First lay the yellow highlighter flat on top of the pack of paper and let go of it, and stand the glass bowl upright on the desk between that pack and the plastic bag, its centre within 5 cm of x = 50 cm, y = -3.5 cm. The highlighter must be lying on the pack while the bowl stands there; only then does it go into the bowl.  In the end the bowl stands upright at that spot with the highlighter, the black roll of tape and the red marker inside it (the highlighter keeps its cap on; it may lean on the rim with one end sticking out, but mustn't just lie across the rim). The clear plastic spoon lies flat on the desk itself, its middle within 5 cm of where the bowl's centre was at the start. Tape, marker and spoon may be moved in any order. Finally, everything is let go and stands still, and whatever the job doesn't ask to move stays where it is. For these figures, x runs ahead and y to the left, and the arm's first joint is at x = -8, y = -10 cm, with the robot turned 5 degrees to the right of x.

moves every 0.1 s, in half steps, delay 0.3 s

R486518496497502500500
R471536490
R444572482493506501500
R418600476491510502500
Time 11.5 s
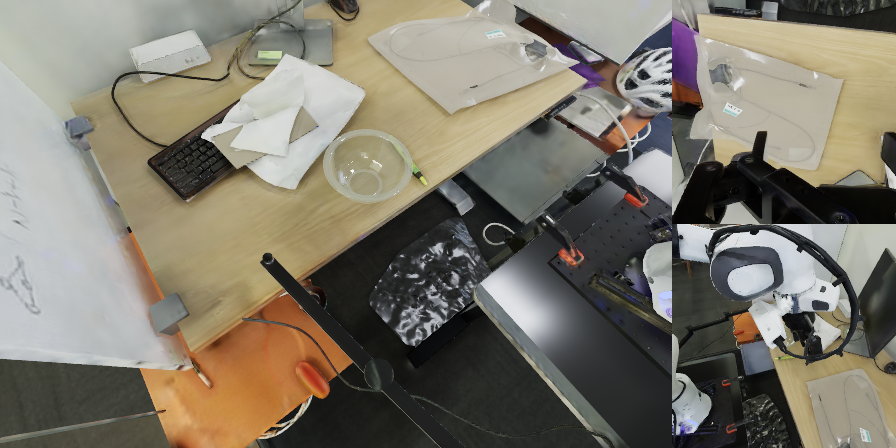C563 R608535385497596526424515436088e669468264

R405620472490512500500
R402626472488512502500
R402626472488512502500
R403624474488514502500
R403622474488514502500
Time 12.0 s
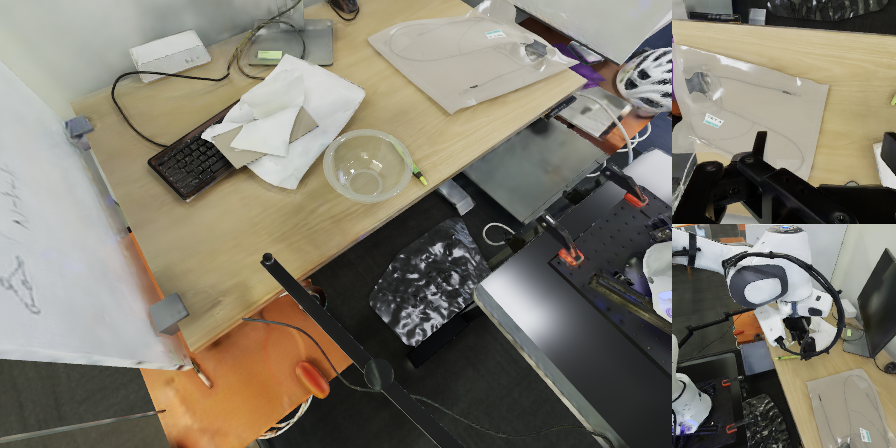C563 R597549382499598522423513438088e664465269

R403622474488514502500
R402624475488514502500
R402624475488514502500
R399622475487514503500
R396620477487514503500
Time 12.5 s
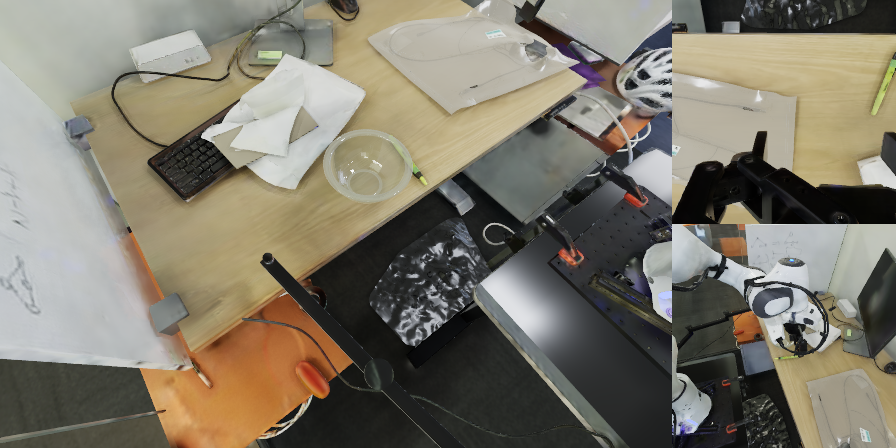C563 R579572376500599515419509443088e652462283

R393620480486514501500
R391620481486514501500
R389622482487514500500
R391624484487514500500
R406608489490512500500
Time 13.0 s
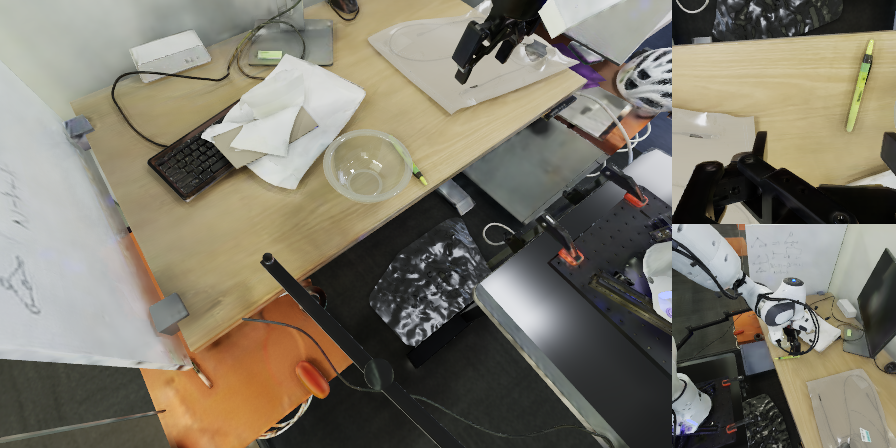C563 R562595369500600508415504448088e637464300

R421590495493510501500
R442562501496508498500
R460538505499506498500
R472516507
R484504508
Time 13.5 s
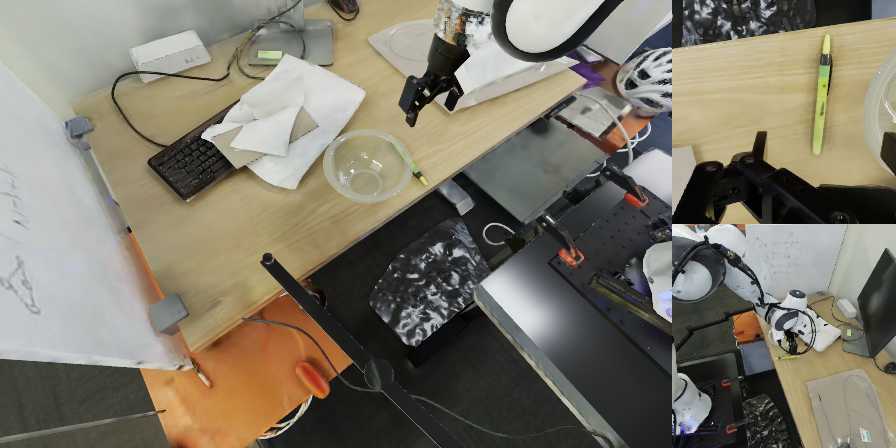C563 R546615364500600500412500453088e621473315

R491498508
R495498507
R497498505
R498498504
hold
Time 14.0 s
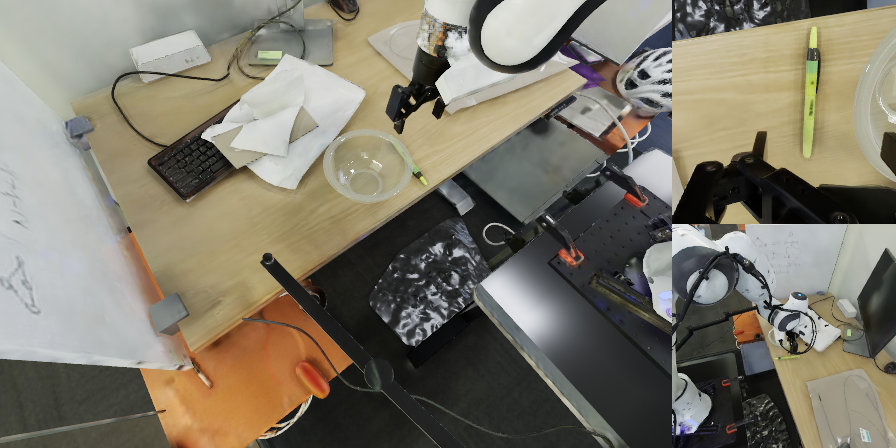C563 R542619365500600499411500455088e617476319

hold
hold
hold
hold
R496508517494500499460
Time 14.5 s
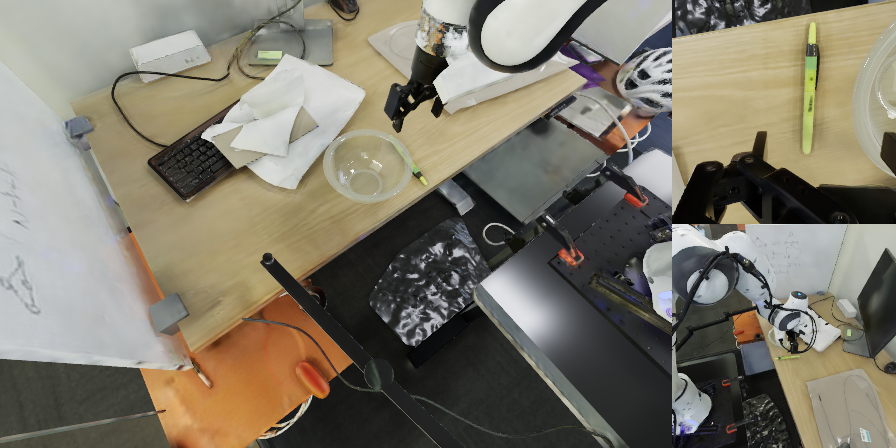C563 R542619365500600500411500455088e617476319

R490514535487500500460
R477534560476500502460
R468554581464498504460
R467588564468498505462
R466616538477498506472
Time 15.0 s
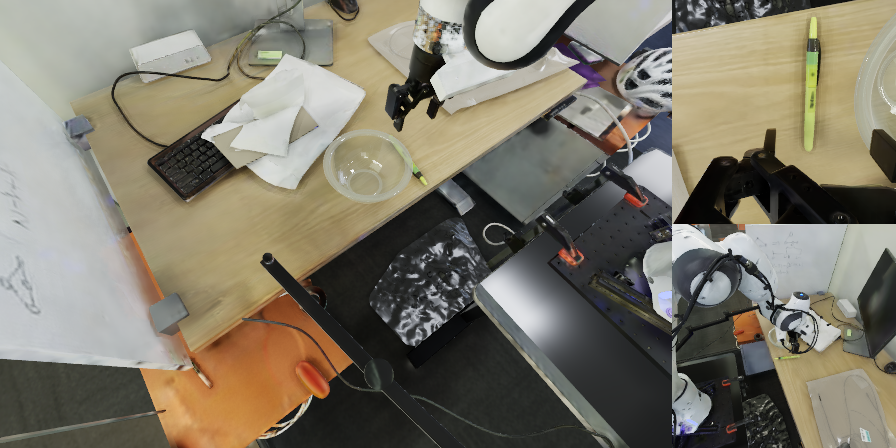C563 R541620368501600498410500456070e616478321

R470614504484496506481
R472598484489496506490
R473562486494496508500
R478536492498496507500
R482512497498496507500
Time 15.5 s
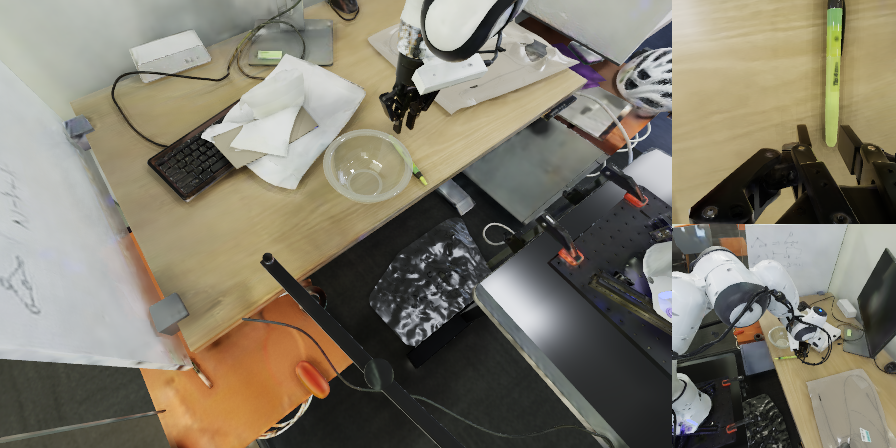C563 R540636377502599486410495458029e610491334

R486500499498496507500
R489498499499496506500
R490500498498496504500
R492500496498496504500
R493500498498498504500
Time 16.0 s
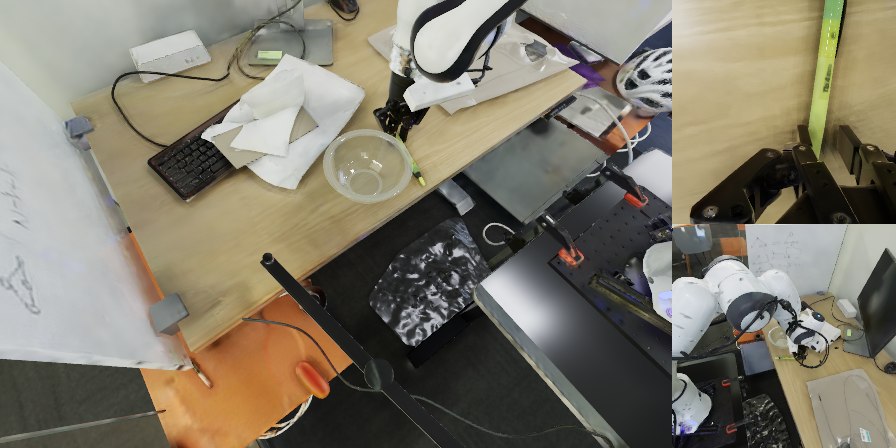C563 R538642376501599485410494457028e607496337

R495500497
R495500497
R496500498
hold
hold
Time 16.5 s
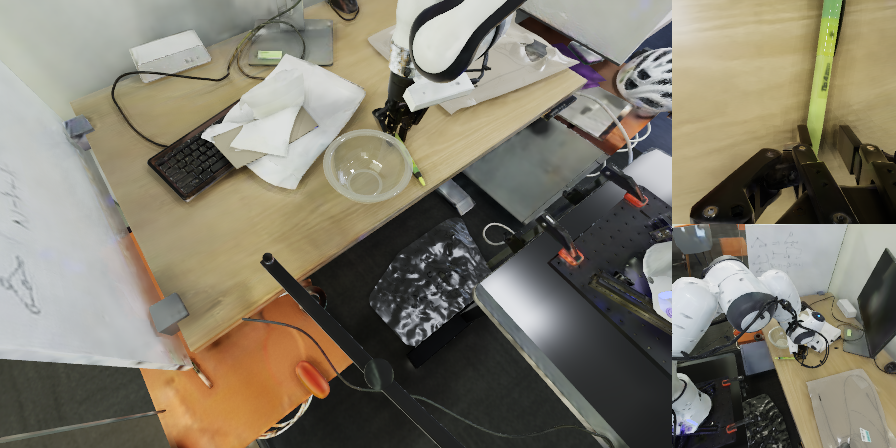C563 R537642376500599484410493456028e607496337

hold
hold
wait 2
R502500499498500501472
R502500499498500501472
R502500499500500500475
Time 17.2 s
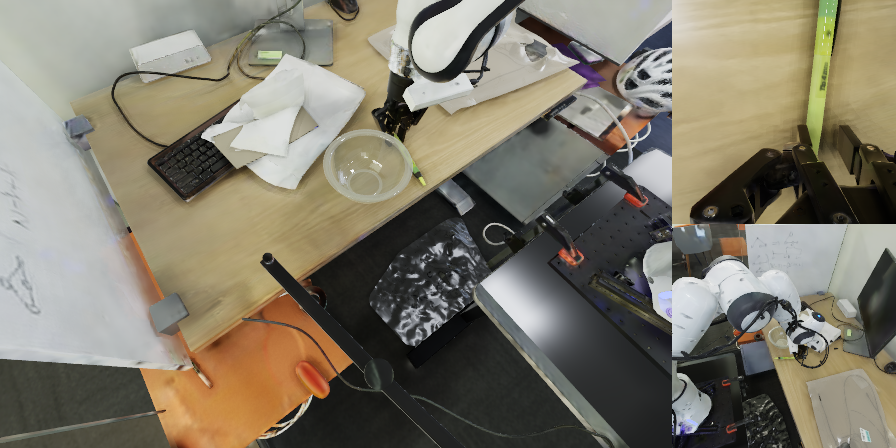C563 R536642375499599484410492456028e607496337

R503500500500500500485
R502498499500500500489
R502498499500500500489
R502498499500500500489
hold
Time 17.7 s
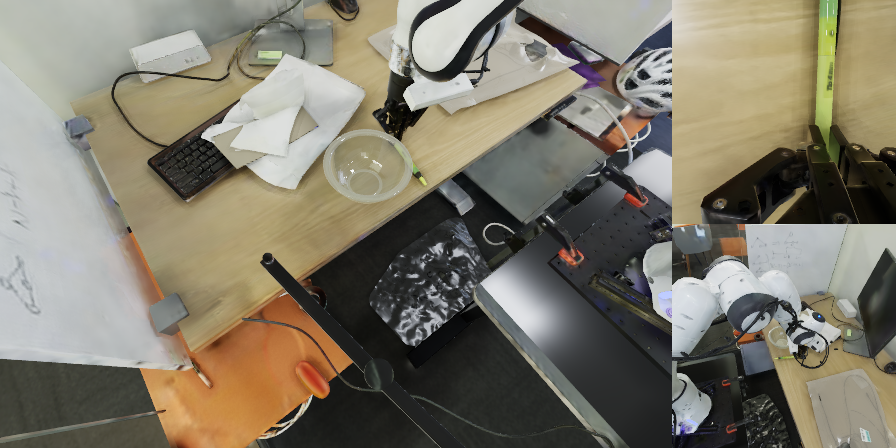C563 R536642375499599483410492457011e607496337

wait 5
R503476503503494500490
R501452507503490500490
R501404514504484499490
R502362519506478498490
R490342532507472496490
R476338543509466495490
R443378563509464495490
R415422576508466494490
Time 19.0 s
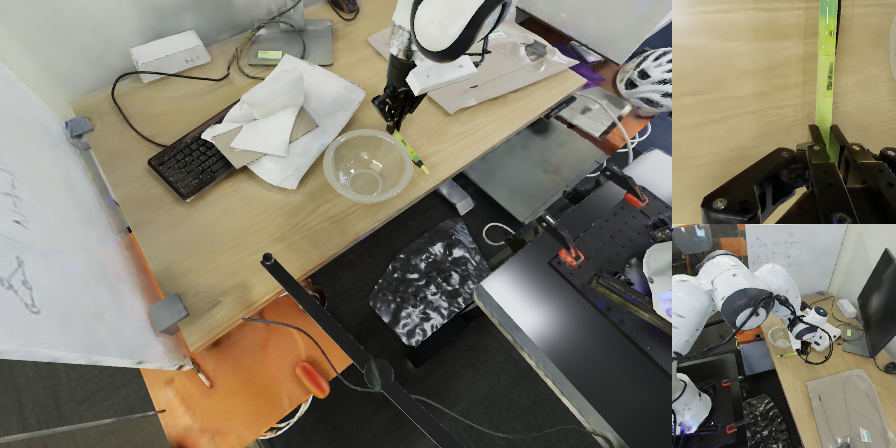C563 R534632378498599485414490449011e609493335

R391468587508468494490
R374502596506470492490
R361522602506470492490
R361530604506472492490
R395528584506480492490
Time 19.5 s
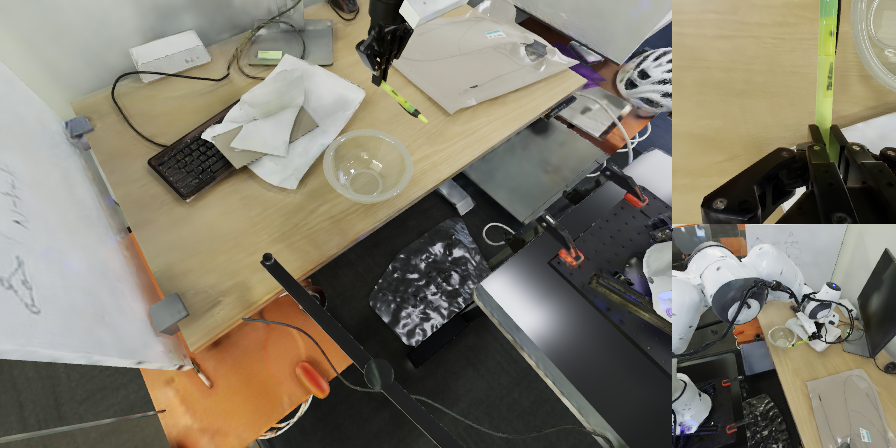C563 R522610389499600491427493432011e609491333

R402522583508484494490
R424510571508486494490
R428506570510486497490
R435508559514486499490
R452510545514490499490
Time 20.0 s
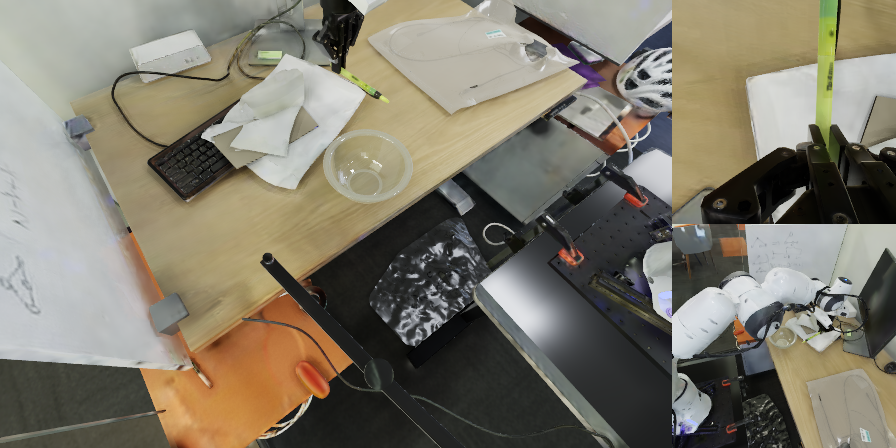C563 R502613401500600492438494422011e597513340

R469508531513494497490e459646479
R485504520510498497490e471608480
R496502514507502496490e480580482
R508502519503508497490
R515508519502510496490
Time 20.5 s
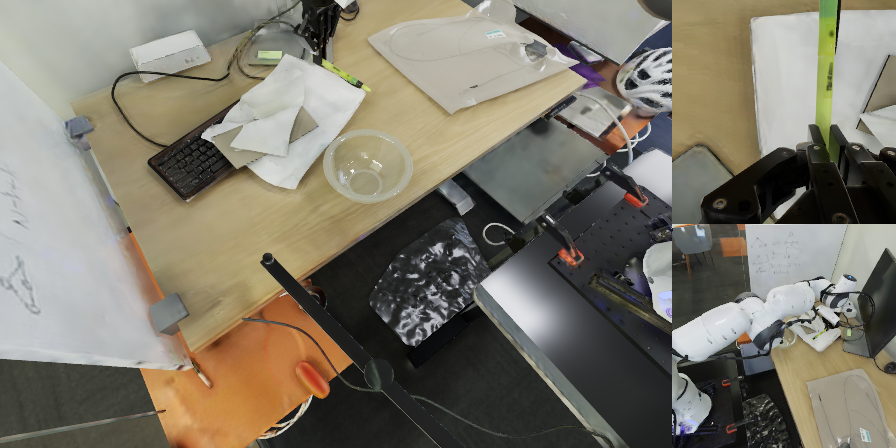C563 R492614408500600496445497416011e589535340

R515508511502510493490
R513506503502508493490
R511504501502506493490
R506502501503506495490
R503500500505504496490
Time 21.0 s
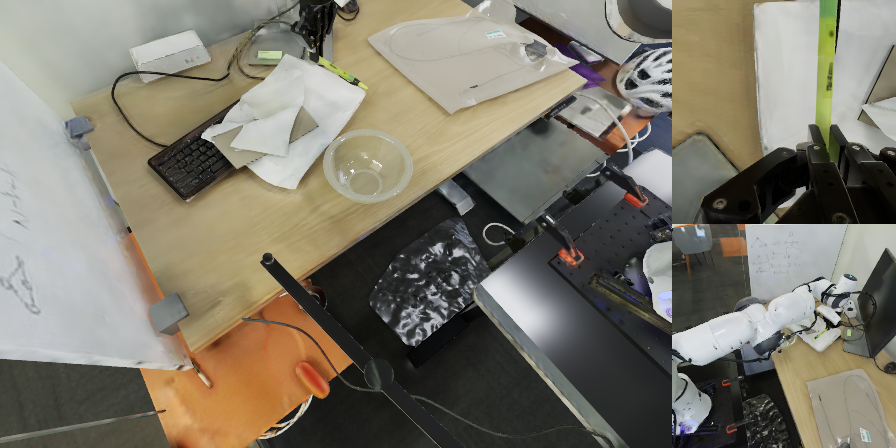C563 R491613410498600497445497416011e588542339

hold
hold
hold
R503500503
R503500503
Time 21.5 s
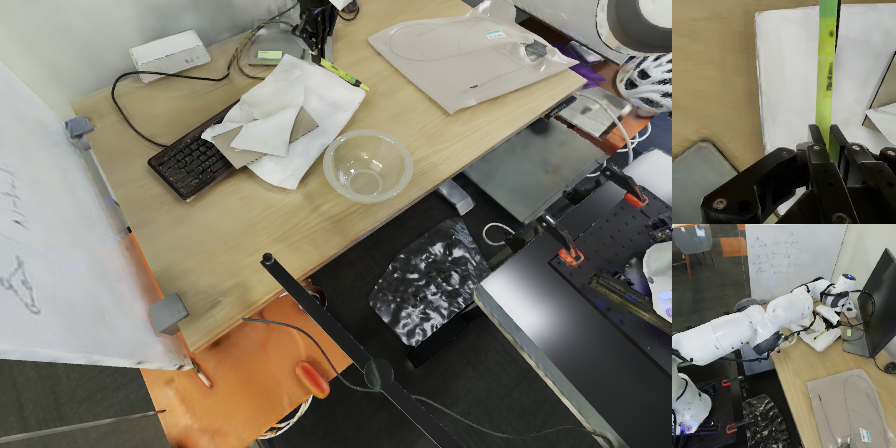C563 R491614409501600498443499418011e587544338

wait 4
R497510503503496503490
R492516506504496505490
R491518502505494509490
R481536502507490515490e551408549
R479550499511486520490e556404552
R485546491506488513490
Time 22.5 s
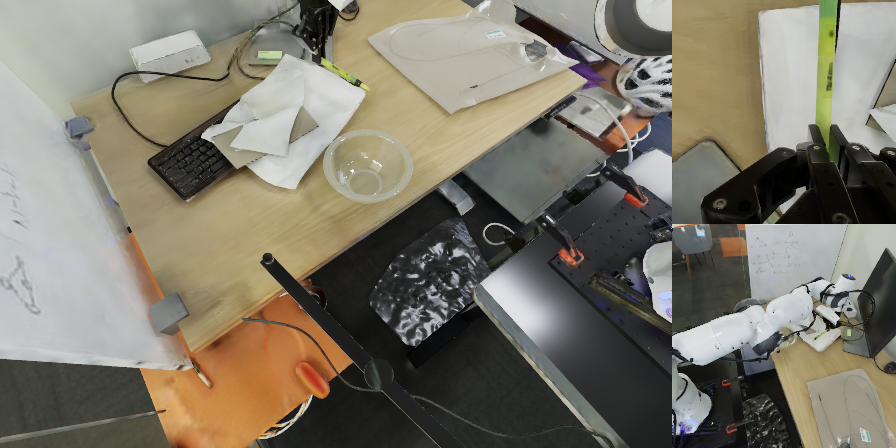C563 R491615410501600500443501418011e587544338

R490538482502492506490
R489522480
R484510484
R484502490
R485502494
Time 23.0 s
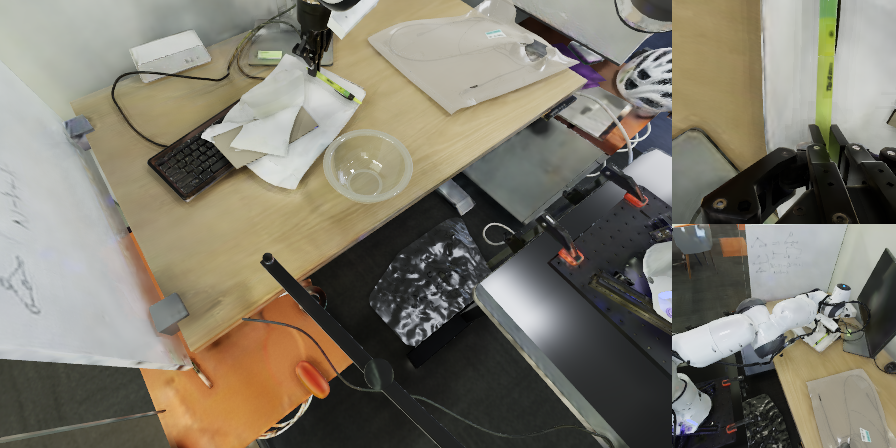C563 R488625413493600505448500415011e591540343

R486500496
R487500497
R487500497
R487500497
R487500497
R492500496
R496500498
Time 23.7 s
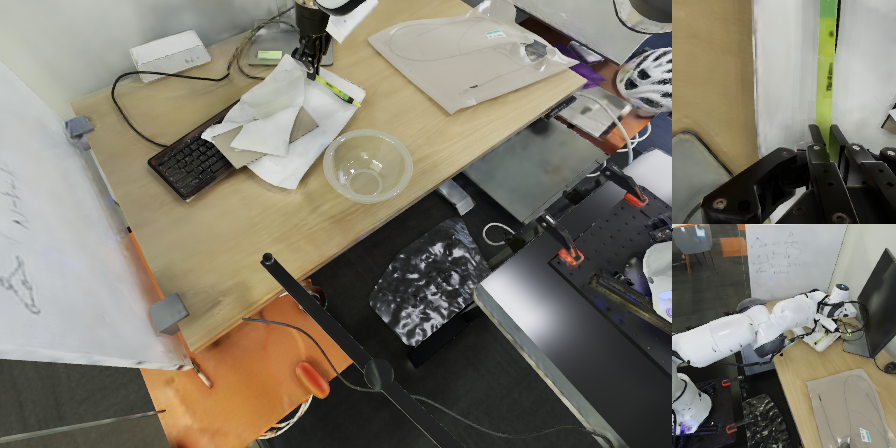C563 R488626411493600504448500414011e591540342

hold
hold
hold
hold
hold
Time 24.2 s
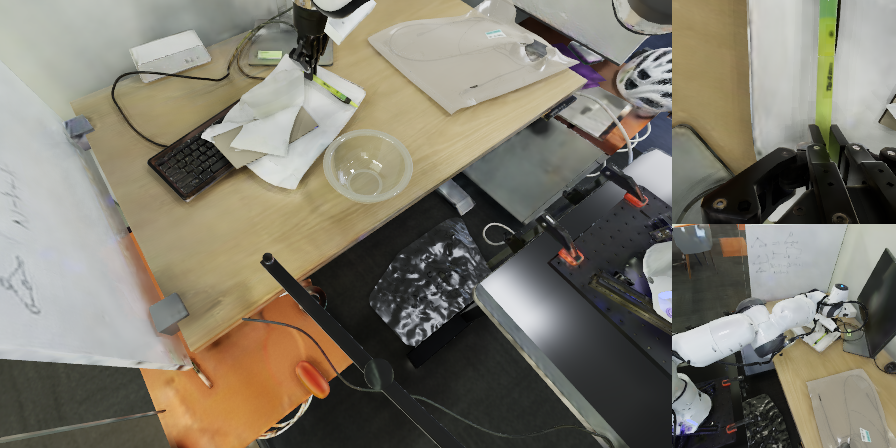C563 R486626411492600505449500414011e591540342

hold
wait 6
R500498500500500500531
R500498500500500500531
R500498500500500500530
R502498499500500500521
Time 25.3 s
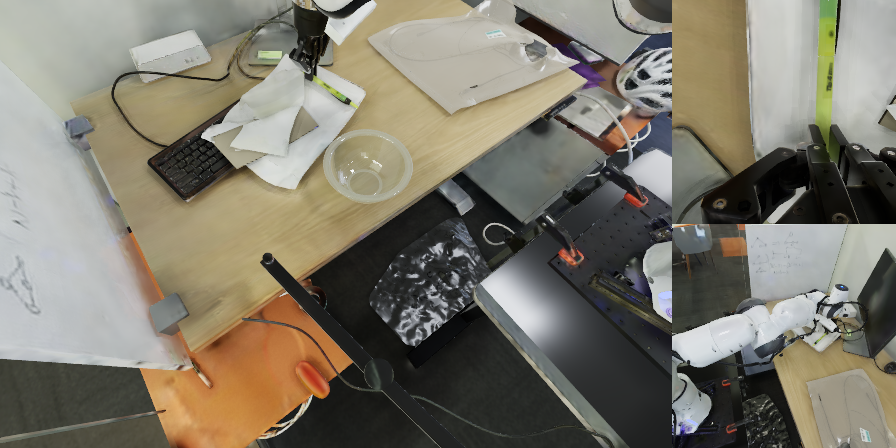C563 R486626411492600505449500414012e591540343

R502498499500500500512
hold
hold
hold
hold
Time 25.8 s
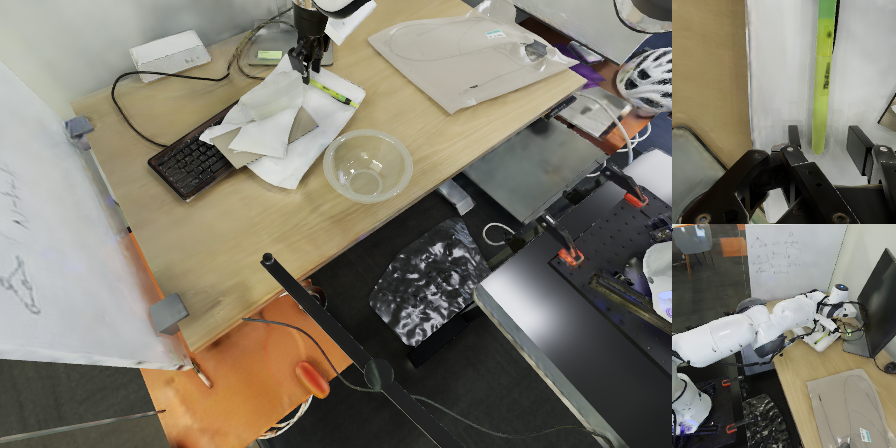C563 R486626411492600505449500414042e591540343

hold
hold
hold
hold
R502478499
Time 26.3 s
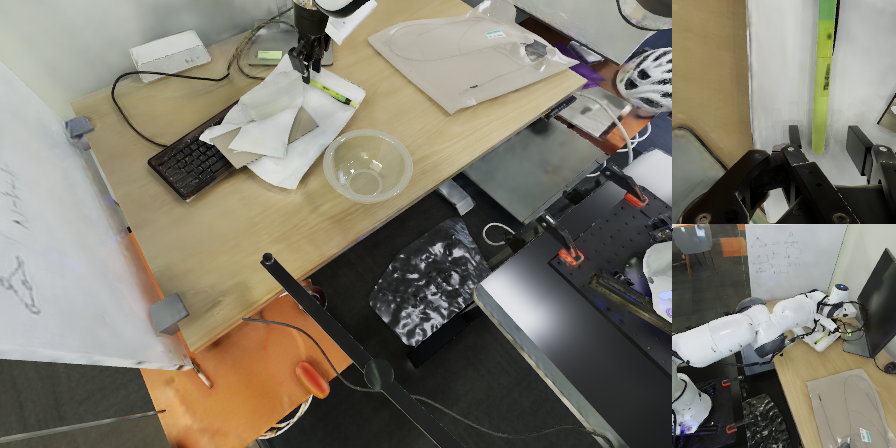C563 R487626411492600505449500414042e592538343

R506456495
R526424478496502501500
R548402461493504504500
R583420434481508508500
R614450409472512510500
R643502369461510509500
R662566320453506505500
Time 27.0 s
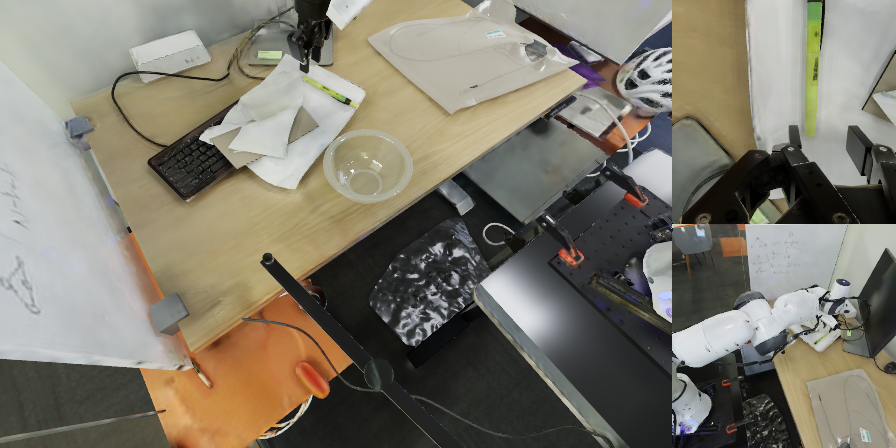C563 R487615411487599505446497416042e597528346

R669618271446502500500
R668646238443498497500e626402495
R666648226445496499500e618416489
R665624237447496502500
R659588268452500508500
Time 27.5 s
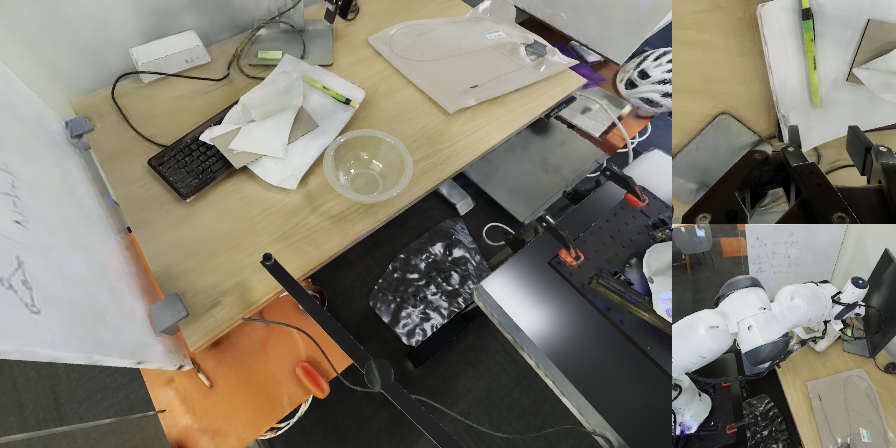C563 R503596412468595495437475427042e621504352

R649548313459504513500
R612508384473508517500
R578484438484510518500
R539474475493508516500
R512472495496504514500
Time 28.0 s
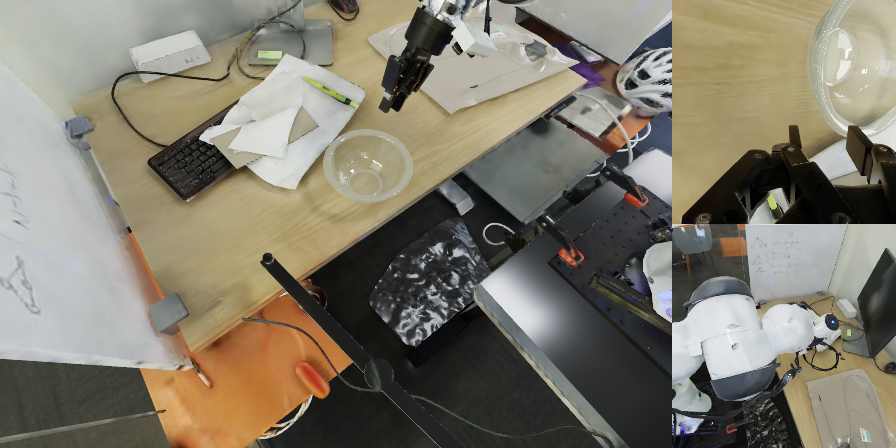C563 R532617371464587465436450442042e643495352

R489470512502502512500
R475470523505500509500e492488491
R469468531506500511500
R468468534508498509500
R468470537508498509500
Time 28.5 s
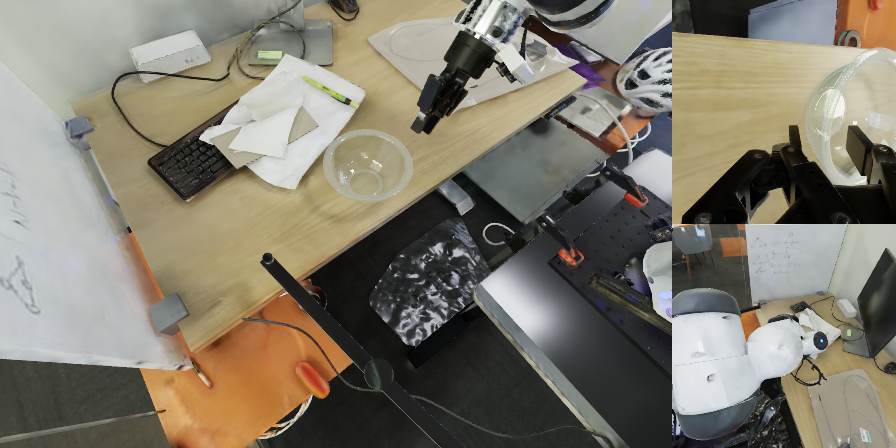C563 R544618360459581459436442450042e656493351

R469470538508498509500
R474474534505498506500
R479482528
R486492514
R494500502
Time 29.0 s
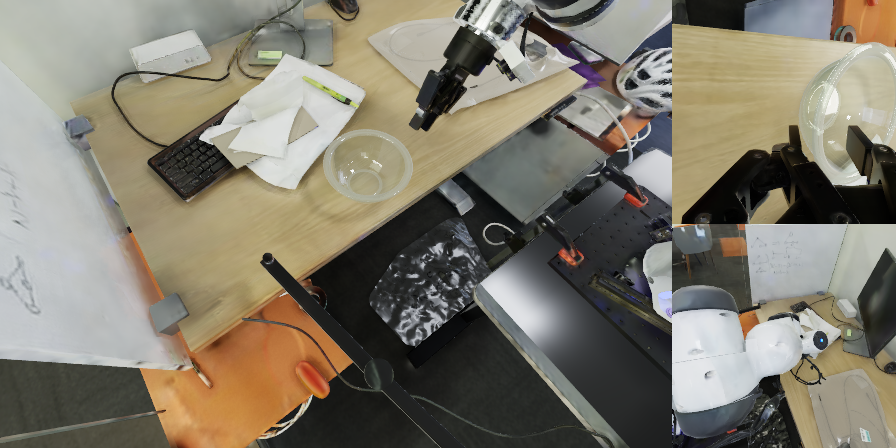C563 R542616362456581461437441449042e656492351

R500504497
R505506496
R507506499
R506506501
R503504500
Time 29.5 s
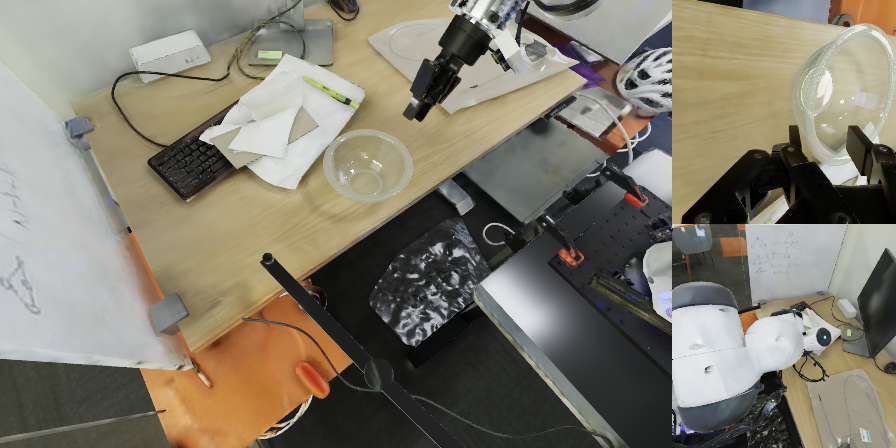C563 R539613364455581462439441447042e655492350

hold
hold
hold
hold
hold
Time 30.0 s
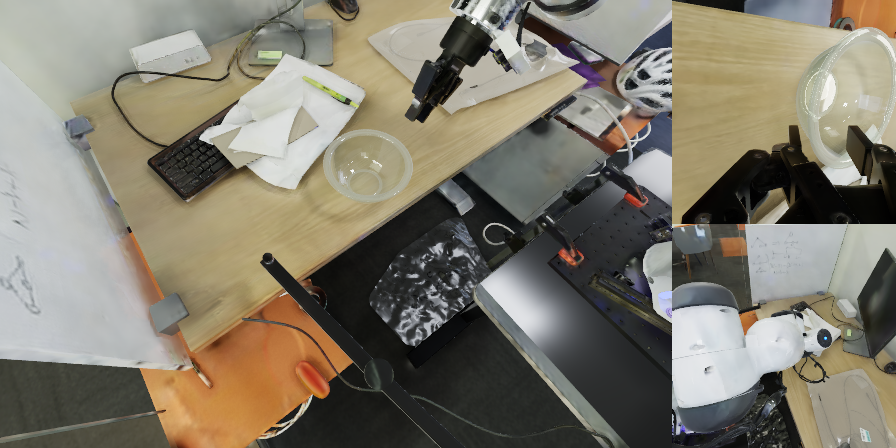C563 R540614365456581461438441448042e654492351

R489516493
R480530488
R465556477
R449578469
R447578471
R453572474
R464550485503504503500
R475534495503504503500
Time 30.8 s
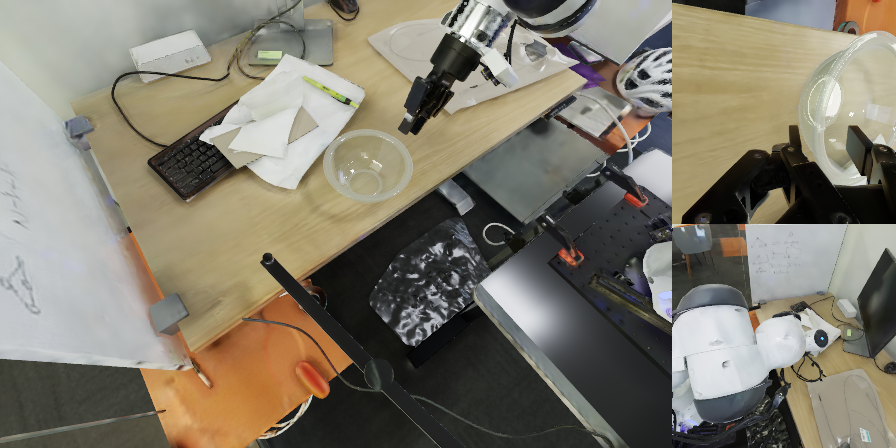C563 R537621361458581460438442447042e650495353

R484518503503506503500
R489510506504506502500
R494506505504504502500
R495506504
R494506502
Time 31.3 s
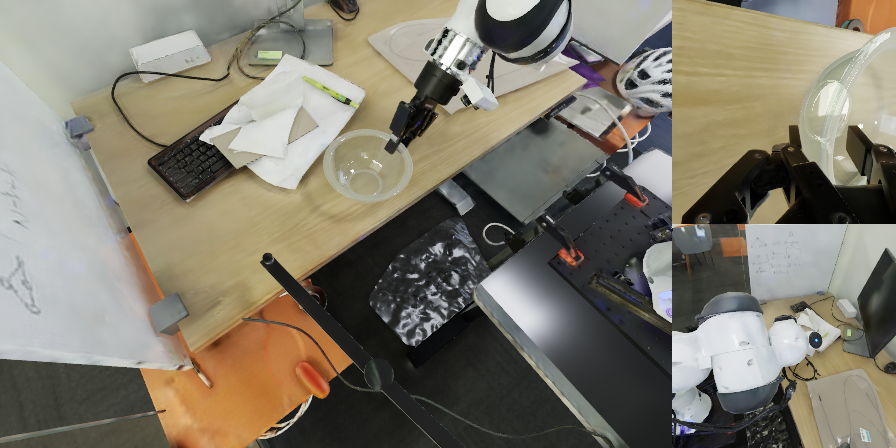C563 R532629357457581459439441447042e644501357

R494506502
R496506501
R497504497
R499502496
hold
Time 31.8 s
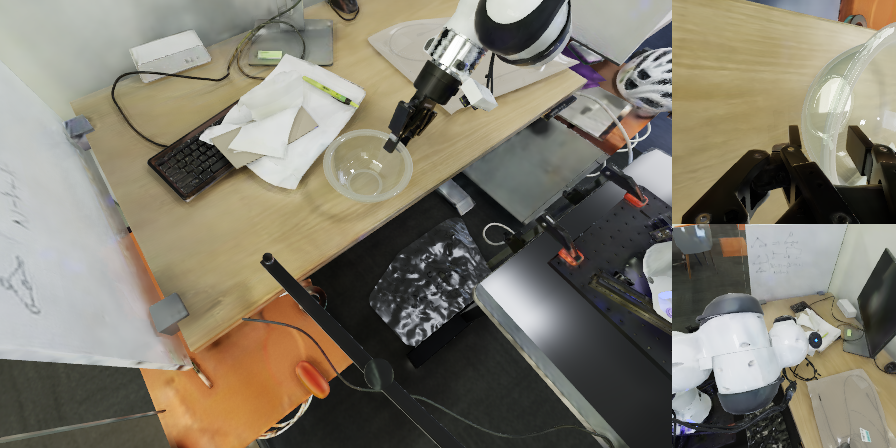C563 R532629358456581461439441447042e644501357

hold
hold
hold
hold
hold
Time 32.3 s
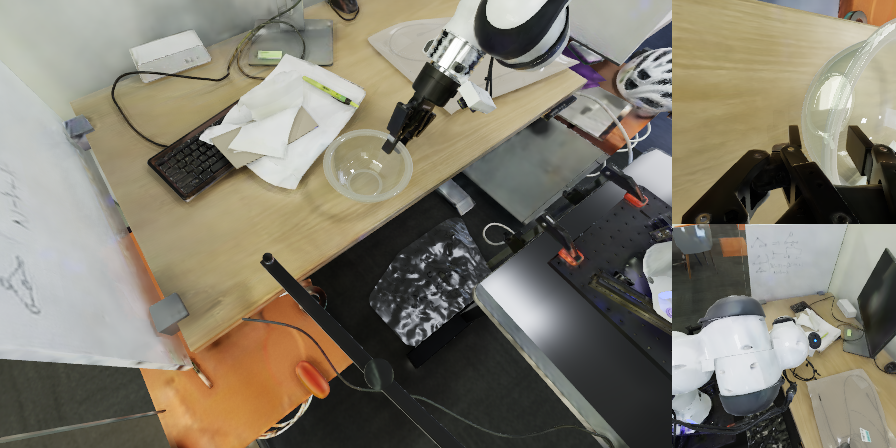C563 R531630358456581461438441448042e644502358

hold
hold
hold
R501498502
R501498502
R501498502
R501498502
R501498502
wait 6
R502500499500500500460
R502500499500500500460
R502500499500500500462
R500500500500500500471
R500498500500500500480
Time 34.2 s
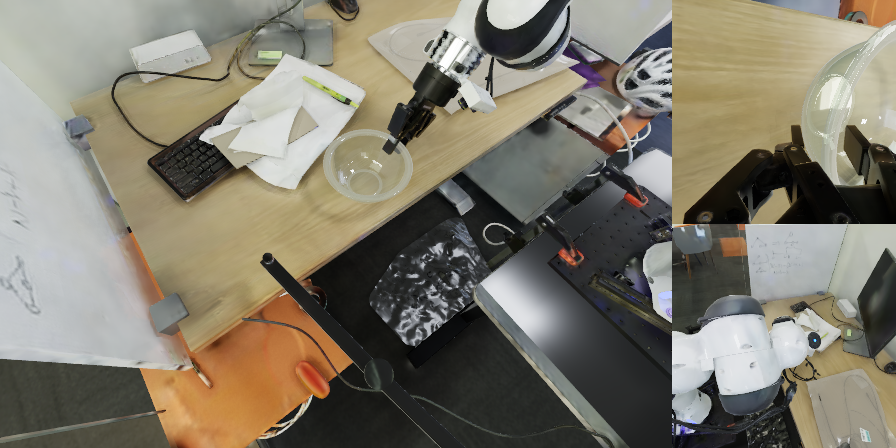C563 R531630358456581462438442447034e644502357

R501498502500500500486
R500498503500500500486
R500498503500500500486
hold
hold
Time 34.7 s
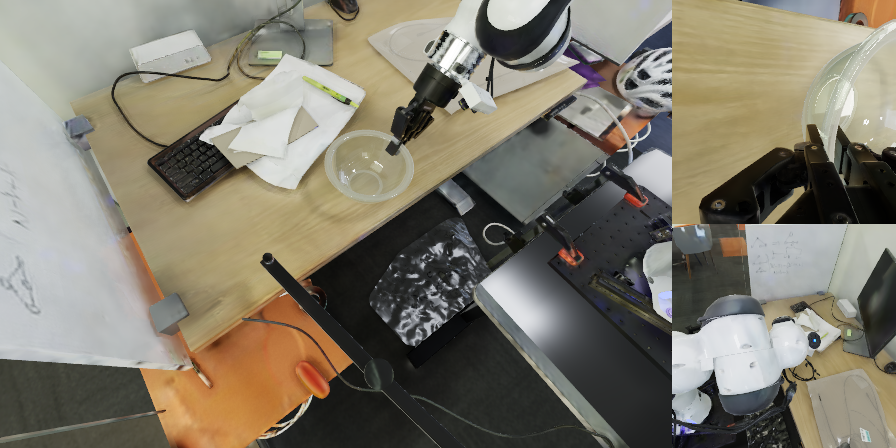C563 R532630357456581462438442447014e644502357

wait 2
R500478503
R500460503
R515442524
R532428541
R555444566
R567464585
R570482595
R563490598495496504490
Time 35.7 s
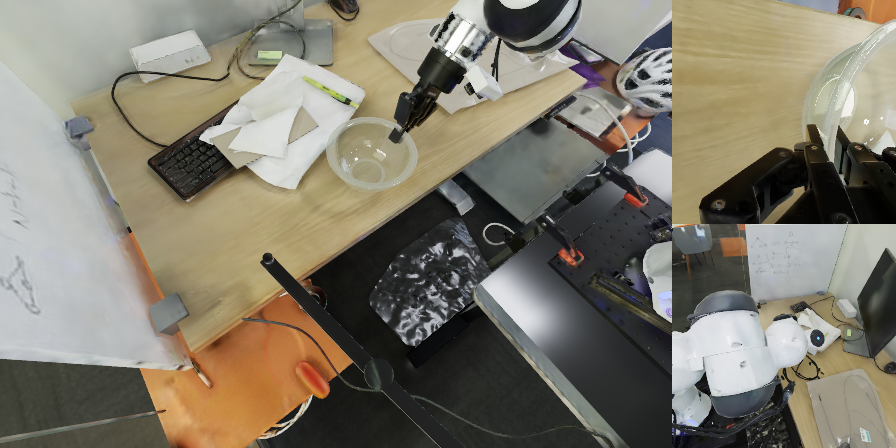C563 R534624362456582463438443447014e647499355

R557496601497496505490
R555498602497494505490
R553504602496494508490
R550508601496494508490
R535528583495494509490e515552531
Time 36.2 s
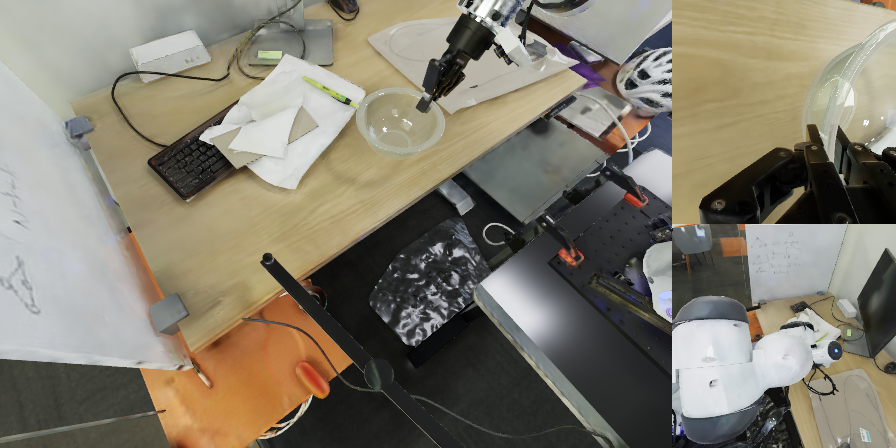C563 R549621380457583464435444448014e656496354

R521546563495494509490
R502552534493494511490
R487554516493492511490
R480544504494492508490
R478534502495492507490
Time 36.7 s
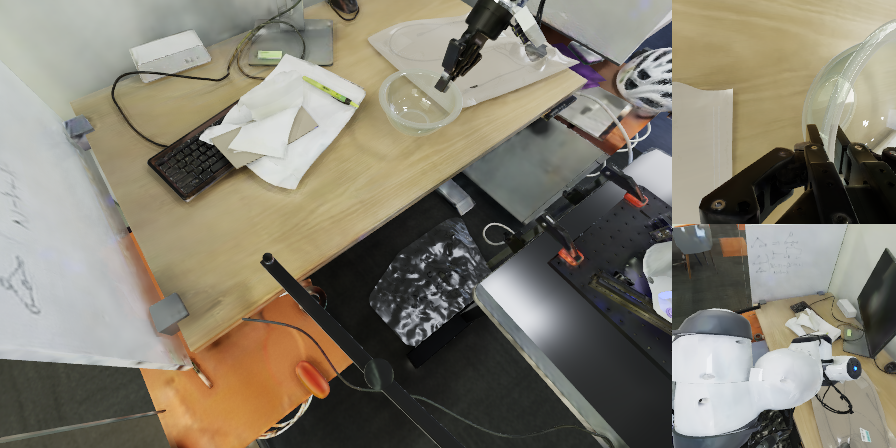C563 R561623397458584465434445448014e660499355

R478524502495494507490
R483516504498494507490
R485512504498494507490
R487512503498494507490
R487512503498494507490
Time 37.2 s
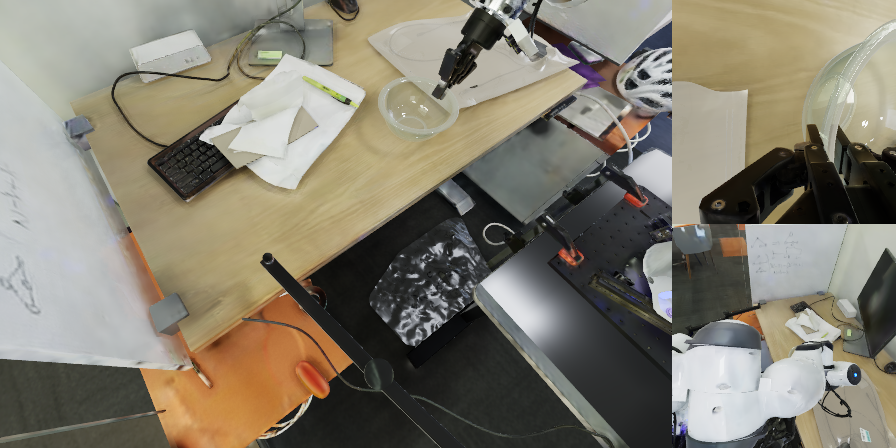C563 R561628398457583464435444449014e660504358

R487512503497494505490
R488512502497496505490
R490510500495498504490
R494506499
hold
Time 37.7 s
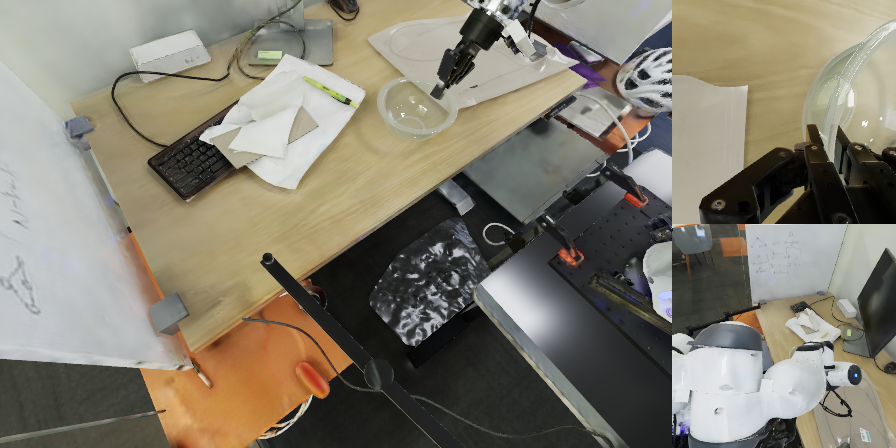C563 R560629398457582463437443447014e660505359

hold
hold
hold
hold
R499500498500500500540
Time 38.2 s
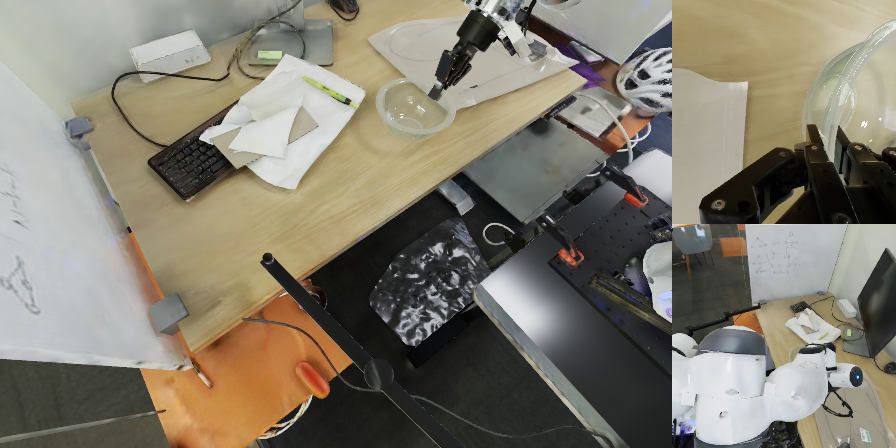C563 R559630398456581461438441448014e660507360

R499500498501500502540
R502500499500500500540
R503500500502500499540
R504500502502500499540
R504500502502500499540
R504500502502500499538
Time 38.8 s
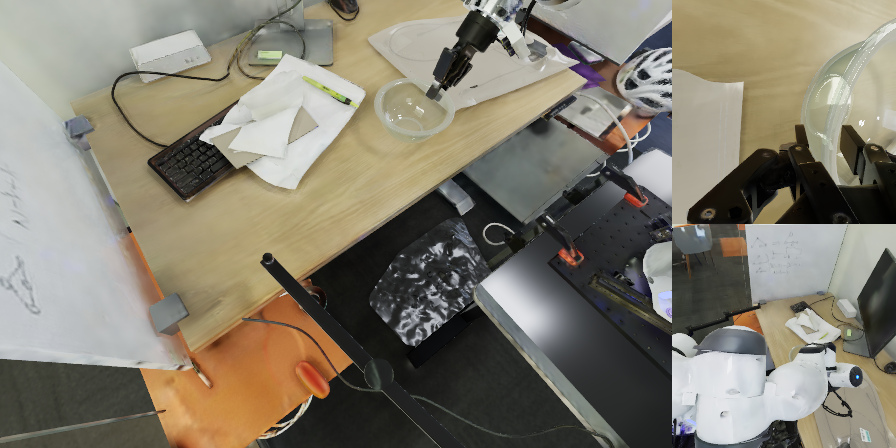C563 R558630398456581461438441448037e659507360

R504500502502500499529
R504500502502500499520
R504500502502500499512
R504500502
hold
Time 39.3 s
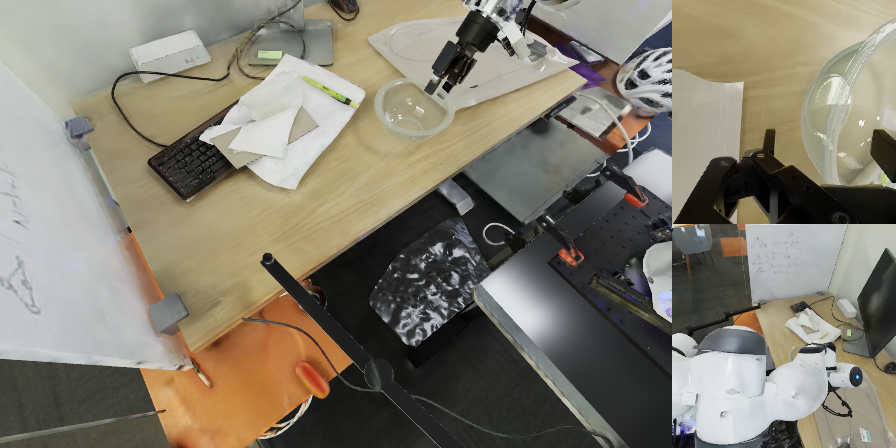C563 R558630398456581461438441448080e659507360

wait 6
R511478501
R519456505
R534414503
R546378496
R531378449503500495500
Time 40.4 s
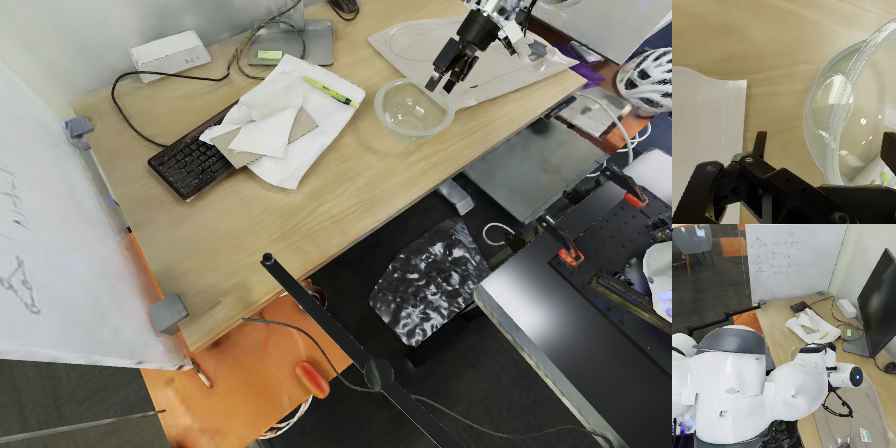C563 R559629399456581462438442447087e660506359

R511394406511500488500
R481438360516500482500
R460474341521502478500
R452496335522506477500
R452504340525506477500e404406395
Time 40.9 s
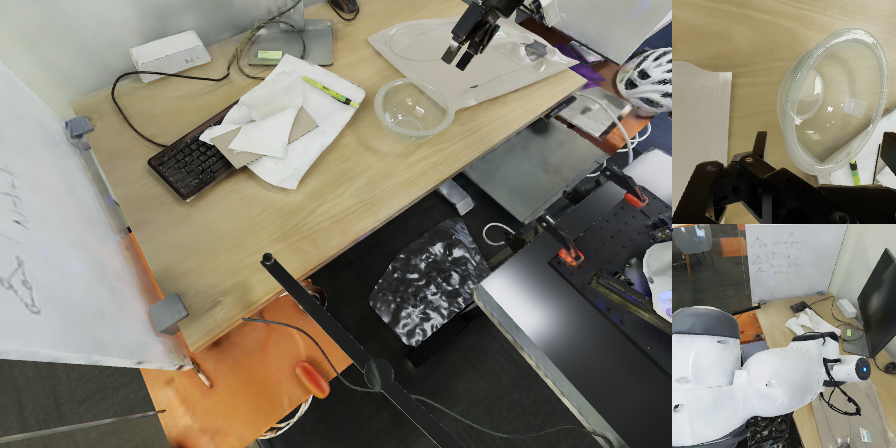C563 R562611397456583466438444444087e663494351

R454504349525508477500e397414391
R453500358528508477500
R452496363528508477500
R450494367529508479500
R450496370529508479500
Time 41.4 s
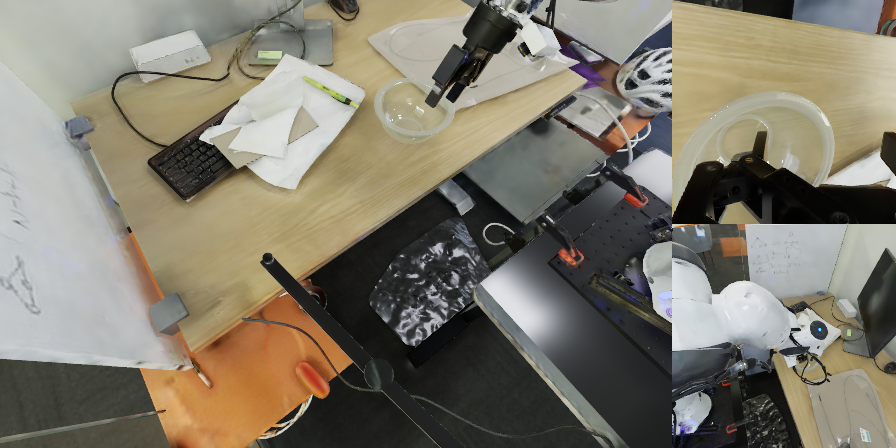C563 R550611367466591477434460437087e650479336

R447496373530508480500
R444496372530508480500
R440498371530508483500
R437512373529508484500
R432528377527508483500
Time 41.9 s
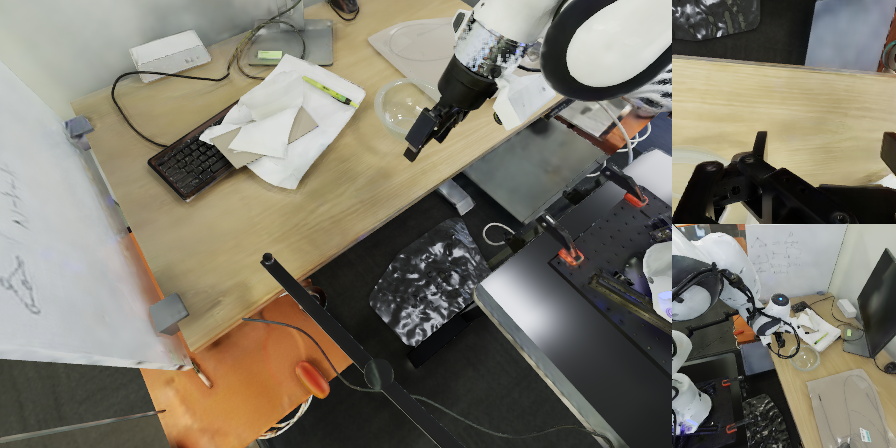C563 R540613340479598493429480433087e632471318

R430556389525502495500
R424582402524494507500
R429614416520490515500
R446606444510494512500
R445618449507492512500e378578484
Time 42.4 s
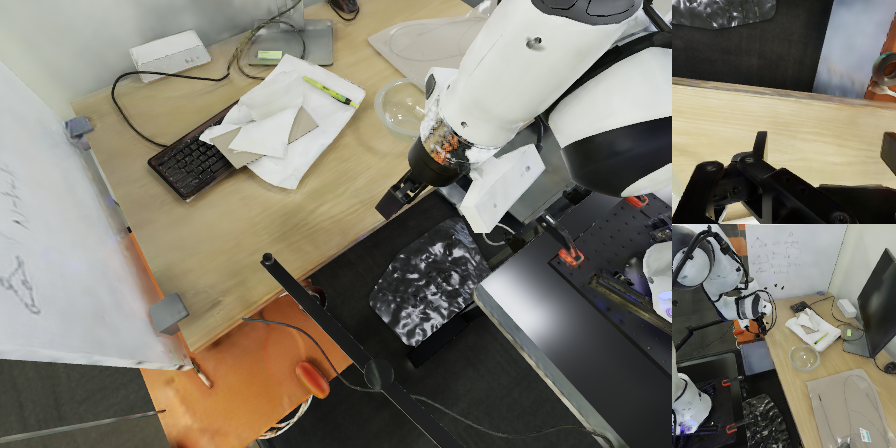C563 R528615315484598513429498430087e619471306

R454592466505494509500
R446604456509492514500
R457584463506494511500
R449606451509490514500
R442628442512488518500
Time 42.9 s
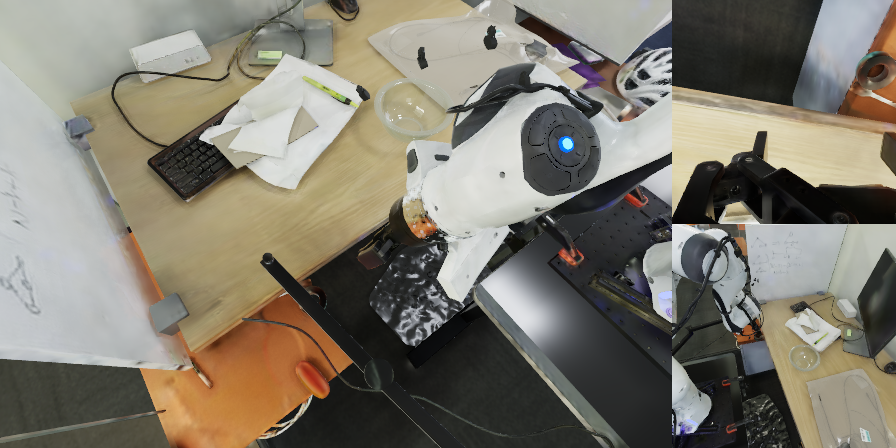C563 R520629306474594522434500425087e603480302

R432650437518484522500
R435646440517488520500
R442634442511490517500
R456604453506494513500
R468578467502496509500
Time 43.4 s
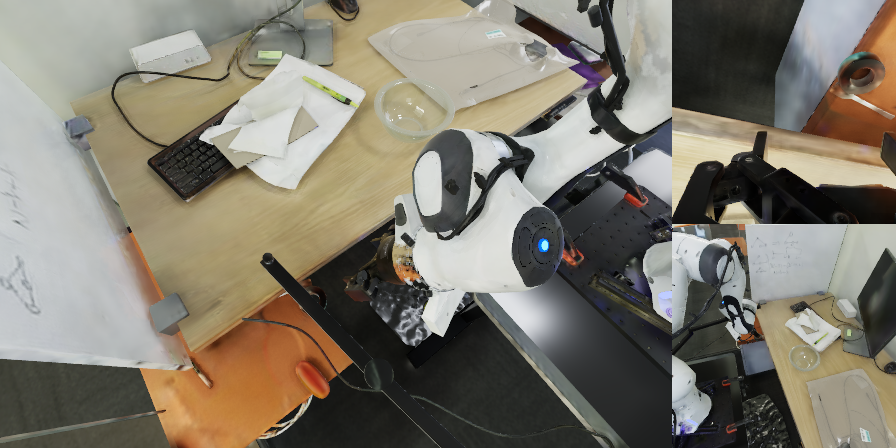C563 R512643298461588528442500419087e590490297

R481554480e471550516
R489538486e481536518
R495532488
R501530489
R503530487
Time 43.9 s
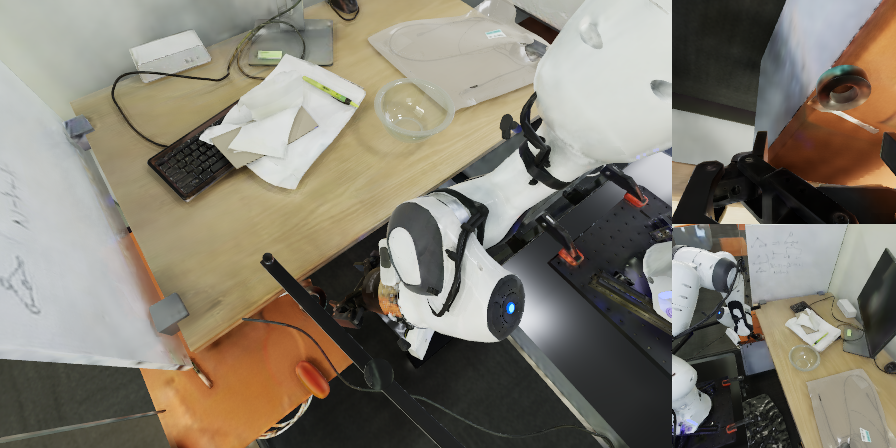C563 R506655293454583531446501416087e581502294

R504528489
R501522492
R499512496
R499504498
hold
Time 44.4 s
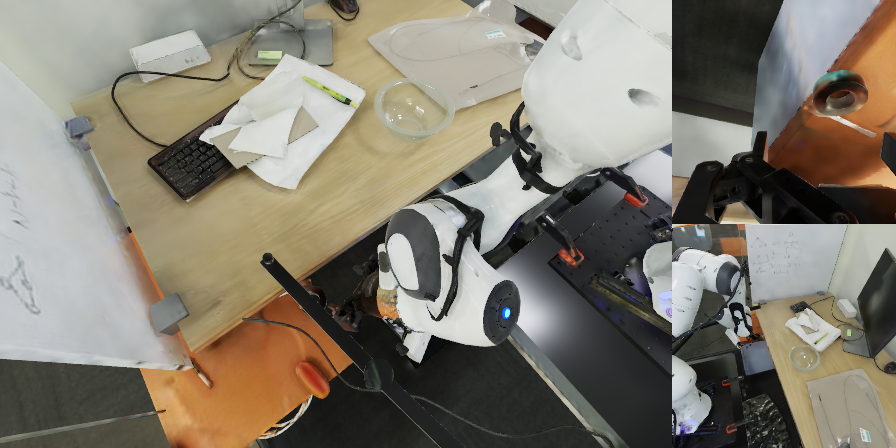C563 R505658291454583530446500416087e580504296

R501494502
R501494502
R501496502
R501496502
R501496502
R503496500
R501496502
R503496500
R503496500
R503496500
R503496500
R503496500
R503496500
R503496500
R503498500
R506498501
R506500501
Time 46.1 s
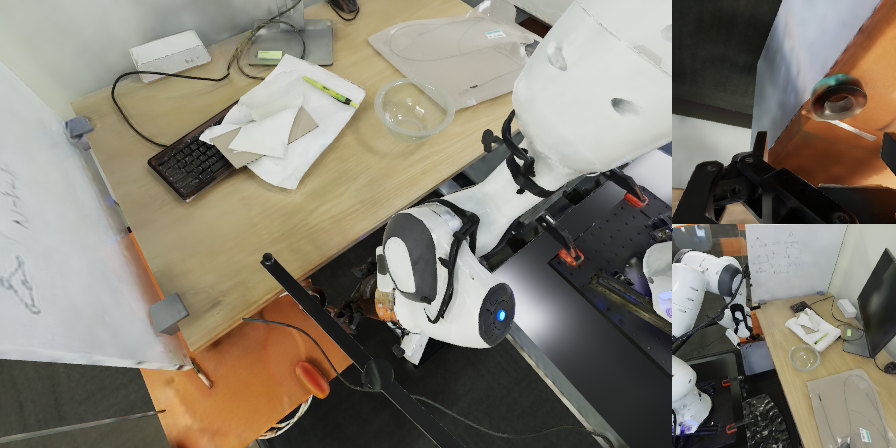C563 R505659291453583530445500416087e579506296

hold
hold
hold
hold
R489512499501496502500
R479522497503494503500
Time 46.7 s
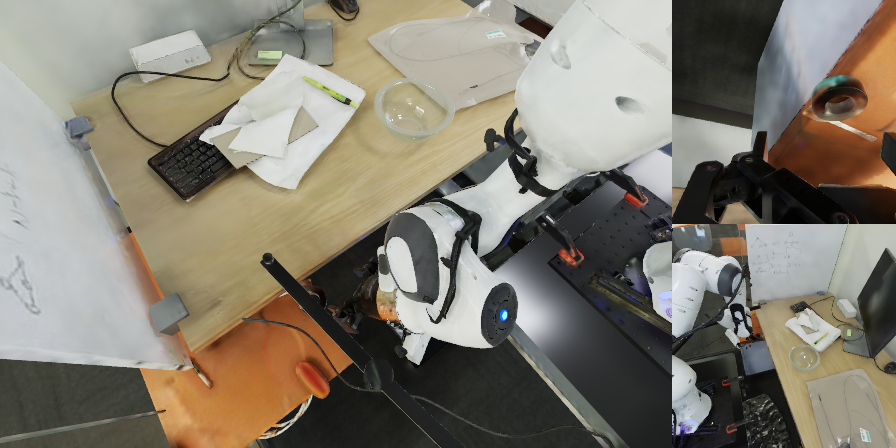C563 R505659291454583530445500416087e580505296

R459546495504488507500
R441570491505482509500
R430592490505478512500e459608532
R424608490505478512500e456626538
R432604493502482509500
R442594499501486507500
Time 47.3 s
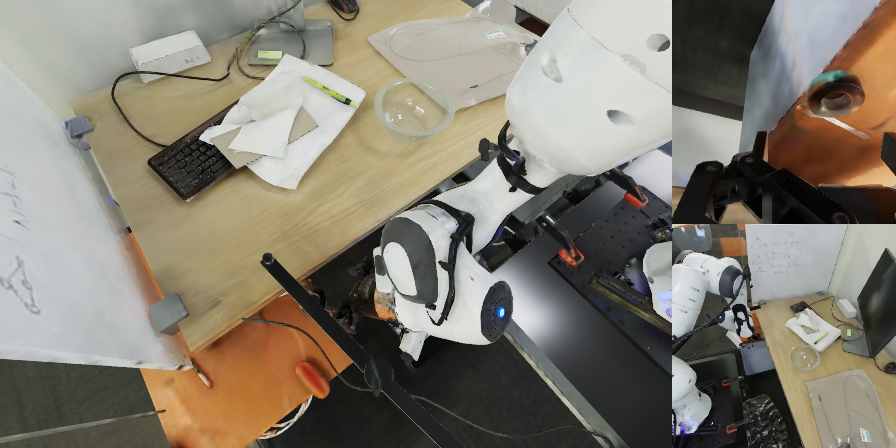C563 R502661291449581529452501412087e578508297

R454574501499490506500
R463556499498494504500e488572536
R473540496e493552529
R481530495
R486524499
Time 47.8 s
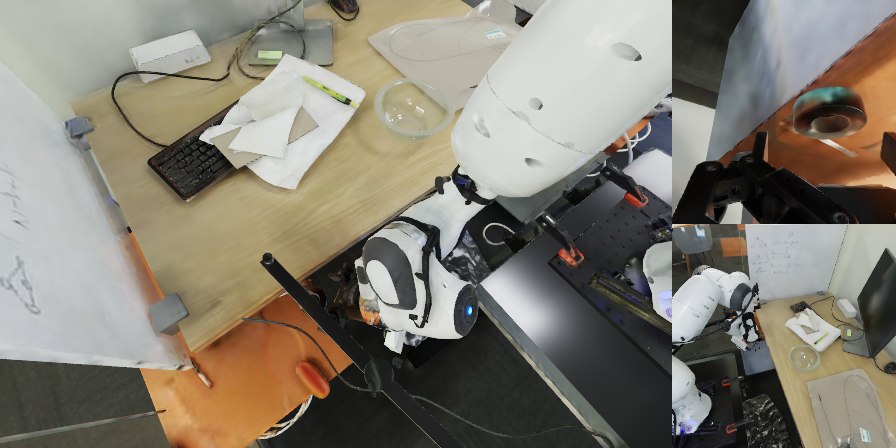C563 R494674291441577524463501407087e574522301

R487522497
R489522496
R490524498
R494522499
R496518501
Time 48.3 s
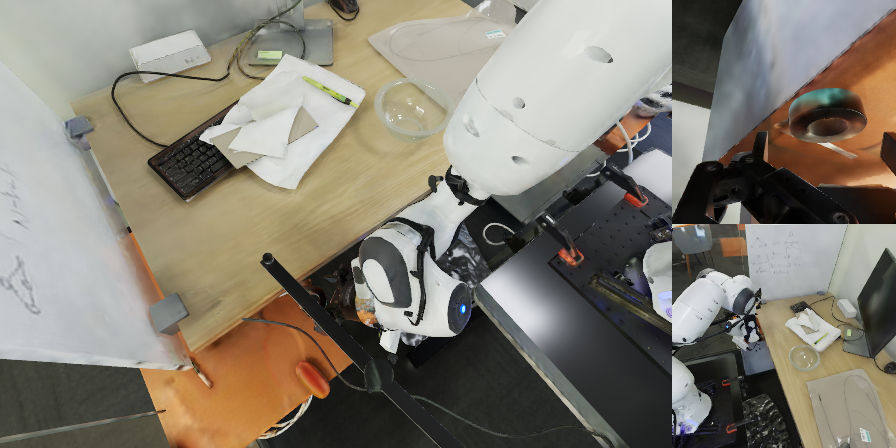C563 R492675291440577523462499407087e573525303

R498512501
R497504500
hold
R499494498
R502494499
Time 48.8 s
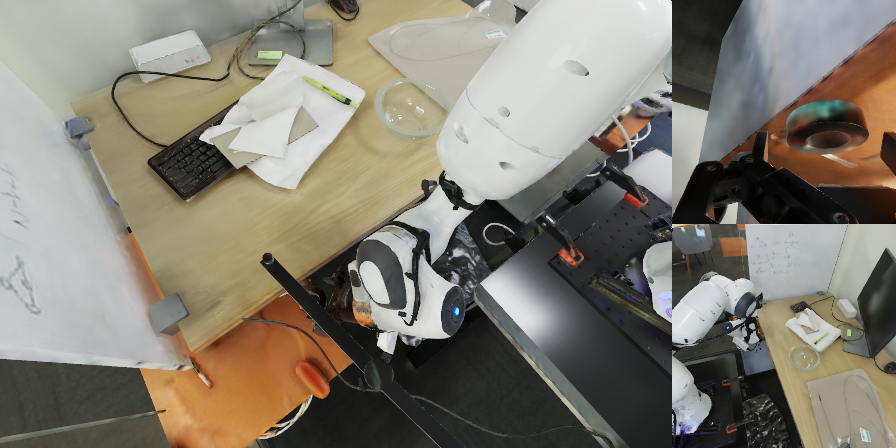C563 R491679291441577523463500407087e573529304

R503496500
R503496500
R504496502
R504496502
R504496502
R504496502
R504496502
R503496500
R503496500
R504496502
R503496500
R503496500
R503496500
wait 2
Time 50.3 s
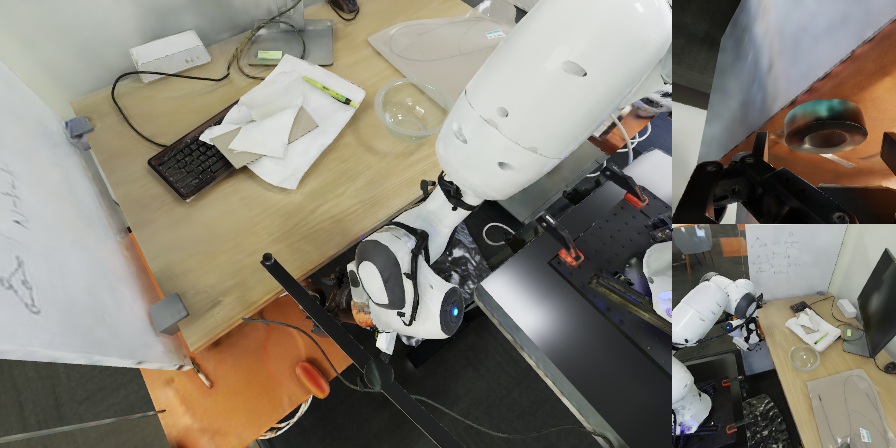C563 R490678290440577523463499407087e573529304

hold
hold
hold
hold
hold
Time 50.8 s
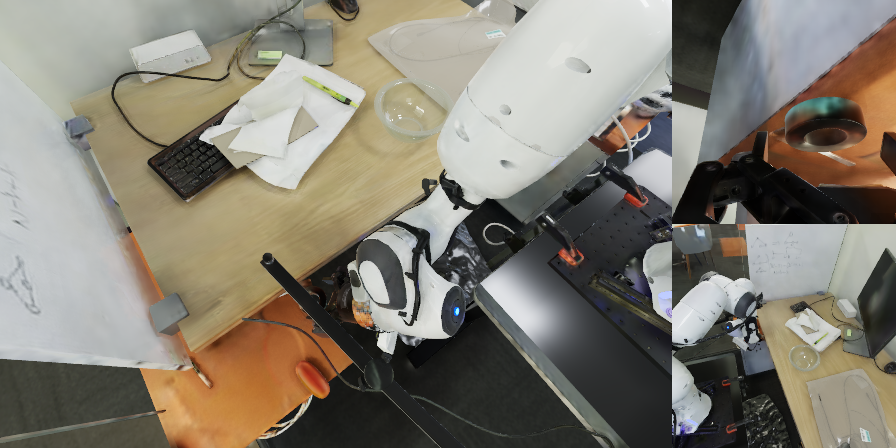C563 R491678291441577523463500407087e573528304

hold
R492508499
R482516500
R479518499
R476520499
R479522497
R485524497
R489524496
R489524496
R489522496
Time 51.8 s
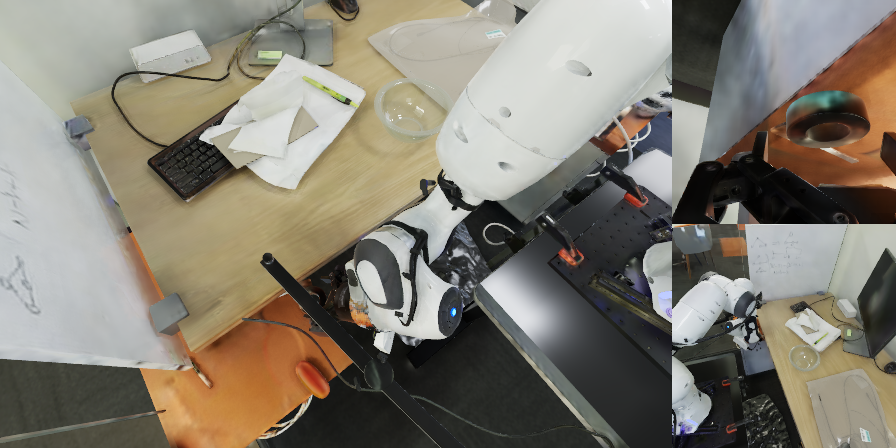C563 R489677291440576524462500407087e573528304

R489522496
R491520495
R493516495
R495508497
R497502497
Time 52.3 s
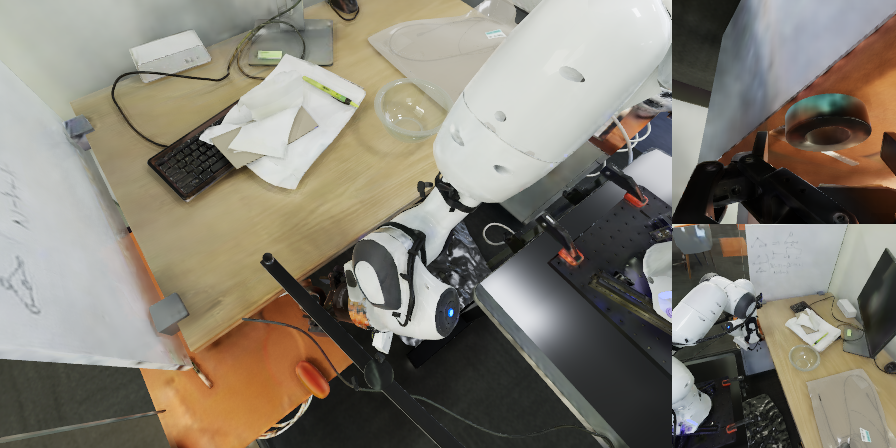C563 R489679291440577524463500407087e572530304

hold
R500496500
R502496499
R502496499
R502496499
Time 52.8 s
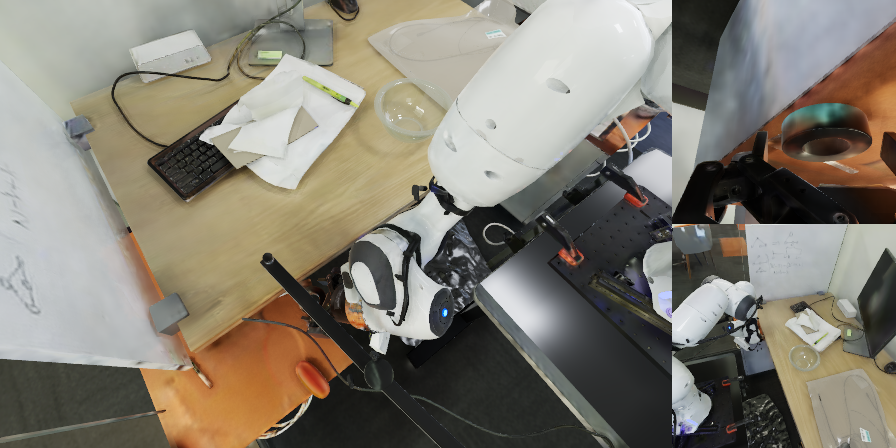C563 R488681291441577523463500407087e572532304

R502496499
R502496499
R503496500
R503496500
R503496503
R503496503
R503496503
R503496503
R503496503
R503496503
R503496503502500499460
R504496502502500499460
R504498502500500500460
R503498500500500500460
R501500502500500500460
R500500500500500500460
R500500500500500500460
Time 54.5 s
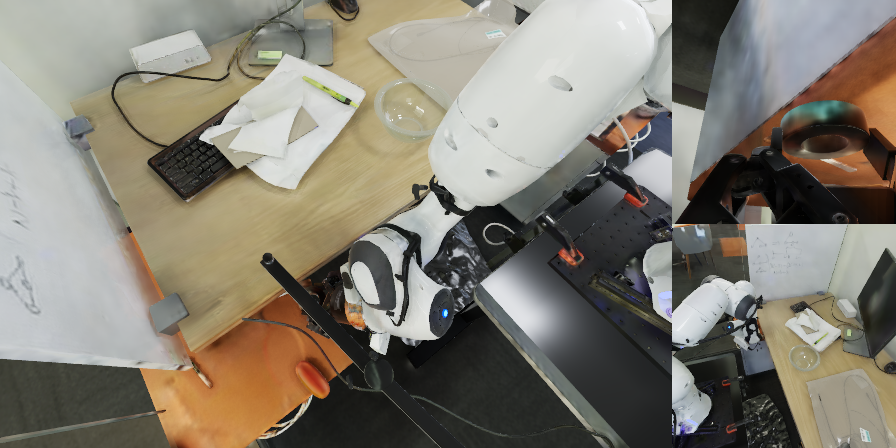C563 R488680291441577523463500407066e572532304

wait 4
R506486498499504498490
R515470496498508494490
R532446495497516490490
R546426493494520487490
R571402496492526481490
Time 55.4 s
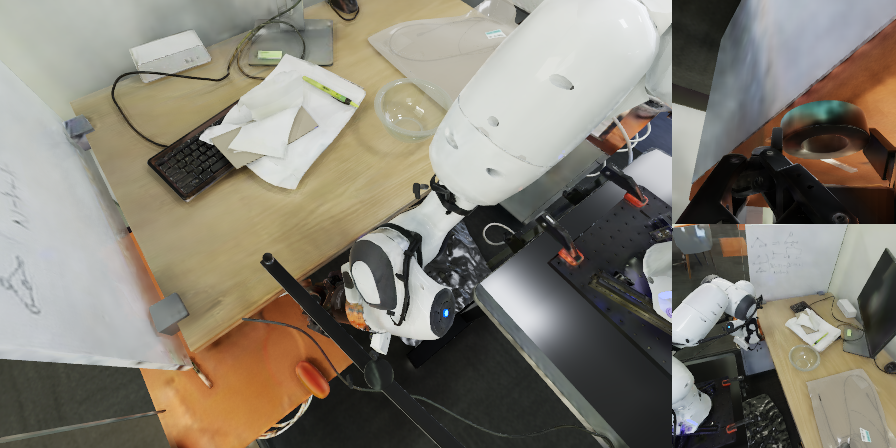C563 R488680291442578524462500407066e572530304

R591384497491530476490
R601370510493526479490
R606362524496520485490e576346505
R604358541498514491490e590348509
R602356551499510496490
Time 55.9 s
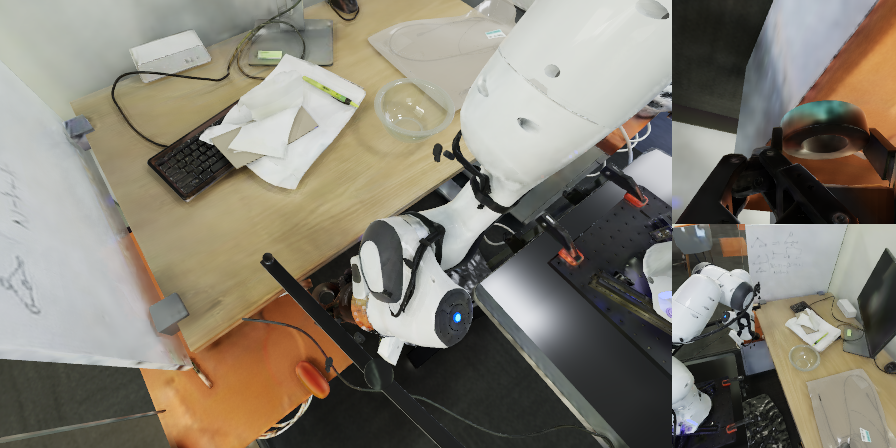C563 R498667290455585528447500415066e576516303

R599356554
R592354552501504502490
R587354555
R582356559503502503490
R575368581503506503490
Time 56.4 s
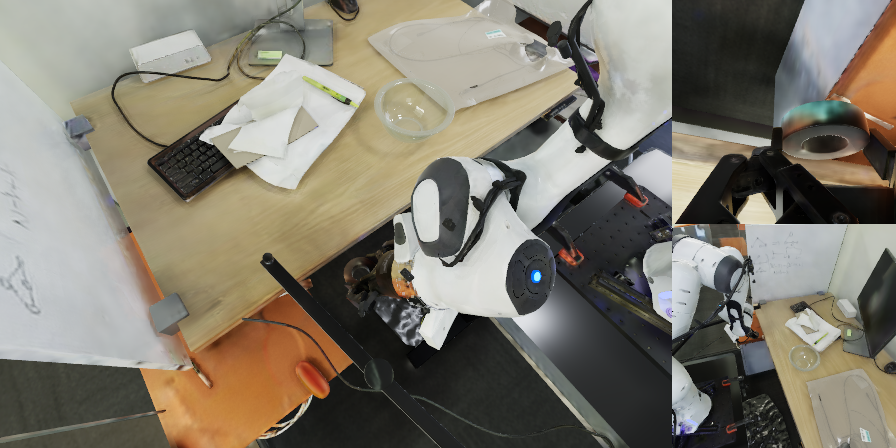C563 R515644297462588529440501420066e591491304

R567380600501508504490
R554404622501510504490
R542424636500510503490
R531444645500510503490
R523458647498508501490
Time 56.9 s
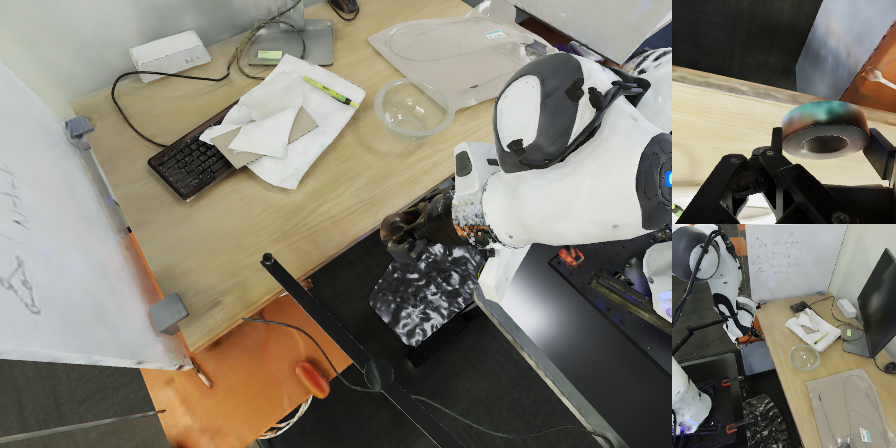C563 R530622311463587531437501422066e612474302

R517466649498508501490
R510468650500508503490
R502466654500506503490
R499466656500506503490
R499470659500506503490
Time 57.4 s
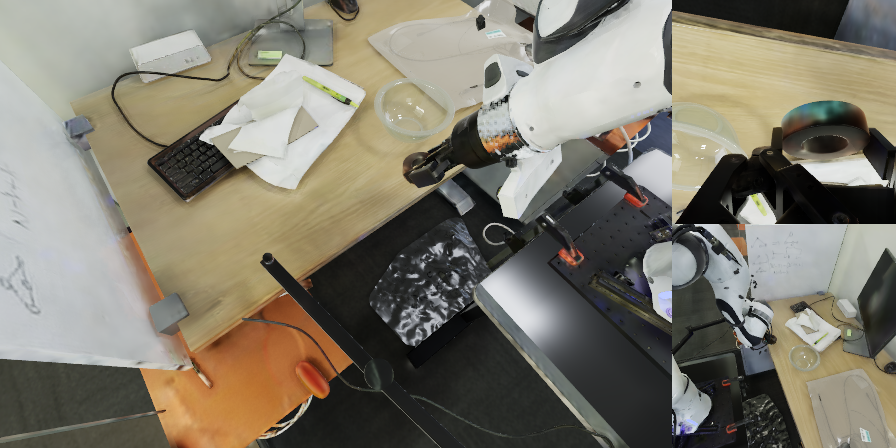C563 R540614338466588534430501428066e623469306

R499476662501508502490
R496506659500506500490
R493536656500504500490
R485586629
R475626608e442602641
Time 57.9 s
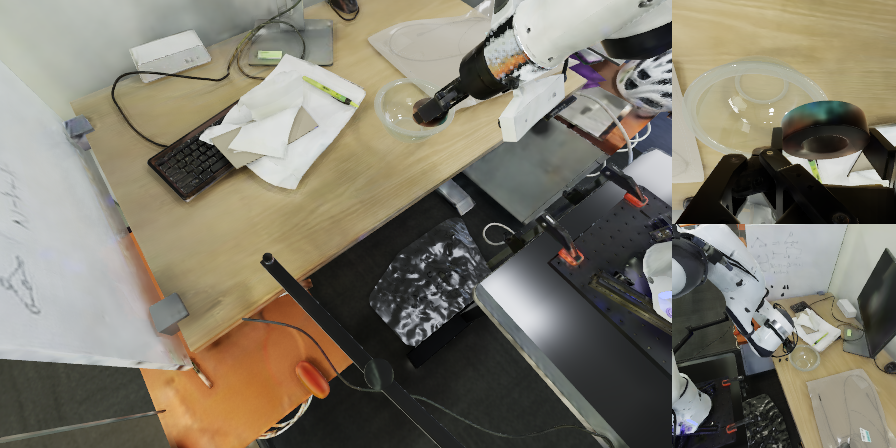C563 R546607367469588536425500434066e626470313

R465638578e451606642
R456636560
R453610544498502507490
R453584534501502507490
R456554528501502507490
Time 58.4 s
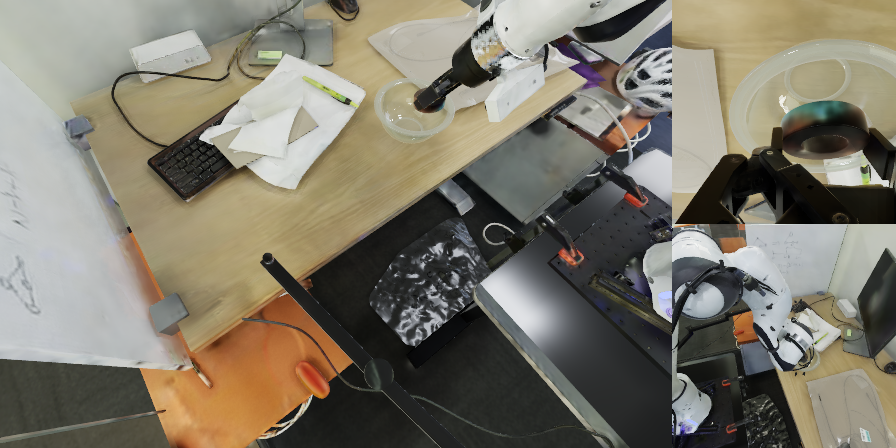C563 R550621384471589537424503435066e621479327

R462536526504502507490
R466520525505502506490
R471512524505502506490
R473508524504502505490
R473506524504502505490
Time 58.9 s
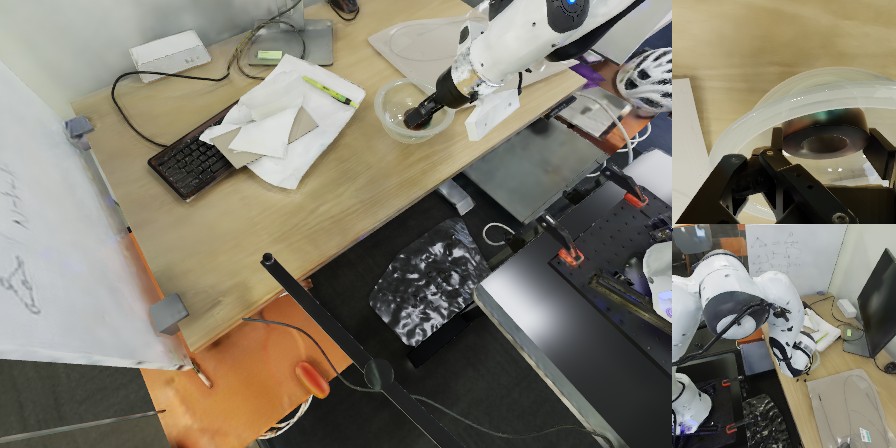C563 R548634386471589535424501435066e619489338

R475508523
R477508522
R478510518
R483510511
R491506505
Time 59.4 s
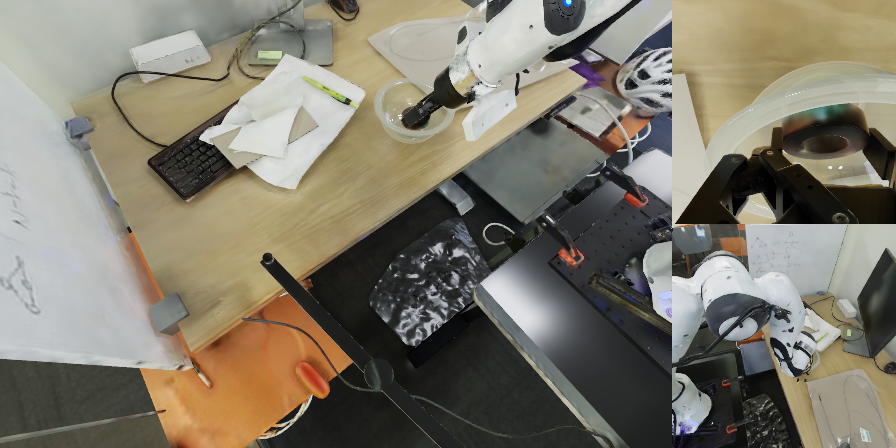C563 R547634387470588536424501435066e619489339

R497502503
hold
R503496500
R504496499
R503496497
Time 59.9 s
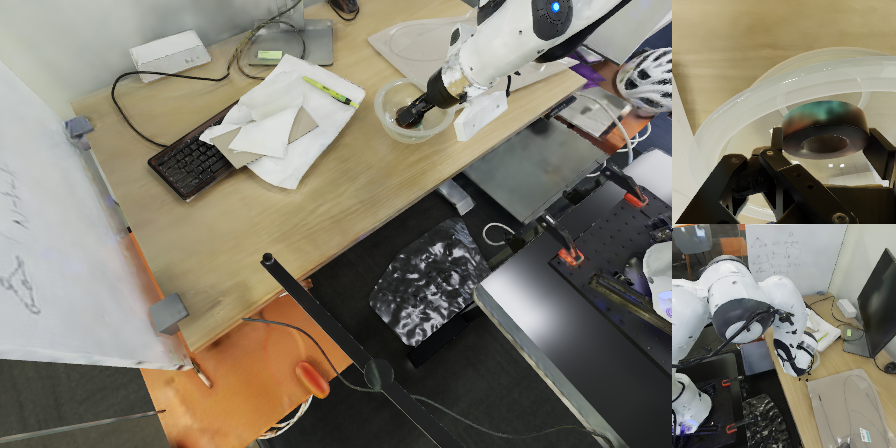C563 R544635389469588537424500435066e618492341

R503496497
R503496497
R503496497
R503496497
R503496497
R503496497
R503496497
R503496497
R503496497
R503496497
R503498497
R503498497
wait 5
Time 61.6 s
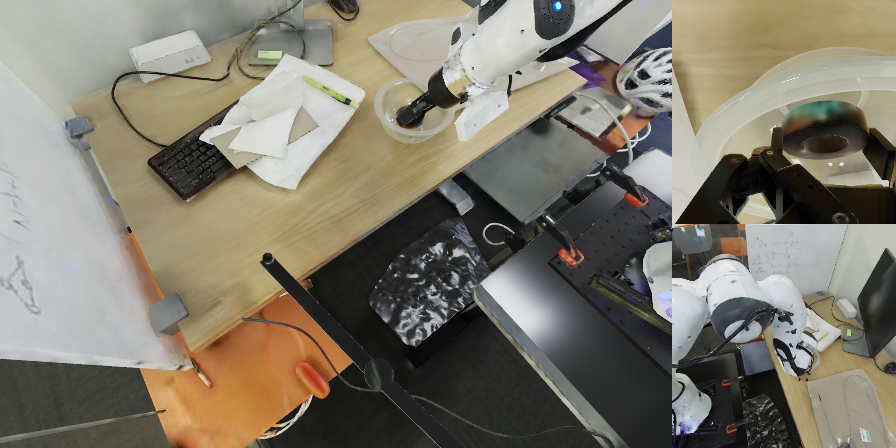C563 R545635389469588537424500435066e618491341

R500502503500500500522
R500502503500500500522
R500502503500500500522
R498502501500500500515
R498502501500500500506
hold
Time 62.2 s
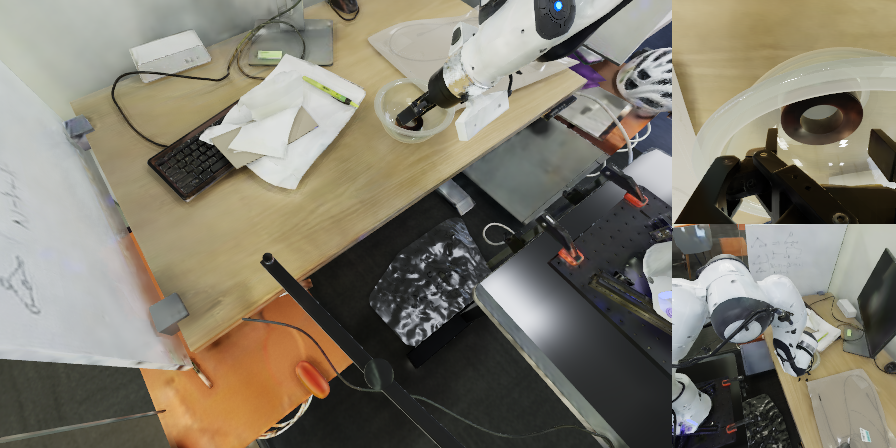C563 R545635389469588537424500435077e618491340

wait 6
R502476499
R503452495
R508406488
R514366476
R510362443500486497500
R500370412502474499500
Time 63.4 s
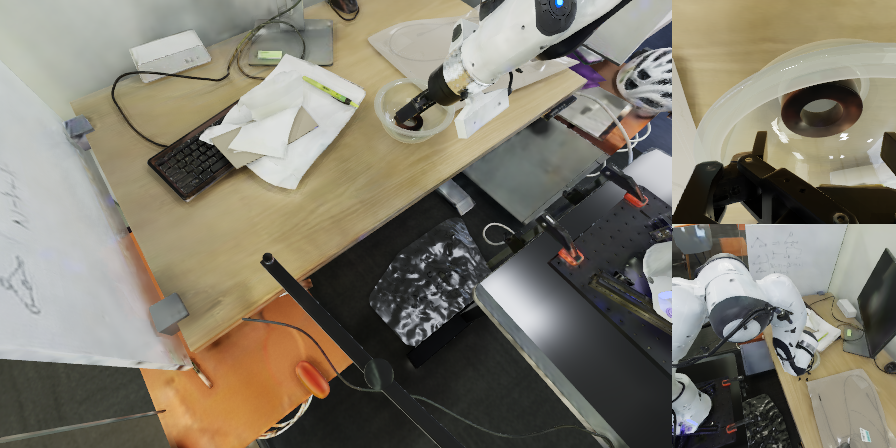C563 R544632390469588537423500436088e618489338

R488418372502460499500e536436421
R482464352500450497500
R477500343499444496500
R471516345497444497500
R466522349497446497500
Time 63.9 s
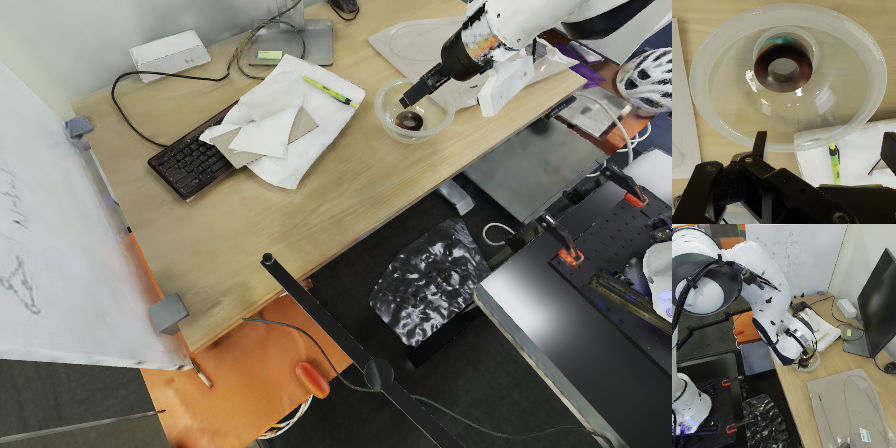C563 R541613378465588533432500427088e620477324

R462524353499446498500
R457528354499446498500
R456530355499446498500
R453532355499446498500
R453534355499444498500
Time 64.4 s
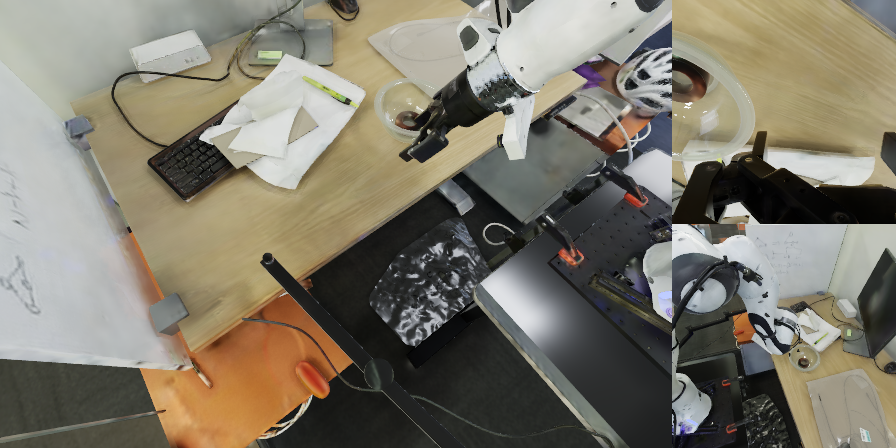C563 R535615347457589518463501407088e621476322

R450534355500442497500
R445534354500440497500
R440536352499438498500e429546502
R440540352499436498500e421552495
R440556361494440499500
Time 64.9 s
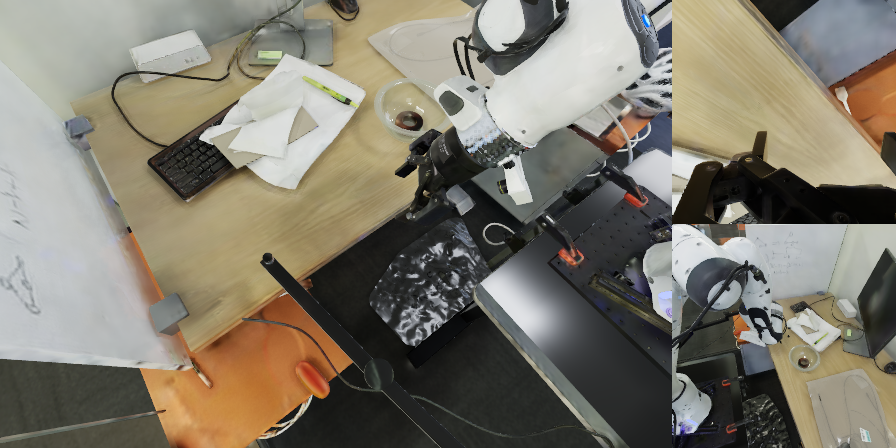C563 R528620319455589502496501400088e615479322

R440570368493442501500
R436592379488452510500
R434610386483460517500
R430628402481470524500
R429642416476476525500e477754664
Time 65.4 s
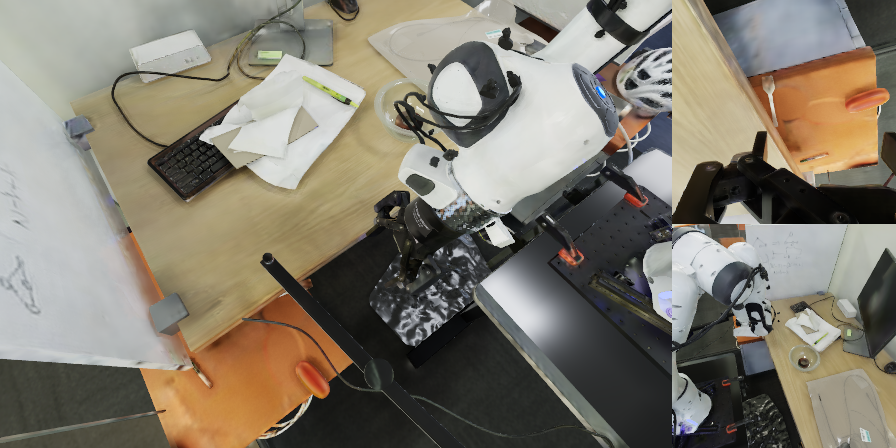C563 R519627291456589488532503405088e603488322

R425650422473478527500e493788648
R425654422473480527500
R432636429475484526500
R439616436479488522500e522750542
R452582451484492516500e525692521
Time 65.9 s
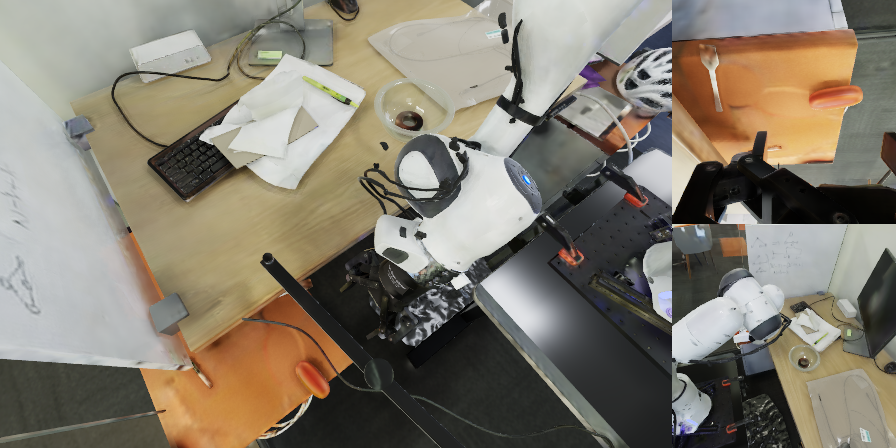C563 R510647274449581473550503413088e596517340

R462554466489494512500
R473532483494496508500
R482518491497496505500
R491508495e507530499
R495504494e506520501
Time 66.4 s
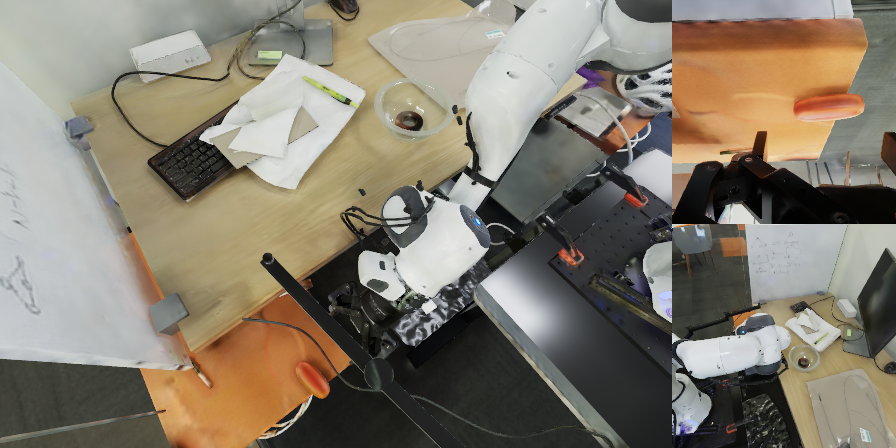C563 R502664265443573462555499416088e598552349

R501506494
R503508495
R503510495
R503508495
R502504496
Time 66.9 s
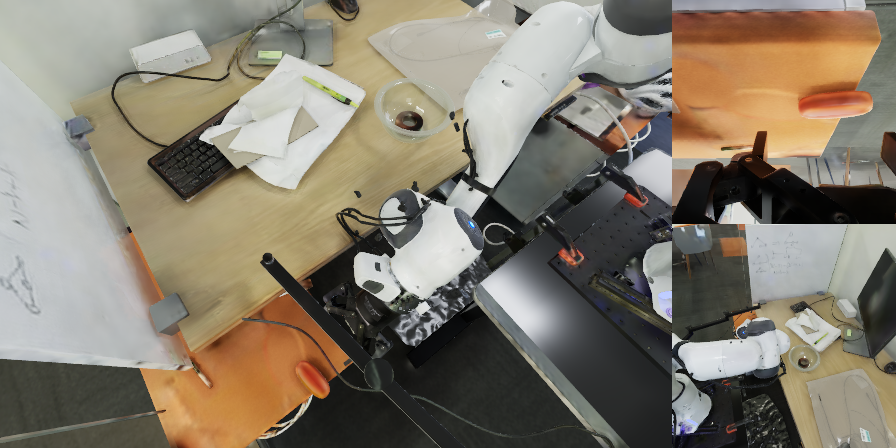C563 R500665265441571462556501417088e599557349

R503502497
hold
hold
hold
hold
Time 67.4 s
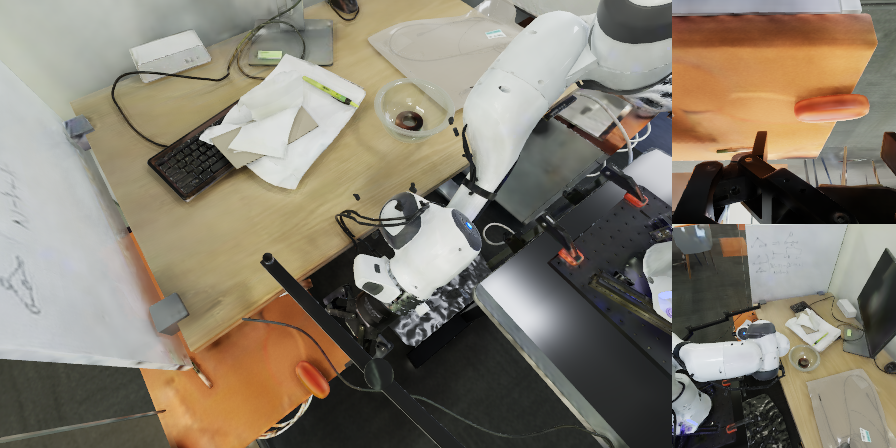C563 R500666264442571460556499417088e599559349

R493506488
R484512477
R468528451505498496500
R454540429506498495500
R444556416508498494500e425532412
R440570415508498494500e421536394
R448572437508498494500
R456570459509498495500
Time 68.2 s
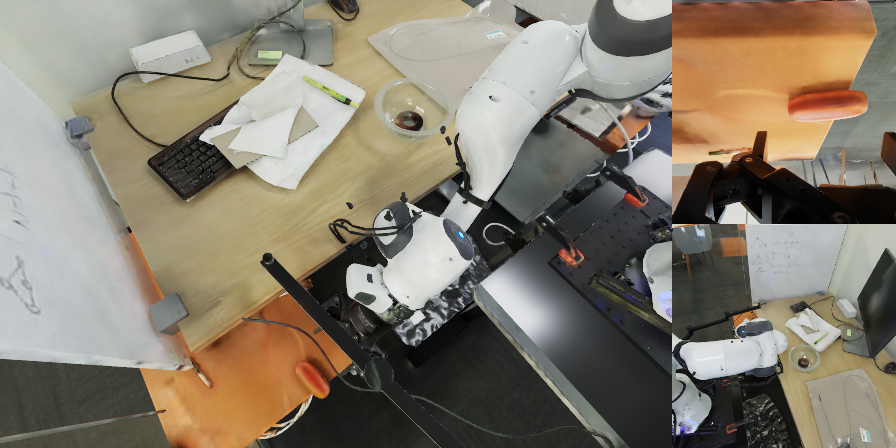C563 R497668258443572459557498418088e595561344

R468554480506498498500
R478540492
R488526502
R497520503e489502480
R501516502e490498485
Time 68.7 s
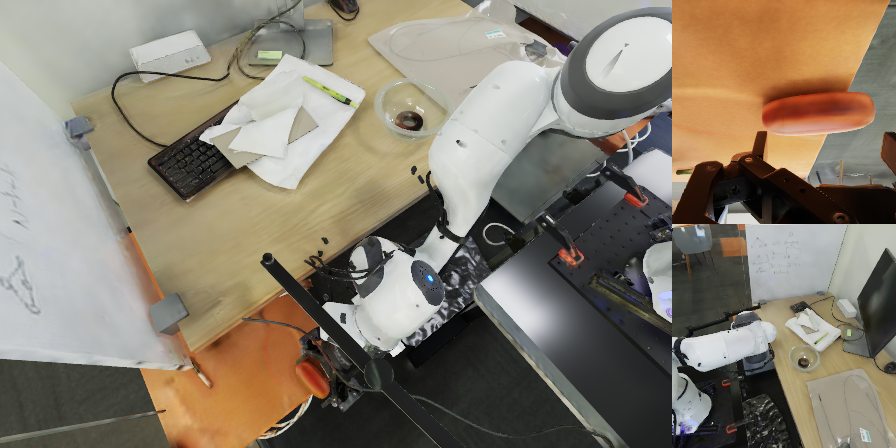C563 R489677247446575461558499418088e585565330

R502514499
R502510496
R502510496
R502508496
R502504499
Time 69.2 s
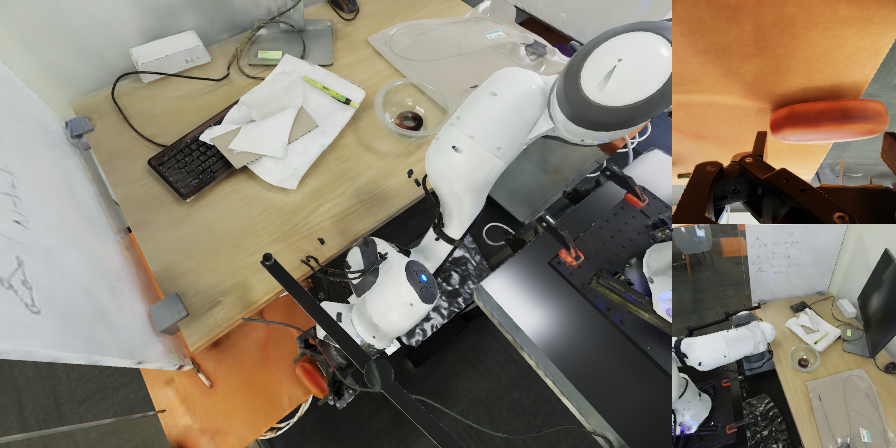C563 R488679248446575461558500419088e584567327

hold
R501498504
R501496504
R501496504
R503496503
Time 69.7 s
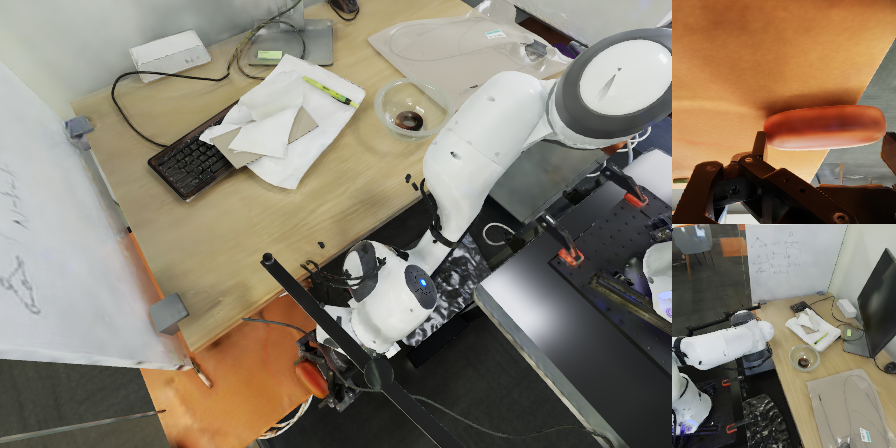C563 R488681247447575461558500419088e583567326

R501496502
R503496500
hold
R504498499
R504500499
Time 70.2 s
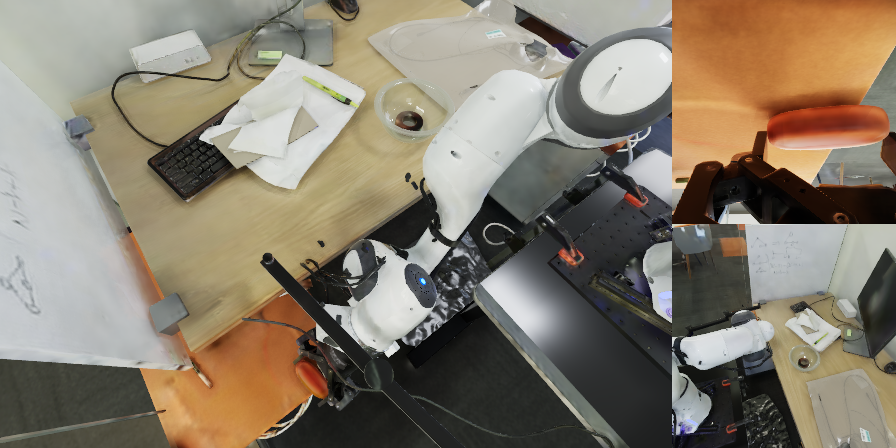C563 R487681247446575462558500419088e583567326

R504500499
hold
hold
hold
hold
hold
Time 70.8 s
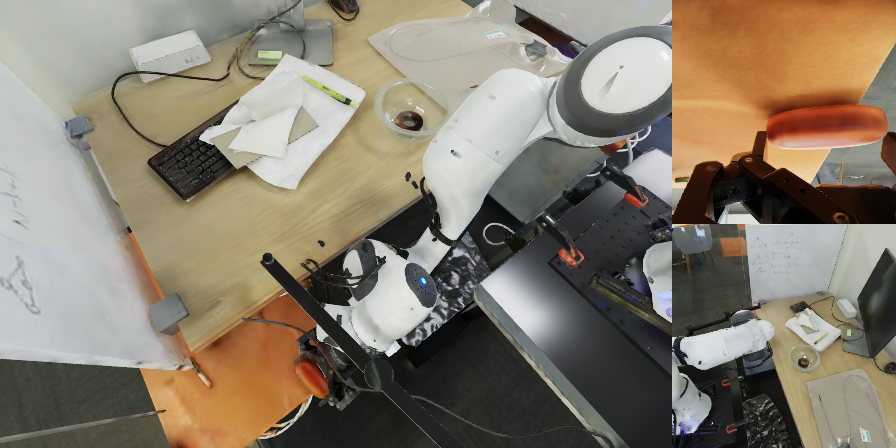C563 R488680247447575461558500419088e583566326

hold
R501506502
R503512503
R503510503
R501508502
R500506500
R497504500
R497504500
R497504500
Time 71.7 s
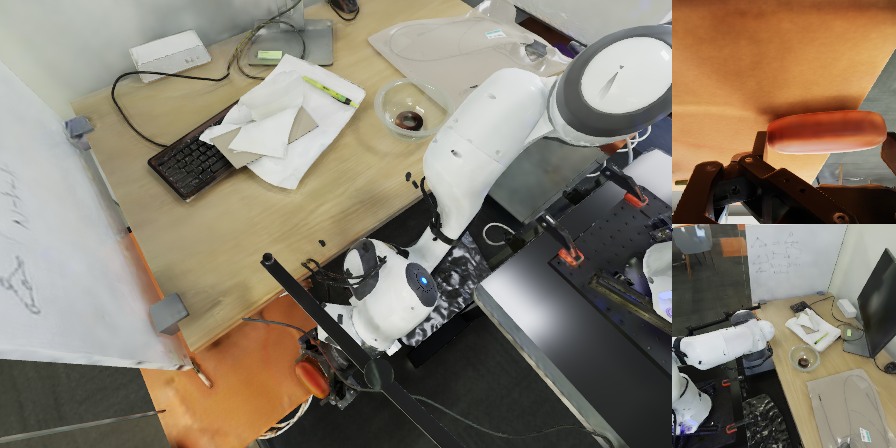C563 R489681248447576462559500419088e583566326

R497504500
R497504500
R497504500
R497504500
R497504500
R497504500
hold
R496500498
R496496498
R497496497
R499496498
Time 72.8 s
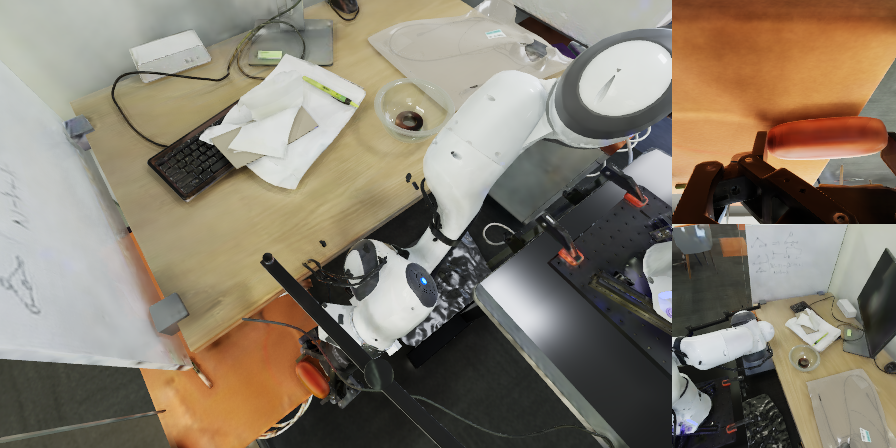C563 R489682248447576462558500419088e583567326

hold
hold
hold
R502500499500500500460
R502500499500500500460
R502500499502500499460
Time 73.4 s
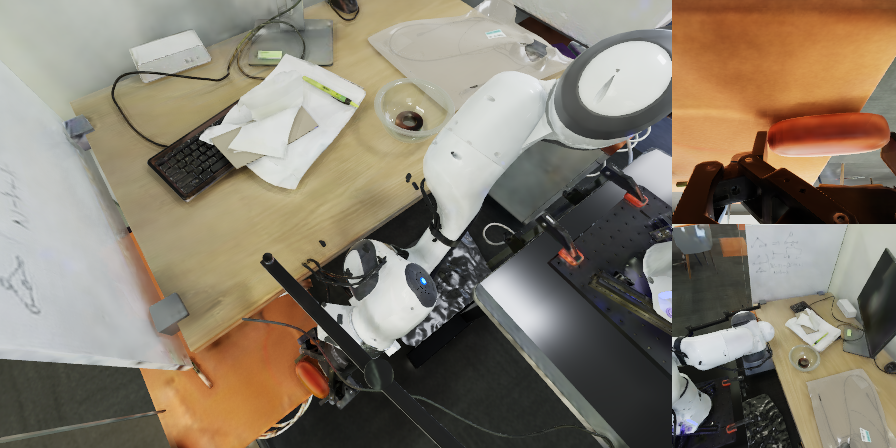C563 R488682248446575462558500418088e583567326

R502500499502500499460
R500500500502500499460
hold
hold
hold
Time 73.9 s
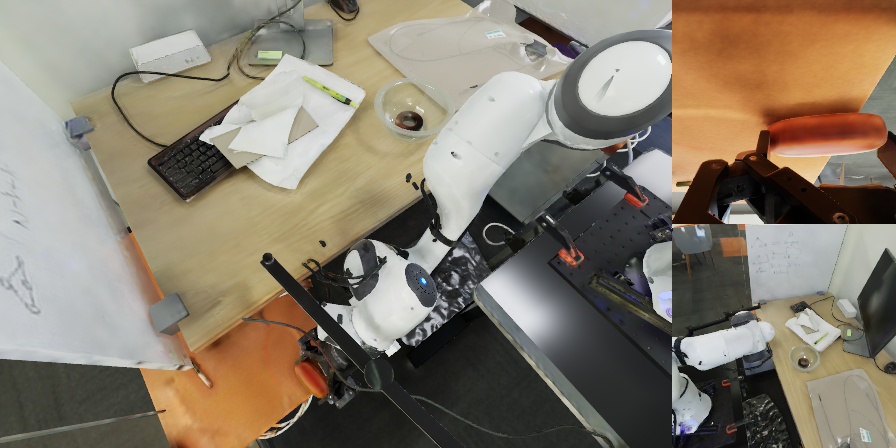C563 R488682248446575462558500418083e583568326

hold
hold
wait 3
R503502503
R501502504
R501500504
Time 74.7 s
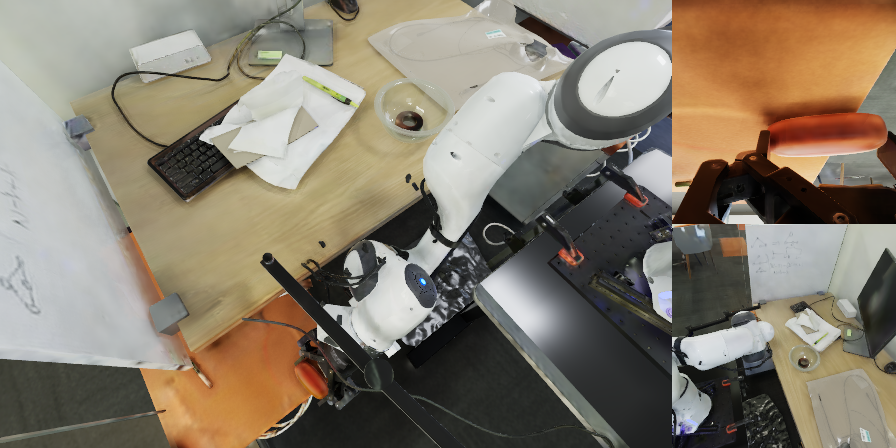C563 R488682247447575461558499418083e583568326

R501500504
R501500504
hold
hold
hold
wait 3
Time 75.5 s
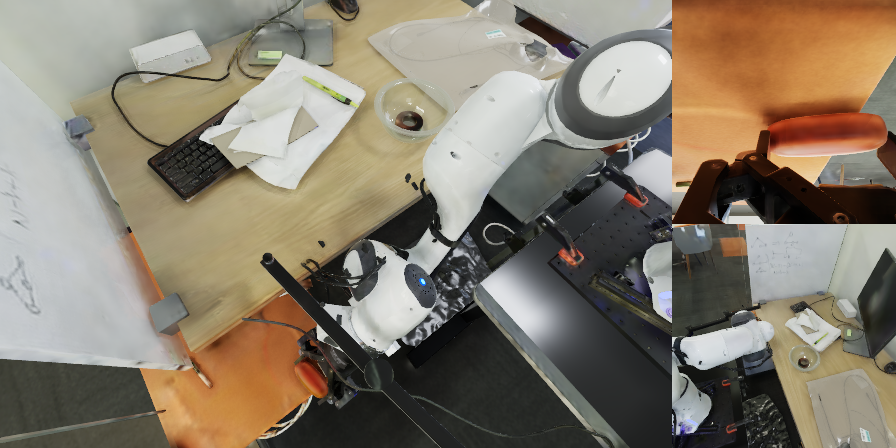C563 R488682248447576462558500419083e583567326

R508486504
R515470509497502503490
R526448525495502504490
R534428542492502506490
R546402568492504509490
R556384586490506510490
R562366588492510509490
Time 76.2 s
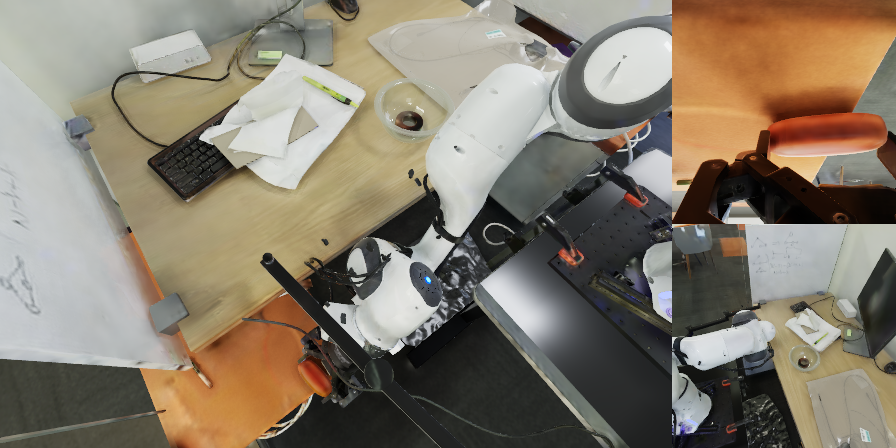C563 R490680249447576462558500419083e585564330

R563352583494514508490e620424627
R560342570495518507490e624416613
R558334558496520508490
R556332555498520507490
R553330558499520506490
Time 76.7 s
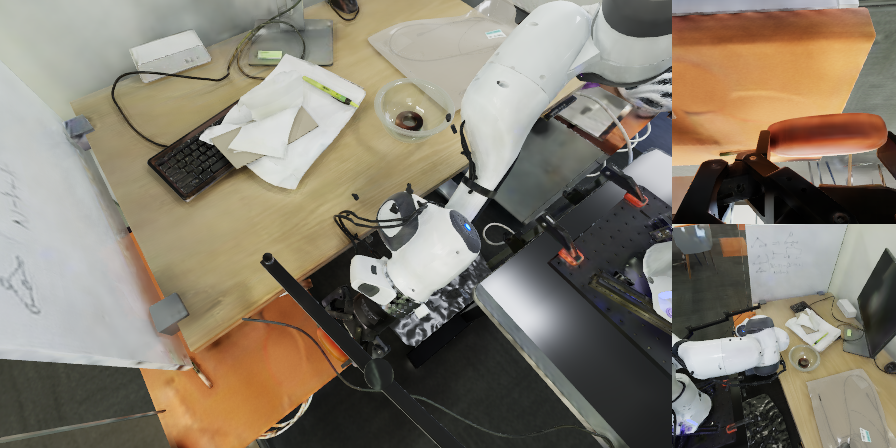C563 R501663265443573462553498415083e599554349

R550332567499522506490
R548332577502524506490e628386539
R544346598502528506490e638392529
R543358615503534503490
R538386637503538503490
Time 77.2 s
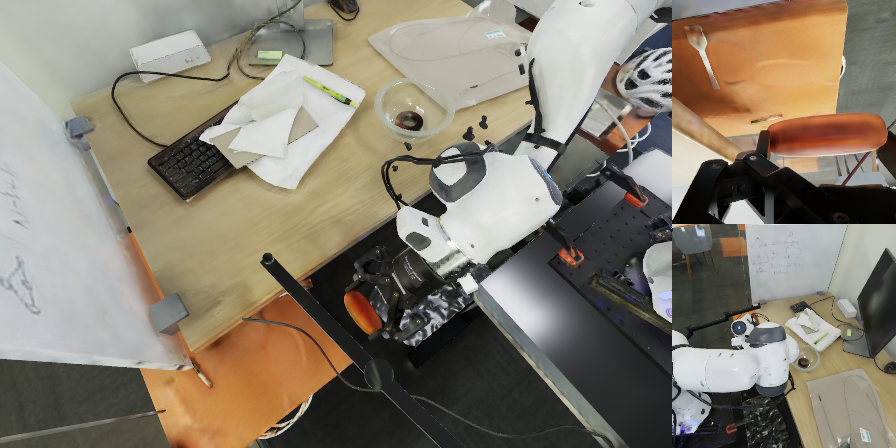C563 R512638275438571468541495409083e621539363

R529404652504542502490
R523420663504544502490
R515428666504544502490
R511430667505544503490
R508430667505542503490e589444473
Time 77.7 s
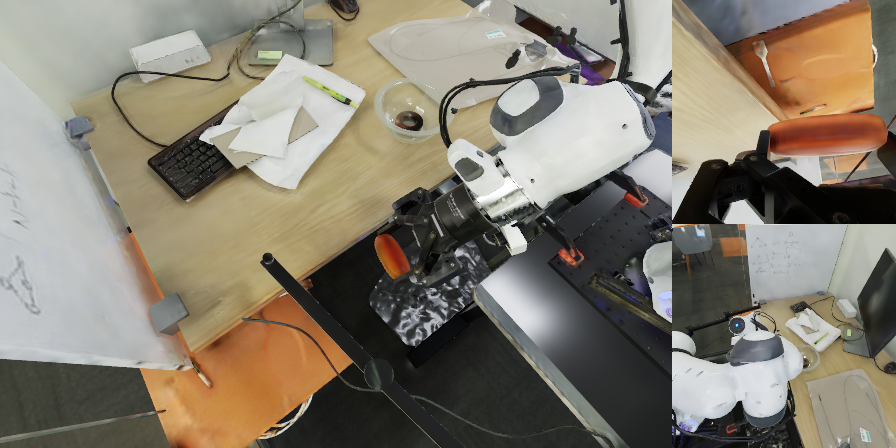C563 R524622297435574482520494402083e644523366

R506430668505542503490e582448471
R506428668504542505490
R506428671507542505490
R505428672507542505490
R504426675507542505490
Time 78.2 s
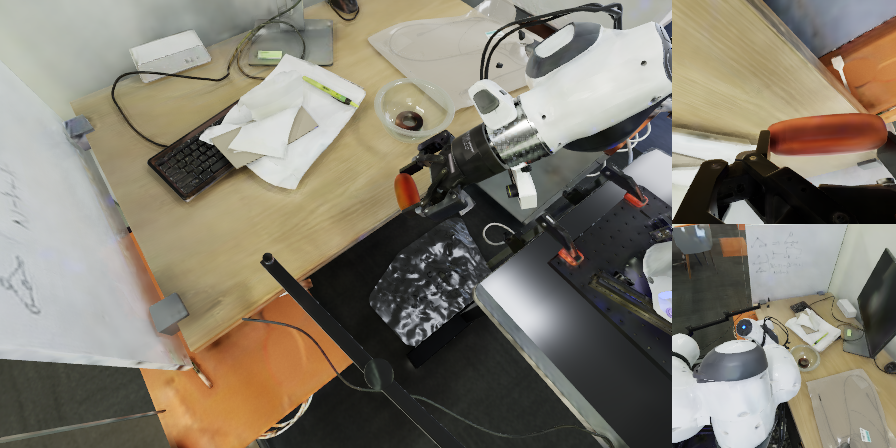C563 R531618326437578502492495400083e661514363

R500424679507542505490
R498422683508544506490
R496422684508544506490
R493446680508540506490
R490468677509536508490
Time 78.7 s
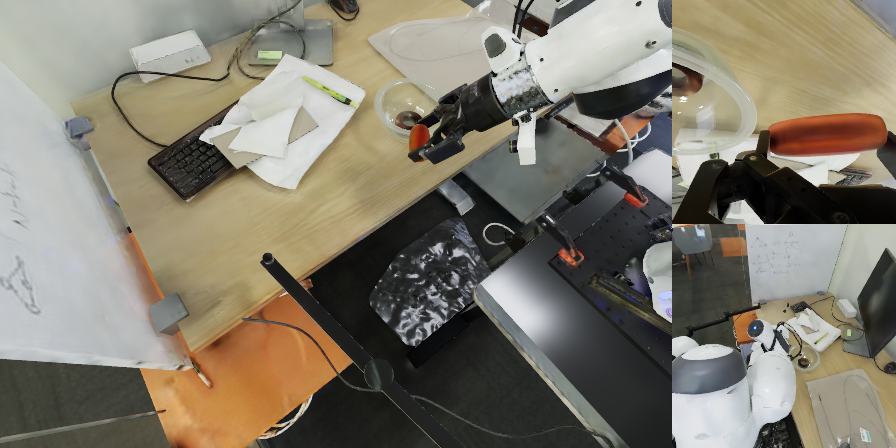C563 R539615354445581518465497406083e671507358

R480514651508524509490
R471556625505512512490
R457570590504504515490
R446574563501500517490
R440556544500500518490
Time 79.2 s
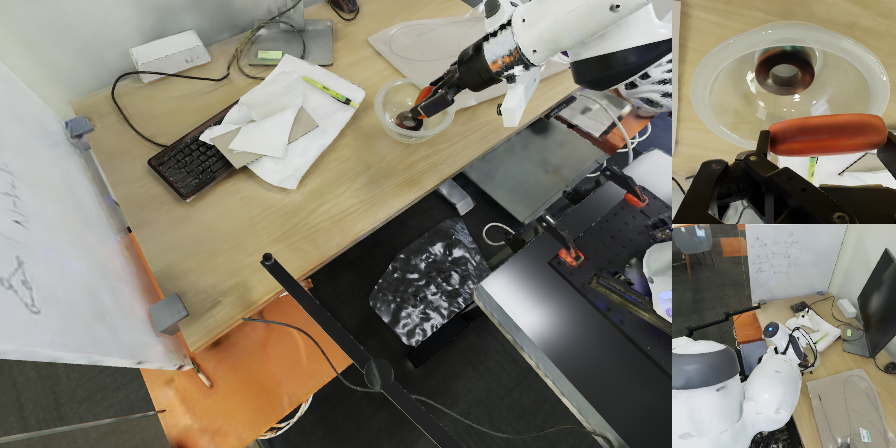C563 R546618381455583533444503417083e672506357

R442538537500500518490
R446514534501500517490
R448498535503500516490
R457490536504500515490
R460490533505500512490
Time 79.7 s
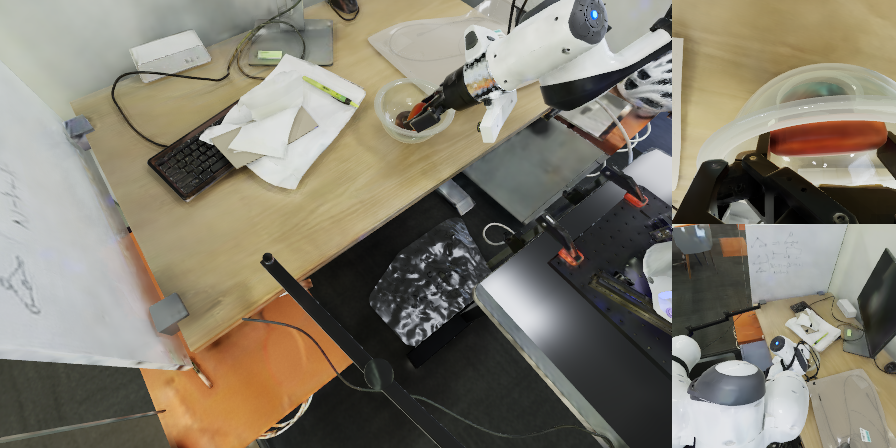C563 R546634386455583533443502418083e670518363

R461490532505500512490e493530511
R463490533505500512490
R463490533505500512490
R464492532505500512490
R464492532503500510490
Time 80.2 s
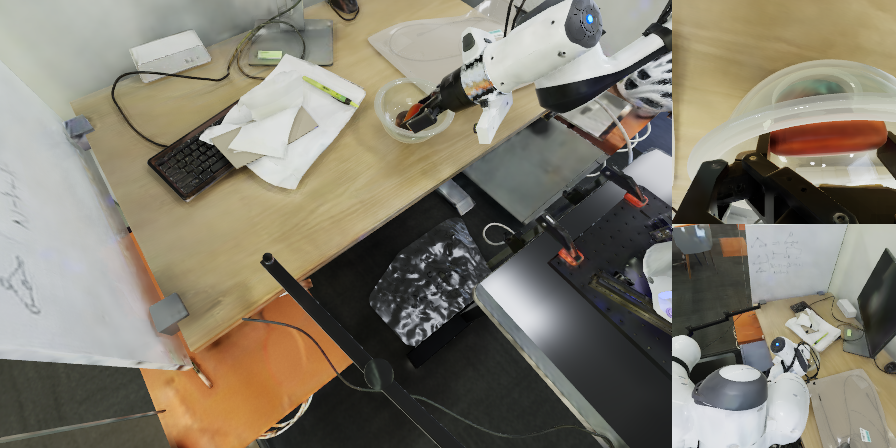C563 R545634387454582533443502418083e670520363

R464492532502500512490
R464492532502500512514
R464492532502500512500
R466492531502500512500
R464490529502500512500
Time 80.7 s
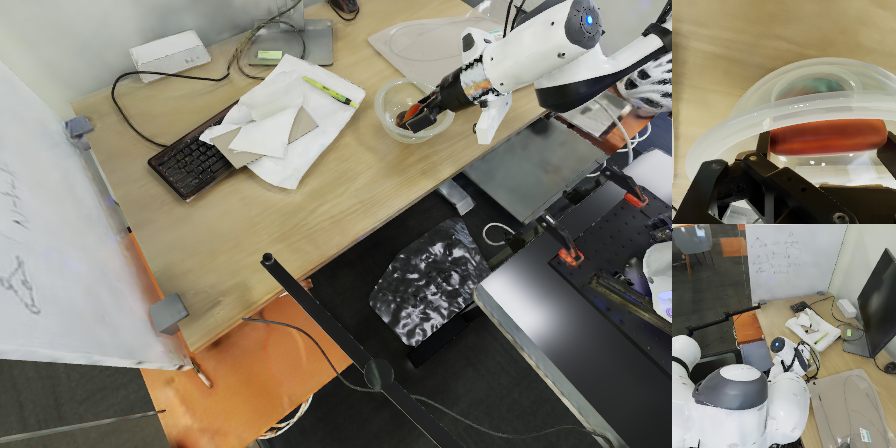C563 R544634387453582534444502417083e670520364

R468490527503500510500
R475490523502500509500
R482490520502500506500
R487488519502500506500
R490488519
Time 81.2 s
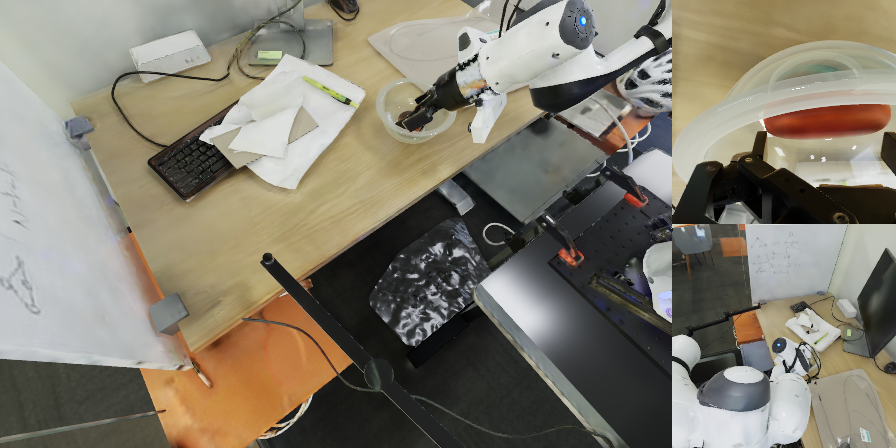C563 R542635388452581534443500417088e669522364

R491488518
R493466516
R494446515
R497410513
R504378507
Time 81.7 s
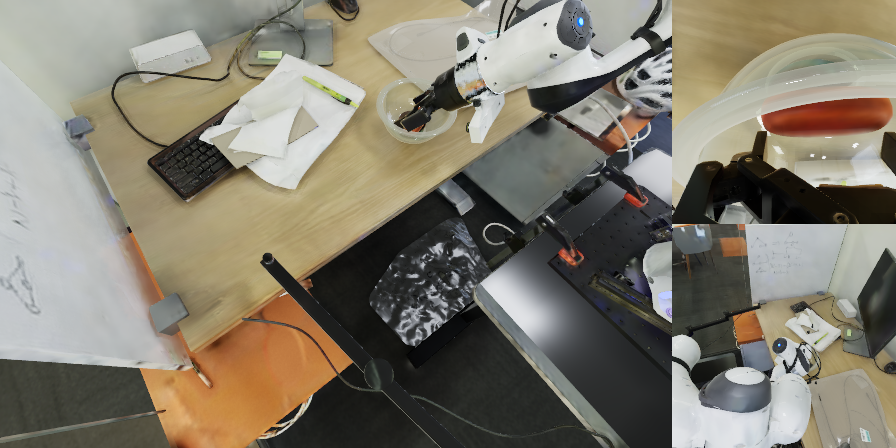C563 R541635389451581534443500418088e669523364

R508390506
R515416503
R517446499506498498500
R513462497
R509466498
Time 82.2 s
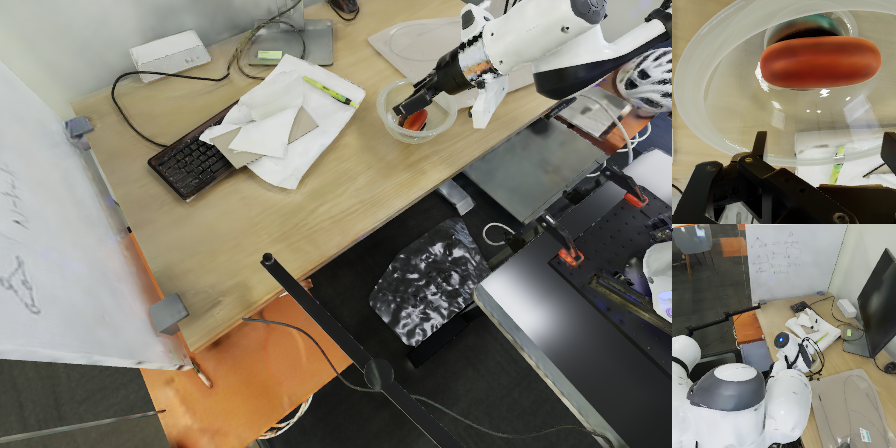C563 R539625390450579534442498418088e670519363

R507466502
R507470502
R507476502
R504486502
R500494500
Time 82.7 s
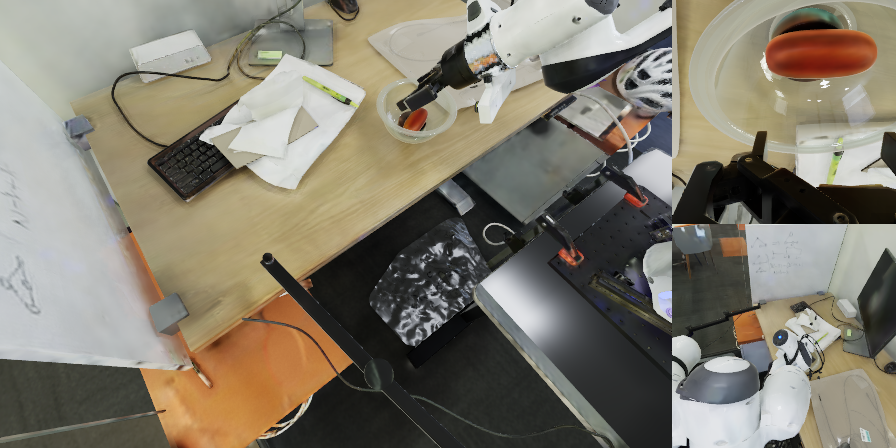C563 R541621390450579535442500418088e670514361

hold
R497502500
R496504501
R496504501
R496504501
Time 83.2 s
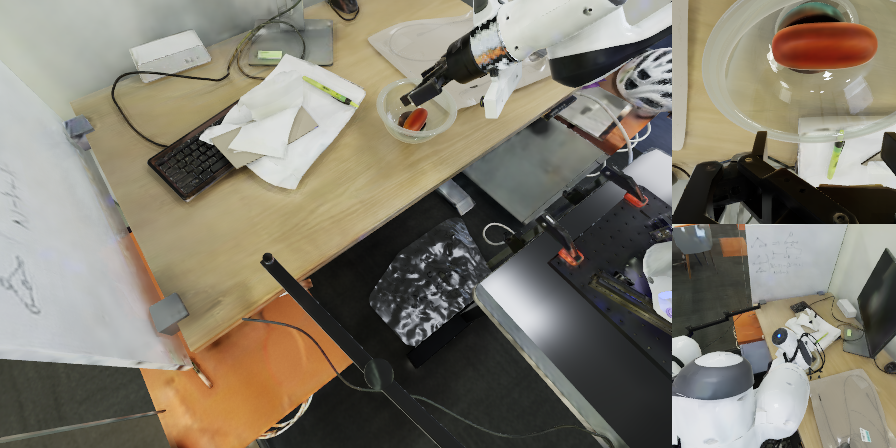C563 R542619390450579535443501418088e671511360

R496504501
R496504501
R496504501
R496504501
R496504501
R496504501
R496504501
R496502501
R497502503
R498502504
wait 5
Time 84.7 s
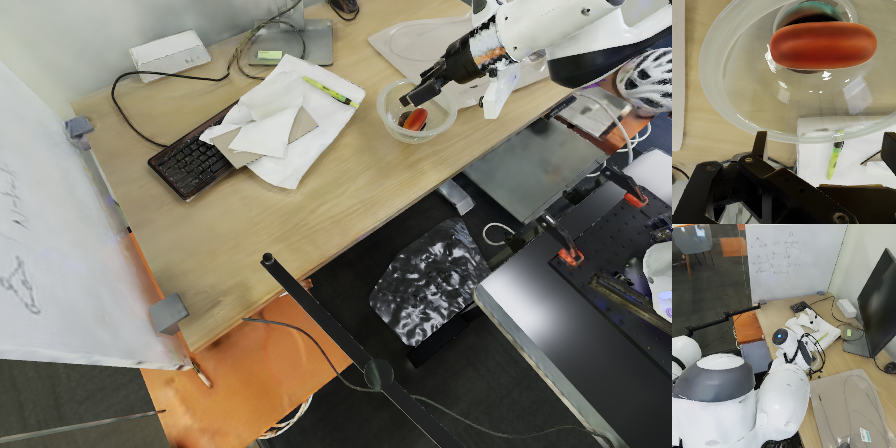C563 R541619390450579535443500418088e671512360

R500500500500498500467
R500500500500500500467
R500500500500500500471
R500498500500500500480
R500498500500500500489
R500498500
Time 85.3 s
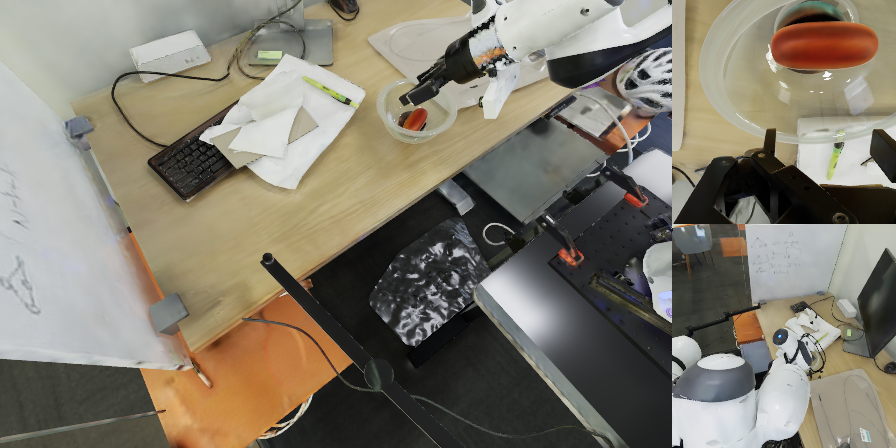C563 R541619390450579535443500418070e671512360

hold
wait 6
R506476495
R511452488
R520406481
R535368474
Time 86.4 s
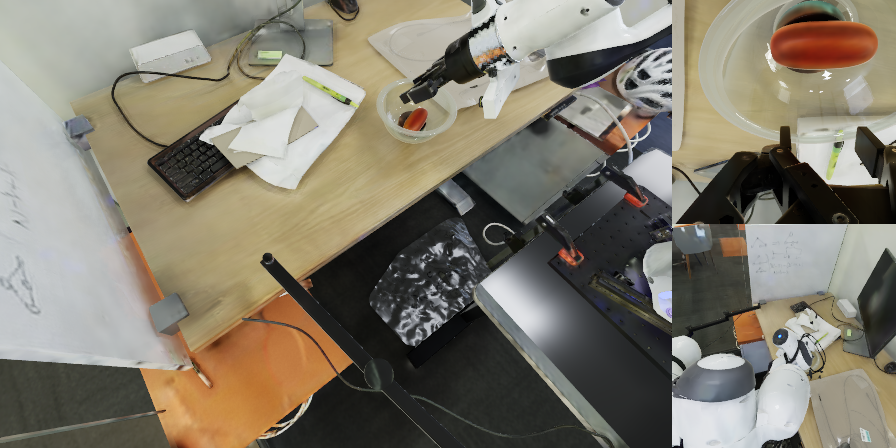C563 R541619390450579535443500418055e671511360

R540366441509496495500
R543382413515494490500
R525450379523488487500
R505508361527486483500
R487548358531486485500e436458485
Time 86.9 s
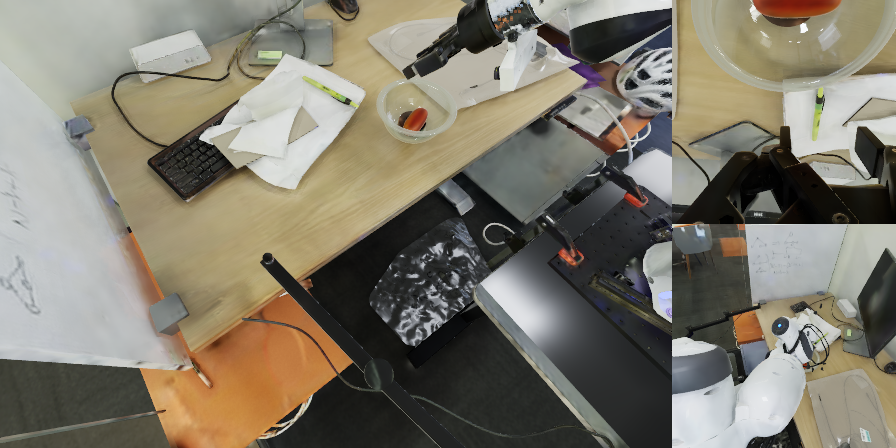C563 R539599386445577533445496417055e674502354

R469558362532486489500
R457556369533486493500
R451552374533486496500
R451552377533486499500
R449552379531484500500
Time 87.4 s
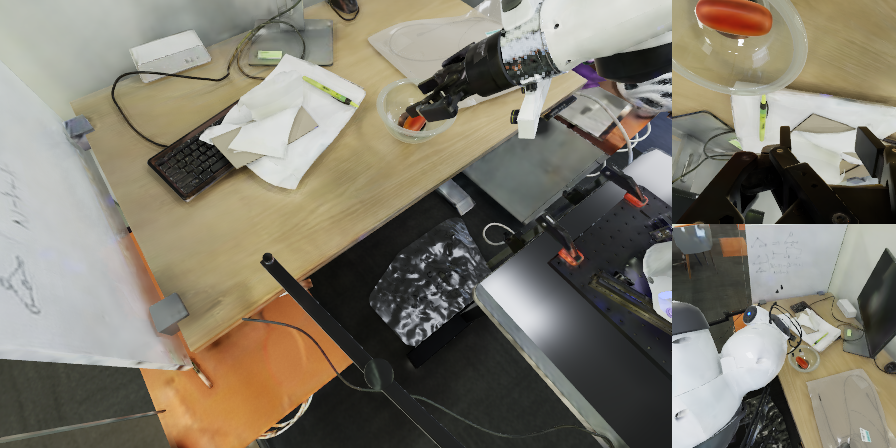C563 R536601359446576537457513411055e666492349

R445550377531484500500
R444550375530484501500
R440550373529484504500
R437552370529482504500
R434556373527482504500e337558469
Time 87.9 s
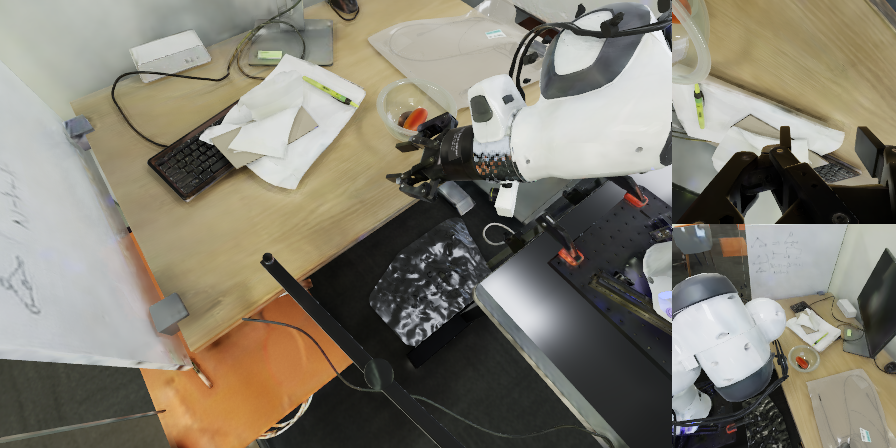C563 R527613333445571544471533410055e642494351

R431558373525482502500e338568457
R431572381525480502500
R433586387527478501500
R443596409525470495500
R453602427521462488500
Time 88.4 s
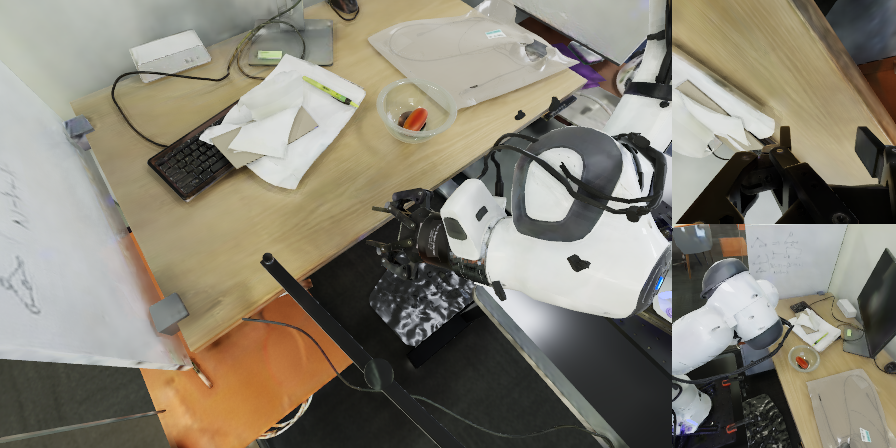C563 R517623307440563548485551415055e613500344

R461606449520456483500
R464610462518452480500e453566484
R468618467515448480500e455562480
R468622464516446479500
R468622461516446479500
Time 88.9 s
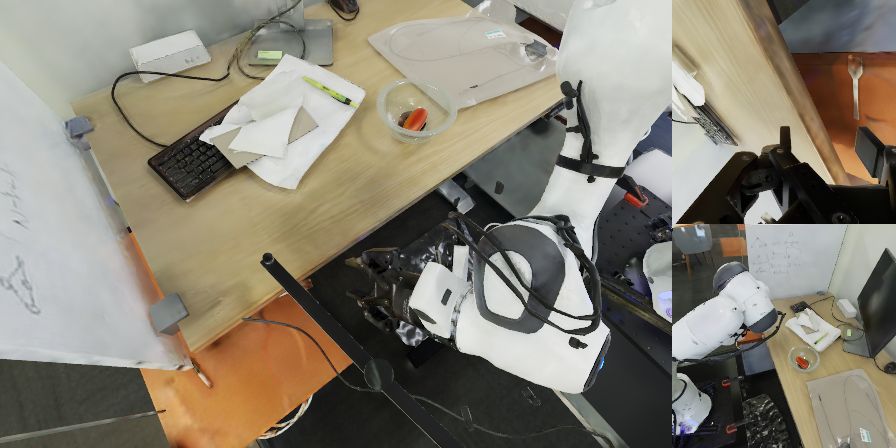C563 R508639291433560543507564423055e592512334

R470626454516446479500
R476614458513454481500e455570464
R482600463511460485500e460562463
R489576468508472491500
R494554471503478495500
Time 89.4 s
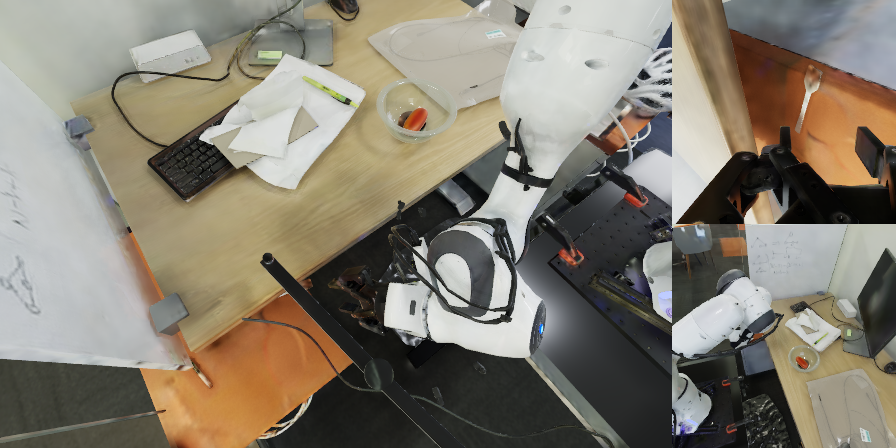C563 R502659288430566527540568438055e585521330

R501538476500486497500
R509530482499492498500e492520494
R511526485e495516497
R513522484
R513520484
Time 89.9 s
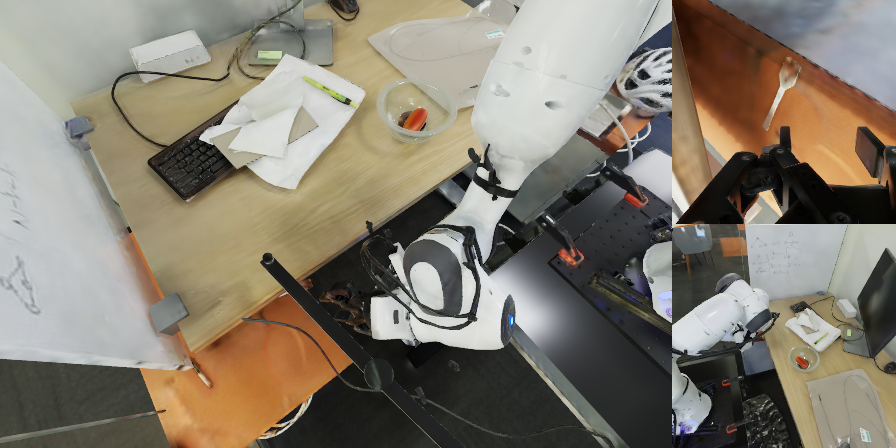C563 R499668285430568521552568448055e581526325

R516520484
R514518489
R511514491
R505508496
hold
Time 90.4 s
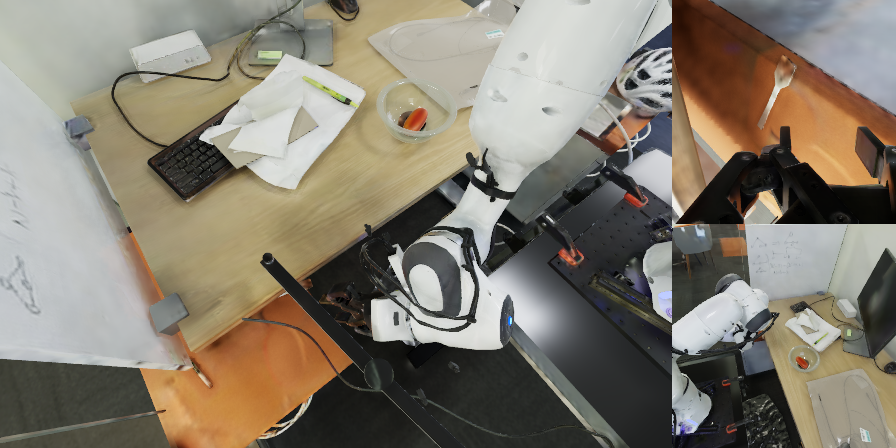C563 R499670284430569520553568450055e580527324

R497496503
R497496503
R498496501
R498496501
hold
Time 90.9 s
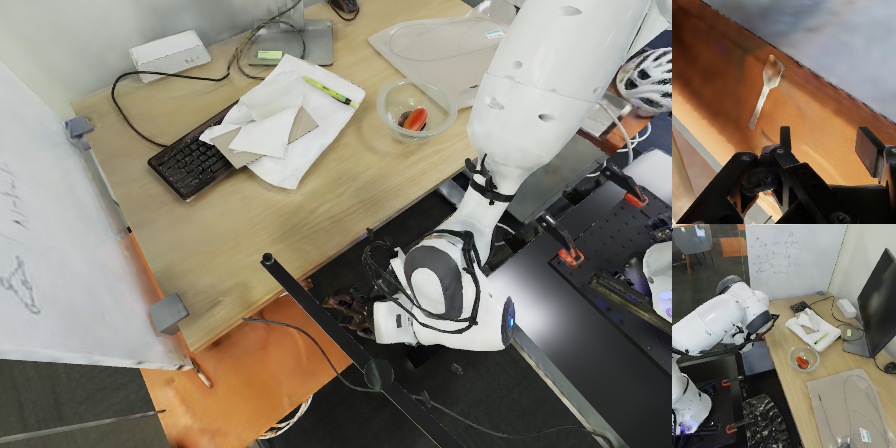C563 R500672283430569518553567449055e580529324

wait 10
R493504514504504505481
R486514527506508511481
R475530552510514518485
R468550568515520524494e474554462
R457568577516524529500e463574442
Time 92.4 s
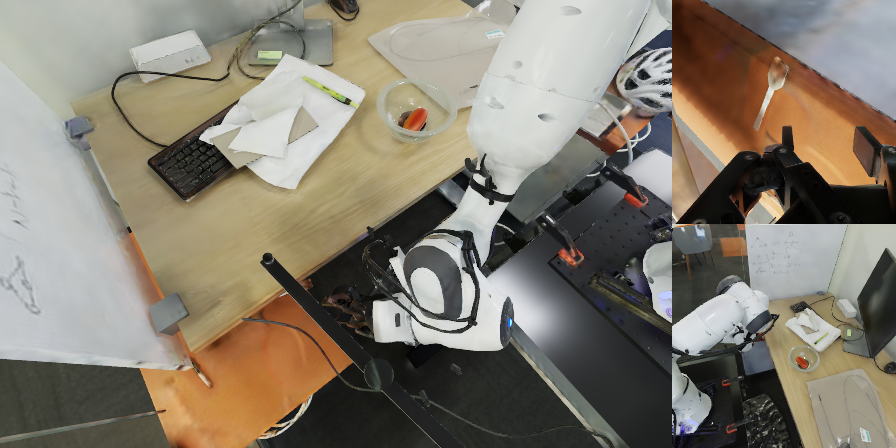C563 R499671284429568520551569449047e580529324

R444574574518524532500
R441564551516520529500
R445556537513516523500e468578423
R461548525509512514500e473556426
R472538520506510508500
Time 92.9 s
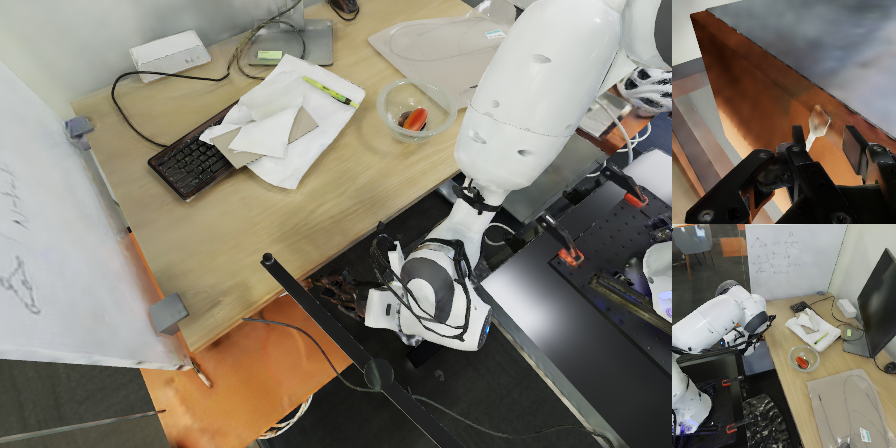C563 R492676299423552537531581451036e576536319

R483528511504506505500
R494524508e490520466
R495522504e494516477
R497520500
R499520498
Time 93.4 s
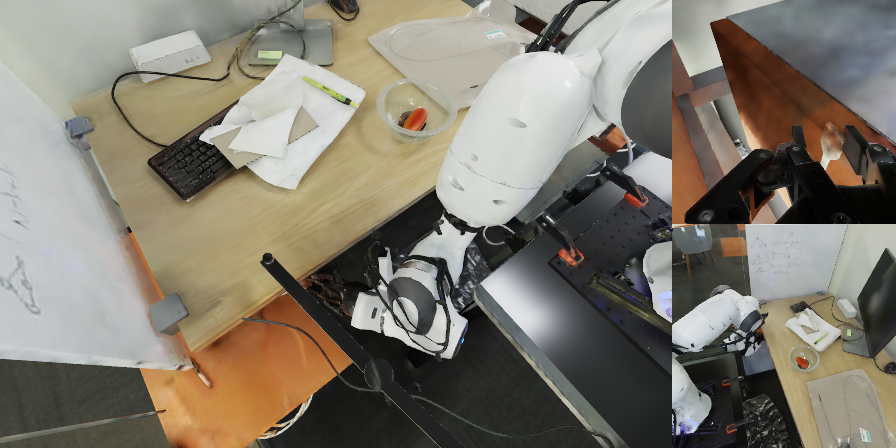C563 R486680303421543543520586453036e573543310

R500520497
R500518497
R502516496
R502512496
R500508497
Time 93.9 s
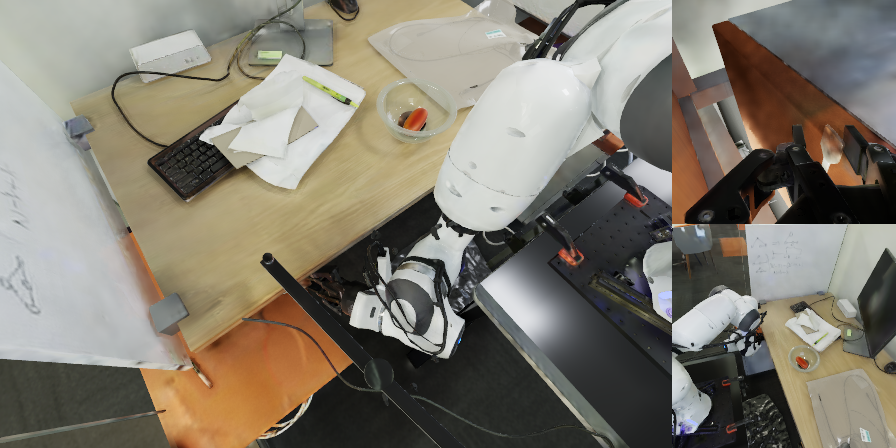C563 R485681303421542544519586453036e572544308

R500504497
R500504497
hold
hold
hold
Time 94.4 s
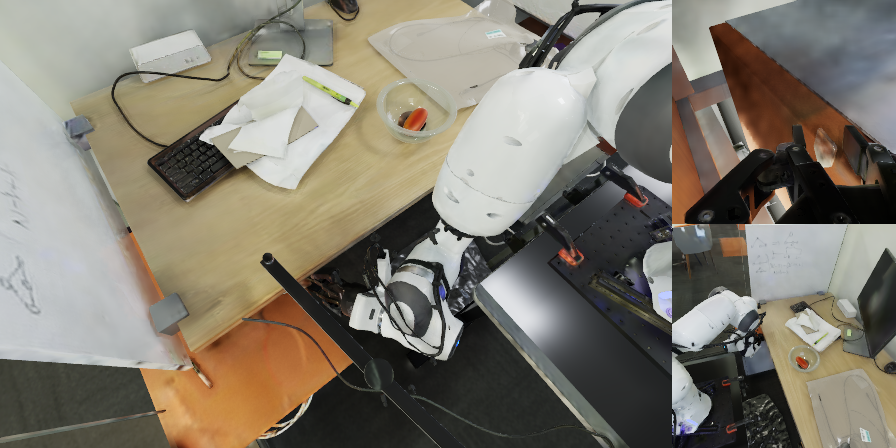C563 R485682303421542545519586453036e572545307

hold
hold
hold
R499498498500500500464
R499498498500500500464
R499498498500500500467
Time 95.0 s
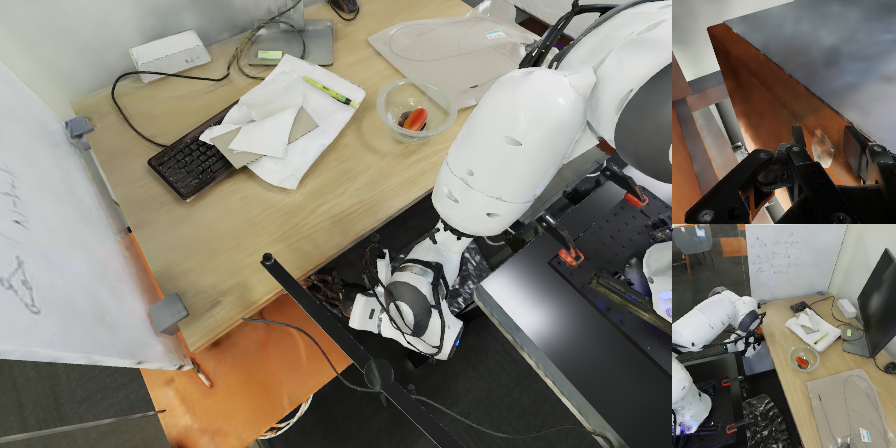C563 R485683303421542545520586453036e572545307

R497496503501500502476
R498494504501500502486
R498496504501500502494
R500498503500500500495
R501498502500500500495
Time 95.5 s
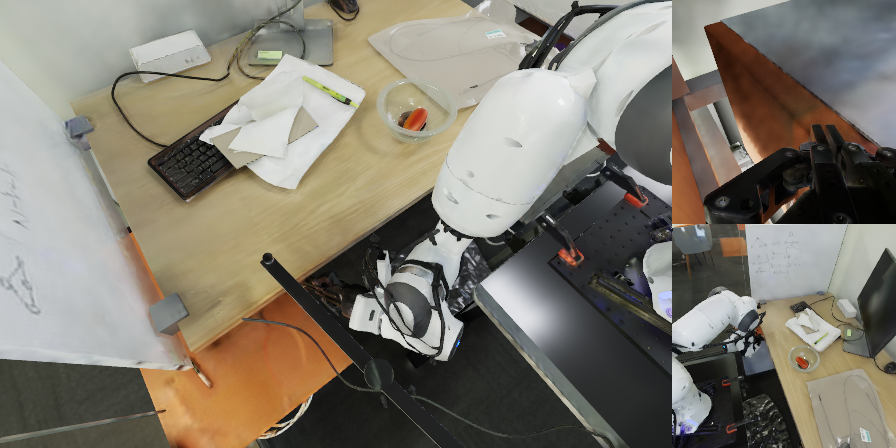C563 R485683303421543544520586453006e572545307

R501498502500500500495
hold
hold
hold
hold
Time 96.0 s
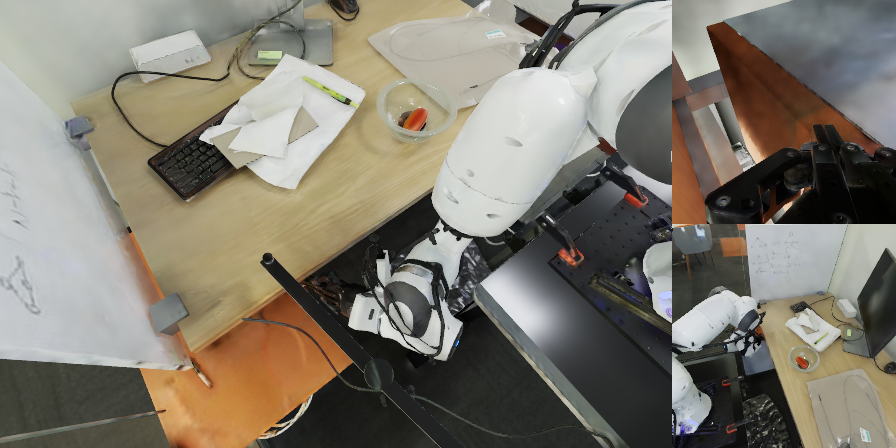C563 R485683303421542545520586453005e572545307

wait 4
R512490493499496496496
R524482488496492493496
R538464471493484485496e500422484
R556452454491478479500e503392479
R575430433488470473500
R586408422486466470500
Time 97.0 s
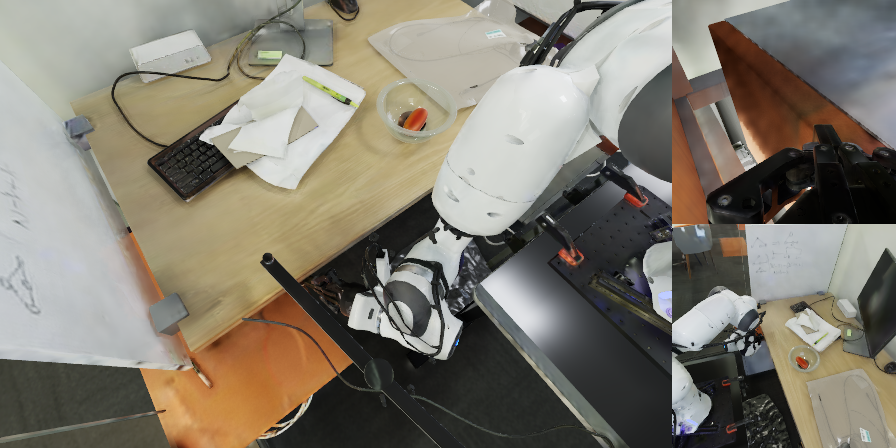C563 R485682302421543544521586453003e572543306

R594388428486462467498
R598372443485462466498e552322501
R593356481488474466498e569320511
R588344516489486468498
R582340546492494468498
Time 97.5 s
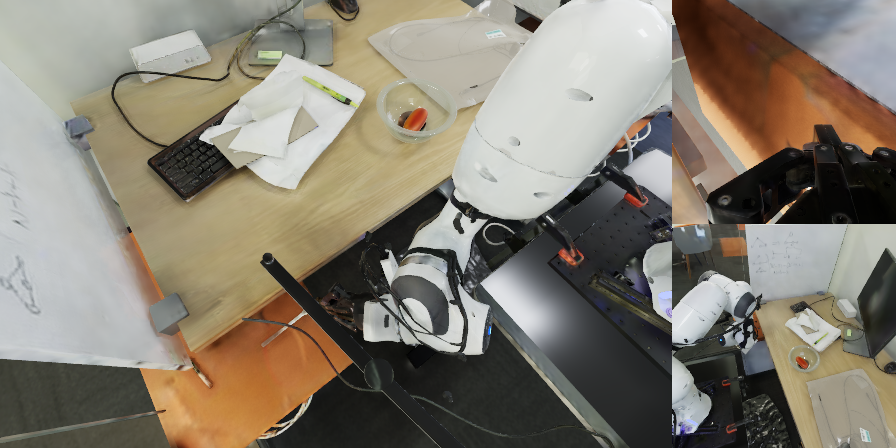C563 R493673286424561522545575452002e574525304

R579342562495498468498
R577346571496498470498e604366529
R577352574497498468498e602382520
R580370584498504473498
R583386592498508476498
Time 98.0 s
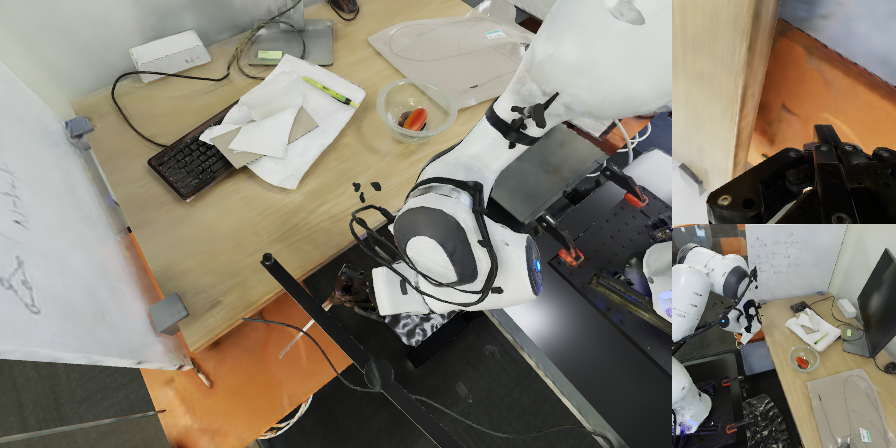C563 R502648285437577508565558450002e585500305

R584416596501524489498
R584436596506540501498
R587460597506550508498
R592472603509558511498
R594478614510562515498
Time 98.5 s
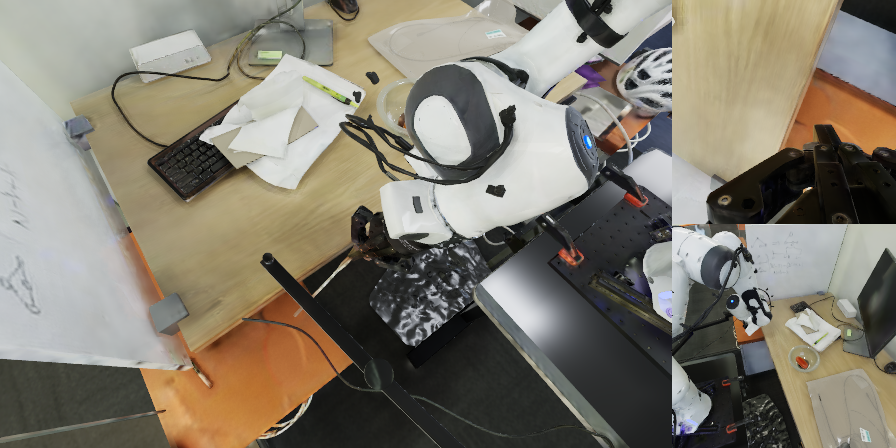C563 R511626299449586507569545443002e599484306

R595480619510564515498
R595480621510564515498
R594478620510564515498
R591484617511564517498
R587490612511564517498
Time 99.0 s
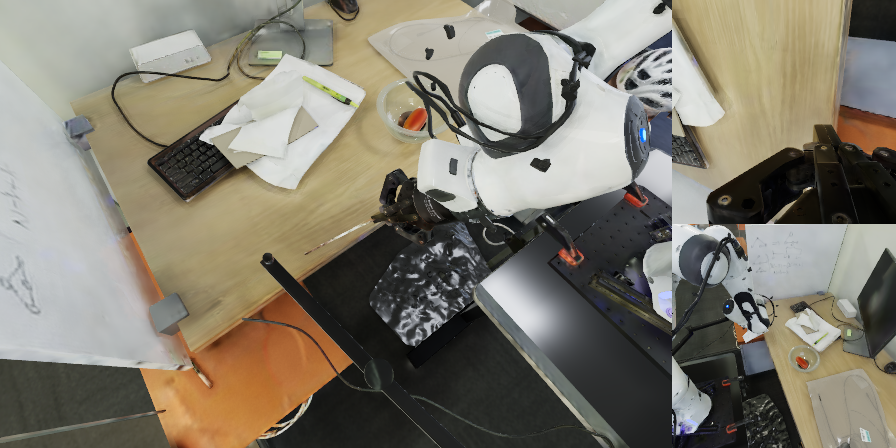C563 R522623316449582525543550425002e608477306

R579518606510554512498
R571544599509542508498
R555566582507528505498
R541584565504516502498e463546562
R527582545503508500498e461548560
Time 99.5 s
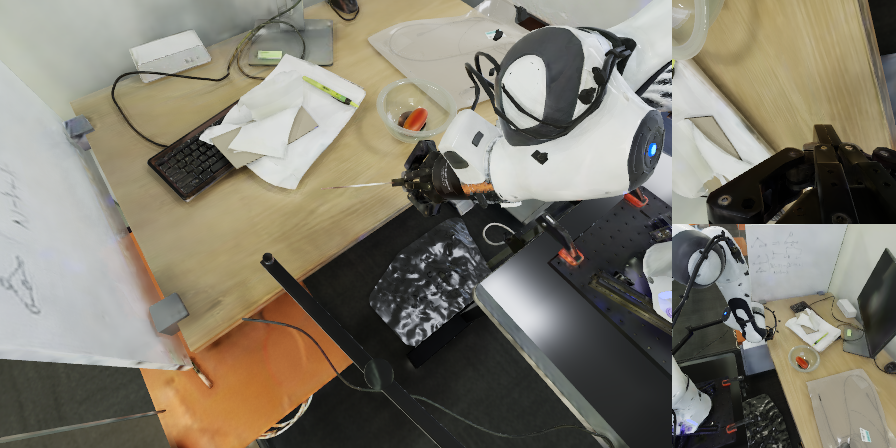C563 R532623335454577545509555417002e611475307

R514572535
R505552525
R502536519
R504520515
R507510512
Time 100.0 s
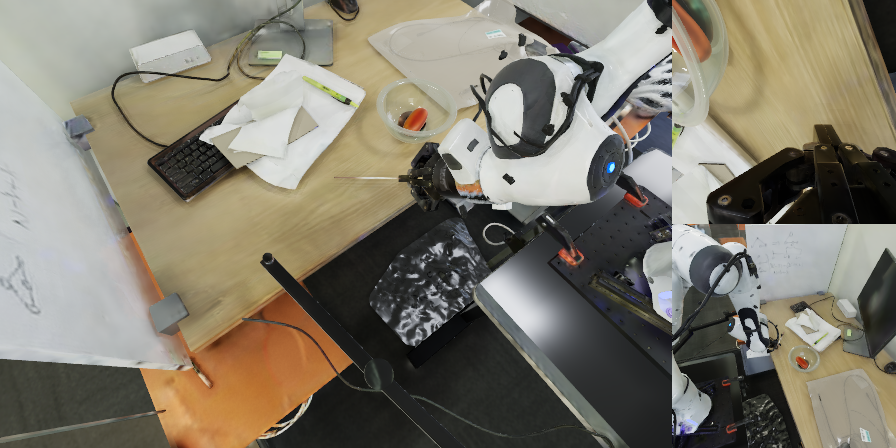C563 R537635343458576550502556417002e606481314

R510504512
R510502512
R512502511
R514504507
R511502501
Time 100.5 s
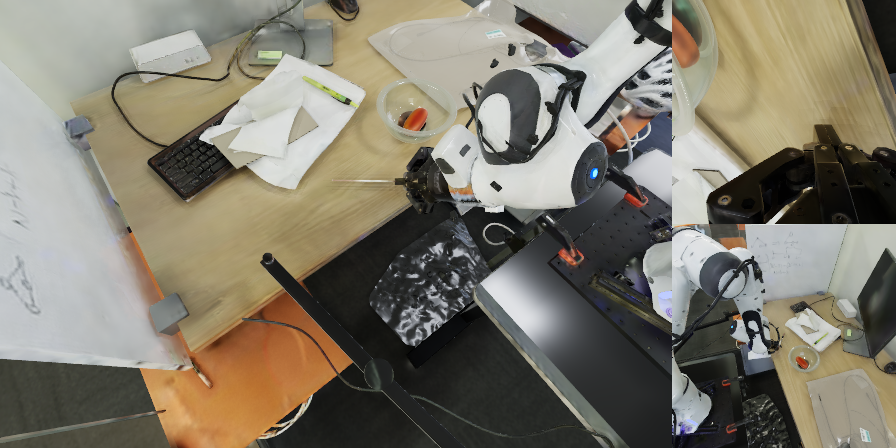C563 R536638344458576550501556417002e604484316

R509500498
R505498496
R500496497
R500496500
R500496500
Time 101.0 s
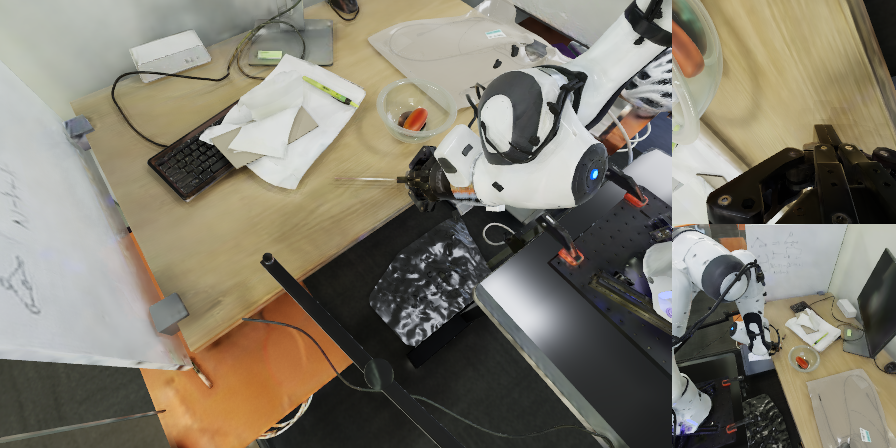C563 R537639346458575551501556417002e604484318

R498496501
R500496500
R500496500
R500496500
R500496500
R500496500
R500496500
R500496500
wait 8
R500500503502500499528
R500500503502500499528
R501500502500500500525
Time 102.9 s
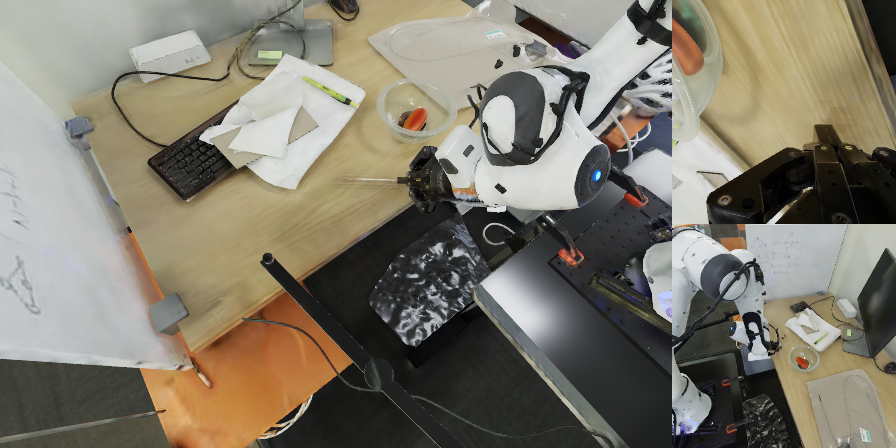C563 R537638345457575551501556417002e605484317

R501500502500500500516
R501500502500502500508
hold
hold
hold
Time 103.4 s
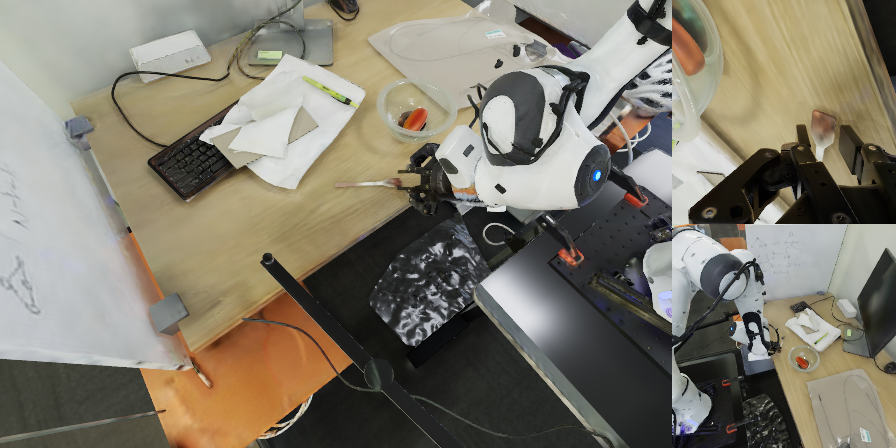C563 R537638345458575551501557418030e605484317

hold
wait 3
R503478495
R508456488
R515414480
R521378472
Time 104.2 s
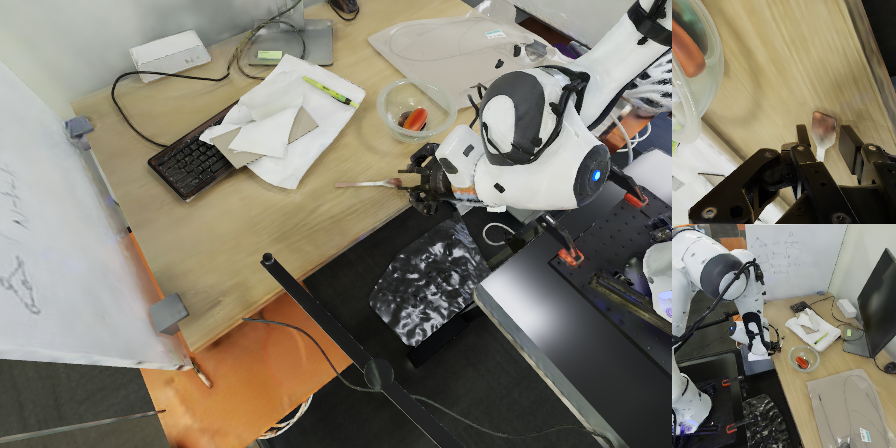C563 R537638345458575551500556417030e605483317

R510358490493502495500
R496350514485508494500
R472372554478514492500
R454402582472518492500
R455444571476510493500
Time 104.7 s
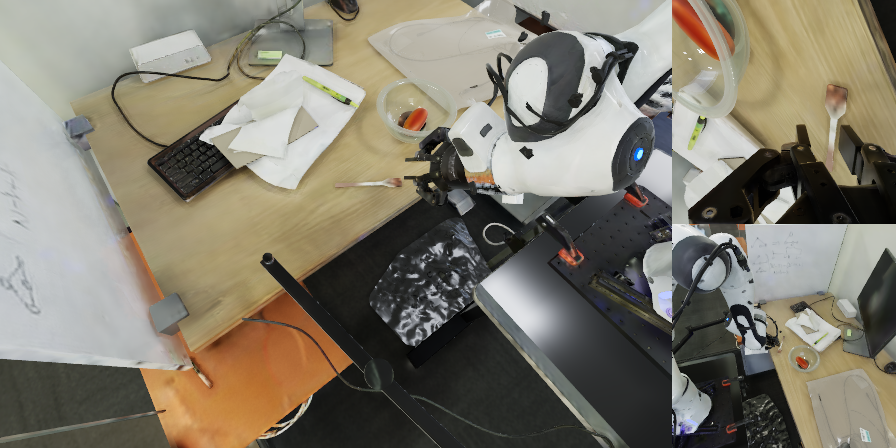C563 R538623344460576552496555416030e614475310

R445476579475510495500
R455500558481504495500
R444506567478506495500
R447512559481504495500
R434512577476508496500
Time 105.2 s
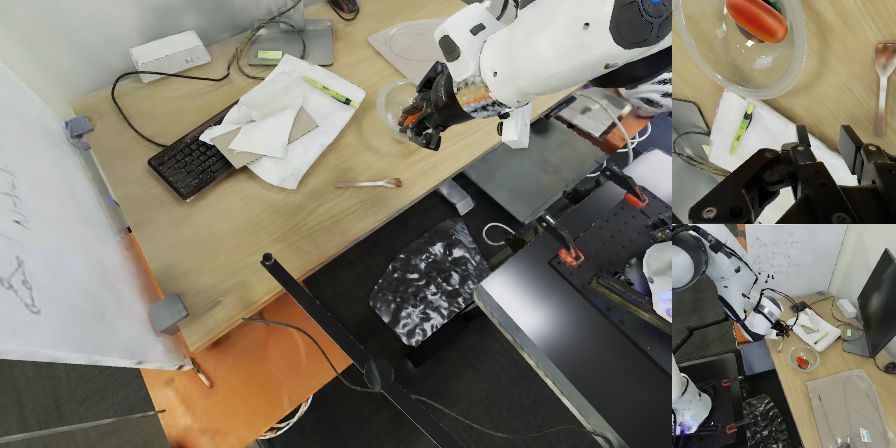C563 R533605356470583546484544411030e623469307

R441516564480504498500
R428516585476508496500
R419518606472514494500
R407518626469518494500
R397522639466520494500
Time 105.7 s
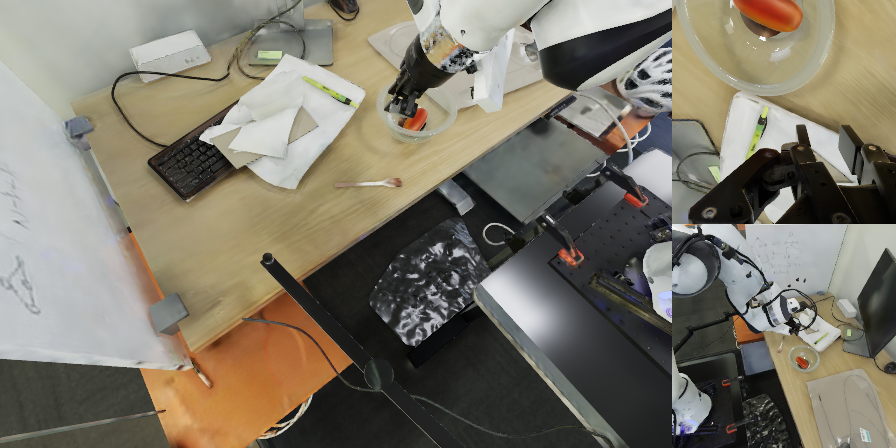C563 R527604366477590538475532409030e621472313

R391526644465522495500
R388530647463524496500
R385530649462524498500
R398532634466520500500
R410532618470518501500
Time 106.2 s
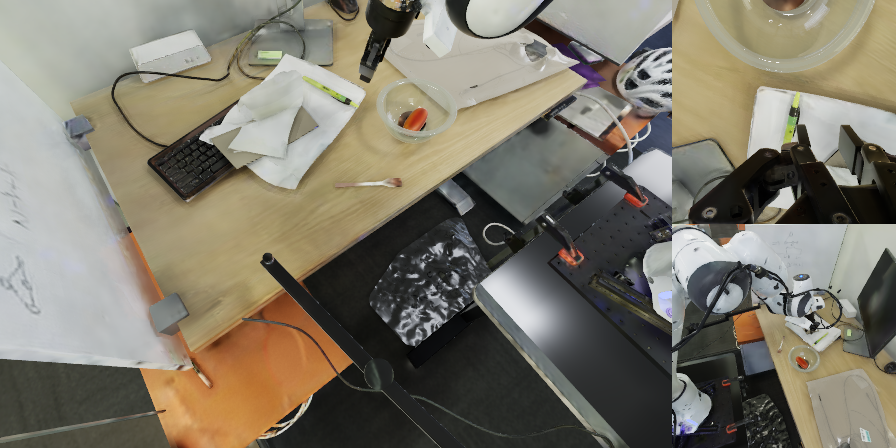C563 R516603386488596524461518410030e615482326

R432532590478512502500e443628560
R449530570484508503500e453606541
R465524549490502503500
R476520538
R487516531
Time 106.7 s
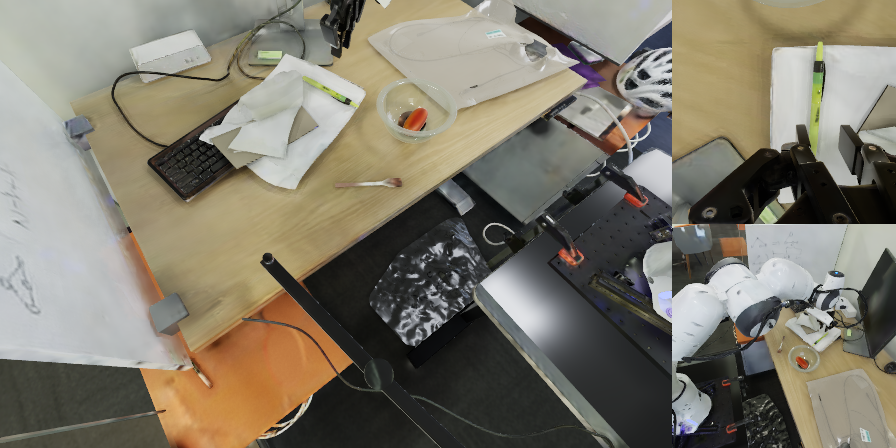C563 R503604404493599508449503414030e606500340

R493516529
R497516528
R499518530
R499516527
R497510521
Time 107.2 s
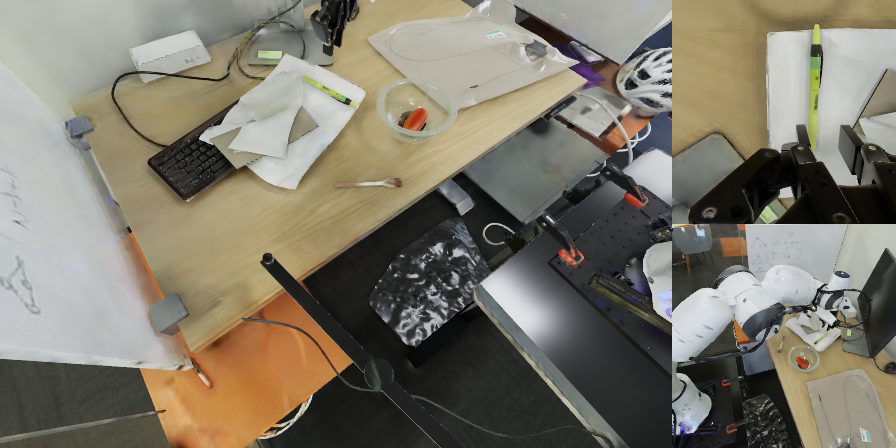C563 R499605406492600505448500415030e603506341

R497502513
R497496505
R500492500
R500494497
R501496494
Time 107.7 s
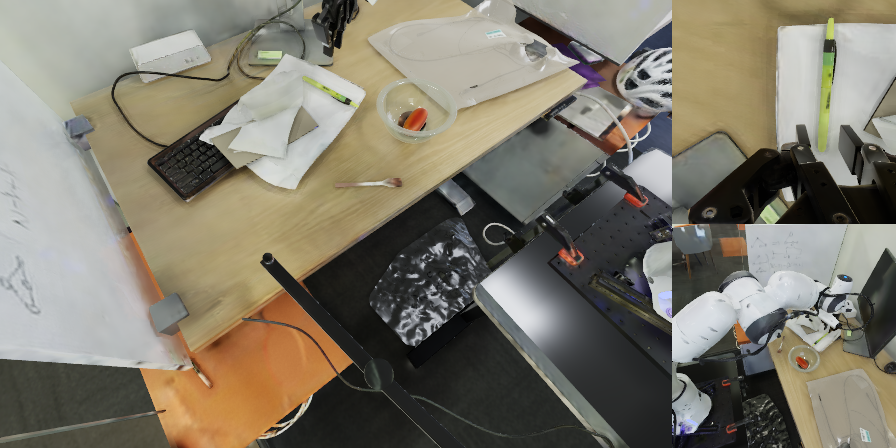C563 R499608409491600505449500414030e602510343

R503498495
R503498495
R505498496
R505498496
R505498496
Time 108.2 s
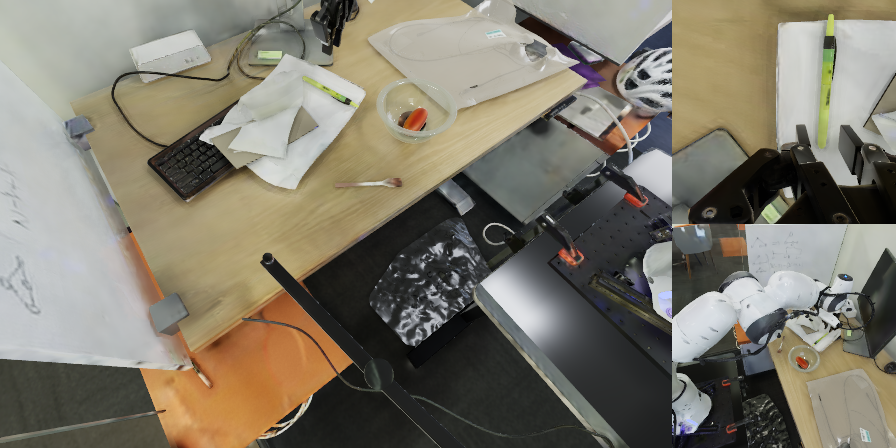C563 R499607409491599505449500414030e602510343

R505498496
R505498496
R505498496
R505498496
R505498496
R503498497
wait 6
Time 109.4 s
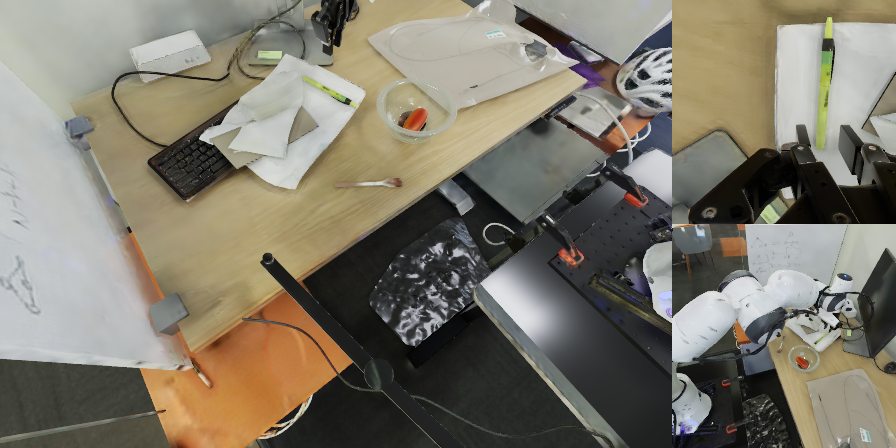C563 R499607409492600505449500414030e602509343

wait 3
R495518494
R491536489
R485572481
R477604478
R474614485
R476612496
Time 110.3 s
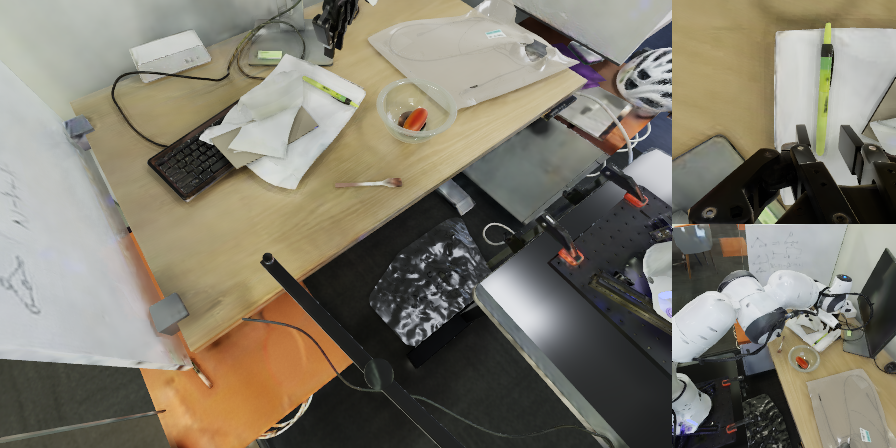C563 R500609408492600504449499414030e602510343

R482590510507500502500
R484568518508500501500
R484544521508498501500
R482530522508498501500
R479520525510498502500
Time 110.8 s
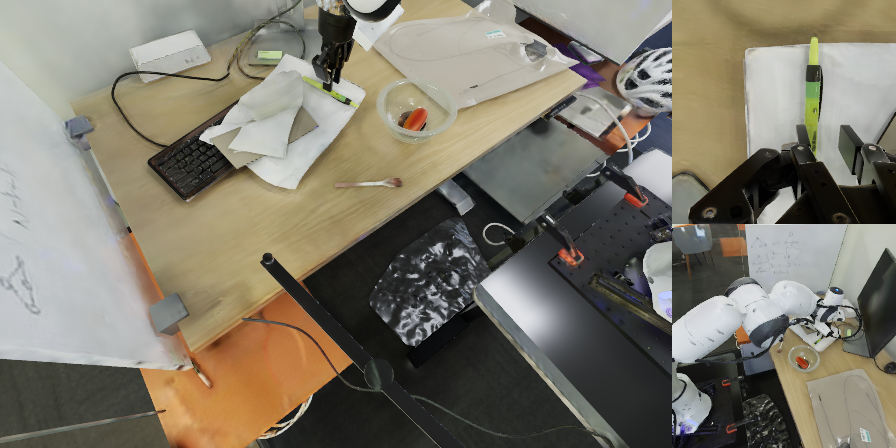C563 R499626402492600501448497415030e600515344

R479516525510498502500
R479514525511498501500
R481516524510498500500
R481516524508498501500
R481516524508500501500
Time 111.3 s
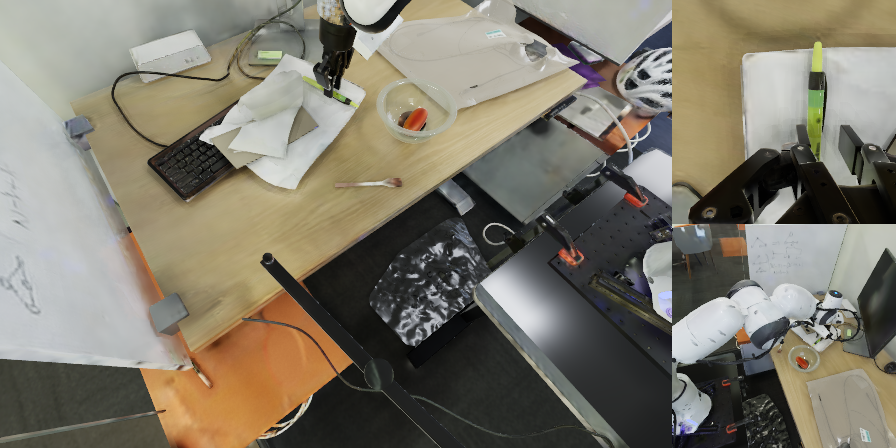C563 R499629402492600501448497415030e599517345

R482514520507500502500
R486508517507500502500
R490502510
R495496507
R500494503
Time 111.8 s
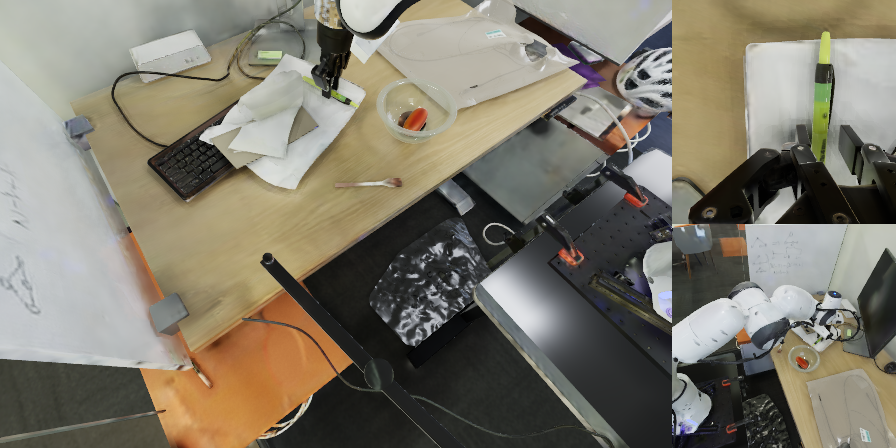C563 R498631404492600504449499414030e598520344

R503494500
R504498499
R505500496
R505500496
R505500496
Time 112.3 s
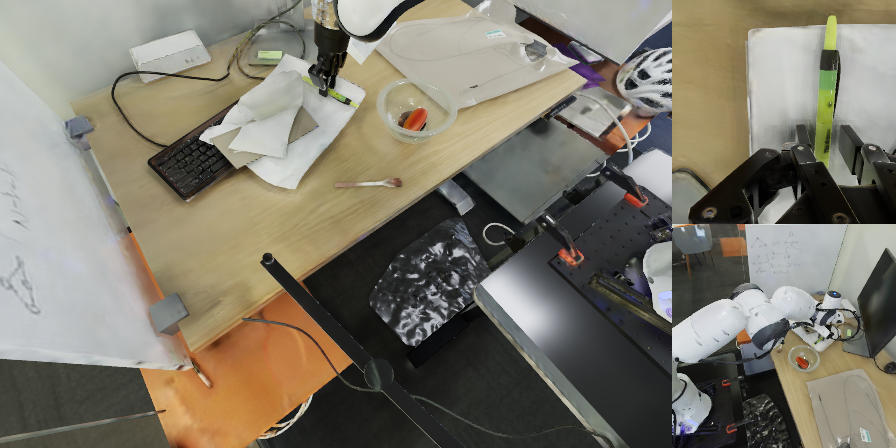C563 R496631405491599506449500414030e597521344

R505500496
R505500496
R505500496
R505500496
R505500496
R505498496
R503498497
R504496499
R503496500
R503496500
R503496500500500500470
R502496499500500500470
R502496499500500500473
R502498499500500500483
R500498500500500500489
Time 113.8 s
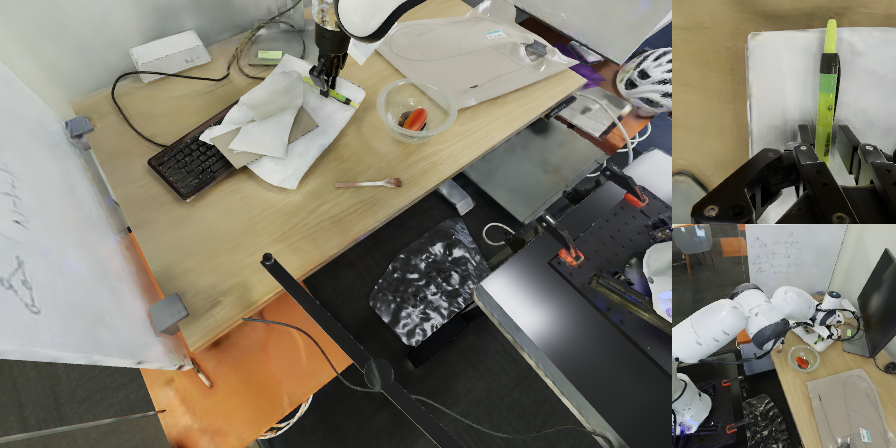C563 R497631405491599505449500414022e597521344

R500500500500500500489
R500500500500500500489
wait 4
R498486501500492503490
R497472500498484504490
R499448498498468510490
R500430497496454514490
R509424492494446515490
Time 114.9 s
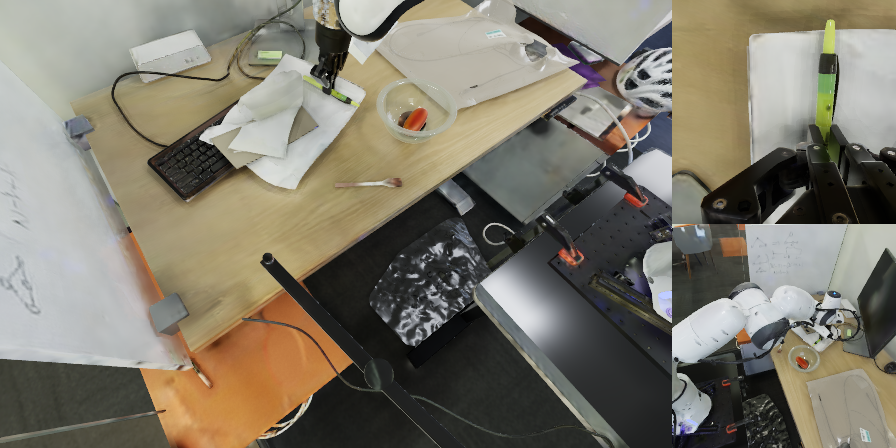C563 R497630405491599506449500414011e598520344

R515424487494442515490
R525432480494440515490
R531442472494440515490
R540452464494440518490
R546458462494440518490
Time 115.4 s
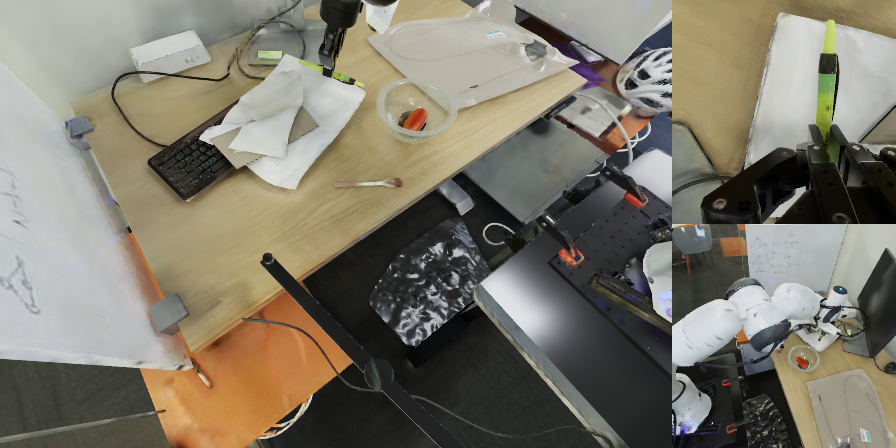C563 R498618405483599501474497404011e605513347

R555468457494440518490
R562472456495442519490
R567476453494442521490
R571478452495442522490
R573478453495442522490
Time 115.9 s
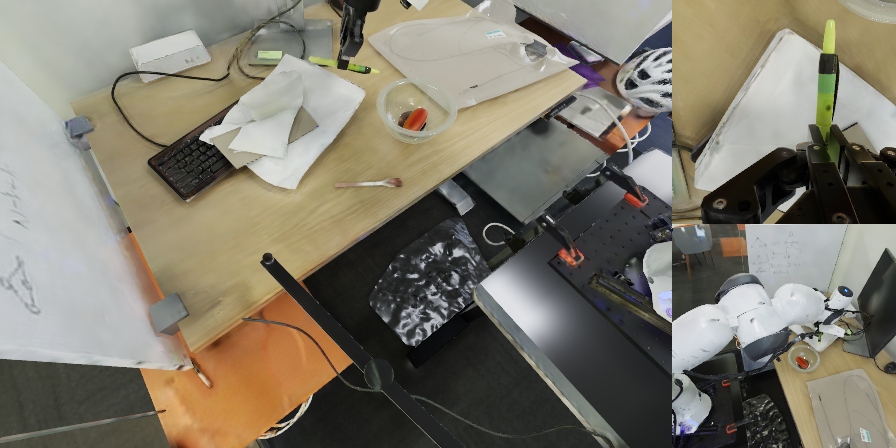C563 R506611400477597491511493401011e617505351

R570478456498444523490
R568476457498444523490e575470500
R565474459498444523490
R559476465498444523490
R555480470498444523490
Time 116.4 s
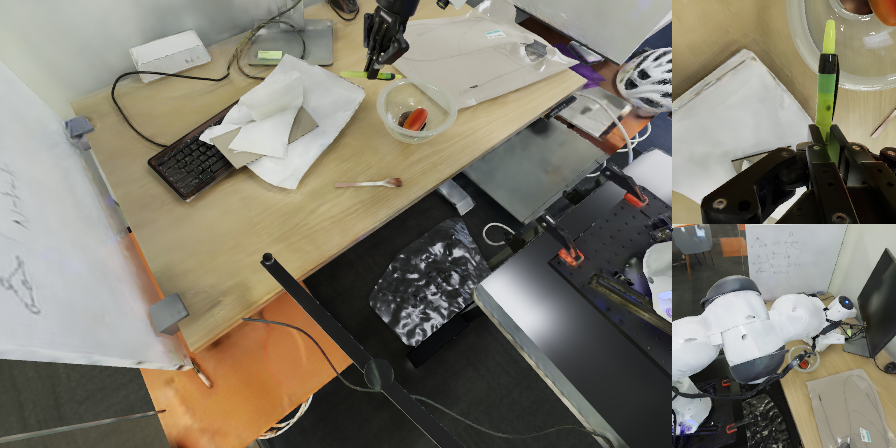C563 R521610390474594478546492411011e633499353

R551504474495450519490
R546526477495456519490
R525548487496472517490
R505562496496482514490
R486558511497492513490
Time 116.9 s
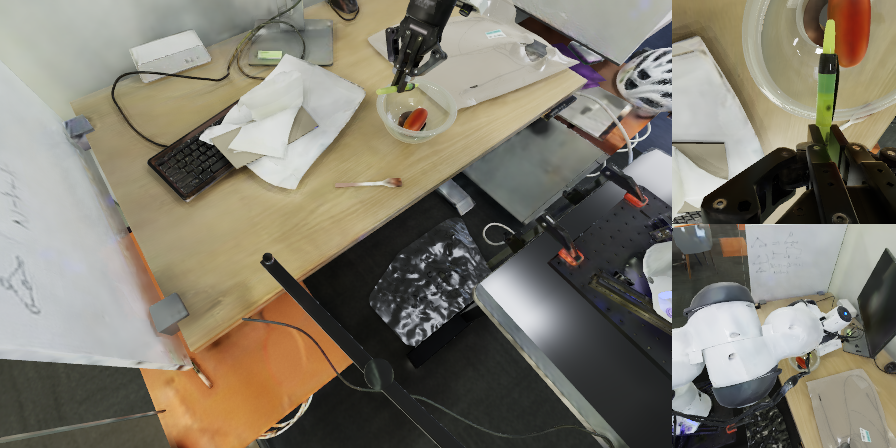C563 R535612382475591468572496431011e644497354

R475550520500496513490
R469534525502496512490
R467522530503496510490
R469510531503498510490
R468504534503498510490
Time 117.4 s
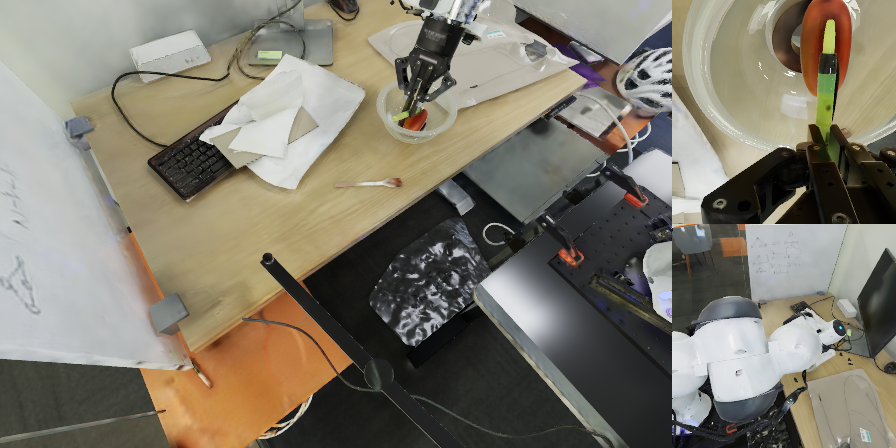C563 R541623377476590463578495438011e647501357

R471504534503498510490
R471504534503498510490
R471504534503498510490
R471504534503498510490
R473502530502498509490
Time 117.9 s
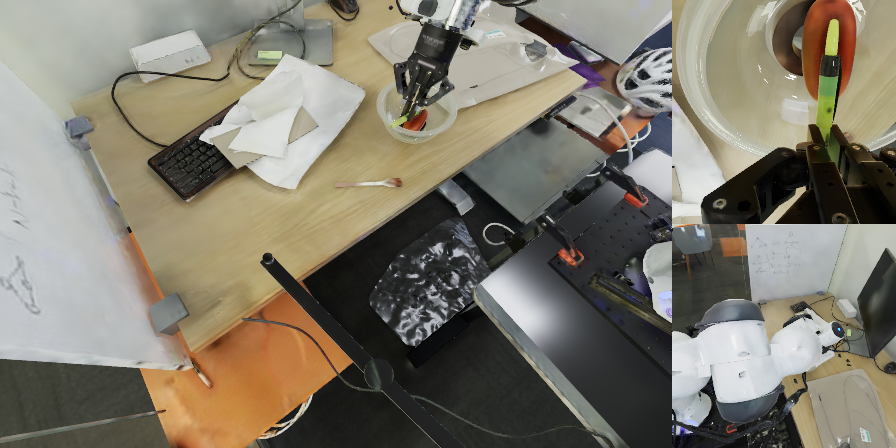C563 R540625376476590463579495438011e646503358

R478502523501500507490
R484498516
R492494509
R498492504
R503492500
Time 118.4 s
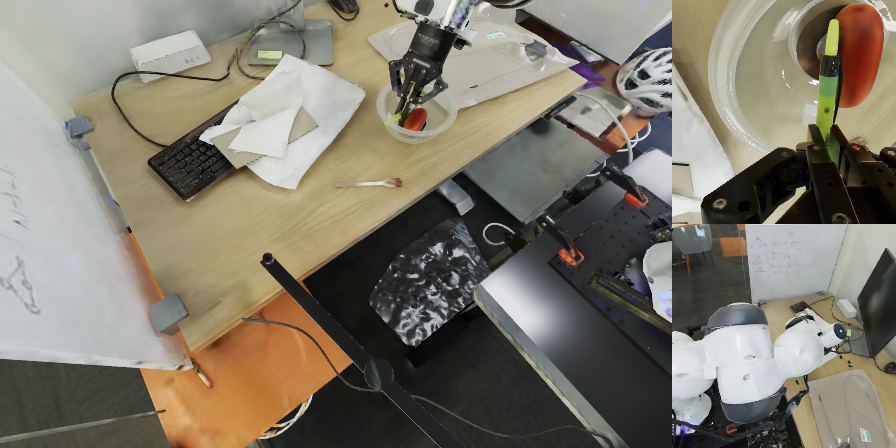C563 R537626380473589464579500439011e646505359

R505494496
R505494496
R503494495
R505494496
R505494496
R506494495
R506496495
R507496496
R507498496
R506498495
R506498495
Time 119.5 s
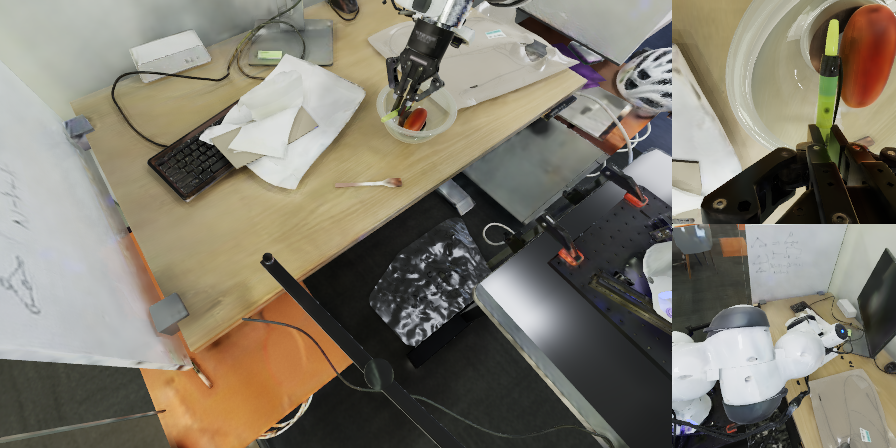C563 R536625381471589464579501439011e645506360

R505500496
R504500499
hold
hold
hold
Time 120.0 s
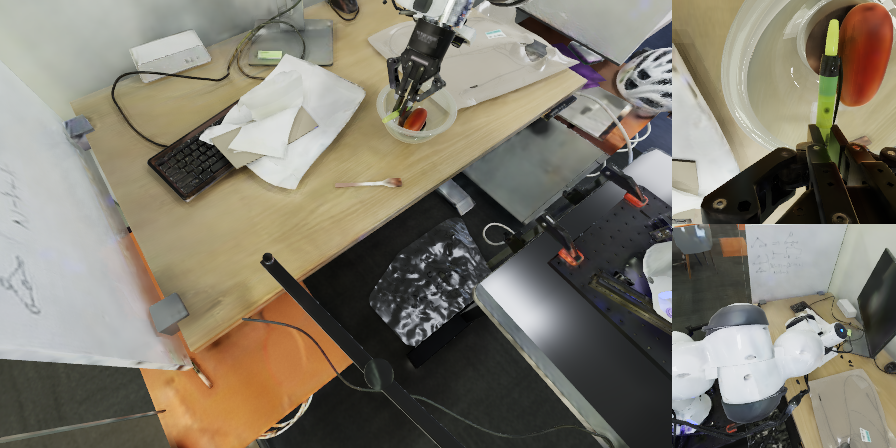C563 R536625381472589464579501439011e645505359

hold
hold
hold
R499500498499500498521
R499500498499500498521
R497500500500500500520
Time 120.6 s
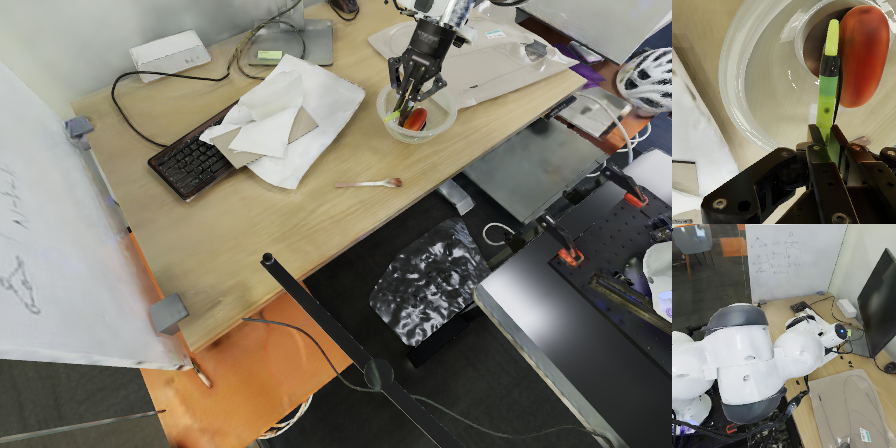C563 R537625381472589464579500439011e646505359

R496500501500500500512
R496500501
R497500503
hold
hold
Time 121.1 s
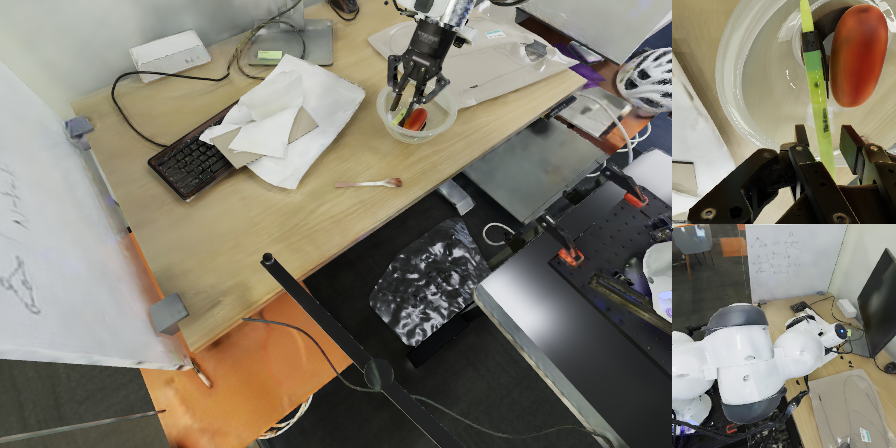C563 R537625380472589464579500439032e646505359

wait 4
R501478507505500496500
R506458511508500494500
R518418524515500487500
R531386534522500482500
R545366546526500478500
R557358554529500479500
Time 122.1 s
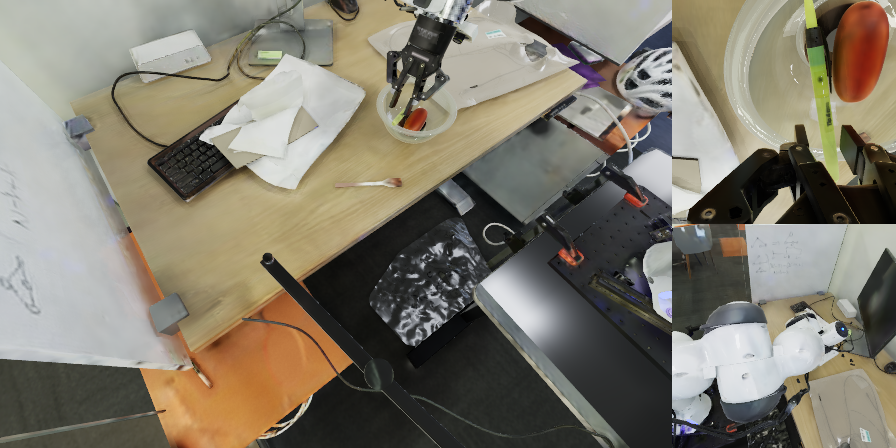C563 R536622381473590465579500439032e645503358

R559382550525500480500
R556408542520500483500
R543444530514500489500
R532468520508500494500
R522488511
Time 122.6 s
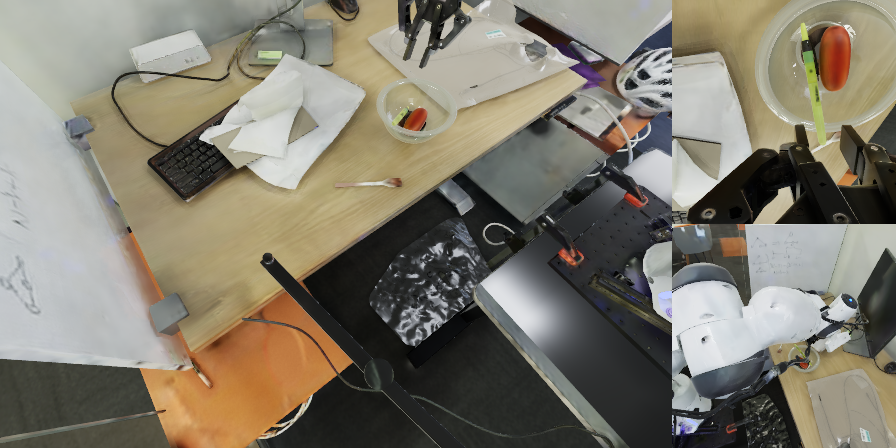C563 R541599390483596479579500439032e645488347

R515498506
R511502504
R510502502
R508502501
R504502499
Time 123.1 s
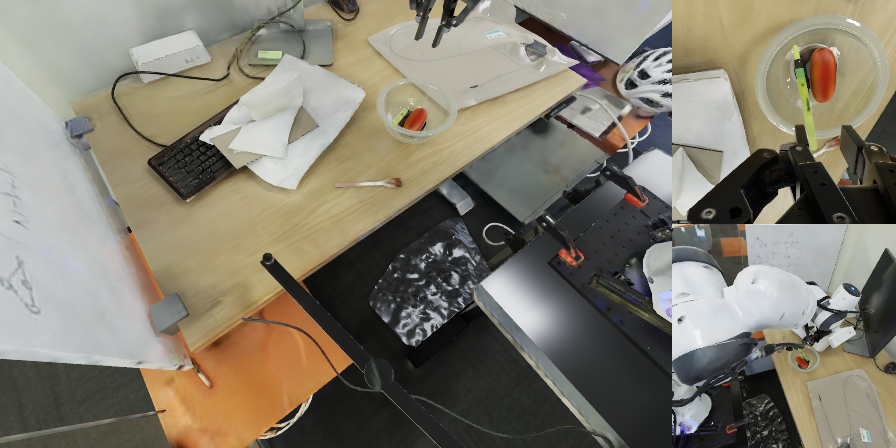C563 R545592393488598484579500439032e645483342

R502502496
R501502494
R499502496
hold
hold
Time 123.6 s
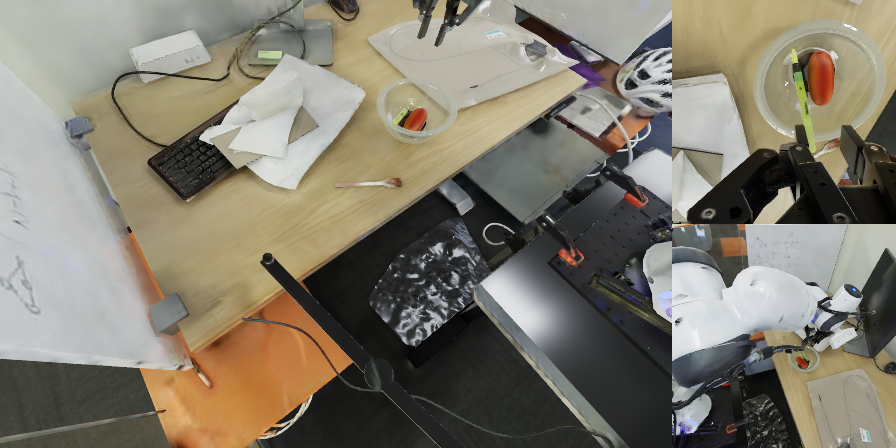C563 R546592393488598483579500439032e646483342

hold
hold
hold
hold
hold
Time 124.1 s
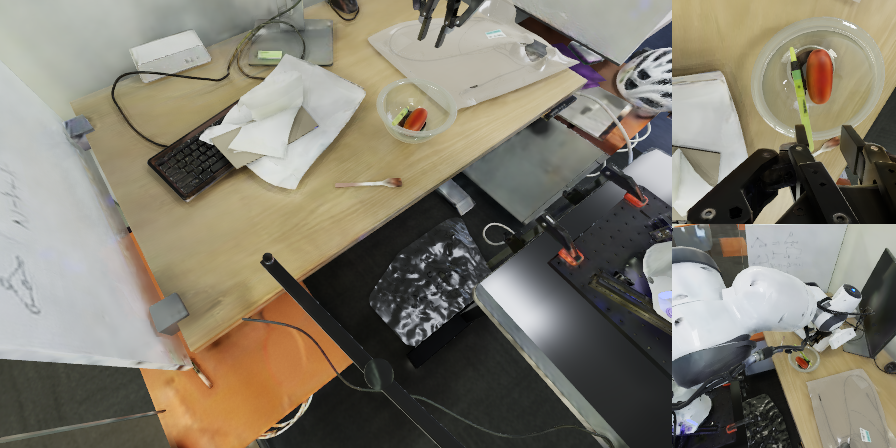C563 R546593393488598483579499439032e646483342

hold
hold
hold
hold
hold
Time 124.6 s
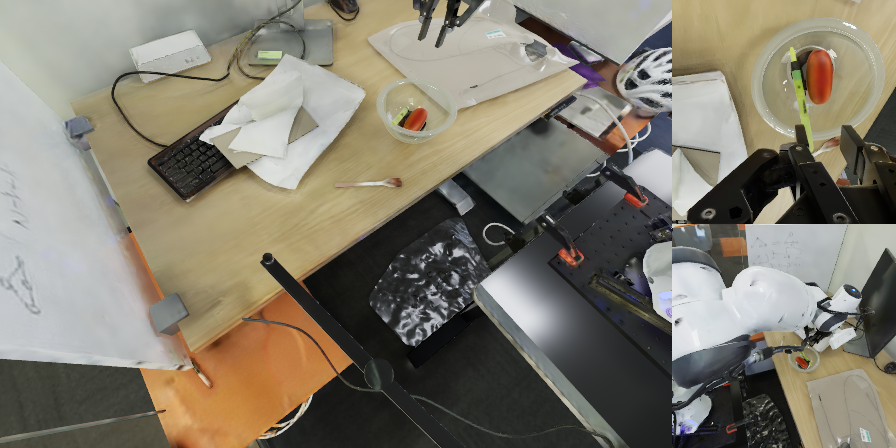C563 R546593393488598483580499439032e646483342

hold
hold
hold
hold
hold
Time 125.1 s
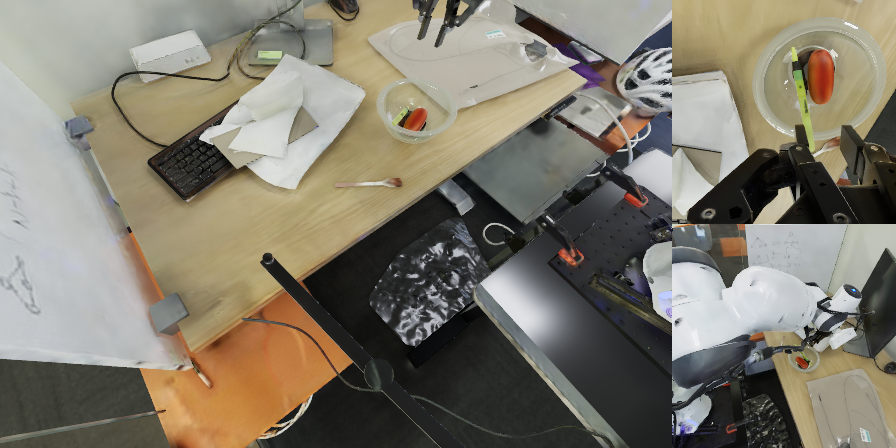C563 R546592393487598483579500439032e646483342

done
